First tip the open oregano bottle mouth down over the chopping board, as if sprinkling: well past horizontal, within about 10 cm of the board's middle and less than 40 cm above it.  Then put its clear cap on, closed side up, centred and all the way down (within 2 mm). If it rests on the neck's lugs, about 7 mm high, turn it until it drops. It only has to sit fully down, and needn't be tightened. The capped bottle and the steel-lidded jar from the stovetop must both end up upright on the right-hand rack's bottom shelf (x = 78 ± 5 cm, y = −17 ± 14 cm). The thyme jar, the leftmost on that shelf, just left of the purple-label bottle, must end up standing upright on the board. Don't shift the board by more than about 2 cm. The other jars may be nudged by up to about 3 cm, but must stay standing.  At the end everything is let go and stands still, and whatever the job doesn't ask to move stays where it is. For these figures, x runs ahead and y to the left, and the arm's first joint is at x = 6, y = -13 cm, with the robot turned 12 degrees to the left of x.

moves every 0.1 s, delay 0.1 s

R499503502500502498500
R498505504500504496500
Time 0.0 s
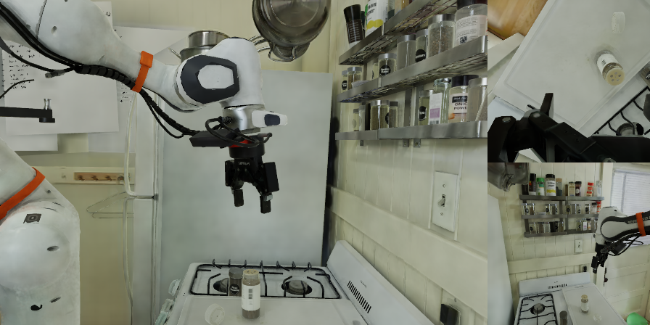C503 R500537418512599503440505580087e383464363

R496513510501509491500
R492519514501513486500
R488524516501517482500
R486526514501519479500
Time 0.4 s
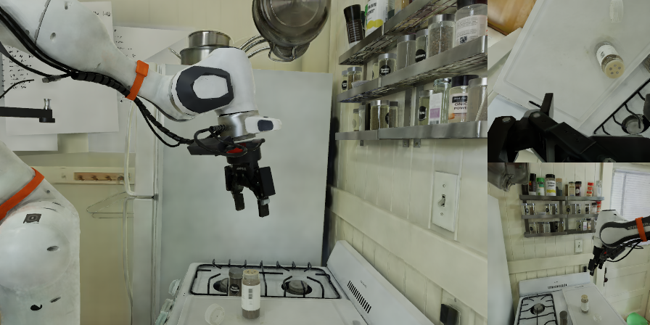C503 R500541423519598503448507585087e381465363

R486526511501520478500
R488525508500521477500
R489525507500521477500
R491524508500521477500
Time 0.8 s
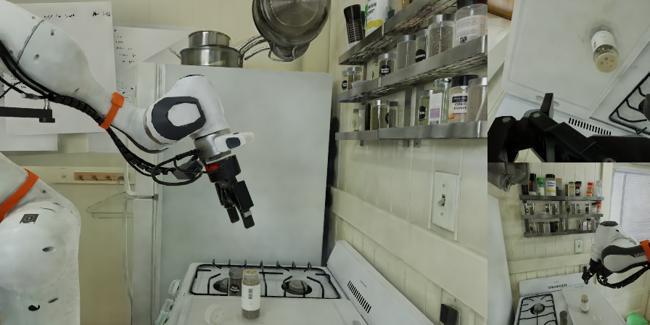C503 R496549431537593499467514593087e372469366

R492523508501521477500
R494522508501521477500
R495522508500521477500
R496521509500520476500
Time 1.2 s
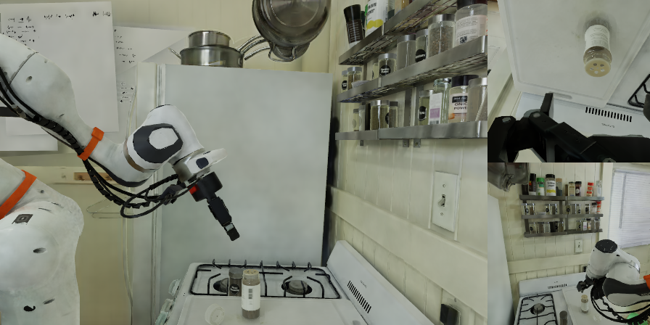C503 R491558436554583491490517598087e363475374

R496520510500520476500
R497519511501520476500
R499520511501520476500
R501520513501520477500
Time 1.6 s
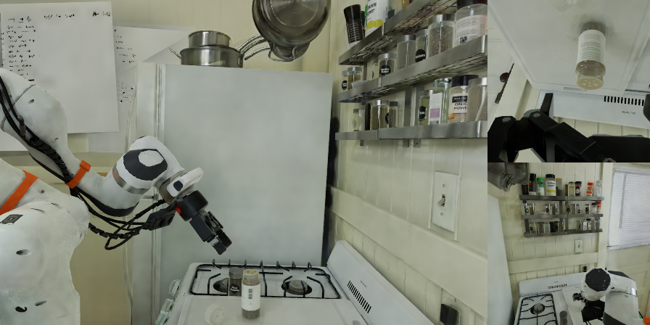C503 R488567441568571479513516598087e356482386

R507521509501518479500
R510521504500516483500
R512518500500514486500
R511515499500511489500
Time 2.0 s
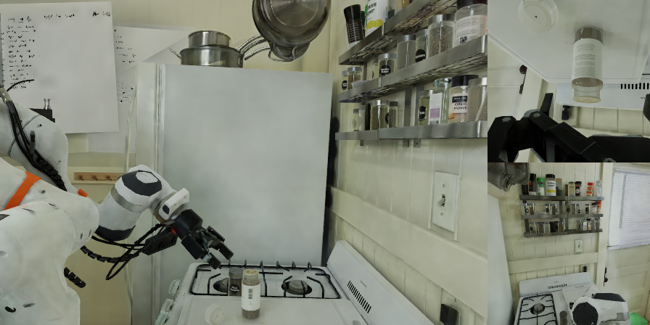C503 R488576443576558469531510594087e351491399

R508509500500509491500
R506507501500507492500
R505505501500506493500
R505505501500505494500
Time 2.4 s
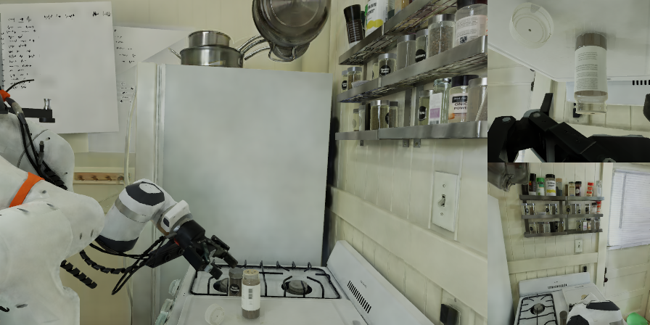C503 R490581442577552463539507592087e351496407

R505505501499505494500
R506505501499505495500
R506506501500505495500
R505504501500504495500
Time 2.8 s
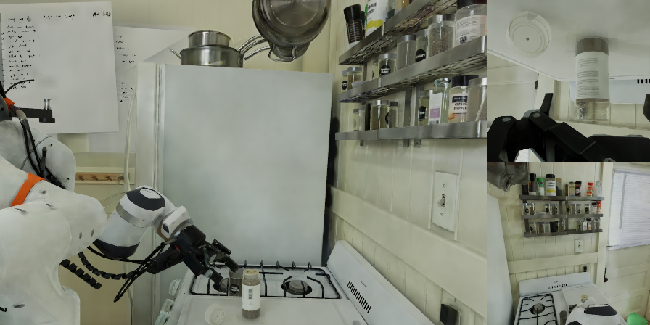C503 R491583441578550461542505591087e350499410

R504501502499503496500
R503499503499503497500
R502498503500502498500
R502498503500502498500
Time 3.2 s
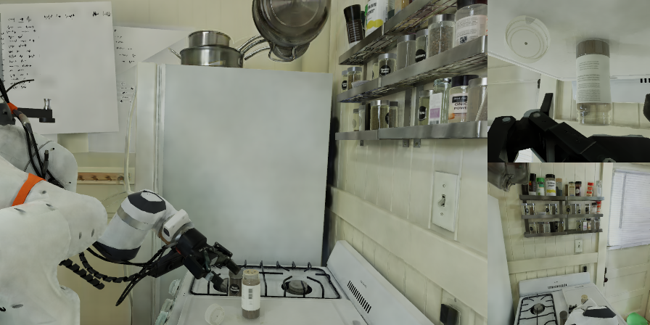C503 R492585441578548460544505590087e350501412

R502498503
R502498502
R502498502
hold
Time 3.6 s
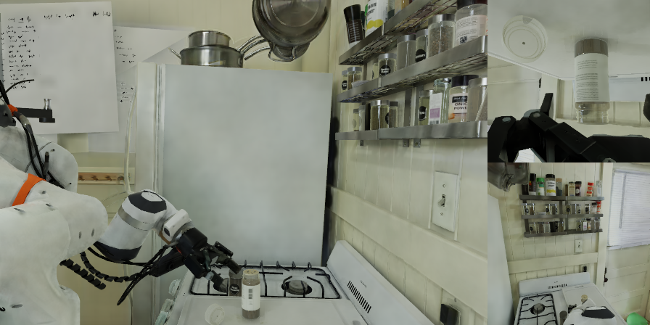C503 R492584442578548459545504589087e350502413

hold
hold
hold
hold
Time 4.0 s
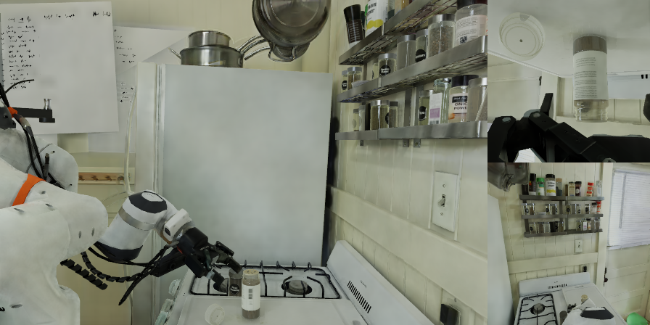C503 R492584442578546458545504589087e350503414

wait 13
R502502498
R506504496
R514507492
R520510489
R524512488
R523511489
R520508491
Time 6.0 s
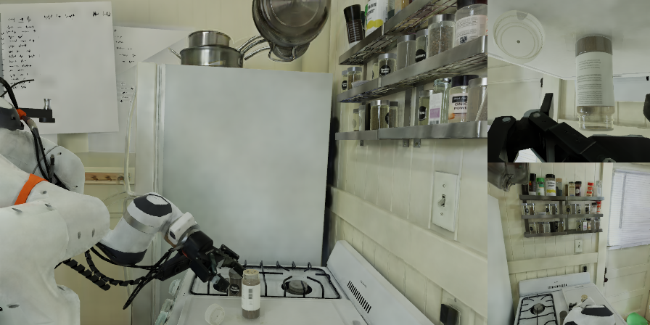C503 R497586439577547458546503589087e352503418

R516506494
R514504496
R513504496
R511503497499497499500
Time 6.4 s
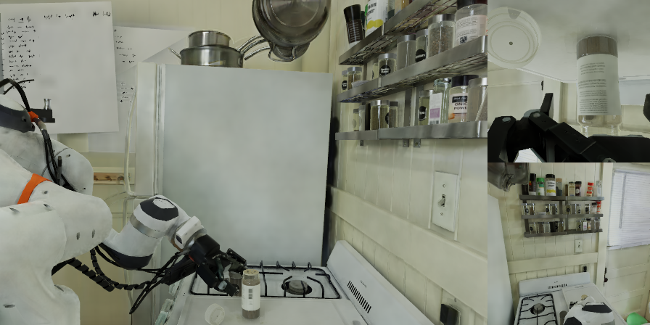C503 R500588437577548457547503588087e355504422

R511502496498497499500
R512501496498497499500
R511501497498498499500
R510500498498498499500
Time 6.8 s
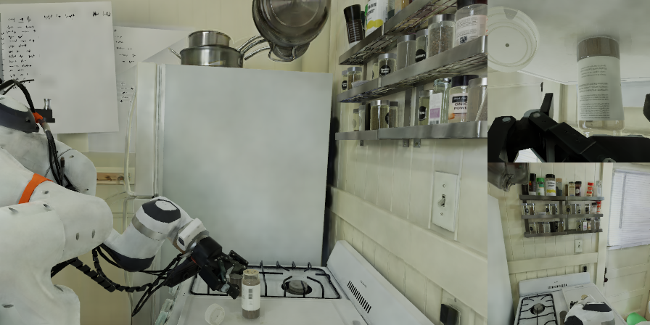C503 R502589436577548458547502588087e356504424

R508499499498497499500
R507499500498497499500
R506499501498497499500
R506498499498498499500
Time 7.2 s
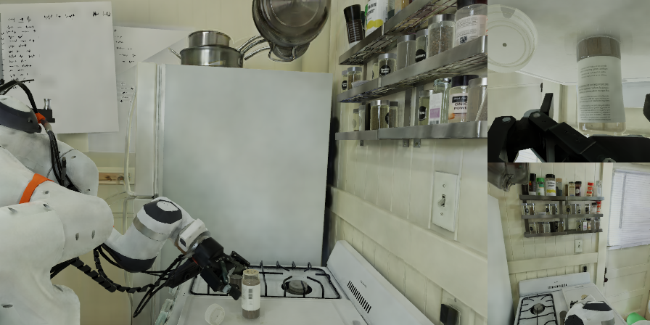C503 R503589436577549458547503588087e357504425

R505498499498498498500
R503498499
hold
hold
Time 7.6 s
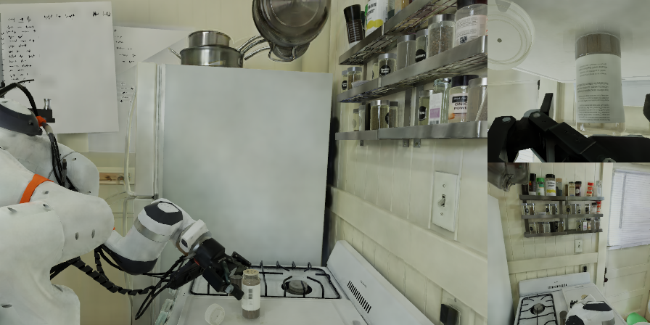C503 R504589436578547458545503589087e356506425

hold
hold
hold
hold
R498500500501500501460
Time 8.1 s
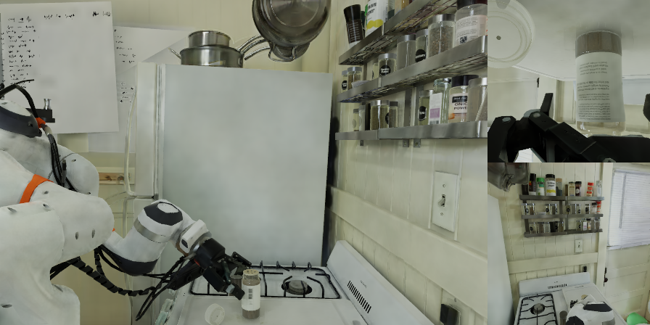C503 R505589435578546458545504589087e356507426

R498500500501500501460
R498500500501500501460
R498500500501500501460
R498500500501501501460
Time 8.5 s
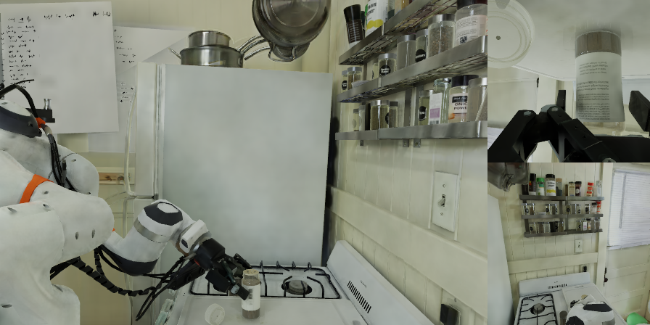C503 R505589436579546459545504589059e356507426

R499500500501501501460
R499501500500501501460
R499501499500501501465
R499501499500501501465
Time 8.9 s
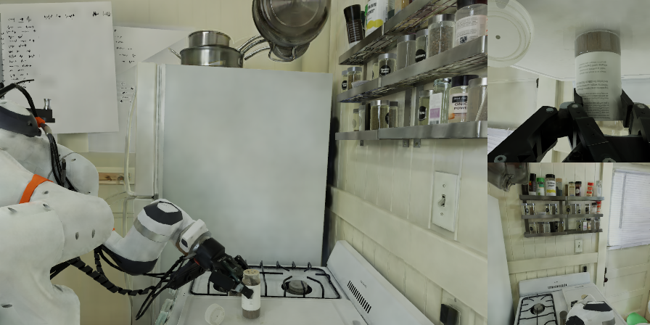C503 R504588436578546459545503589035e356506425

R499501499500501500465
hold
hold
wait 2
R499489500498502499490
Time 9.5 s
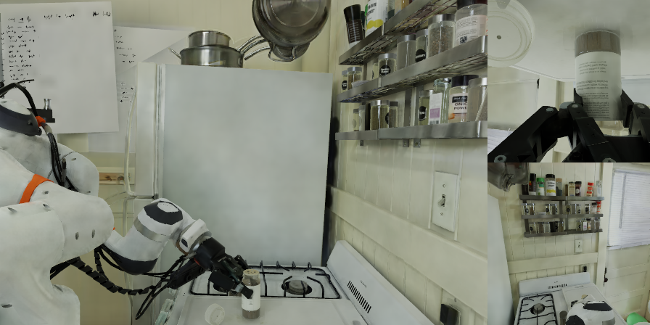C503 R504588435578547459545503589035e356506425

R499477500497504497490
R506460499495508493490
R514447499493512490490
R529447494490515487490
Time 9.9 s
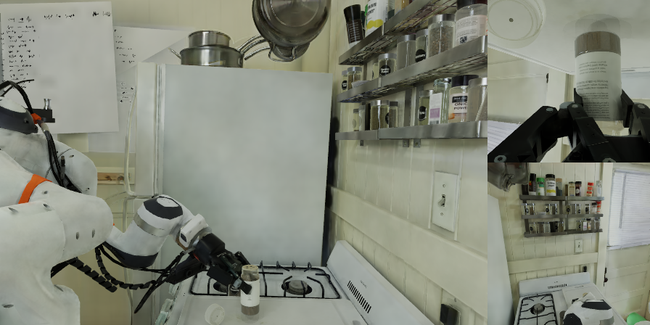C503 R504583433576544452551505586035e356506425

R542451491488517484490
R552456487486518483490
R557459484485520482490
R558463484484520481490
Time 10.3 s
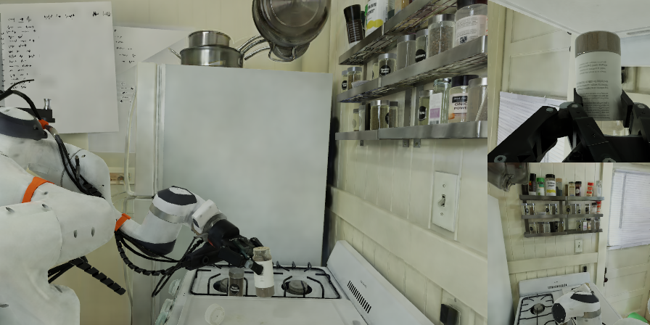C503 R512570429570531436567505574036e360512432

R556465485484520481490
R544474491486515484490
R531482498489509488490
R520489502492505491490e523526517
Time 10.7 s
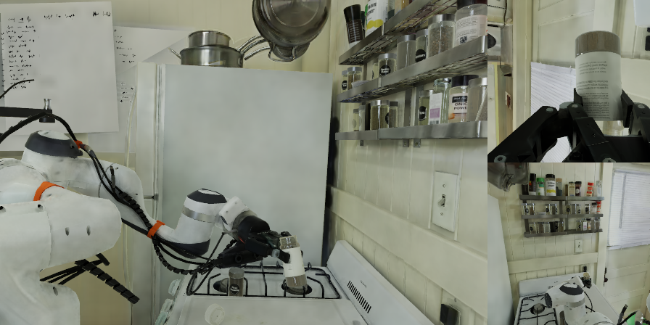C503 R526561422559514420580503559036e373524446

R512492504494503493490e516516510
R510494504495503494490
R510496502496503495490
R510498502484501516490
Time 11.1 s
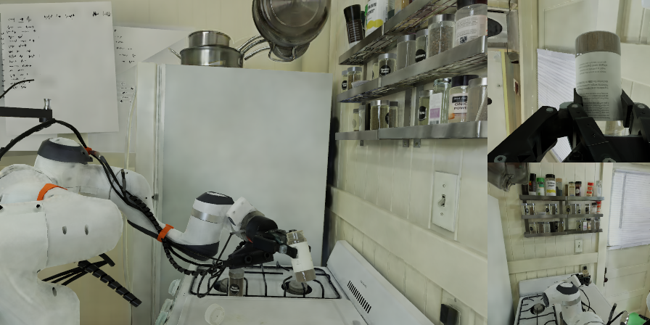C503 R529558422556507417583501556036e378527450

R509500502471499537490e519476504
R507503502462498554490
R505506503460498563490
R504508503461499568490
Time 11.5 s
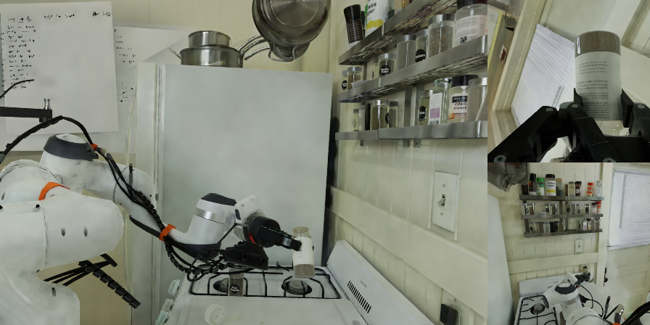C503 R531555422555499417575544549036e381523450

R504509504461500570490
R503510504461500571490e531442489
R504510504460500571490e532446487
R503509504460500570490
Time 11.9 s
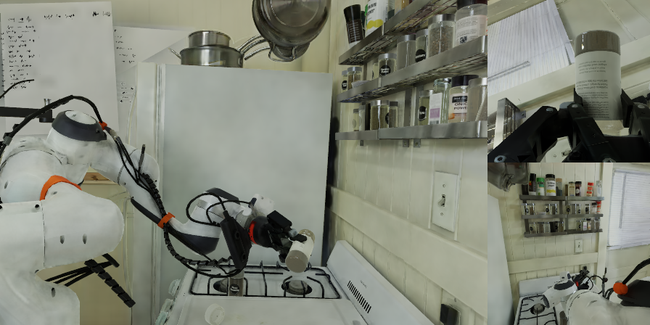C503 R531555422555500417524596516036e387509448

R503509504459499570490
R503509504459499570490
R503508504460499570490
R503508504460500570490
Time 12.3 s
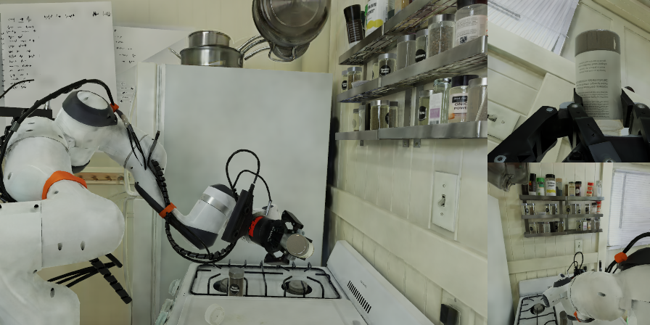C503 R531556421555500417457585471036e394496444

R503507505460500570490e531471485
R503506505473500549490e523481490
R503505505485499529490
R503505505493499514490
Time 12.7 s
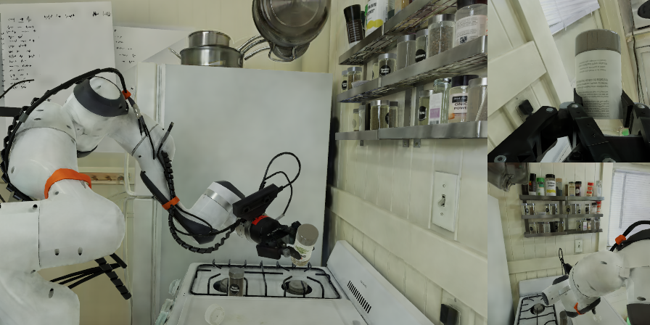C503 R531556421555502416420532449036e401488440

R502505505497500507490
R502505504498500504490
R502504503499500503490
R503503503
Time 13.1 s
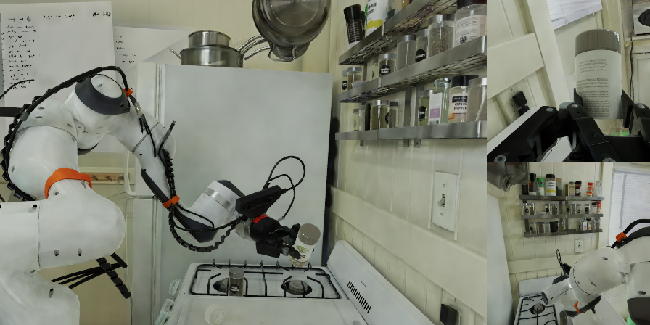C503 R531557422555503416418523447036e402487439

R503501502
R502500502
hold
hold
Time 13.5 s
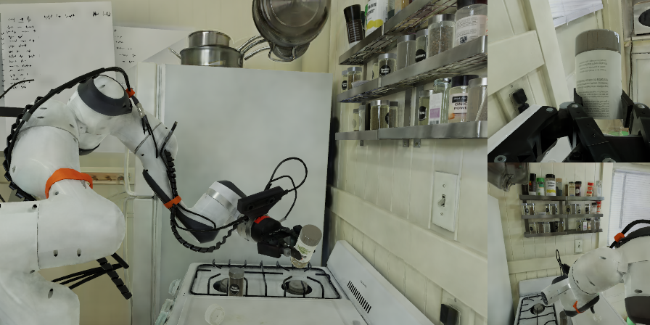C503 R532558423555504416418522447036e403487440

hold
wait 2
R499500499513501480490
R499500499526502460490
R499500499536503444490
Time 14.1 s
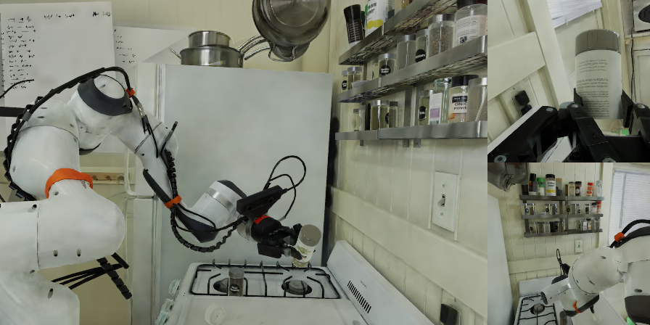C503 R532558423554504416420532449036e403488440

R500500500541503435490e463543522
R500499500541502431490e457554526
R501497500540502428490
R501494499540502427490
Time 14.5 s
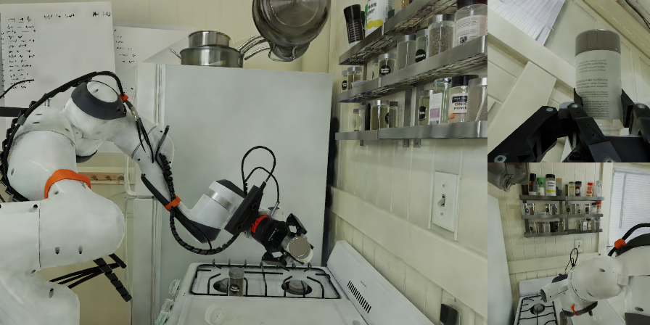C503 R531559423552508415454587480036e398493443

R502493499540502426490
R503490499540502426490e458579521
R504489499541502425490e461582517
R504487500540502425490
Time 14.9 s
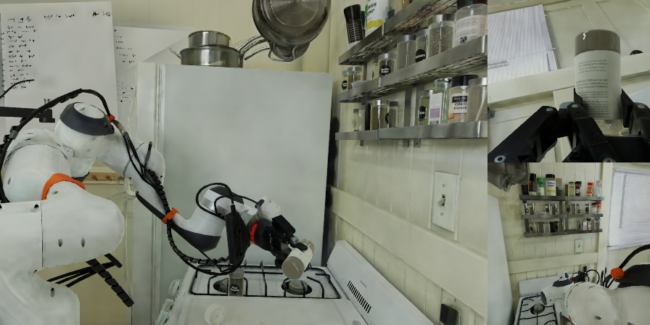C503 R530561423552509415521595523036e390507448

R505485500540502424490
R505483501539501424490
R505482501539501424490
R505486502528500446490
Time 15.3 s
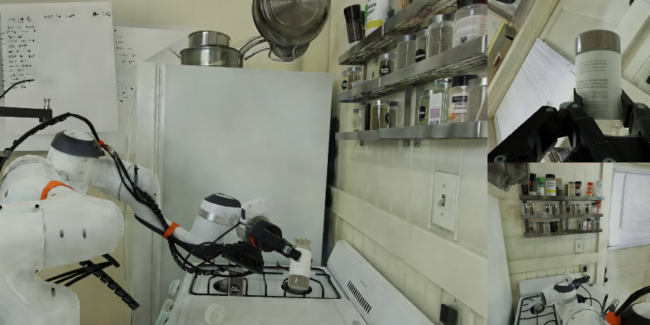C503 R530562422551509414576542549036e384524451

R506490503518498468490e490524499
R506503504515497487490e497495498
R504518504517498498490
R503533502521499506490
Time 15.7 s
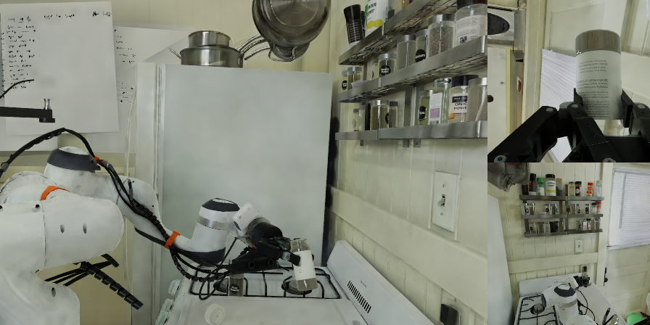C503 R531563422552508415585507553036e382532452

R502542501523499509490
R502534500519499508490
R502531500518499508490
R501528501516499507490
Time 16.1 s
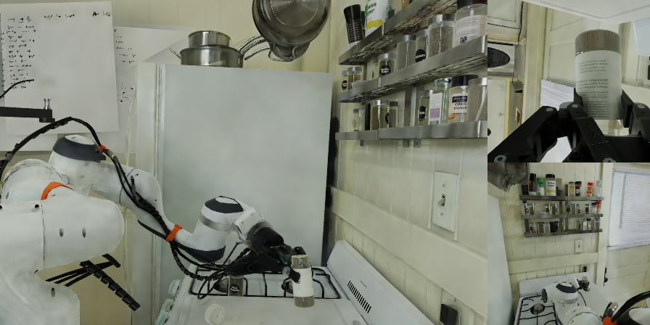C503 R531573423550526417585505553036e385524452

R501528501515499507490
R502523501513499506490
R502519501510498505490
R502515501508498503490
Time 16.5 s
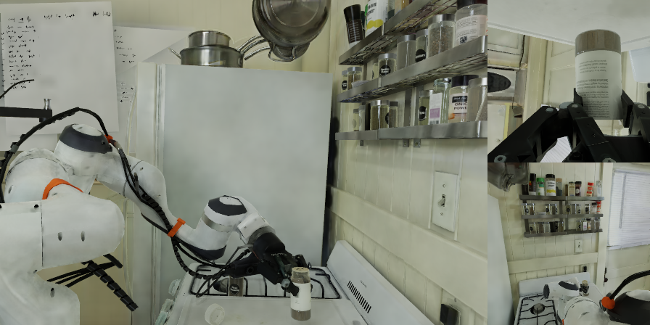C503 R531581423547539421585505553036e388518452

R502513500507498502490
R502511500506498501490
R503510500505498501490
R504509500504498500490
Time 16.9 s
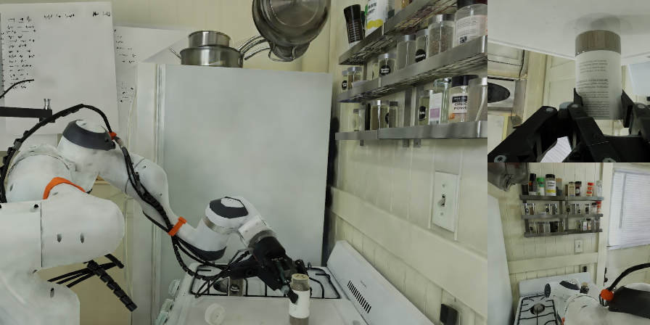C503 R531585423546543422585506553036e390516452

R504509499504498500490
R504506499504499499490
R504503499503499499490
R504501500503499499490
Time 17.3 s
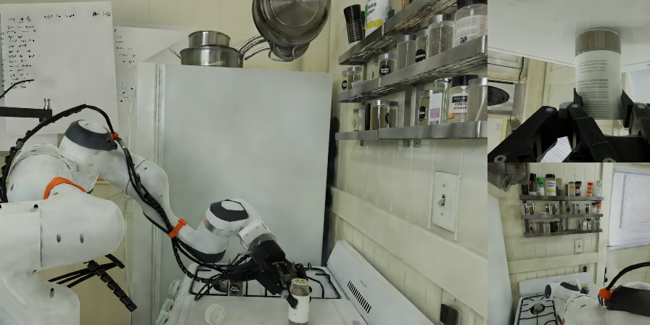C503 R531588423546544423584506553036e391515452

R504501500503499499490
R504501500503499499490
R504501500503499499490
R504501500503499499490
R503501500503498499490
hold
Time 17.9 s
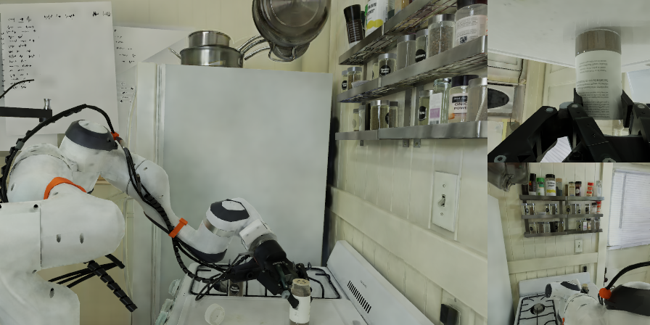C503 R531588423546545424584504554036e391515452

hold
hold
hold
R498500500
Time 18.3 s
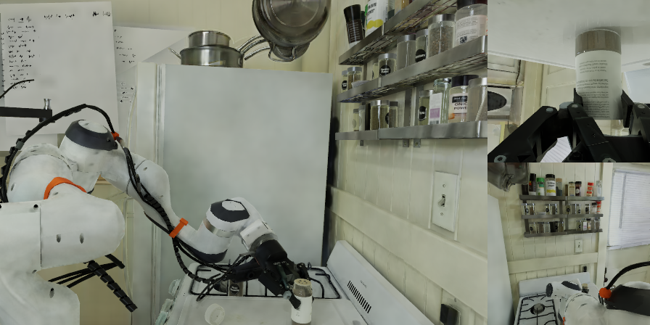C503 R532588423547546425584503554036e391515452

R498500500500500500535
R498500500500500500535
R498500500500500500535
R498499500499500500527
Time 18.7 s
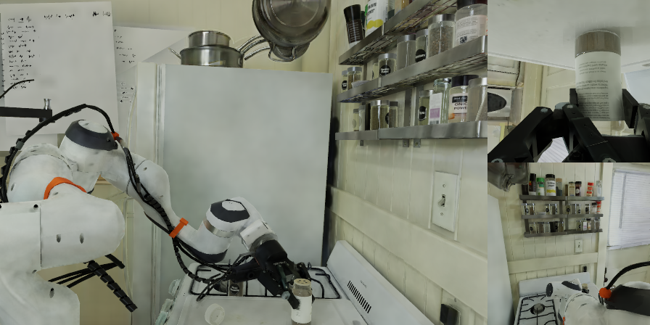C503 R532588423547547425584503554048e391515452

R498498500499500500517
R499498500499500500507
R499498500
R499498499
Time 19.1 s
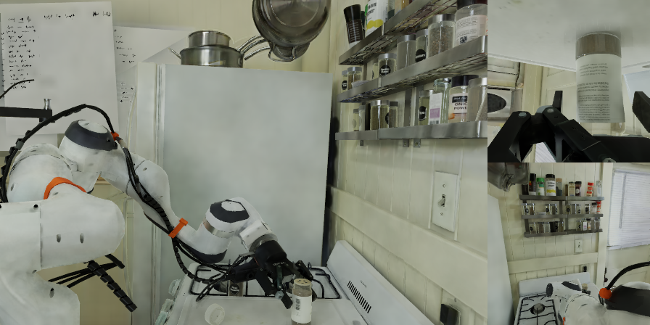C503 R532588423547547425584503555070e391515452

R499498499
R500498499
R500498499
R500498499
R500498499
R497495504501500501500
R494493508503500503500
R486487519509499507500
R479484529515499511500
R481488525515500511500
R474492520518501514500
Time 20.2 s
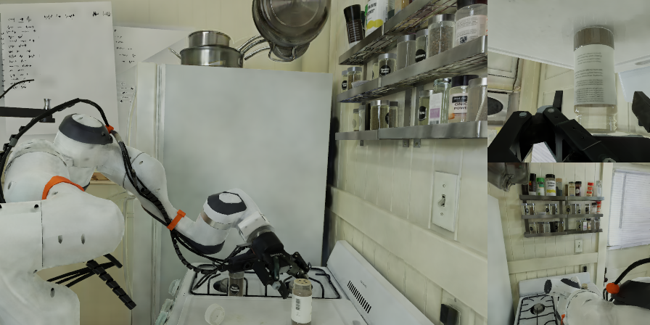C503 R529584428547552428582504556069e389510449

R470496515521501516500
R464499507524500518500
R459502501526500519500
R455505497527499520500
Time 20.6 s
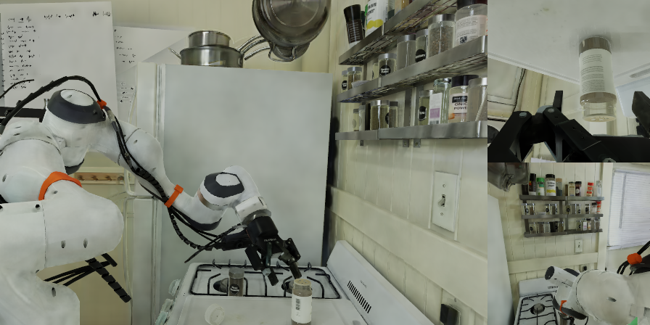C503 R522580432539569439582504557069e387496441

R454508495527499520500
R455510496527498520500
R456510497527498519500
R458510498527498519500
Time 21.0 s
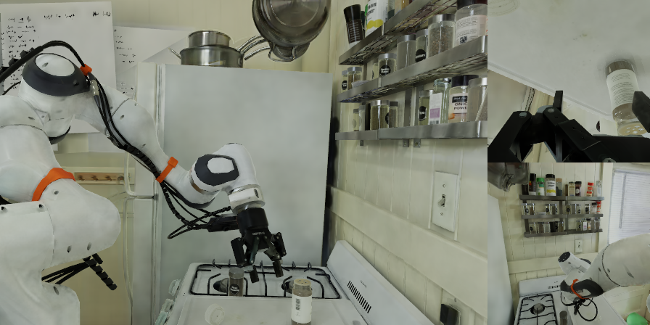C503 R510579429526587457580505559069e386479425

R459508498527498518500
R460507498526499518500
R459504497525499517500
R460502496524499517500
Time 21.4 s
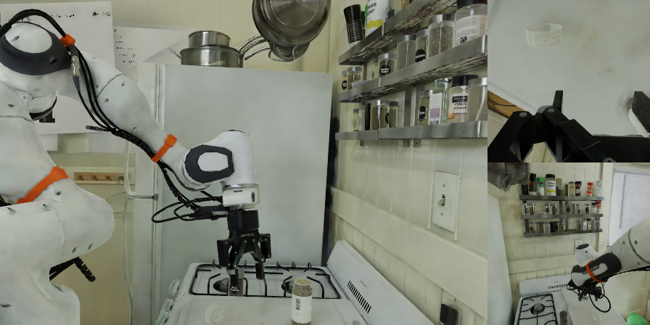C503 R498580427509598482578504562069e386469409

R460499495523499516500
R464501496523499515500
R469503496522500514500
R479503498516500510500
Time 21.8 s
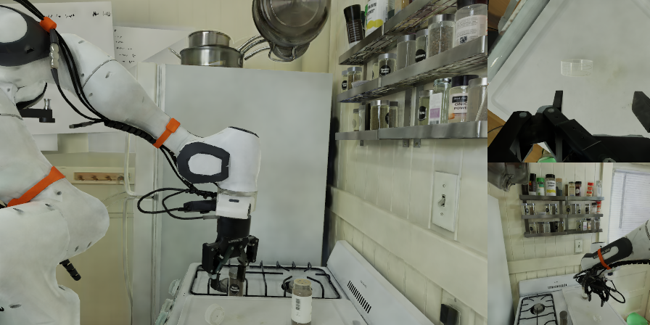C503 R487581426491599506576503565069e385465400

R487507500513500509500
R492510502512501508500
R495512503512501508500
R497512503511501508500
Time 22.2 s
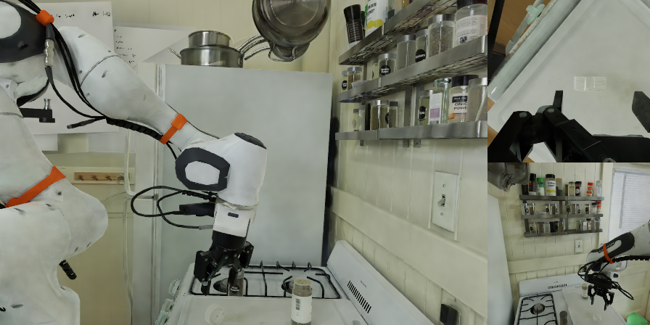C503 R482583425482597519575501566069e389463396

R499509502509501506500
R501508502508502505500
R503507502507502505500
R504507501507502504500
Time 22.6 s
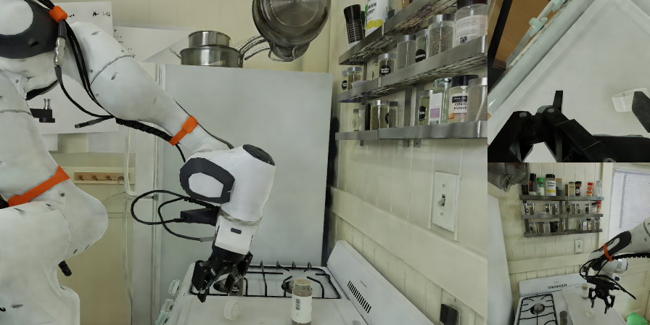C503 R480587425475593526574501567069e396461394

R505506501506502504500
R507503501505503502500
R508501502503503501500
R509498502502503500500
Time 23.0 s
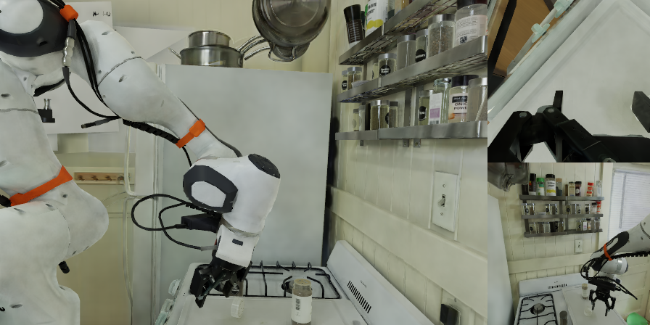C503 R479589425471591530574501567069e400460393

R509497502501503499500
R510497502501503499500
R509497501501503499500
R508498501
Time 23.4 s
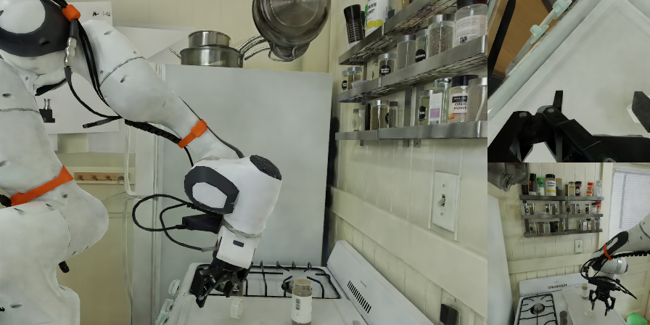C503 R480589425471590531574501567069e401459393

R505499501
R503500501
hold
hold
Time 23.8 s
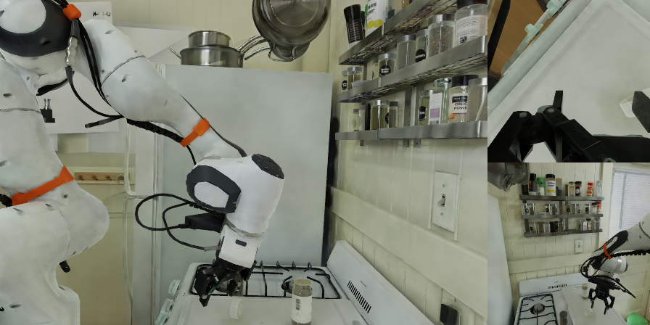C503 R482589425472590533576500566069e402459393

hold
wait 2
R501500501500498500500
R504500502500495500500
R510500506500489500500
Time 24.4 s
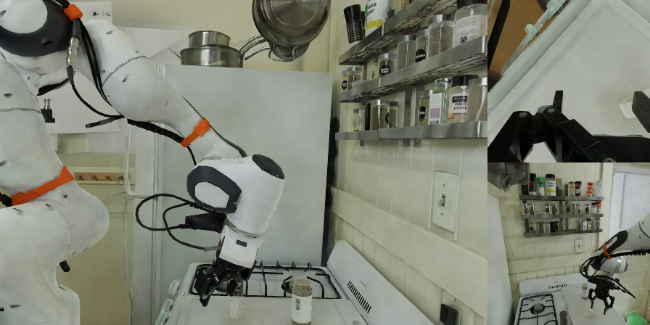C503 R482589426472590533575500566069e403459393

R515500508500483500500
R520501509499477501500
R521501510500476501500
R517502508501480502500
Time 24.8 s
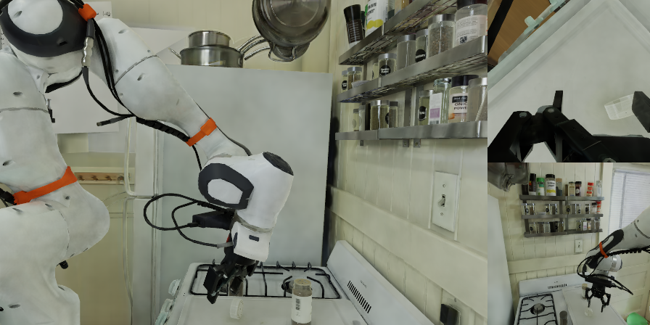C503 R486588429469591527565500576069e409459392

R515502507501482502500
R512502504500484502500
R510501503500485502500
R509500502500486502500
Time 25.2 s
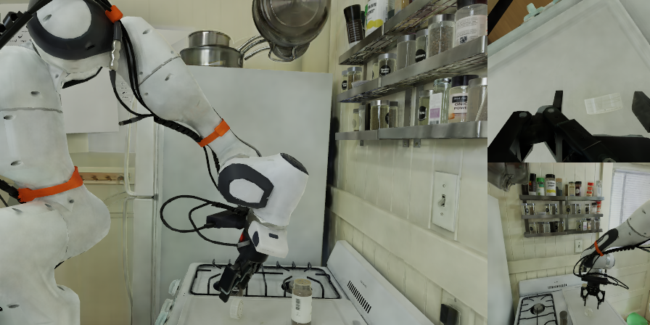C503 R490589432465591523552499585069e419458389

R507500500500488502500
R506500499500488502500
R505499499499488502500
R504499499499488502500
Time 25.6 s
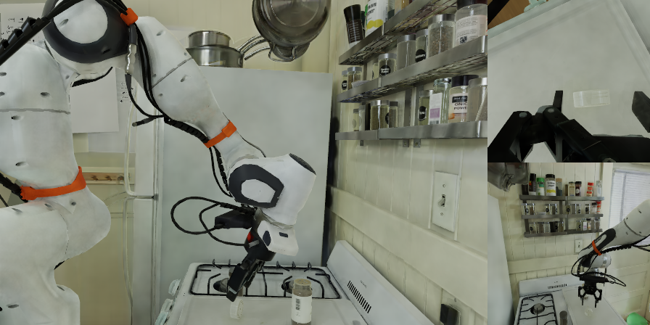C503 R494589434463591520544499590069e425459388

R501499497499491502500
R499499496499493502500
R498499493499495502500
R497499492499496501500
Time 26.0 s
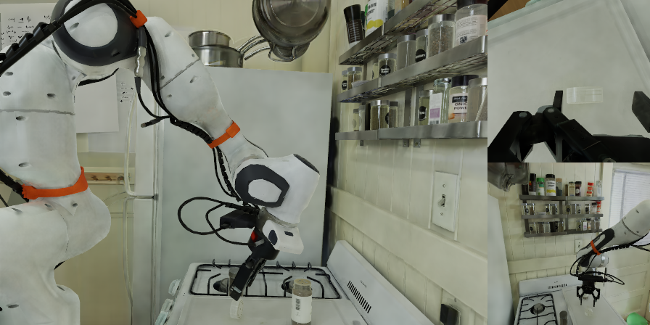C503 R495589435462591518539498592069e428459387

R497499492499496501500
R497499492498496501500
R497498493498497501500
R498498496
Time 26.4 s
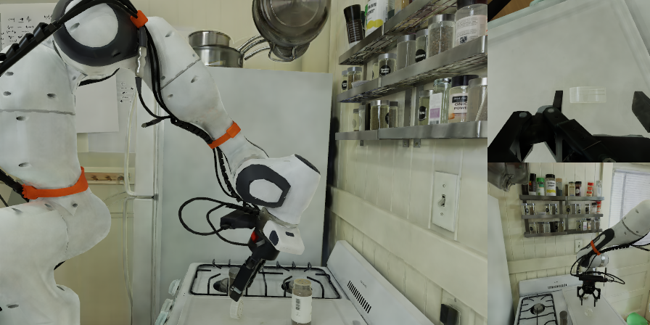C503 R494589434461590516537499593069e429459387

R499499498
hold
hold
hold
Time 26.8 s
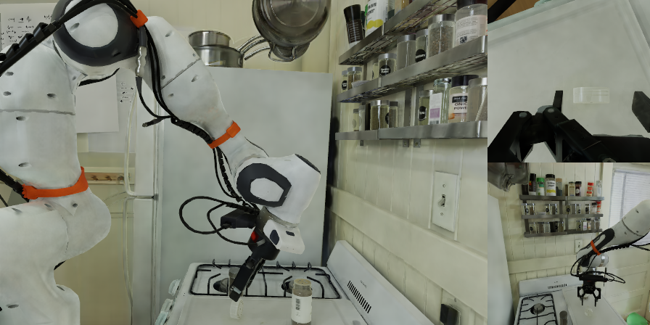C503 R494589434460590515536500593069e429459387

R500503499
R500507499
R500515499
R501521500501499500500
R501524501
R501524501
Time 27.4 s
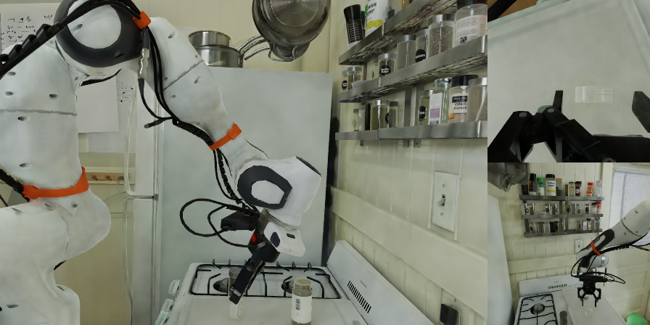C503 R494591433459590514535501594069e431459386

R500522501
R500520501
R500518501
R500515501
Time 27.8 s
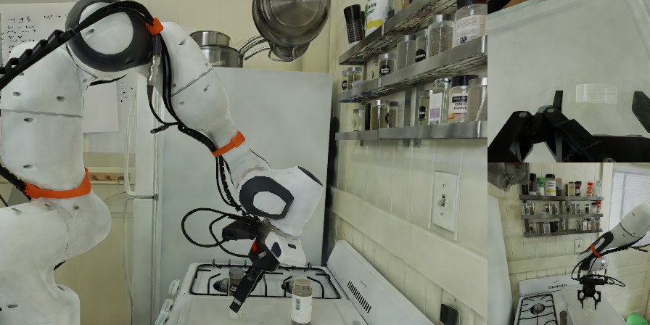C503 R494595433458590515534500594069e435460385

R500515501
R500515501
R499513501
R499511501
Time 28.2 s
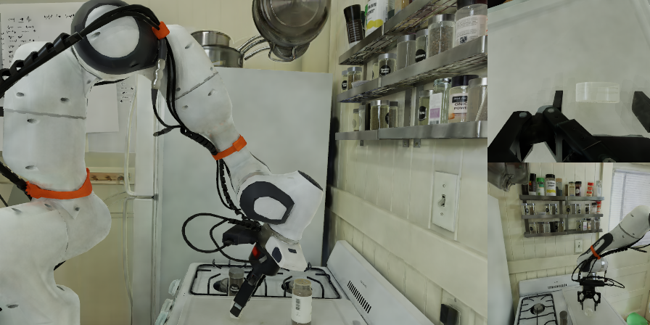C503 R495597433458590515533499594069e437461384

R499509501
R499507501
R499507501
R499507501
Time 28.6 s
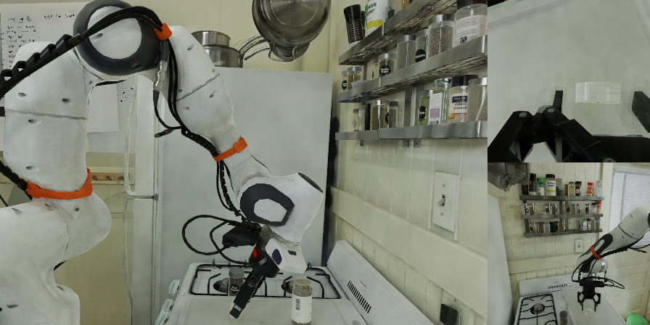C503 R495598433458590515533499594069e438461384

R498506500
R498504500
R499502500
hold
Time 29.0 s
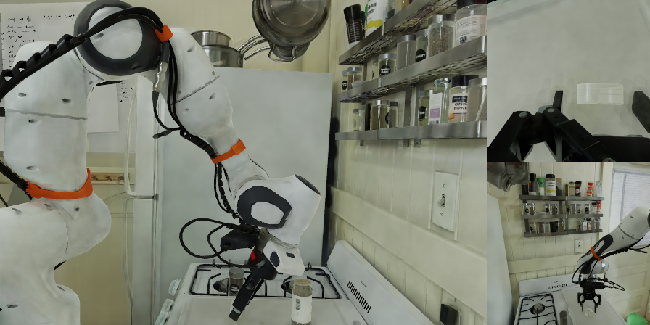C503 R494600433460590515534499594069e438461384

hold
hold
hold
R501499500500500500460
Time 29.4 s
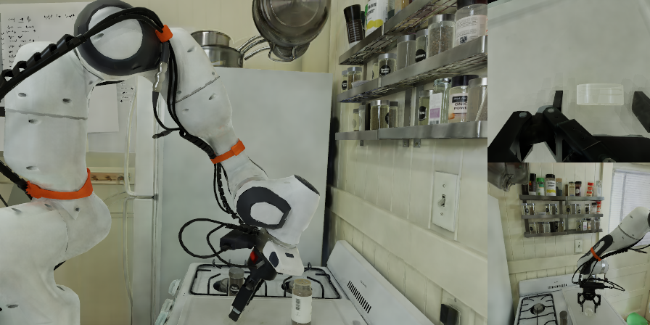C503 R494600433460590515535499594069e438461384

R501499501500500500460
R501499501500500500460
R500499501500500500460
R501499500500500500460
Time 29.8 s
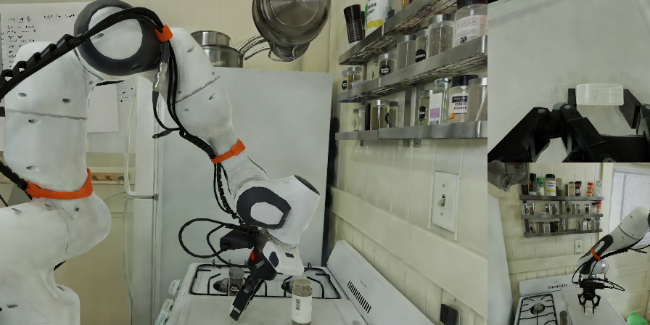C503 R494600433460590515535500594045e438461384

R501499500500500500460
R501499500500500500460
R501499500500500500460
hold
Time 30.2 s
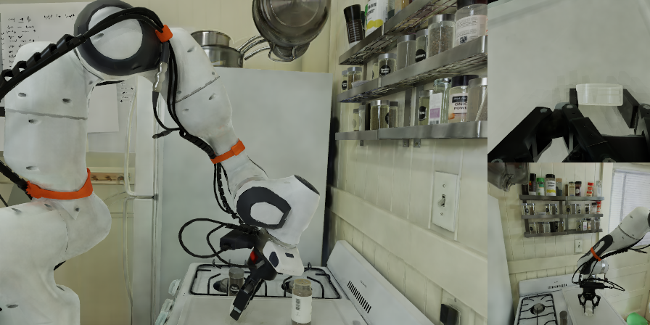C503 R494600433460590515535499594043e438461384

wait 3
R500495500499500498490
R500490500498500495490
R501477499495499488490
R501465498492499482490
R503460496490499476490
R504460493489500473490
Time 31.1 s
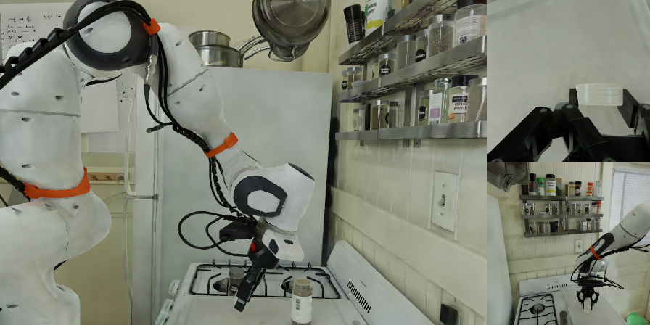C503 R497594435468594512533499594043e430460387

R509466489488500471490
R513473487488500470490
R517477486489500471490
R520480485489499472490e443511515
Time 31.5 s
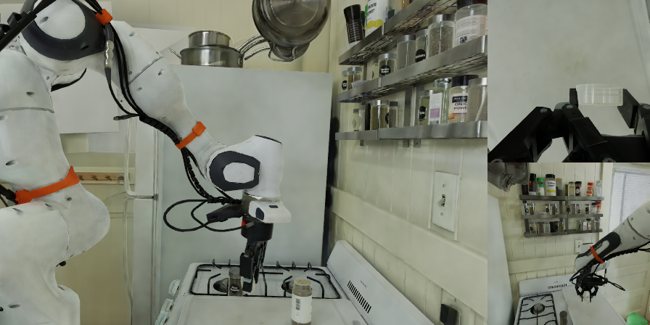C503 R502584435495600502533500595043e409459395

R522481484488499472490e450513515
R523481486488499472490
R522480488489499473490
R523479487488499472490
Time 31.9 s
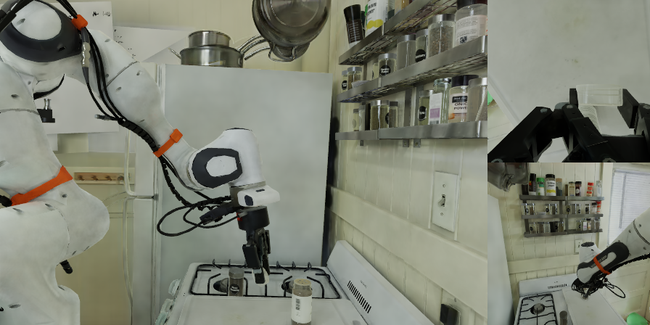C503 R510578433523597491532501595043e396462399

R525478485488499472490
R526478484488499472490
R526477483487499472490
R527476483487499472490
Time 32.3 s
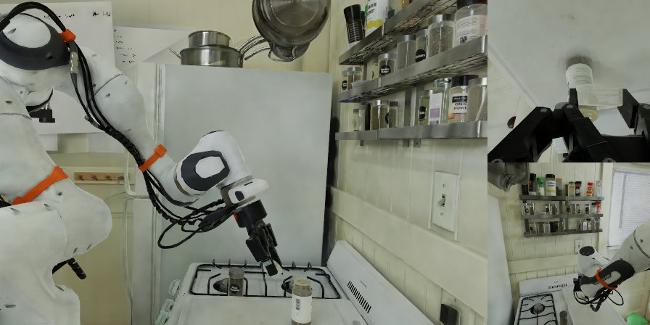C503 R517573432547586483530502595043e387468407

R527478483487500471490
R527481484487500471490
R520485485490500478490
R517490485490500481490
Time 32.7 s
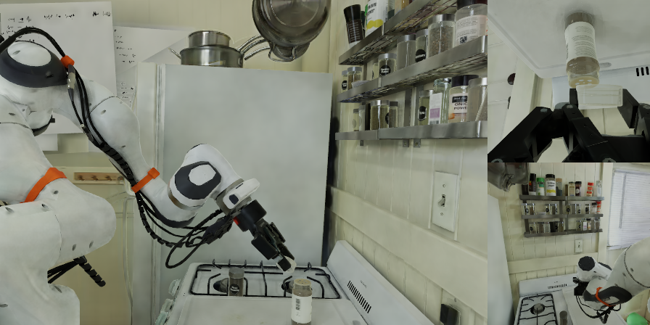C503 R525569430567570476530503595043e379478420

R516493488492499482490
R515496491493499484490
R514497491493499485490
R512495492494500487490
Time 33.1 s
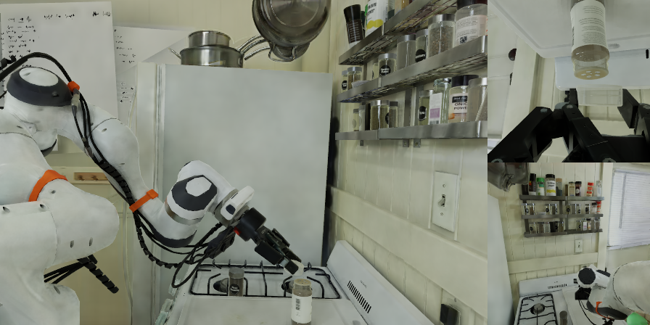C503 R528570428577558472531505595043e376489430

R511494494495499488490
R510494496496499489490
R510495497496499489490
R509495497497499490490
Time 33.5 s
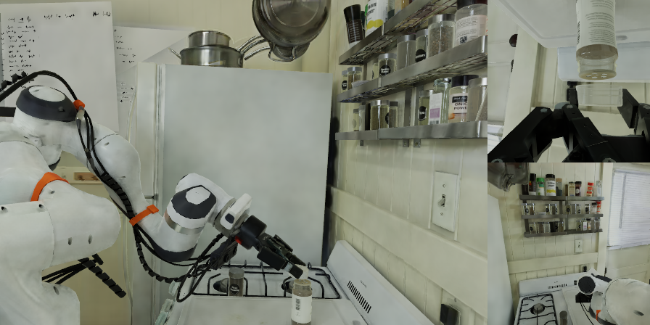C503 R531571426581550470531507595043e375498437

R508493498498499492490
R506491500499499493490
R504491501500499495490
R503491502501499496490
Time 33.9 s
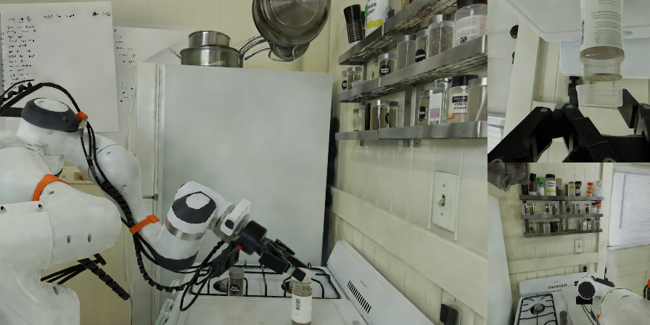C503 R532572425583545468532508595043e375504440

R503492503501499497490
R502494502
R501496501
R500498500
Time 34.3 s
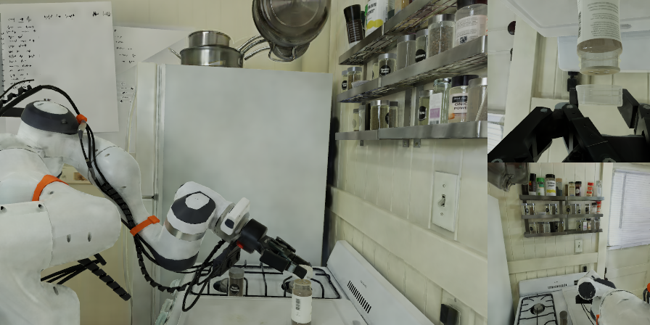C503 R533570426585544469532506595043e374506441

hold
hold
hold
hold
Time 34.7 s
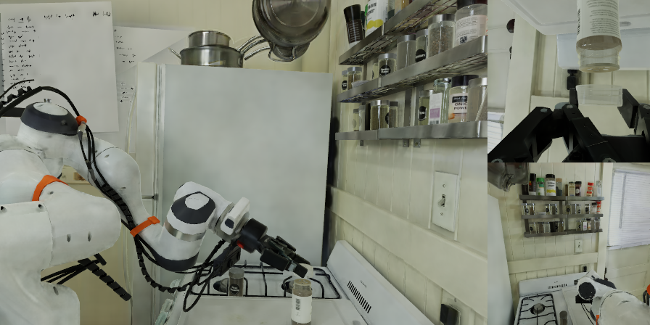C503 R533570426585543469531506595043e374507441

hold
hold
hold
hold
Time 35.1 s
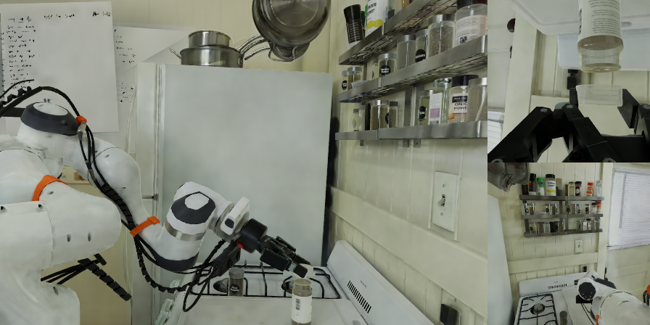C503 R533570425585543469531507595043e374507441

R499502501
R500503501
R500507501
R501511501499500501490
R501513500
R503513499
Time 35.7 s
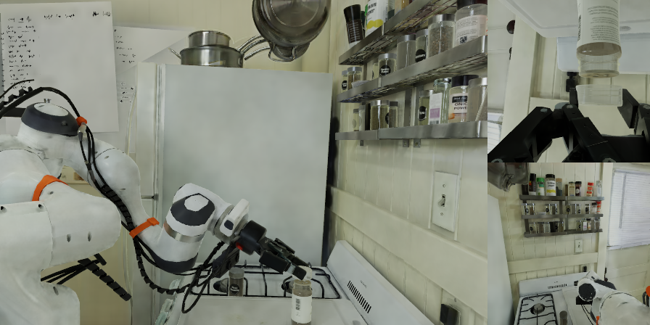C503 R532572426585543469530508595043e374507441

R504512498
R505511498
R505507498
R505507499
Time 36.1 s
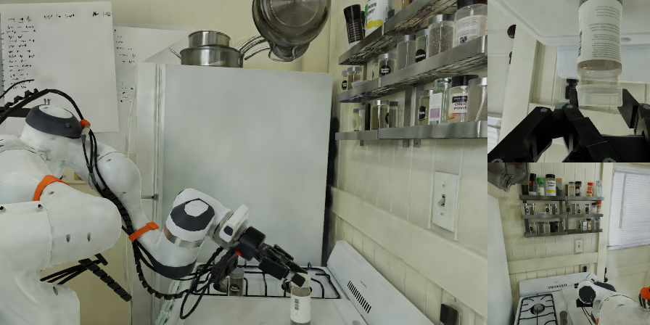C503 R532575425584544469530509595043e375508442

R505507500
R505507500502501498490
R505506500502501497490
R505505500502501497490
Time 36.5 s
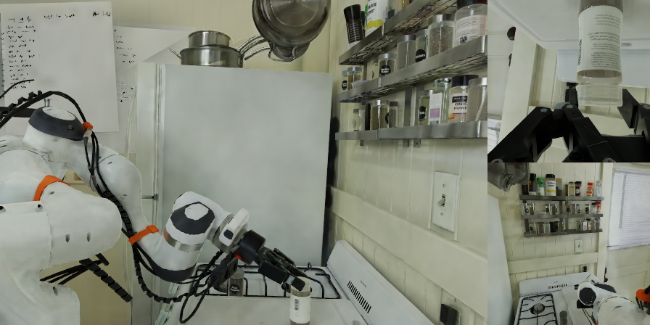C503 R532577425584544469529510595043e376509443

R505504500502502498490
R504503500
R504503500
R504504500
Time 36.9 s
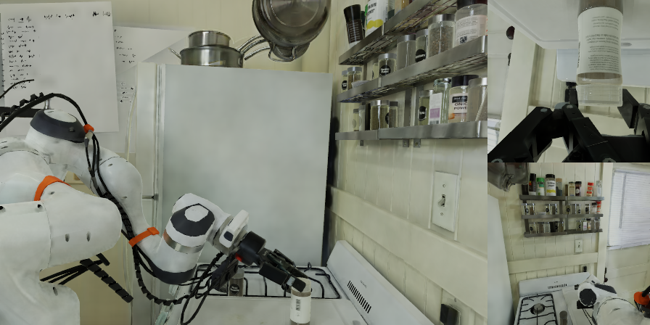C503 R532578425585544470529509595043e376510444

R503504500
R503503501
R503503501
R502503501
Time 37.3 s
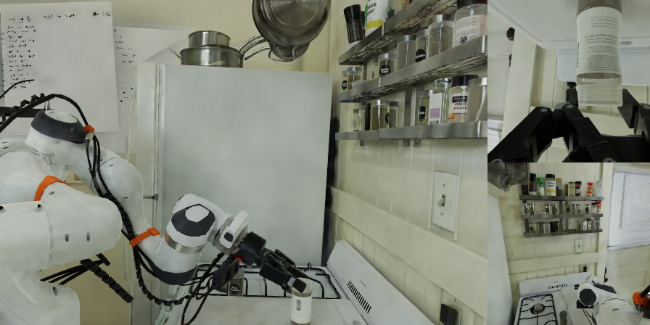C503 R533578425585543469531507595043e376510444

R501503501
R500503501
R499503501
R499503501
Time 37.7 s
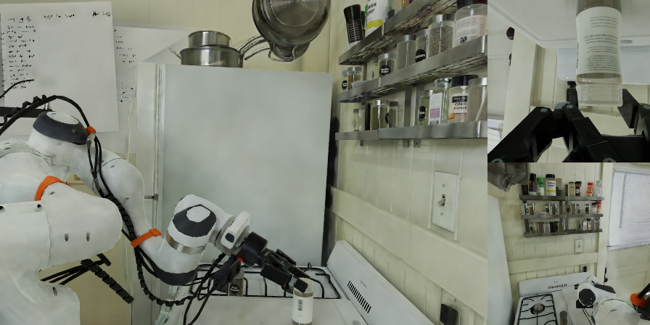C503 R534578425585543469531507595043e377511445

R498503501
R498503501499500501527
R498503501499500501527
R498503501499500501527
R499501501500500501520
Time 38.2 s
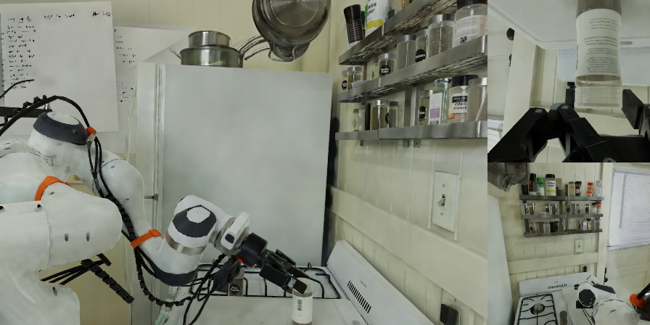C503 R533579425585543469531507595055e377511445

R500497501500500500510
R501496500
R501496500
R500496500
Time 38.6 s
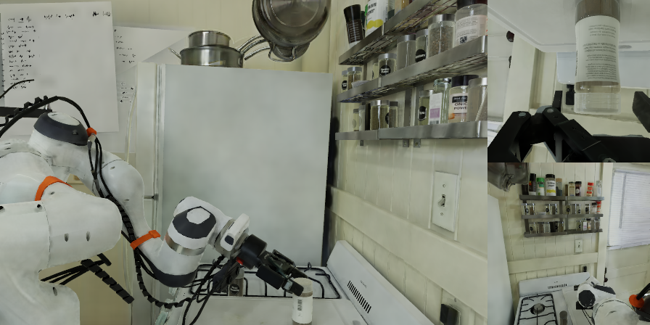C503 R533579425585543469531508595070e377512445

R500496500
R500498500
hold
hold
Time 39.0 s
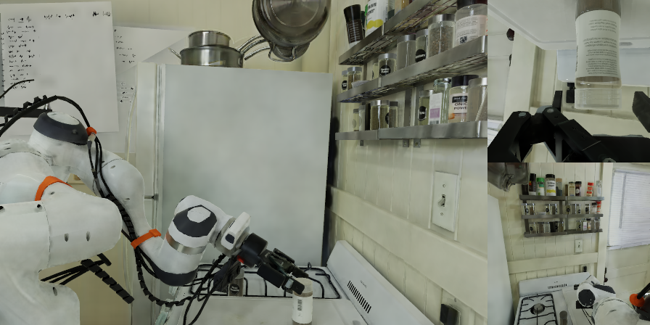C503 R533578425585543469531507595070e377511445

R499504500
R499507499500501501500
R499517498501503502500
R499525498502505503500
R499524499502505503500
R501524499503505503500
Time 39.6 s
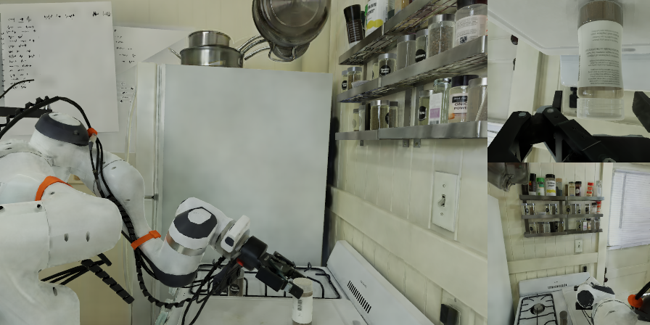C503 R533582424583544466534508594070e378512445

R501523499503504503500
R501523499503504503500
R501521499503504503500
R500519500503504502500
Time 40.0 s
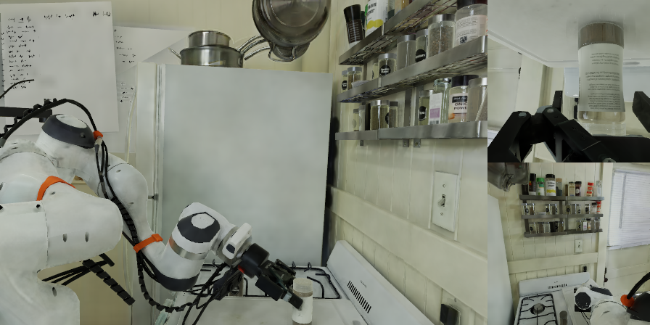C503 R533587424581546463537508592070e380513447

R500515501503503502500
R499515501503503502500
R499515501503503502500
R499516500503503502500
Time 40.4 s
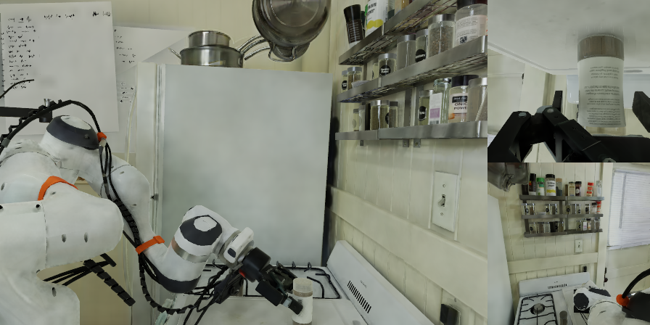C503 R533589423579547462540507591070e381513448

R499515500503502502500
R499512500503502502500
R499510501503501501500
R499508501503501501500
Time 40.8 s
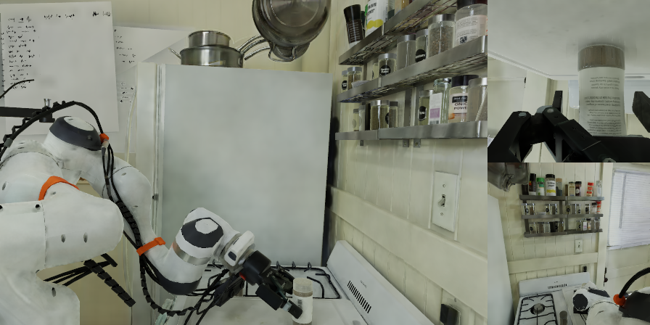C503 R534592423578548461541507591070e382513448

R499508502503501501500
R499507502
R499507501
R499506501
R499504501
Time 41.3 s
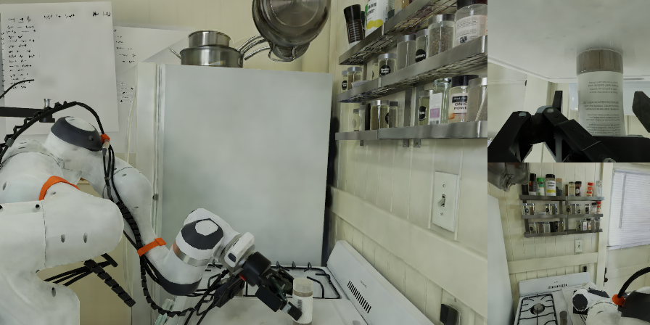C503 R533593423578549461542505590070e383514448

R500502501
hold
hold
hold
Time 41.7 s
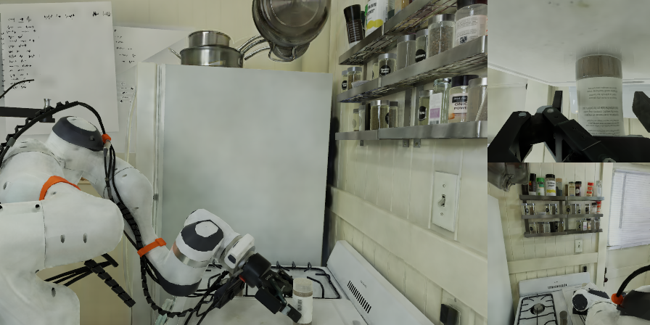C503 R533594423577550461543504590070e383513449

hold
hold
hold
R500499500500499500460
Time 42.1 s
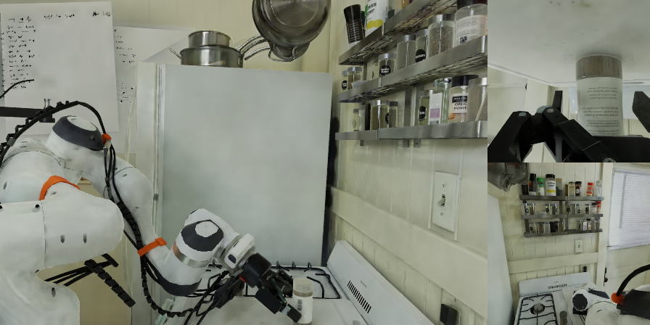C503 R533594423577550461543505590070e384513449

R500499500500499500460
R500499500500500500460
R500499499500500500460
R500499499500500500460
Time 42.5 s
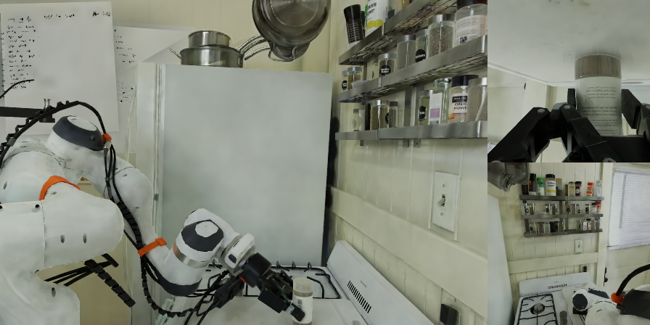C503 R533594424578550461542505591042e384513449

R500499499500500500464
R499499499500500500465
R499500499500500500465
R499500499500500500465
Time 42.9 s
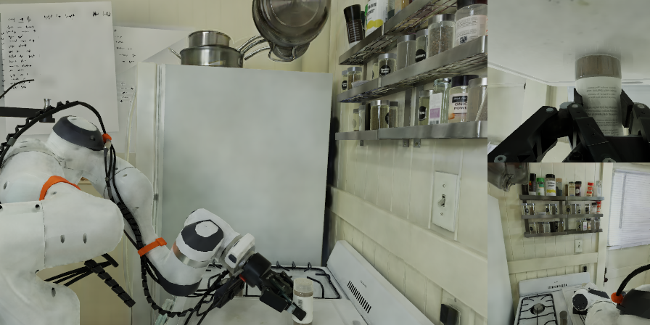C503 R533594424578550461542505591035e384513448

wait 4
R499488499
R499477499
R502455501499499499490
R504440503499499498490
R507432505498498497490
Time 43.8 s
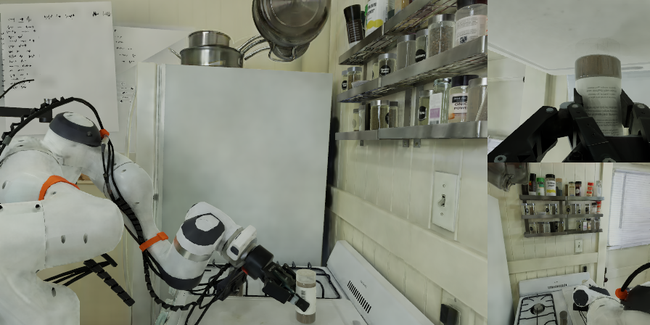C503 R535586423579548462541504591035e383510447

R509431507498497496490
R512431507497497496490
R514431507496497495490
R516430509496497494490
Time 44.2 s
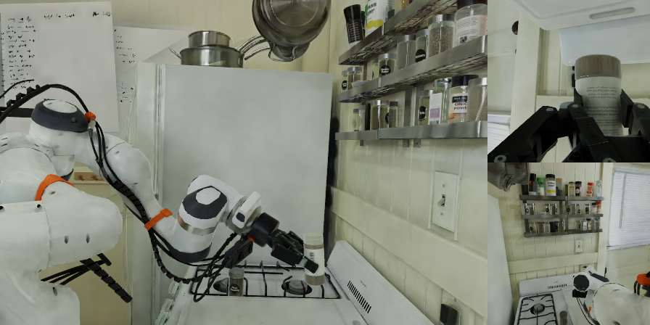C503 R539564425583544465538503592035e379504443

R518429512496496494490
R518428513496496494490
R519427514496496494490
R519427515496496494490
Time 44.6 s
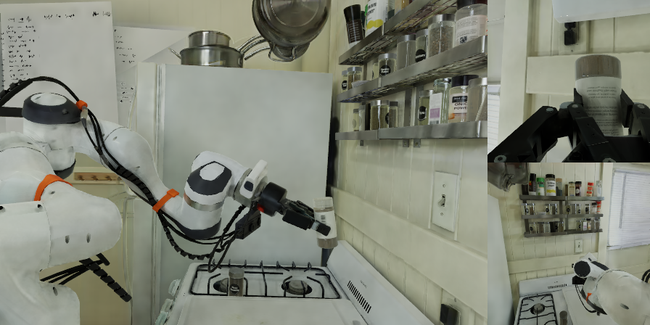C503 R545543426587537468534502594035e379501441

R519426515496496494490
R520426515496496494490
R522426514497497494490
R523426514497497494490
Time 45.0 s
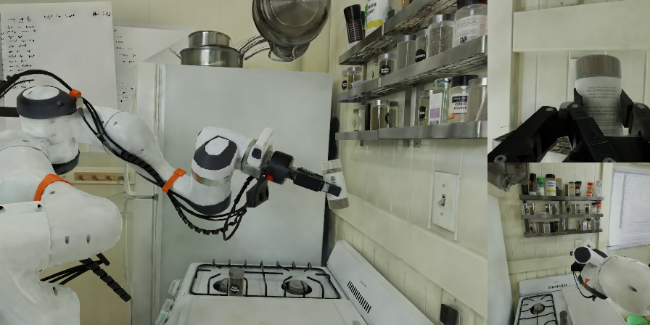C503 R550521429591530471529502596035e381497439

R524425514496497493490
R524424515496496493490
R524424515496496493490
R524423516496495494490
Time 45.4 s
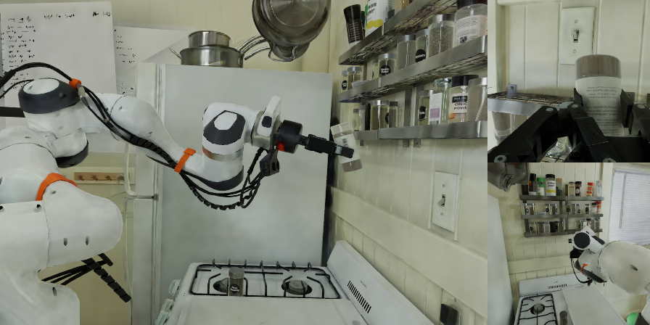C503 R556500431594523474526502596035e385492438

R524423517497495494490
R521434516497496495490
R518445515498496495490
R512465513498497497490
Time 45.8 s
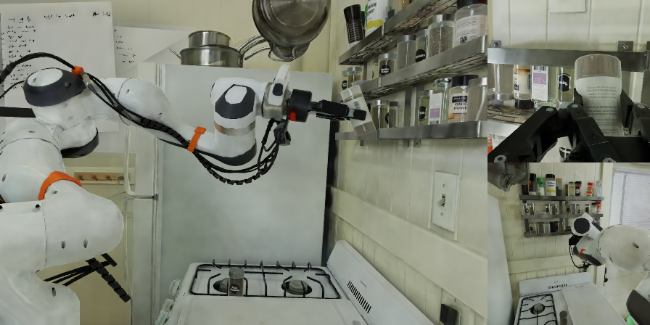C503 R562480432596516477523503597035e390487436

R506479512498498498490
R502488512
R500491511
R500492511
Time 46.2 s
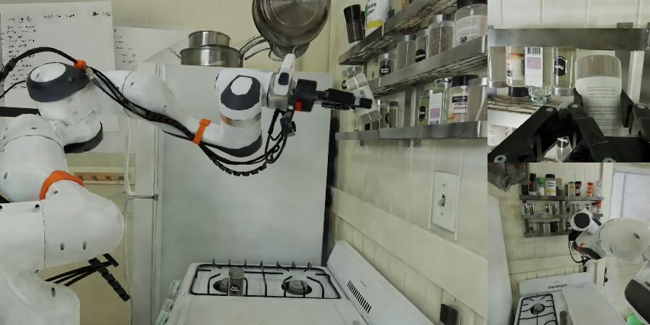C503 R565475433597515479521502598035e393484435

R500492510
R500493509
R500495505
R500498502
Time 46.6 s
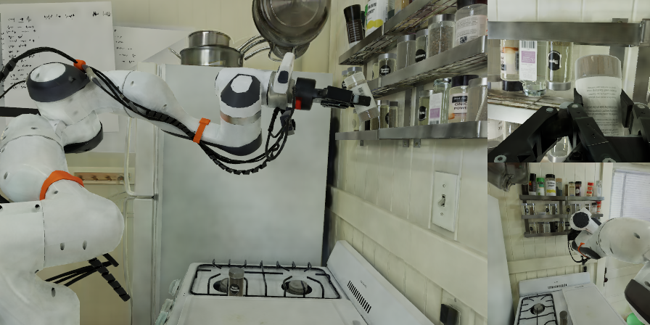C503 R565473435597514480520504598035e393484435

hold
hold
hold
hold
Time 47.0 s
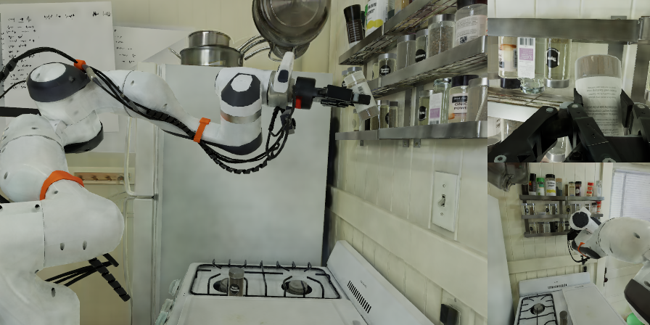C503 R565473436597513480520504598035e393484435

hold
hold
hold
hold
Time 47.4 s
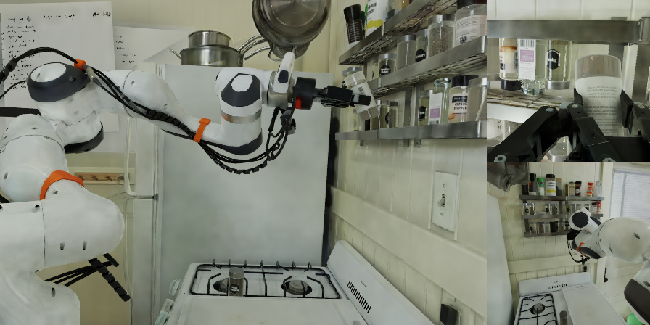C503 R565473436597514480520504598035e393484435

hold
hold
hold
hold
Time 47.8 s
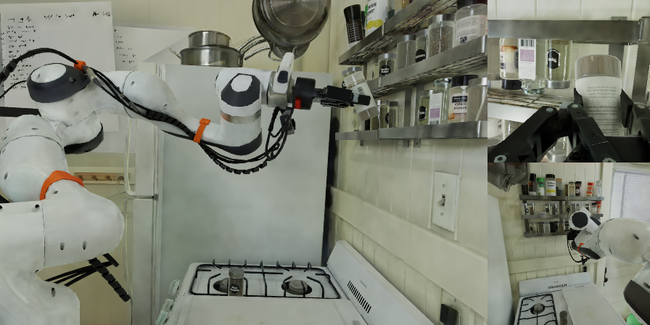C503 R565473436597513479520504598035e393485435

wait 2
R503499500500500498490
R507497501499500495490
R515493502497501488490
R522488504496500481490
R529492503495501478490
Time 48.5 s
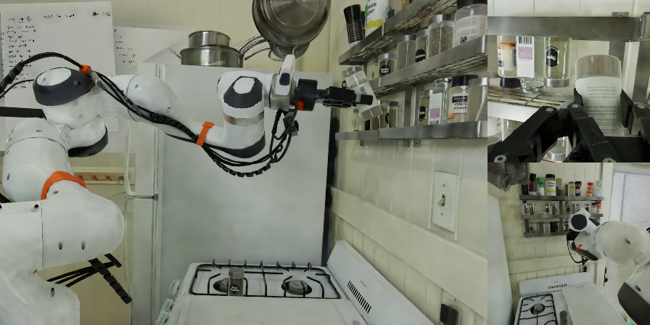C503 R567472436597508479521503598035e397489439

R532497503495501477490
R530503503495501481490
R526506505496500485490
R520506507497499489490
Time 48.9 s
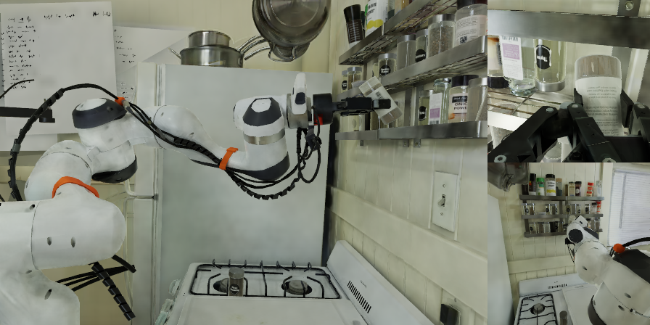C503 R578475435597491478523504597035e410503450

R516504509499498492490
R512501509500496496490
R511499509501495499490
R507499508502495500490
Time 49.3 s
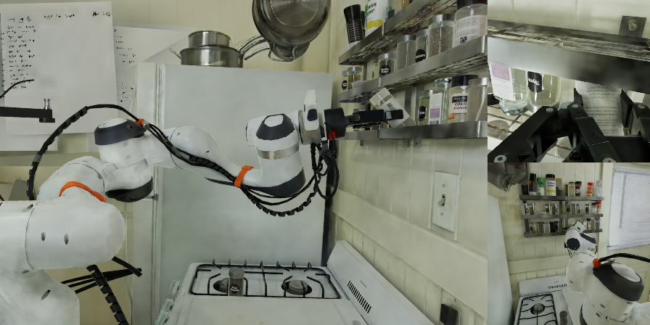C503 R584479436596485477524505597035e419514454

R506501508503494505490
R506503508504492510490
R506503508504490516490
R506504508504488521490
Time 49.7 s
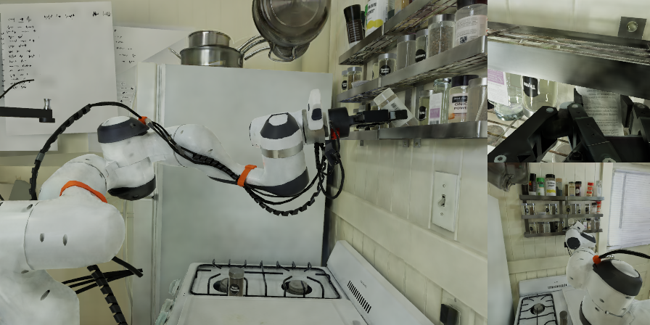C503 R587479436597487478522506597035e420510453

R505504508505487525490
R504505508505486527490
R503505510505485528490
R503505511505484528490
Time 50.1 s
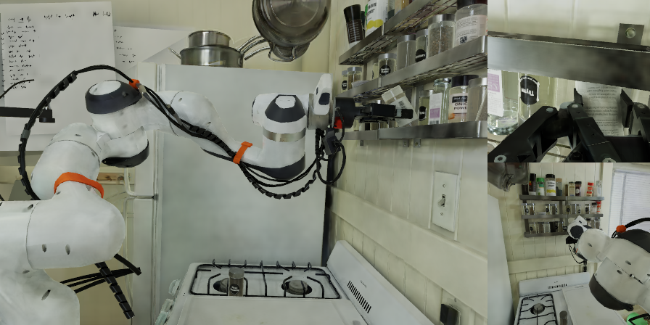C503 R589479435598506484516507598035e419489441

R503505513505484527490
R504505514505484526490
R505505515504484525490
R505505515503485524490
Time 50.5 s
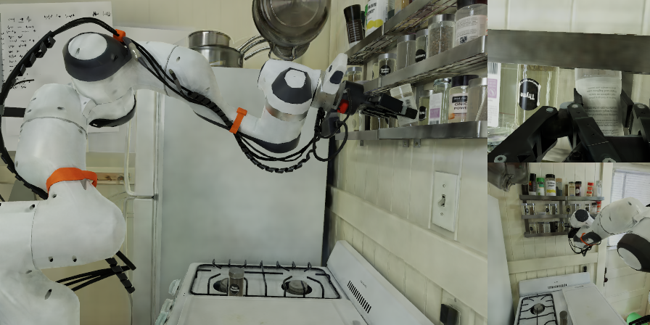C503 R590480434595529491508506600035e419469419

R504505515502486520490
R503503515502487516490
R501503514502489511490
R499502513501491506490
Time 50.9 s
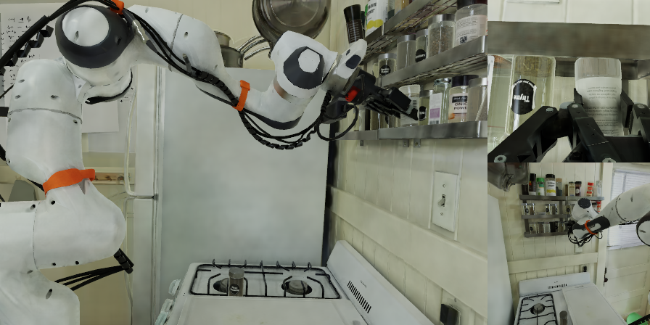C503 R592481435589546499499505600035e425462402

R499502510500493503490
R498503509499495502490
R498503508498495502490
R498502506499496501490
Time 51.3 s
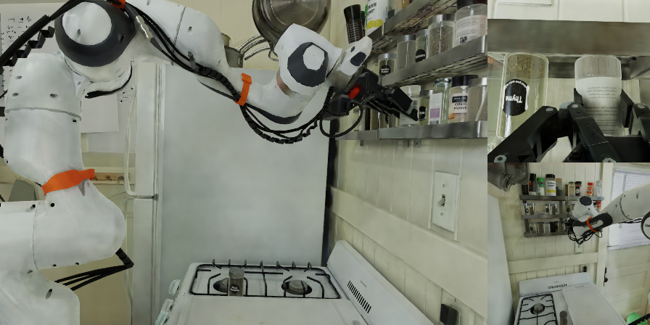C503 R592481437587549503495503600035e427461397

R499500503
hold
hold
hold
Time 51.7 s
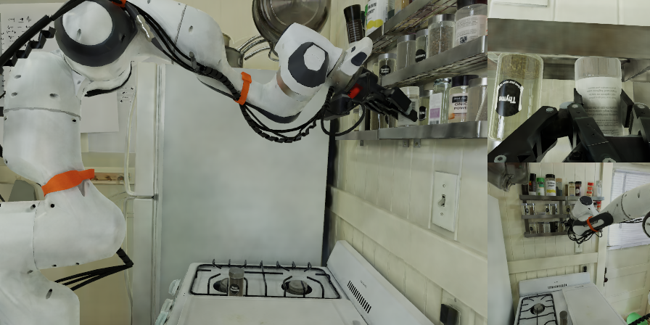C503 R592481438587550505492504600035e427460396

hold
hold
hold
hold
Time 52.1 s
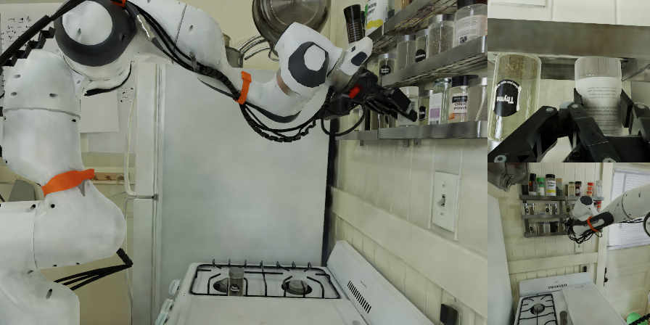C503 R591481438587550506492503600035e427460395

hold
hold
hold
hold
R500501500499501500517
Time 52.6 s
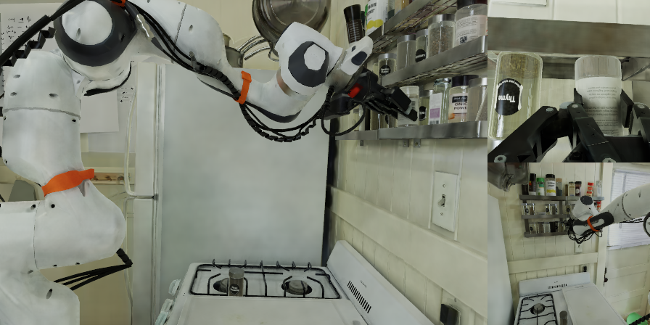C503 R592481438587550506492504600035e427460395

R500501500499501500517
R500501500499501500517
R500501499500501500510
hold
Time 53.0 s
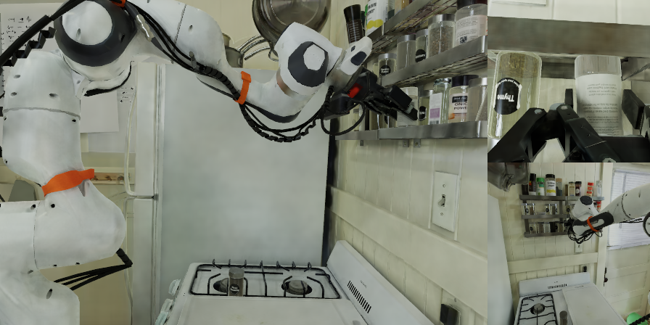C503 R591481438587549505492504600052e427460396

R501501498
R501501498
hold
hold
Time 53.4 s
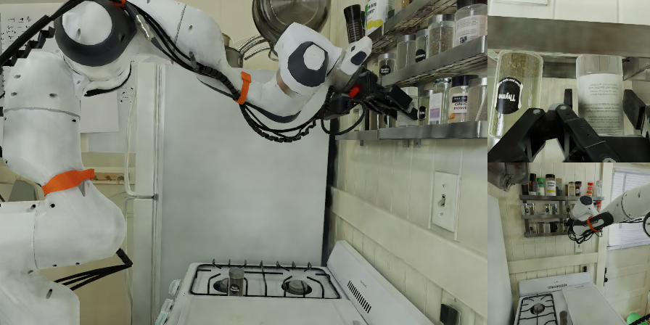C503 R592481438587549505492505600053e427460396

hold
R499502502
R499501502
R495501501
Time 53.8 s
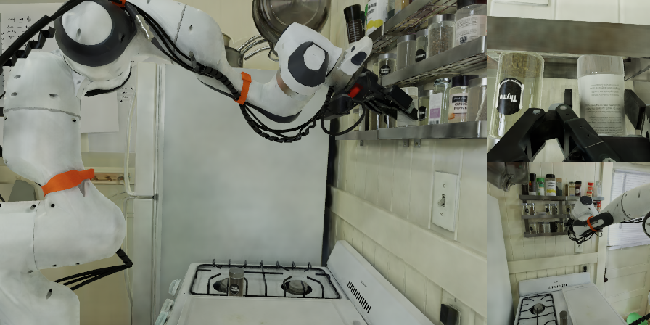C503 R592481438587549505492504600053e427460396

R490500500
R477499499
R465499498
R457498496
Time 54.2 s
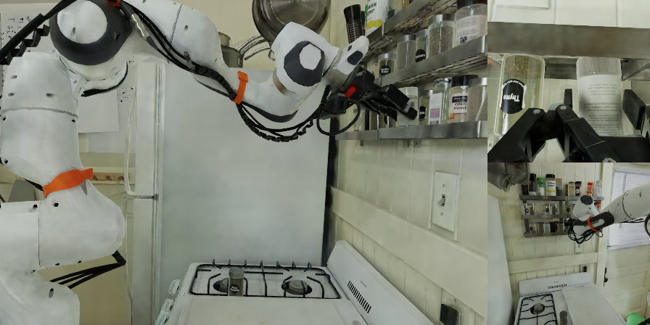C503 R589481438587550504493503600053e424460397

R452497493
R460497482499500496500
R469498471499500494500
R480503474499499495500
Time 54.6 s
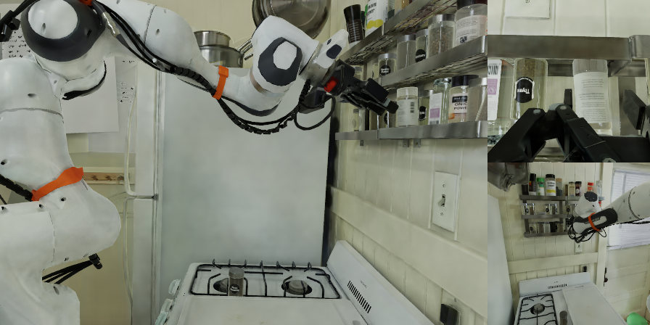C503 R577477436588548505494501600053e412460400

R489507472499499496500
R495509476500498497500
R498509478500498497500
R499509481500497497500
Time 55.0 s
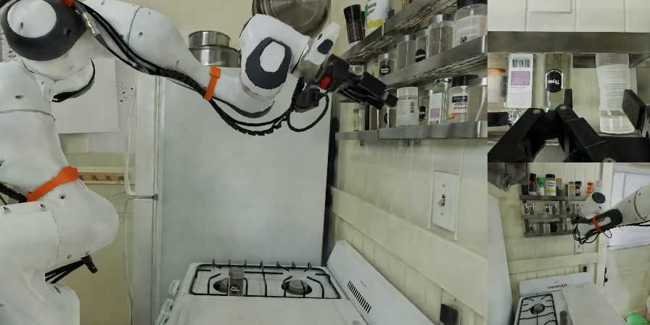C503 R574475428590543503496501600053e406461400

R499509485500497498500
R498511491499497499500
R498511494499497499500
R498511495499497499500
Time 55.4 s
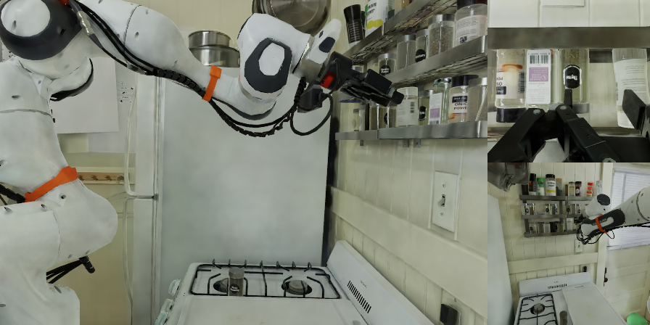C503 R575474423592539503496500600053e405460399

R499511493
R499511492499497499500
R499511492
R499512495
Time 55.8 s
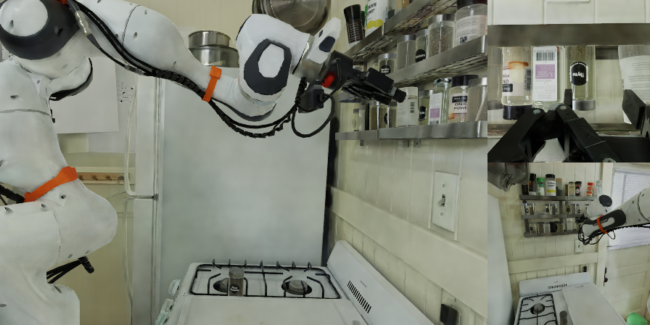C503 R575473421593537504496499600052e405460398

R499513498499497501500
R499513501499497501500
R499514502499497501500
R499514502498497501500
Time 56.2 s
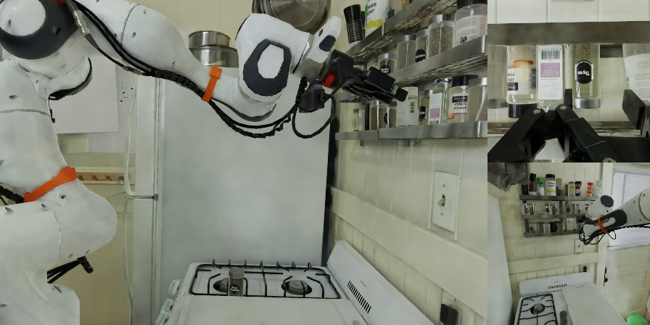C503 R575472419593536504497499600052e404460398

R499514502498497501500
R500512501499498501500
R501508501
R501504500
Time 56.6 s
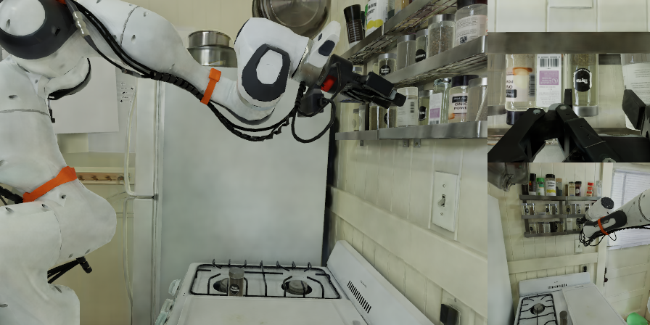C503 R574475420593537505495500600052e404460398

R502501501
R502500501
R502499501
R501499501
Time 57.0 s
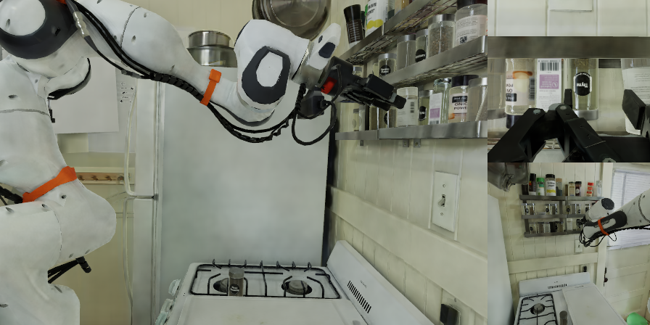C503 R574476419593537505495500600052e404460397

R501498501
R501498501
R501498501
R501498501
R501498501
R501498501
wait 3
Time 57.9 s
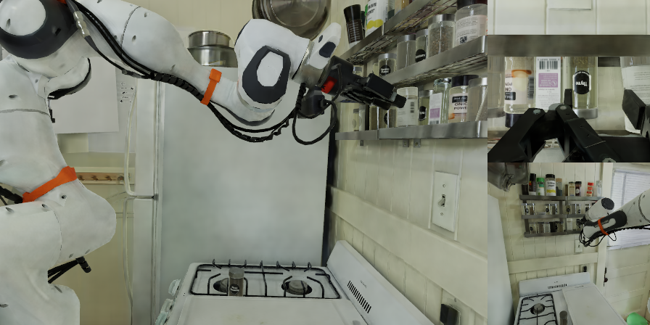C503 R574476420593537505494500600052e405460397

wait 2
R502501500
R504501500
R511502500
R517503500
R523504500
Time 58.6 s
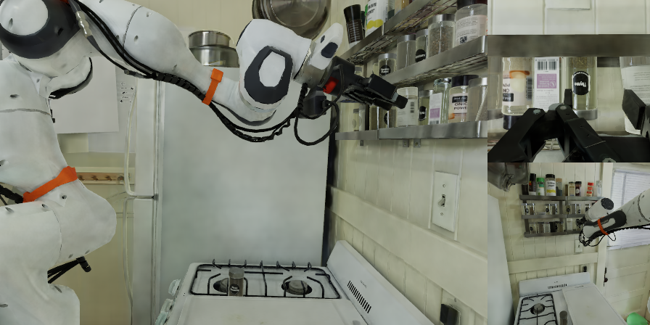C503 R576476420593537506494499600052e406460397

R527503500
R529502500
R529501500
R526500501
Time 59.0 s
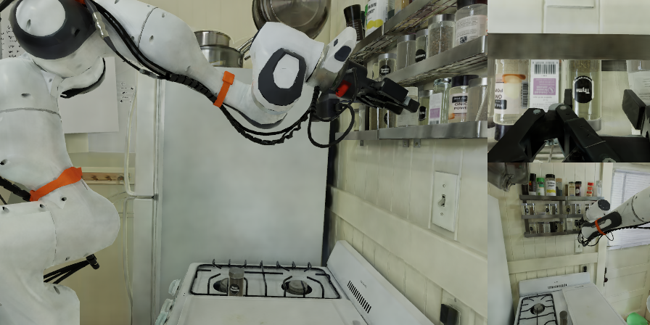C503 R582478420592538505494501600052e413460397

R523499502
R516498502
R513497503
R511497503
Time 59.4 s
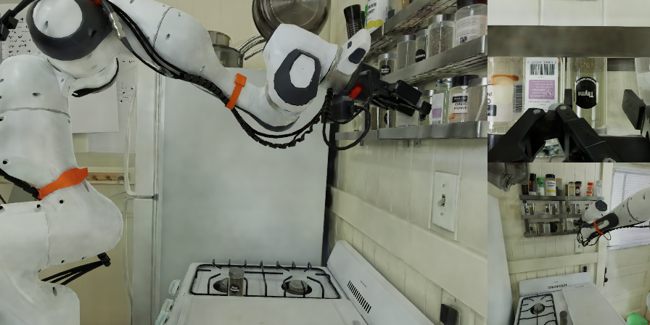C503 R588478421592538506494500600052e419459396

R509498502
R509499501
R509499501
R509500500
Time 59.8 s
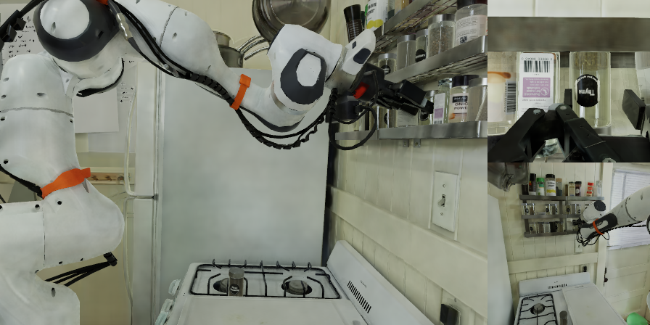C503 R591478422592538506493500600052e422460396

R508500500
R507500500
R505500500
R503501500
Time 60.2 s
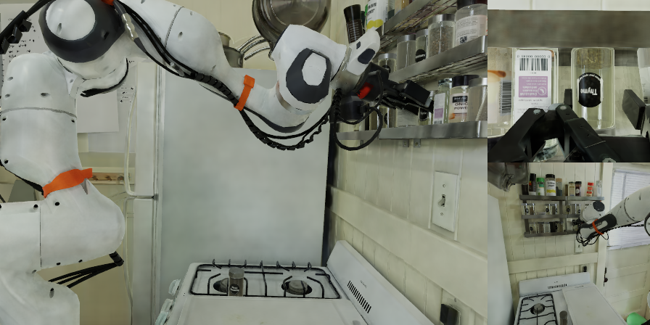C503 R593478422593537506493500600052e424460396

R502501499
hold
hold
hold
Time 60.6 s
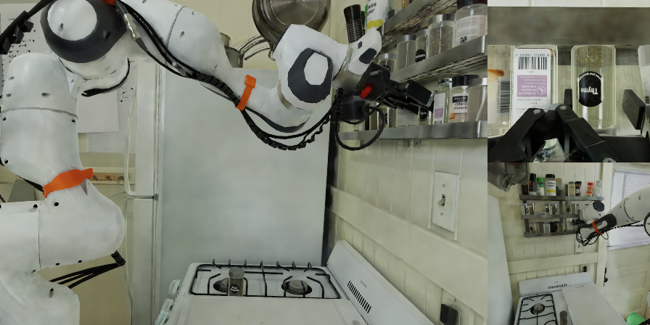C503 R594477423593537507493500600052e425460395

hold
hold
hold
hold
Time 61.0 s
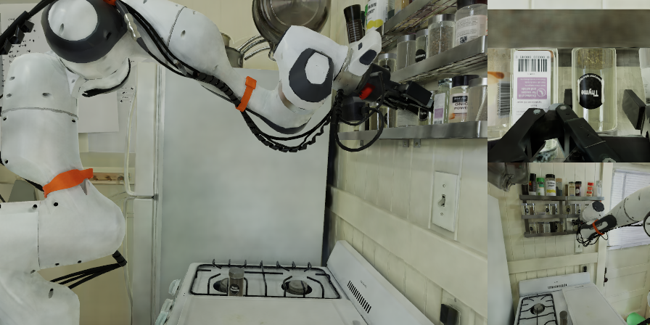C503 R594478422593537506494499600052e425460395

hold
R499500499499500500460
R499500499499500500460
R499500499499500500460
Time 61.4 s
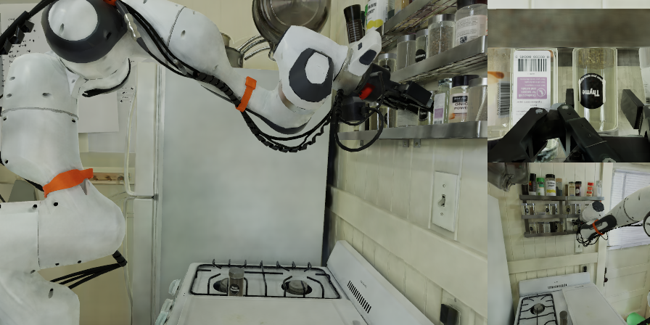C503 R594478422593537506494499600047e425460396

R499500499499500500460
R499500499499500500460
R499500499499500500460
hold
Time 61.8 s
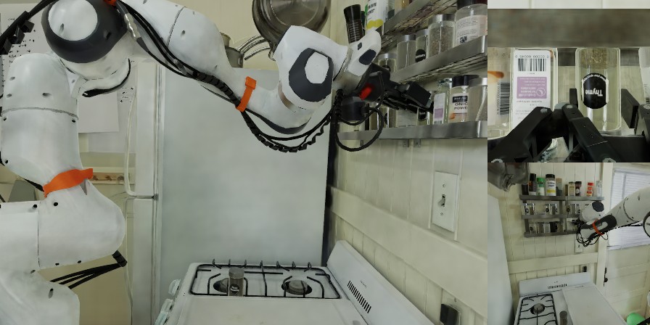C503 R594478422593537506494500600043e425460396

hold
hold
hold
R498500501
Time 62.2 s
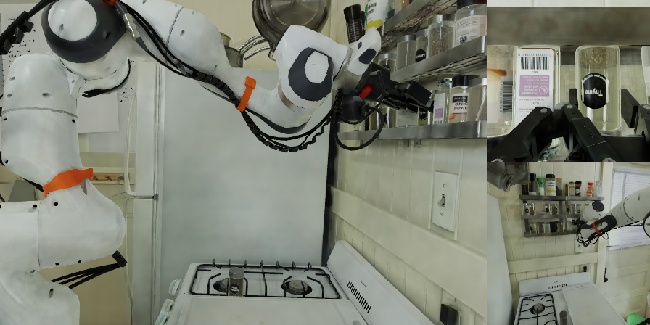C503 R594477422593537505494500600043e425460396

R497499501
R494496500
R491494500
R488492500
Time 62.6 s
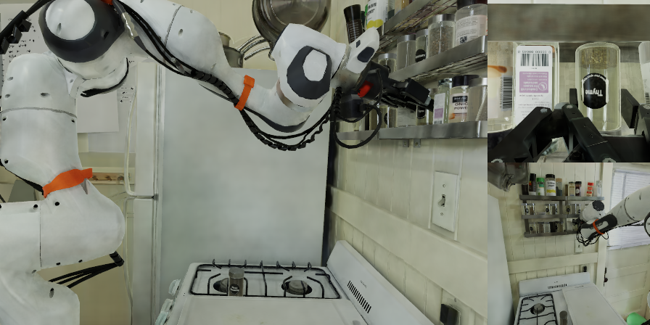C503 R593476422593537505494500600043e424460396

R487492500501500501490
R488494500
R489496500
R493501500
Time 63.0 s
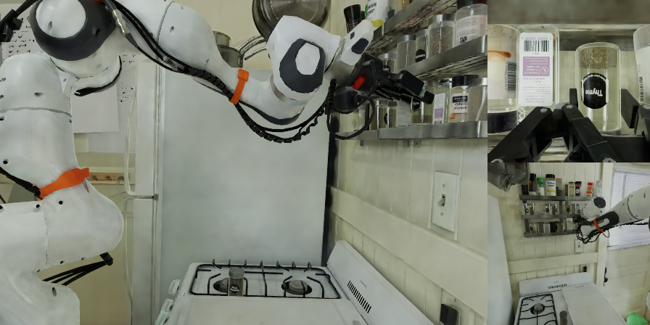C503 R590472422593537505494500600043e420459395

R495504499
R498507499
R499507499
R499507500
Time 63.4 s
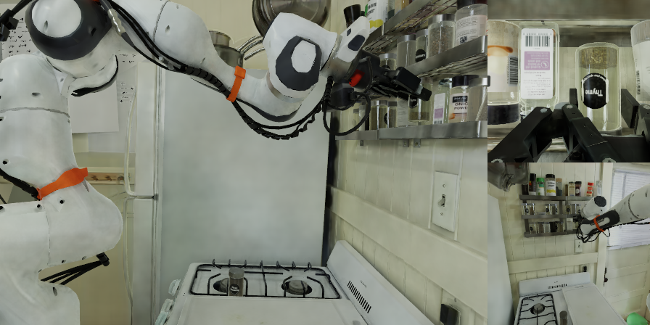C503 R588471422593536505495500600043e419459396

R499507500
R499506500
R499504501
hold
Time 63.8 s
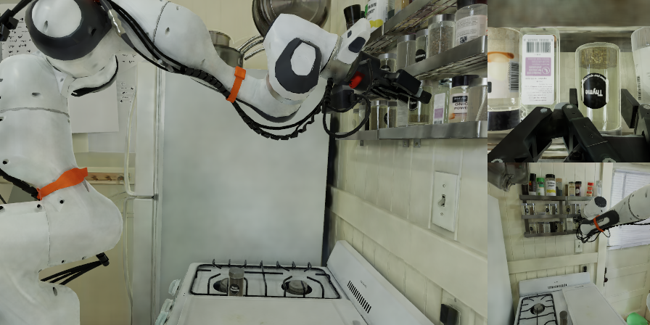C503 R588473422593538505494499600043e419459396

hold
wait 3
R499500500
R498500500
R494500499
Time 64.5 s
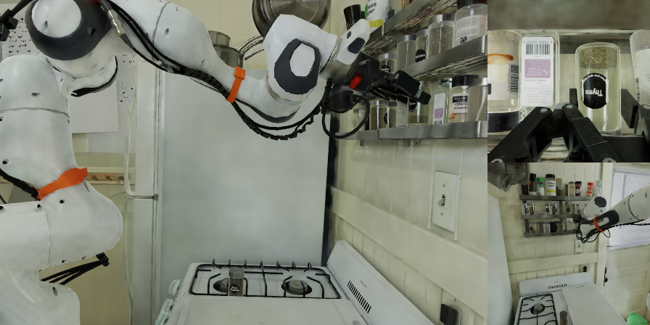C503 R588473422592538506494499600043e418459396

R490499499
R482499498
R476499497
R467500497
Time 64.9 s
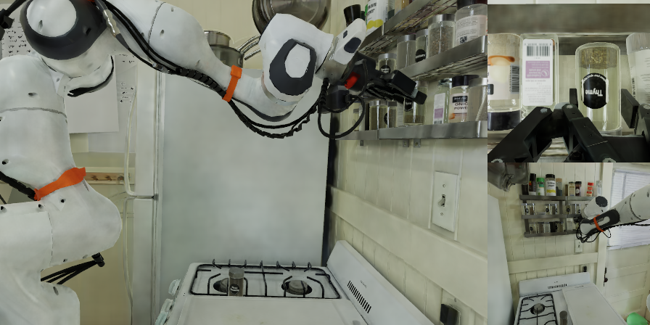C503 R585473422592538506494499600043e415459396

R460500496
R456502496
R453503495
R455511495499502500490
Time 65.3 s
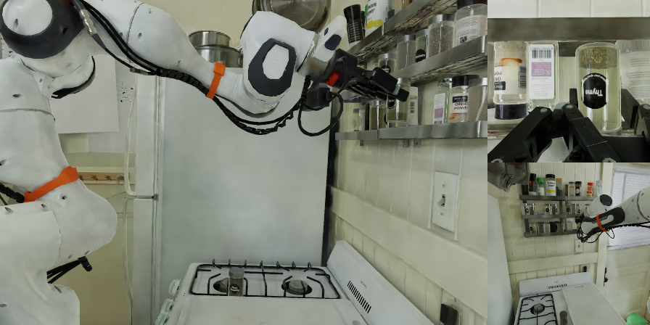C503 R575472422593537507493499600043e405460397

R457519495499504500490
R465533495499507500490
R471544496499510500490
R477549496500512500490
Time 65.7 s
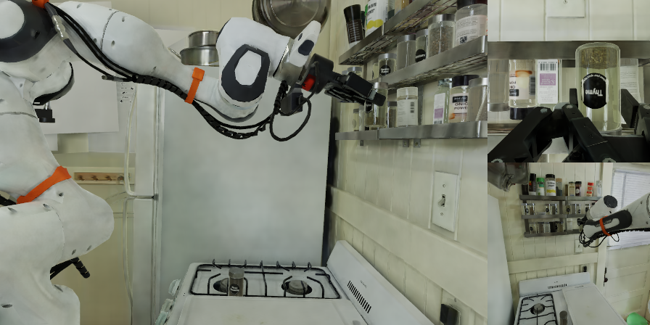C503 R564476421593538503496499600043e394463401

R482551496500513499490
R484550495500514499490
R486549494500514498490
R489536495500511498490
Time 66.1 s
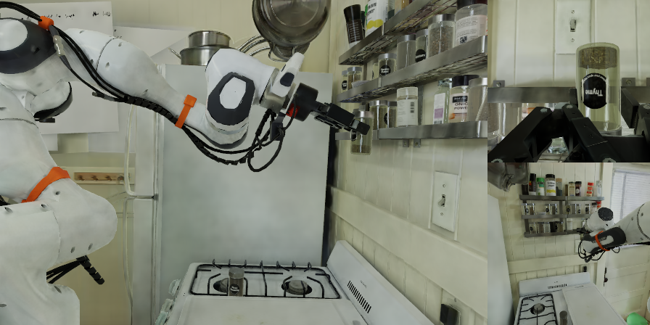C503 R558492421592539494507500600043e388469411

R489534495500511497490
R489535496500512497490
R489540498500513497490
R491533498500511497490
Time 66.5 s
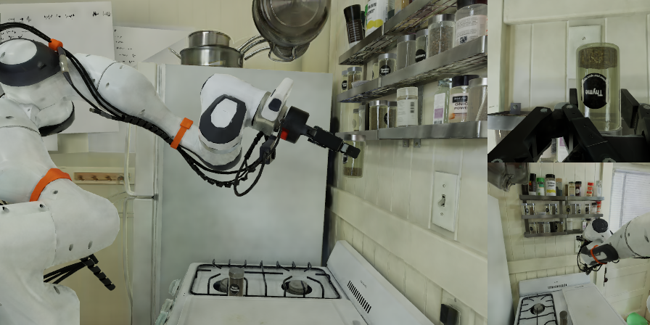C503 R554504420590540484517500599043e384477421

R490535497499511497490
R490536497499512497490
R489541498500513498490
R491533498499511498490
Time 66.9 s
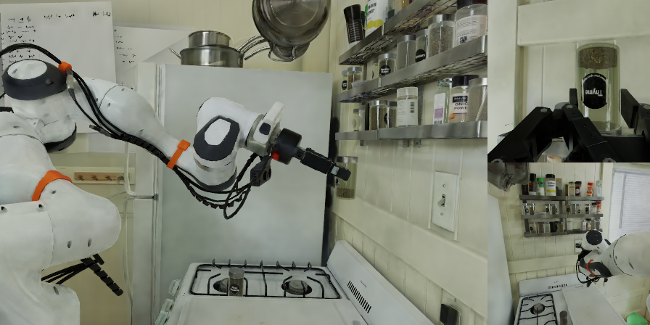C503 R551516420589539476526500596043e382486430

R491534498499512497490
R490536498499512497490
R490541499500513498490
R492533500499511497490
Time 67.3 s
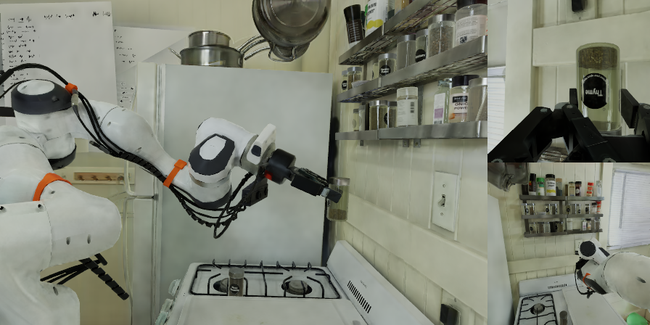C503 R547528419586540467536500593043e379495437

R492533500499511497490
R492535500499512497490
R491541501499512497490
R494533502499510497490
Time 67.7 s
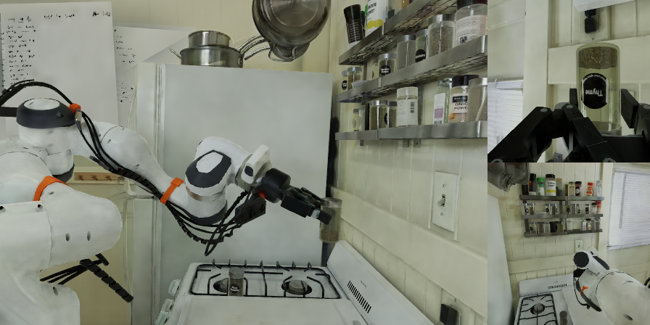C503 R543539419581540458546500589043e376505442

R494534502499510497490
R493536502499511497490
R492542504499512498490
R496534507499509497490
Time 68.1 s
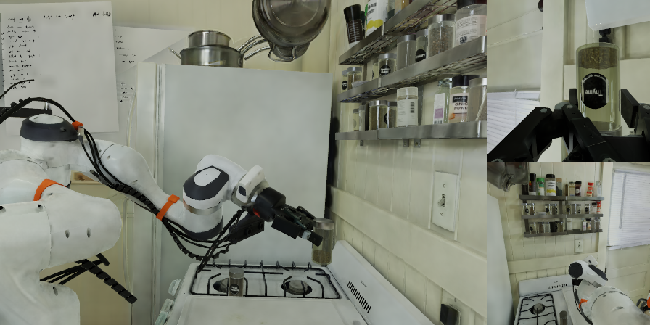C503 R539551417577539449555500584043e374515445

R496535508499509497490
R496537507499510497490
R494543508500511498490
R497536509499509498490
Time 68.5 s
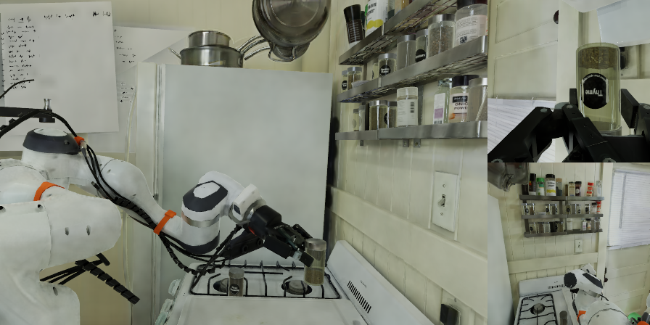C503 R535562417571539442563500578043e373523446

R498537509499508498490
R498540509499508498490
R498542509500508498490
R499539509500507498490
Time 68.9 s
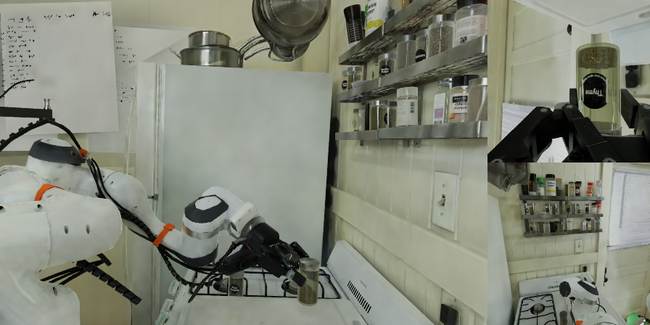C503 R533573416566538435570501572043e374529448

R501533510500504498490
R503528510e510506506
R504524510e510502505
R504522510
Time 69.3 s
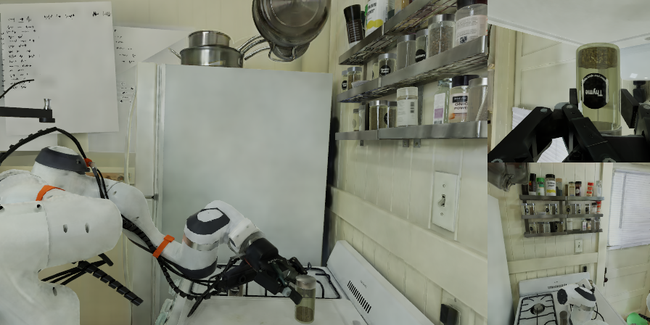C503 R532582416563538432573500568043e375533449

R504518511
R505517511
R505515512
R505515512
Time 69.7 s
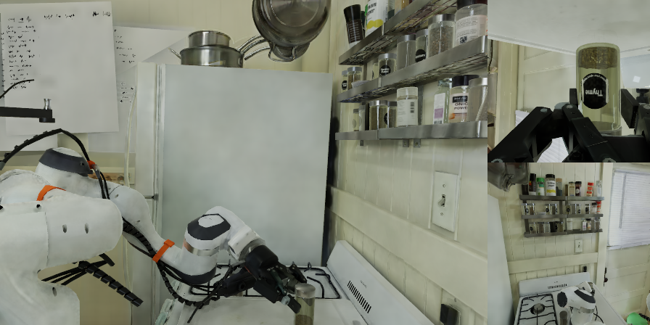C503 R531586416562538432574500567043e376534450

R505515513e509495504
R506513513e509494504
R506511513
R505509513
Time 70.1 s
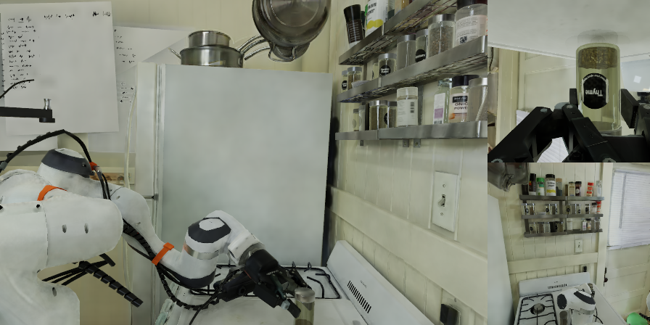C503 R531588415562537431574500567043e377534450

R505508513
R504508513
R503508512
R501506508
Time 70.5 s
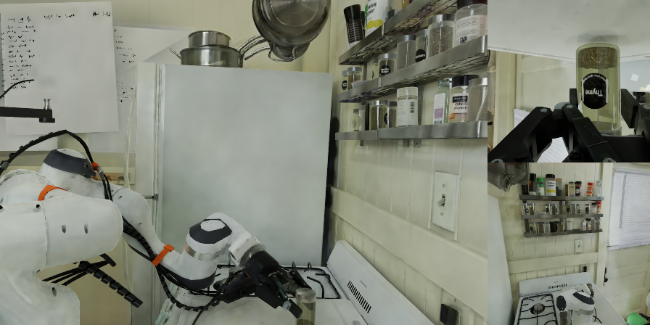C503 R532589417564536432573499568043e378534450

R500503504
hold
hold
hold
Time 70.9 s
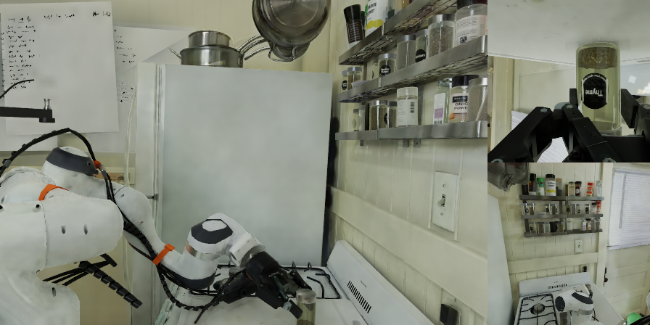C503 R533590419564537432573499568043e379533451

hold
hold
hold
R499500500500500500525
R499500499500500500525
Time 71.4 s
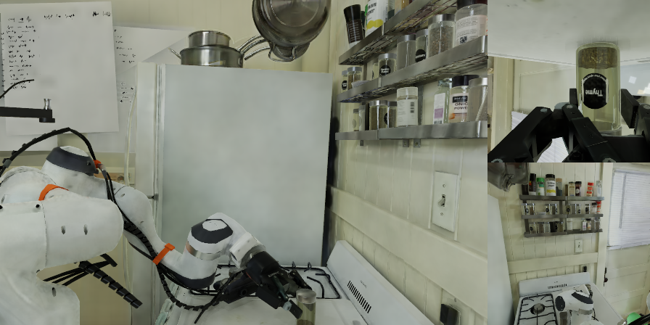C503 R533590419564537432573499568043e379532451

R499500499500500500525
R499500499500500500518
R499500499500500500508
hold
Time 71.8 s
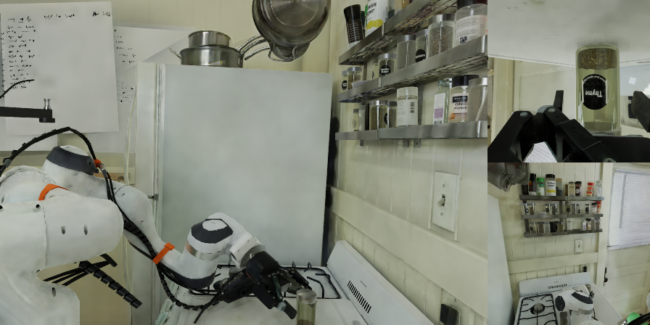C503 R533590419564538433573499568068e379532451

hold
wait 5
R498493503
R495487505
R489470512
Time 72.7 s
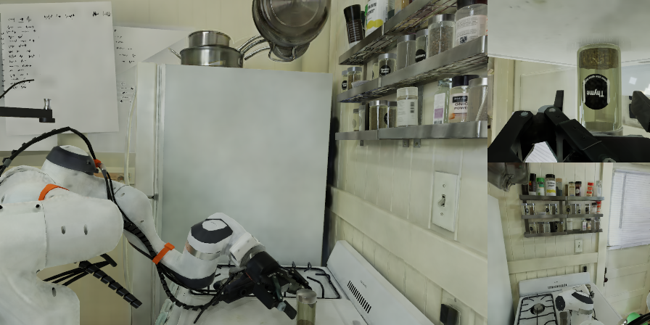C503 R532590419564537433573499568068e378532450

R482456518
R472452526499500502500
R465456532499499503500
R462472535499498504500
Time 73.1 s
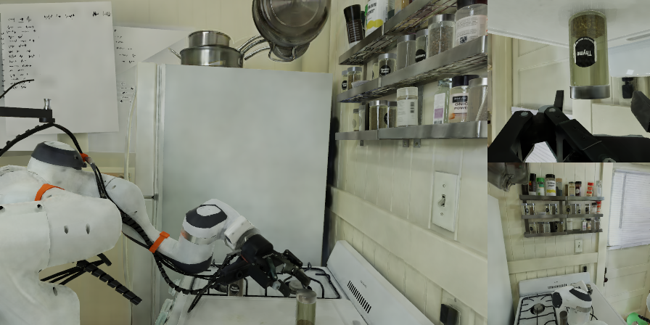C503 R529579425565537434572496569068e372529447

R462486535499497505500
R466494532498497505500
R468498532498497504500
R470499534498497504500
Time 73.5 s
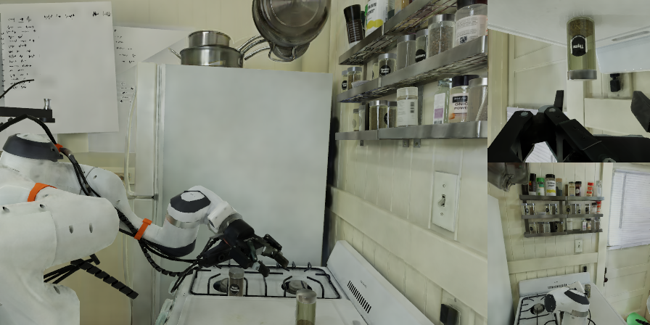C503 R517575436567539437569497572068e363525439

R469499536499497503500
R478498526499498503500
R477498527500498502500
R475499528500499502500
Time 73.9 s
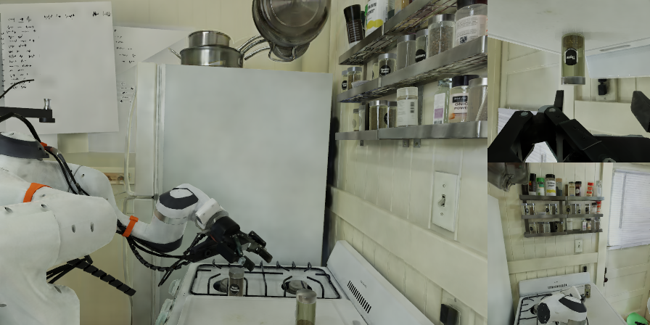C503 R509576446570540441565499576068e357525435

R471499533501498502500
R477499527
R475499528501499502500
R473499529501499502500
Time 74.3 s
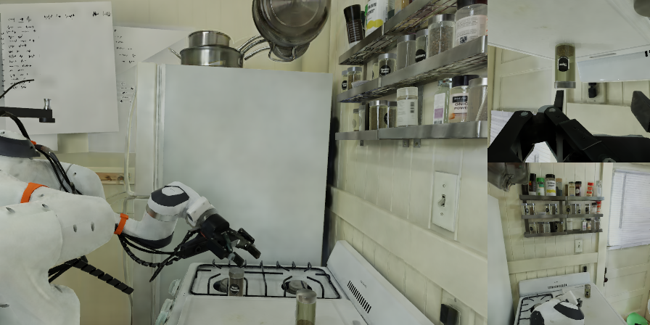C503 R502576454572542444562500579068e354524431

R470500534501499502500
R476499527
R474500528500499502500
R473500530500499502500
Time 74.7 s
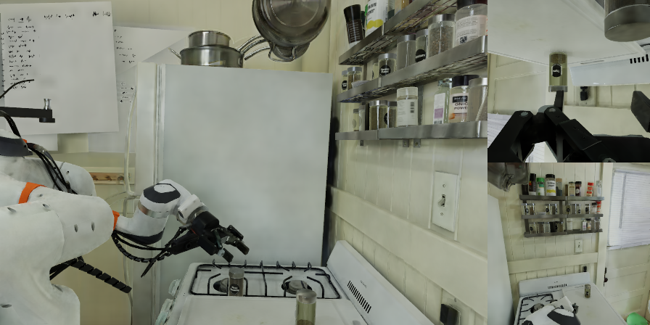C503 R495577463573544447559500581068e352523428

R469501534501498502500
R476501526
R476508526500499502500
R476515527500499502500
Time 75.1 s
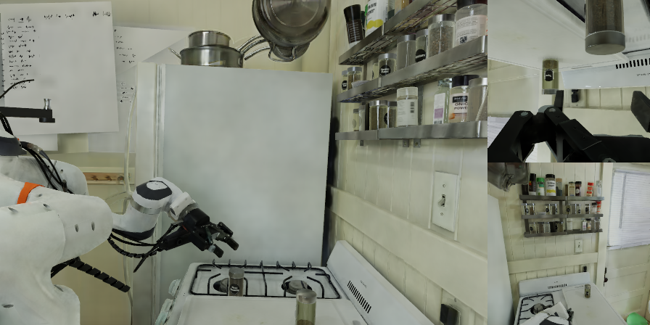C503 R488578472575545451555499583068e350523426

R480515522
R487523515
R494527507
R499530503
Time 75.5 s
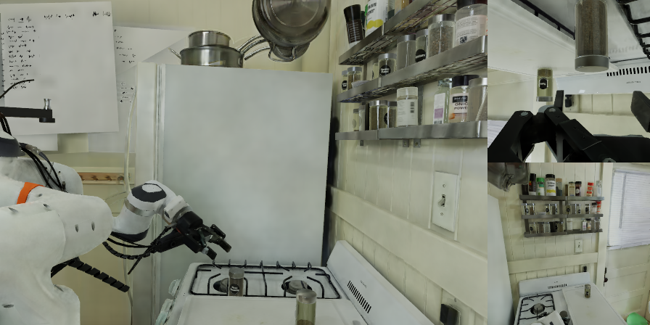C503 R483582477576546453553500585068e350523426

R503528503
R505522504
R506518505
R506514506
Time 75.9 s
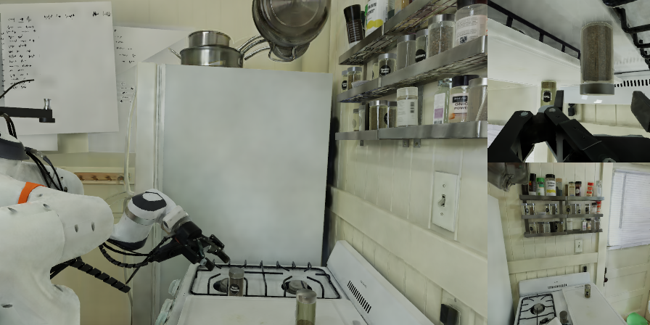C503 R482590476574547452554501584068e351525427

R505513506
R505512506
R506512506
R506512505
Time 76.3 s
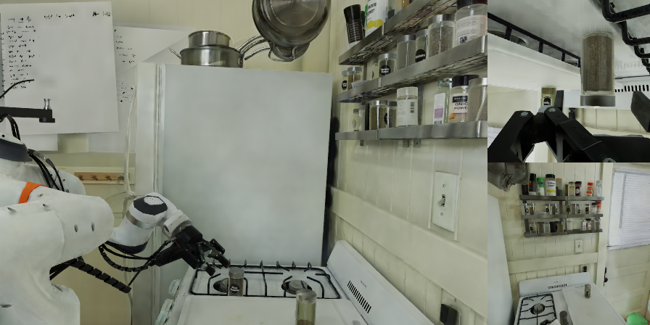C503 R483593476574547452554501584068e351525428

R506511505
R505508506
R505505506
R504503507
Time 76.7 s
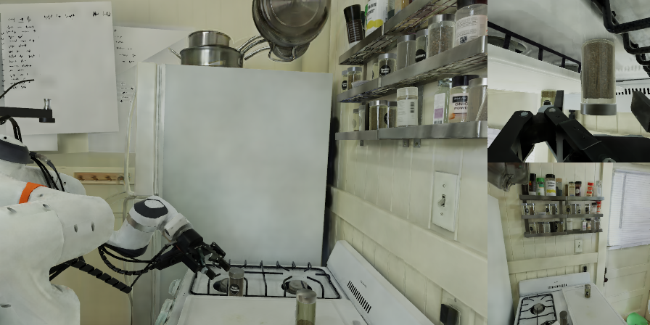C503 R483596475574547451554501584068e352526429

R504503507
R504503507
R504502505
R503502503
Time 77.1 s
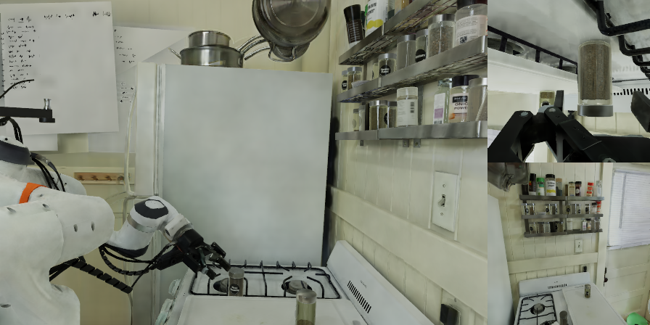C503 R484596476574547452554500584068e352527429

hold
hold
R498499499
R497499498
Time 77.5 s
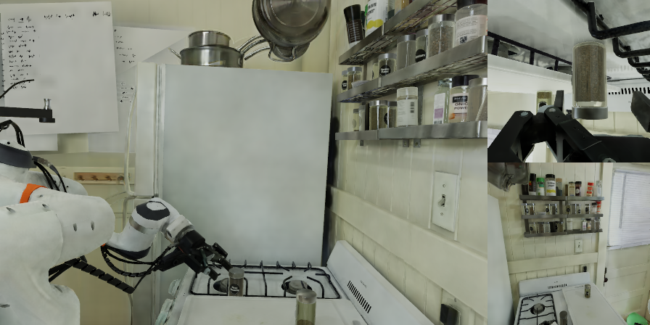C503 R485597477575546452554500584068e352529430

R497499498
R498499498
R498499499
R498499499
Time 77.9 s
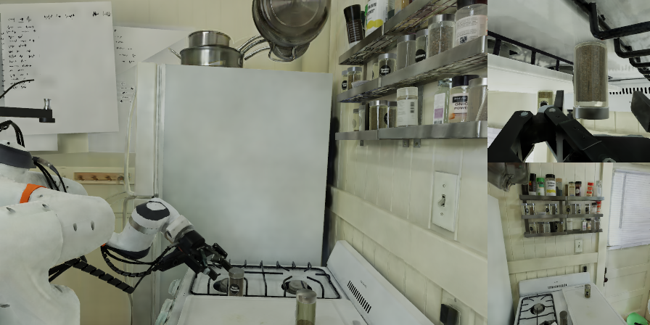C503 R484597477574546451555500584068e352529430

R498499500
R498499500
R498499500
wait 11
R504501497
R507503495
R514506491
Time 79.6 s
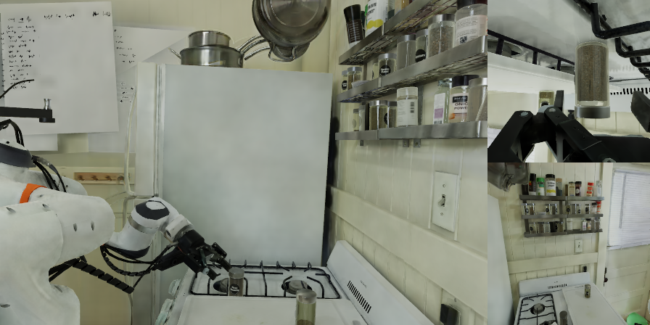C503 R484596477574546451555500583068e352529430

R519509490
R522512491
R522513493
R519512495
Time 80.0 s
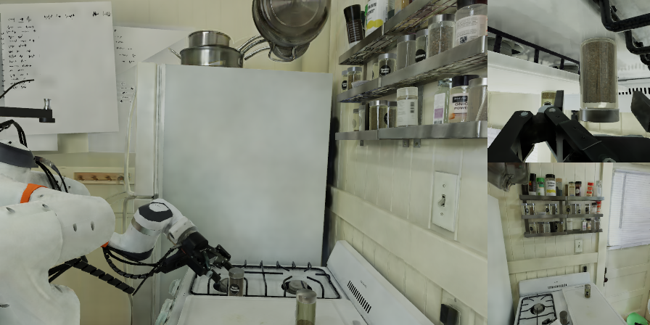C503 R488597473573546450556500583068e353529431

R516511496500497501500
R514509498500497501500
R513509498499497501500
R510508500499497501500
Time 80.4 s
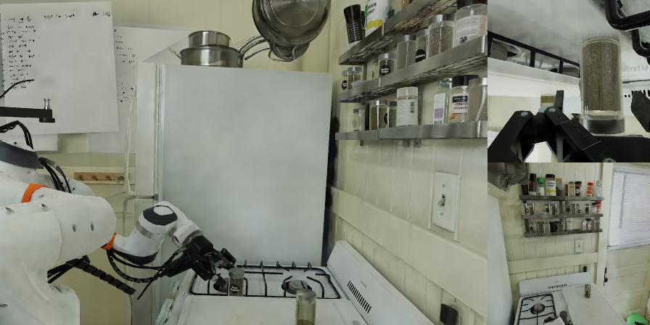C503 R491599471573547450557499582068e355529433

R511508500499497501500
R512507499499496501500
R511507500499496501500
R509506500499497501500
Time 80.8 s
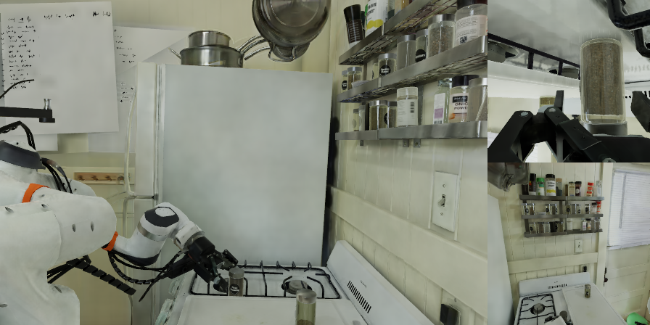C503 R493600470573547450557499582068e355530433

R507506502498497501500
R506505503498497501500
R506505503498497501500
R506505503498497501500
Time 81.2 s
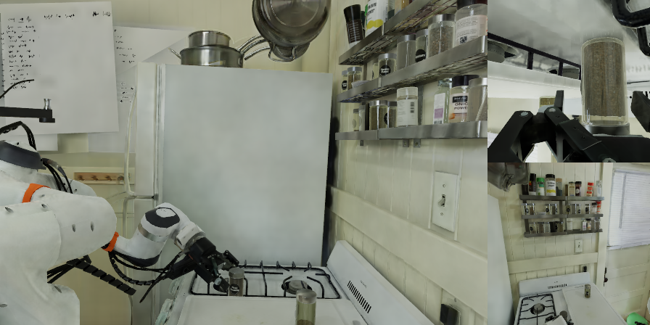C503 R494600470573547450557499582068e355530434

R505505503499497501500
R504503502
R503501501
hold
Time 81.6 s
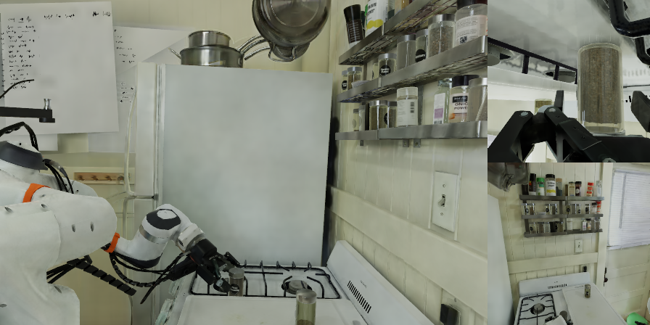C503 R495602470574548452555501584068e356530434

hold
hold
hold
hold
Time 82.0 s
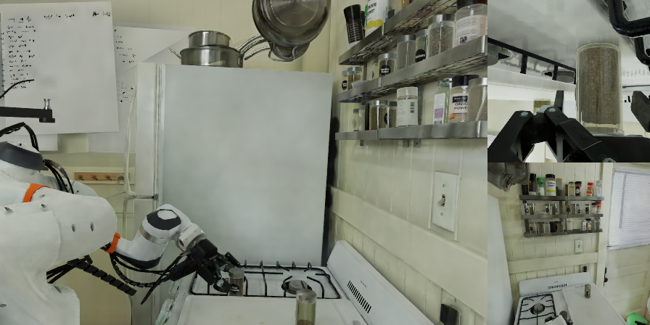C503 R495602470574547452554501584068e356530434

hold
hold
hold
hold
R499499500500500500460
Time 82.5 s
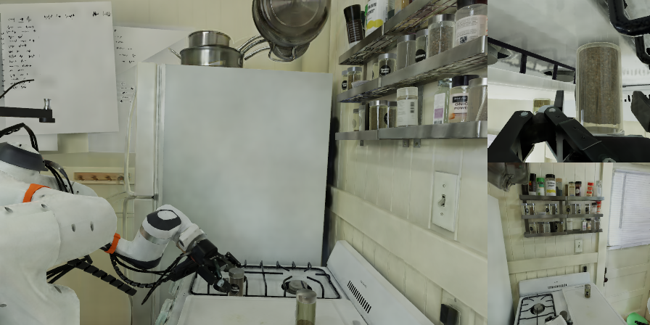C503 R495602470574547452554500584068e356531434

R499499500500500500460
R499499500500500500460
R499499500500500500460
R500499500500500500460
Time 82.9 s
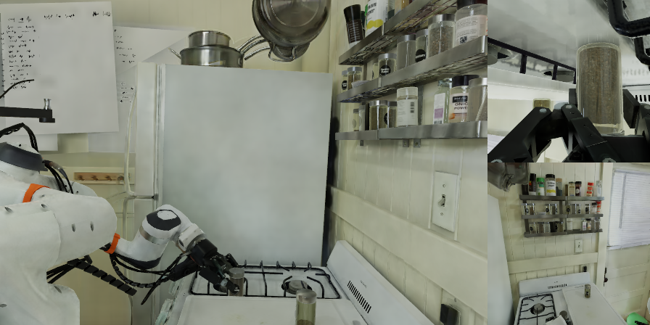C503 R495602470574547452554500584044e356531434

R500499499500500500460
R500499499500500500460
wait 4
R500490500
R500481501
R502460499
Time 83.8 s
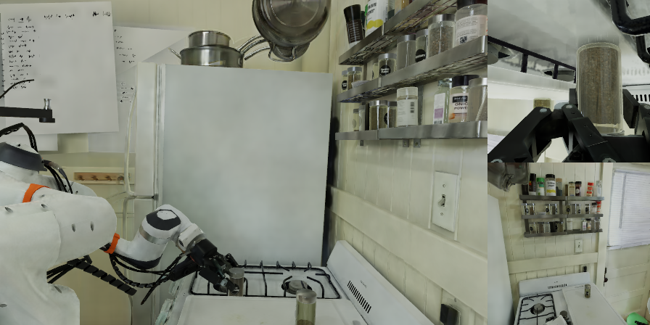C503 R495601470574547452554500584044e355530434

R503443497
R510433487498500499490
R517431478497499498490
R524435469497498498490
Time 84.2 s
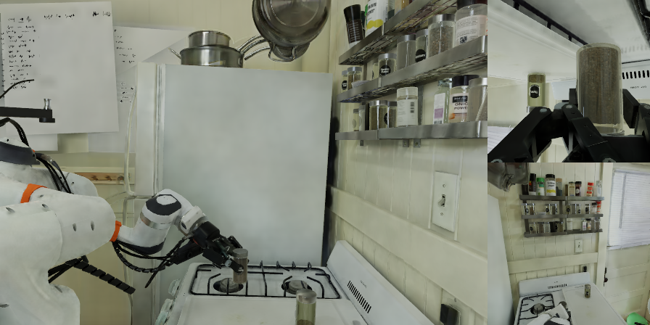C503 R498584470577545454552498585044e354528432

R530439465497497497490
R534441464496496497490e502483497
R536442464496496496490
R536442465496496496490
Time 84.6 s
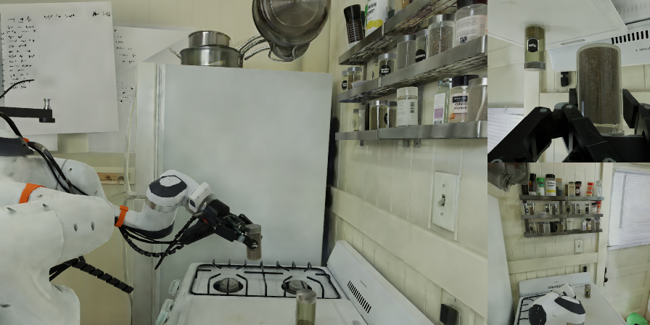C503 R507564461580541456549498587044e353523430

R537441465496496495490
R538441465496496495490
R540441465495496495490
R541441465495496496490
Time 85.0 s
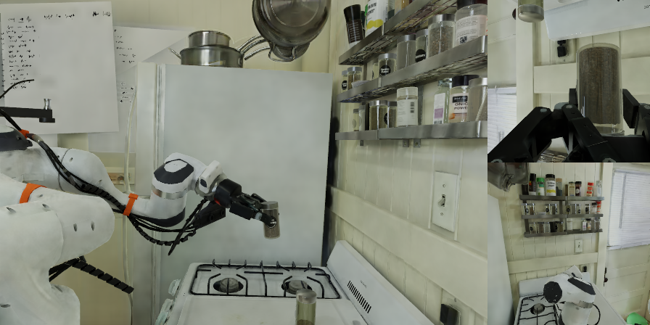C503 R517545452584535459544497590044e354520430

R542441466495496496490
R542442466496496496490
R543444466496496497490
R543445466497496497490
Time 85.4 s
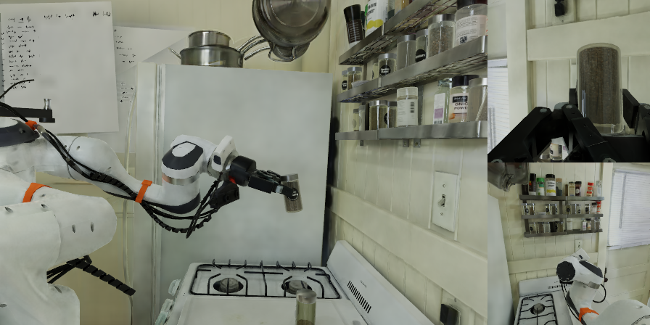C503 R528525442589527462540497592044e359516434

R544445467497496497490
R544445467497496498490
R545445468497495498490
R546444469497495498490
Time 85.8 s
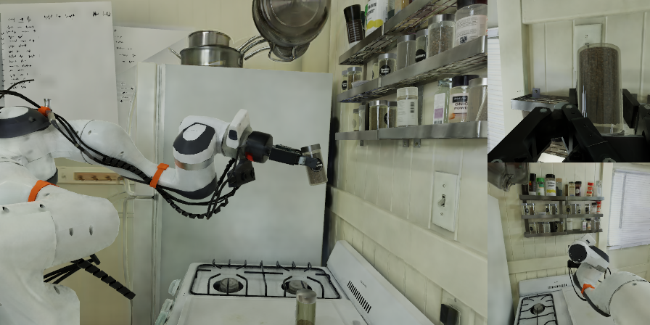C503 R539507432592520466535498594044e368508437

R548443471498495498490
R549444474498495498490
R550444477498495498490
R548446485498495499490
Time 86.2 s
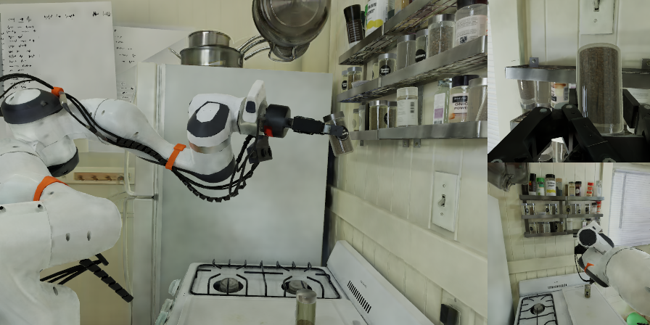C503 R549489422594514470531499595044e378498438

R547447491499495499490
R541455497499496499490
R536463500500496500490
R527477500
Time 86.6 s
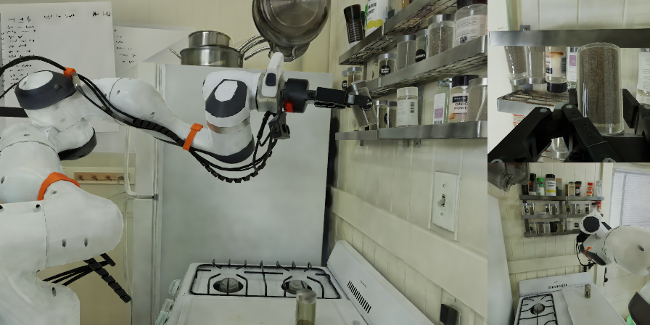C503 R559474420596511473527500596044e388488436

R520487499
R514494498
R512496497
R510497496
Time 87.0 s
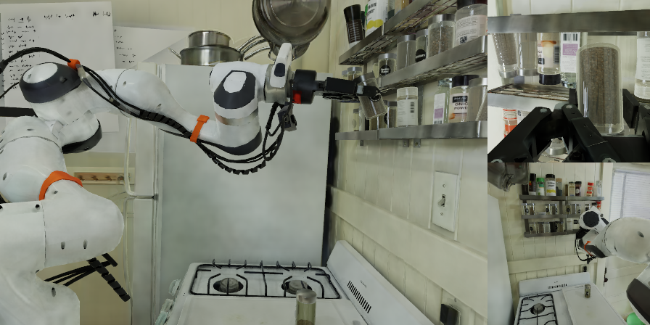C503 R562470420596511475525501597044e392484434

R507498497
R504500499
R501501501
R500502502
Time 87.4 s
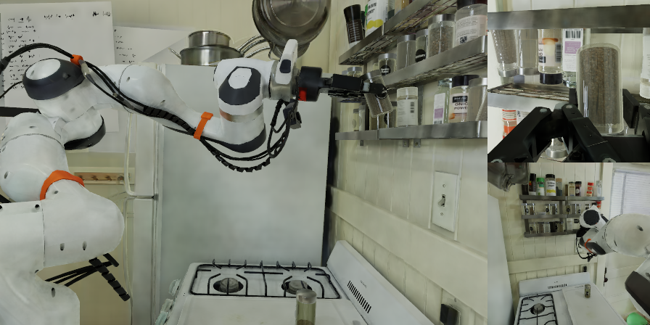C503 R565469419596512475525501597044e394482433

R499502502
R499502501
hold
hold
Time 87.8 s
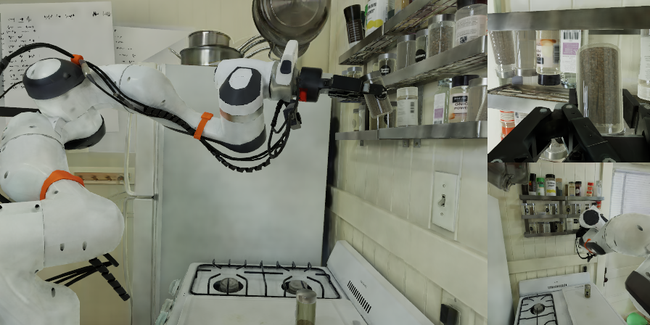C503 R565469420596512476525501597044e394482433

hold
hold
hold
hold
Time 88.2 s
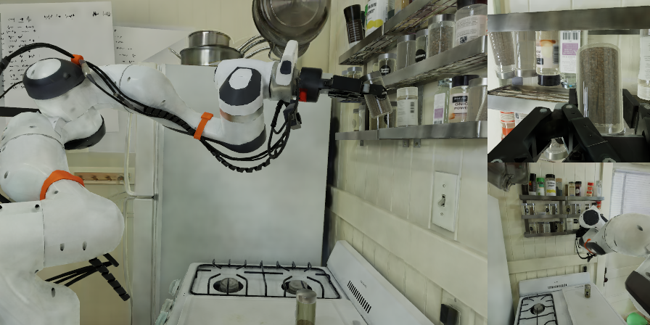C503 R565469420596512476525500597044e394482433

hold
hold
hold
hold
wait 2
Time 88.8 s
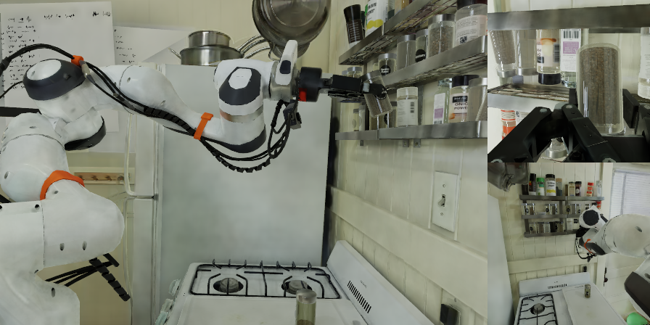C503 R565469419596512475525500597044e394483433

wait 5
R502499502499501497490
R504499502498501495490
R509497504496502488490
R514495504495503483490
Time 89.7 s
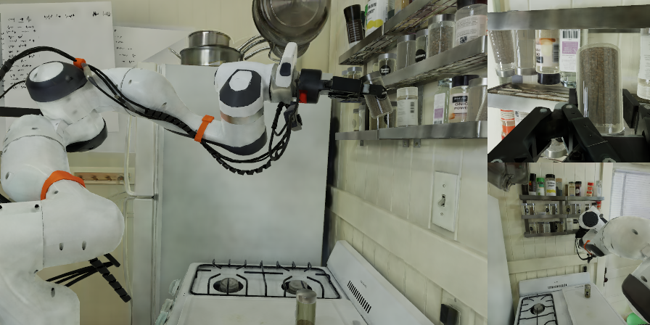C503 R565469420596509475525500597044e396485436

R519495504494504479490
R521495503493505477490
R524496504494505480490
R527496506495504484490
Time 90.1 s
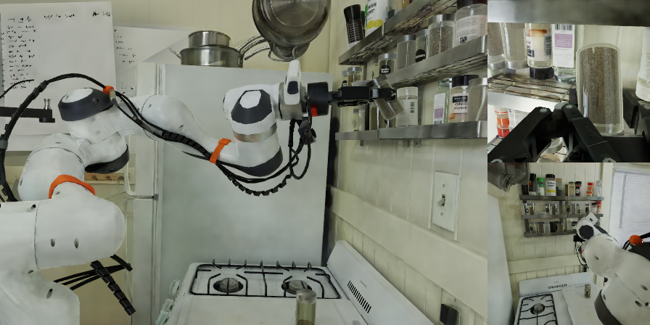C503 R571471421596491474526500596044e406498447

R525498508496502488490
R522500510498501492490
R519504509500499496490
R517507509501497500490
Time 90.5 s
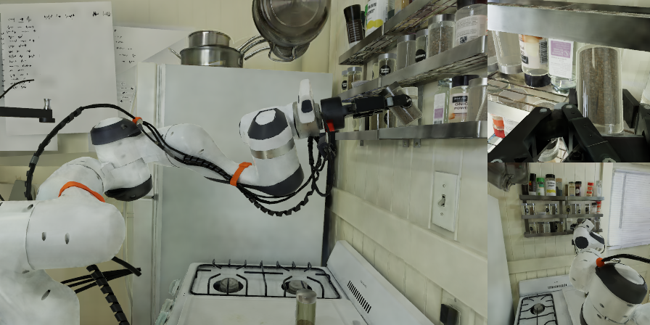C503 R579474421594481471530502595044e418513454

R513501508503494505490
R511496507504493509490
R511496506505490516490
R511496506506487522490
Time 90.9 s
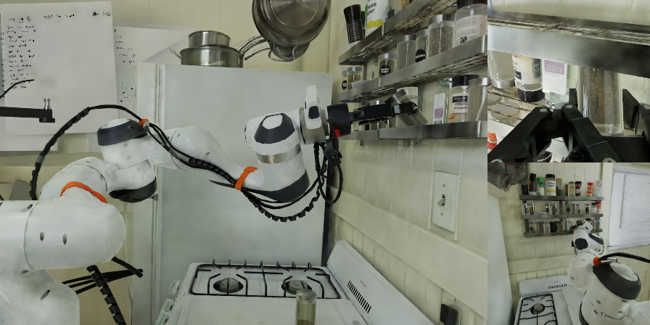C503 R582477421595483473528503596044e420511453

R510497506506485525490
R509497507507484527490
R509497506507483528490
R510497507507483529490
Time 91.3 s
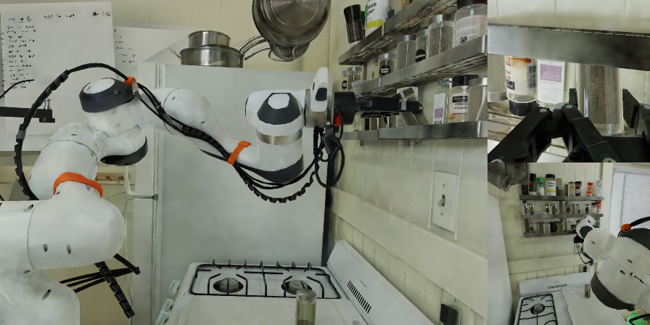C503 R584477421598502481519505598044e417488440

R511499507506483528490
R513503507506483528490
R514509508505484526490
R515515509503485525490
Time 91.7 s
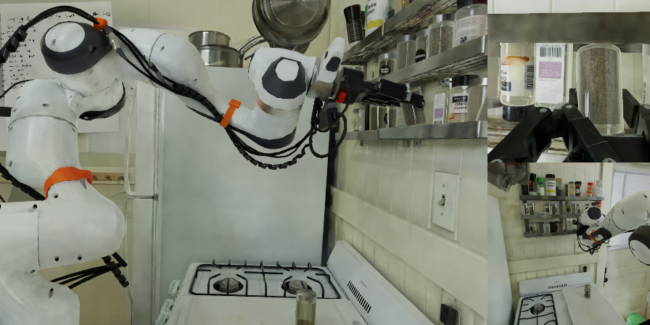C503 R585474420596525492508502600044e414466414

R515517511501487521490
R514516511500489518490
R510513511500491513490
R507509510500493508490
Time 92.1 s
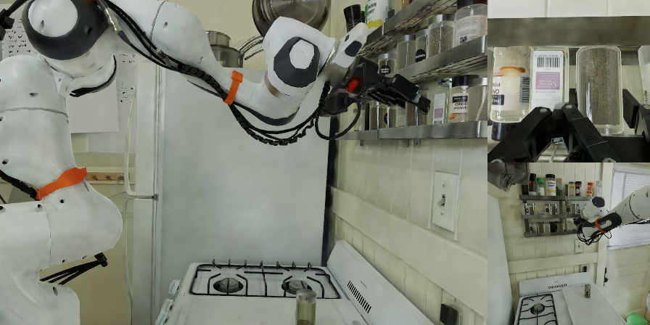C503 R587476420591542500499501600044e418459396

R505507509500495506490
R503507508500496505490
R503507506499497504490
R503506506499497504490
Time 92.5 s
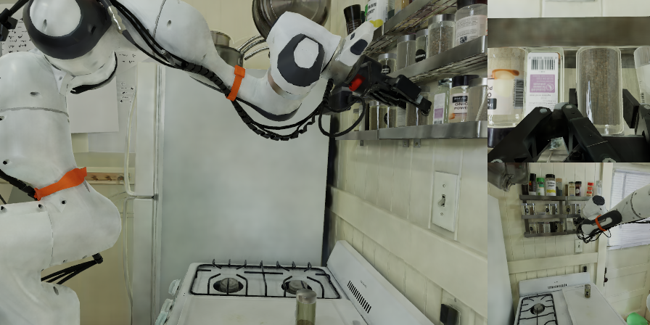C503 R588477421589545503497500600044e420459393

R503505504499497503490
R503503503499497502490
R502501501
hold
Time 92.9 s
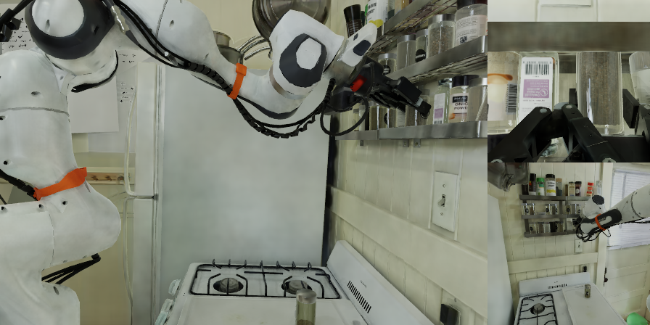C503 R589478422588547505495500600044e421459392

hold
hold
hold
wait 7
R499500499500501500514
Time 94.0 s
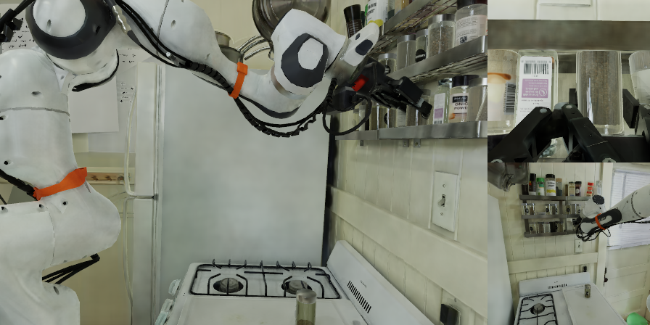C503 R589478422588547505494501600044e422459391

R499501499500501500508
R499501499500501500508
R499502499
R500503499
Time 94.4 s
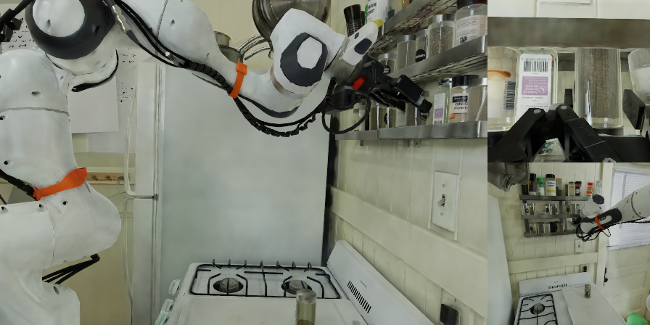C503 R589478423588547505494501600052e421459391

R500503498
R500503498
R500503499
R500503500
R500503501
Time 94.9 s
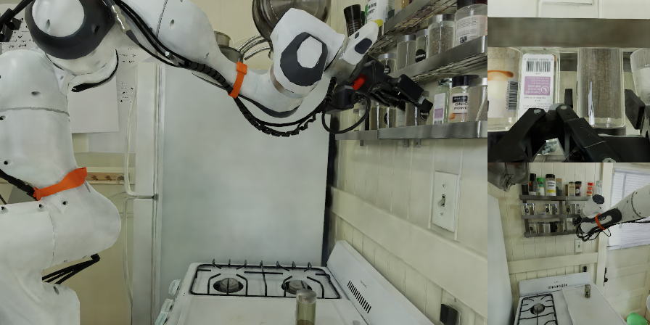C503 R589478422588547505494501600052e421459391

R500502501
R495500501
R491498500
R477496499
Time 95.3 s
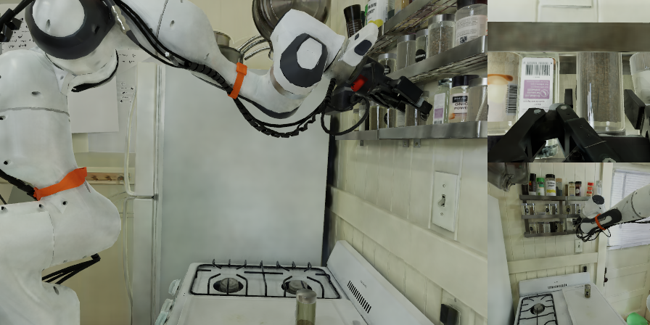C503 R589479422588548505495500600052e420459392

R467494499
R469493499
R469493498
R471496497
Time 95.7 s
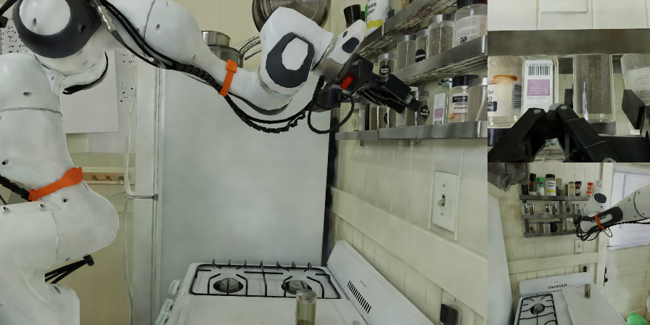C503 R582477422588547505496499600052e414459394

R473498496
R477499497
R480500498498498501500
R486501499498498501500
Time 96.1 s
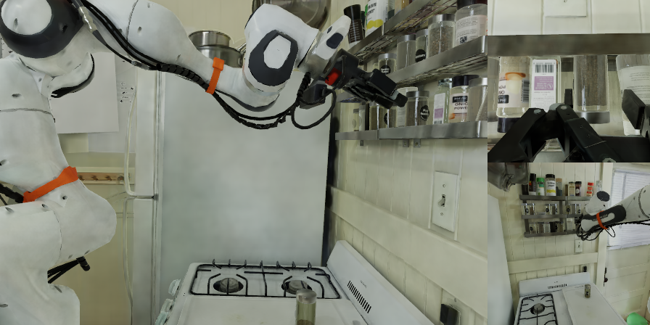C503 R575475422588547504496499600052e407460396

R488502499498497501500
R489502500499497501500
R489502500499497501500
R489501501498497501500
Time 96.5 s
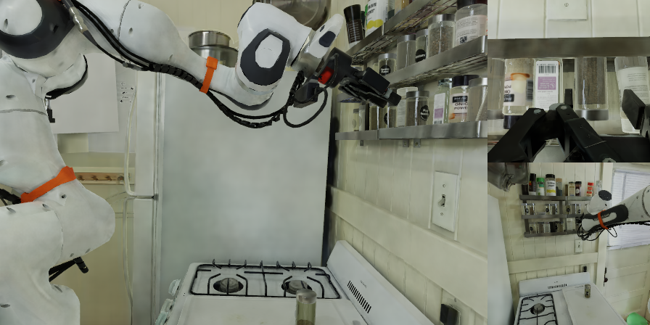C503 R572475421588547503497499600052e403460397

R489501501498497501500
R491501501498497501500
R494502501498497501500
R496502501498497501500
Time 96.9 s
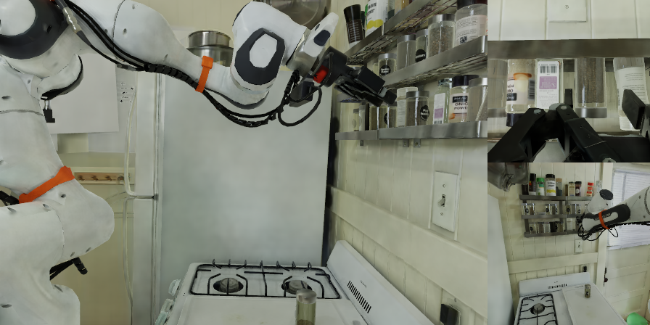C503 R569474421588546503497499600052e401460397

R498503502499497501500
R498503502499497501500
R499502502499497501500
R499502502499497501500
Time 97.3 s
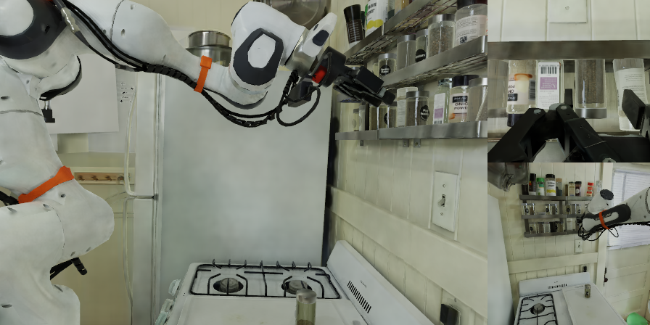C503 R569475421588547503496500600052e400461397

R500501502
R501501501
R502501501
R502501501
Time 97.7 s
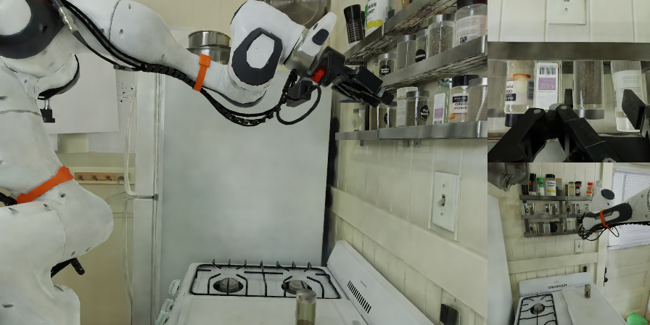C503 R568475421588547505494501600052e399460396

R502501501
R502500501
hold
R501499501
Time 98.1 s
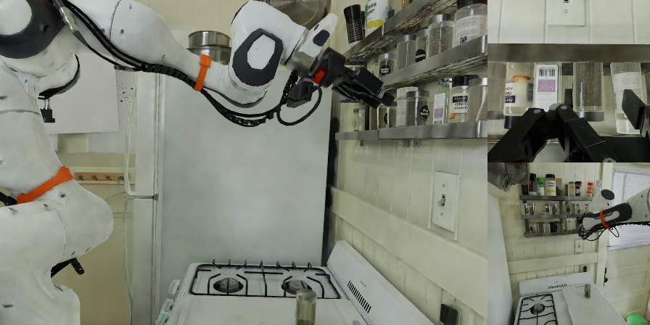C503 R568475421588548505494500600052e400460396

R501498501
R501498501
R501498501
R501498501
R501498501
R501498501
R501498501
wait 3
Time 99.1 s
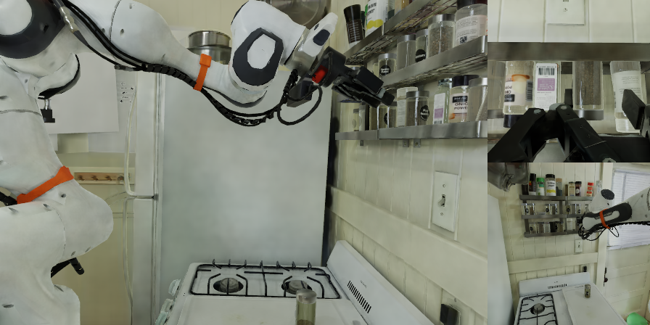C503 R569475421588547505494500600052e400460396

hold
hold
hold
hold
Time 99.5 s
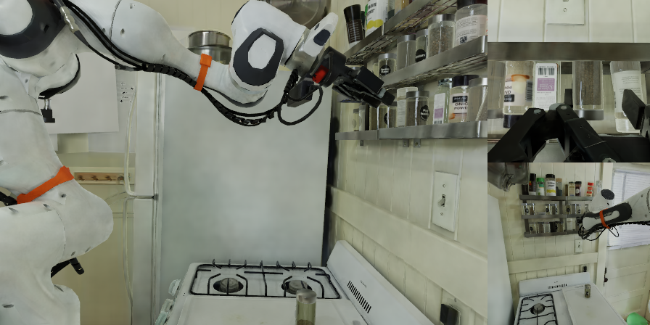C503 R569475421588548505494500600052e400460396

hold
hold
hold
hold
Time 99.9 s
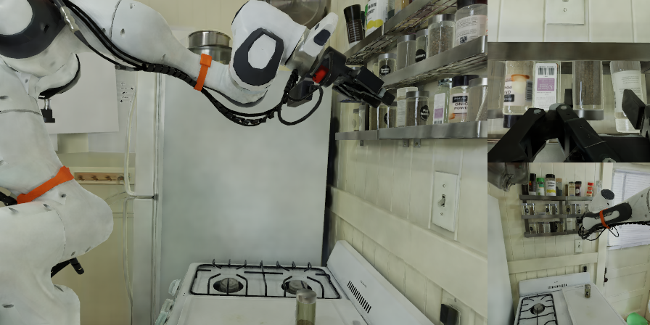C503 R569475421588548505494500600052e400460396

hold
hold
hold
hold
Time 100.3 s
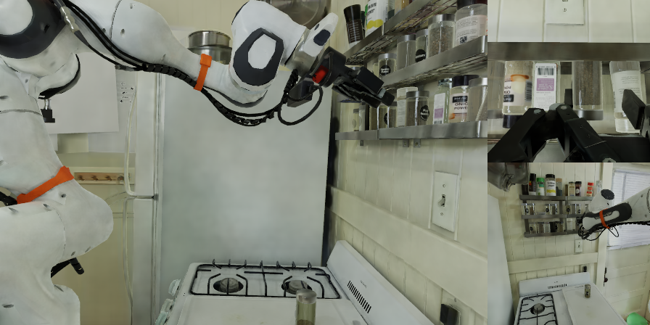C503 R569475421588548505494500600052e400460396

done
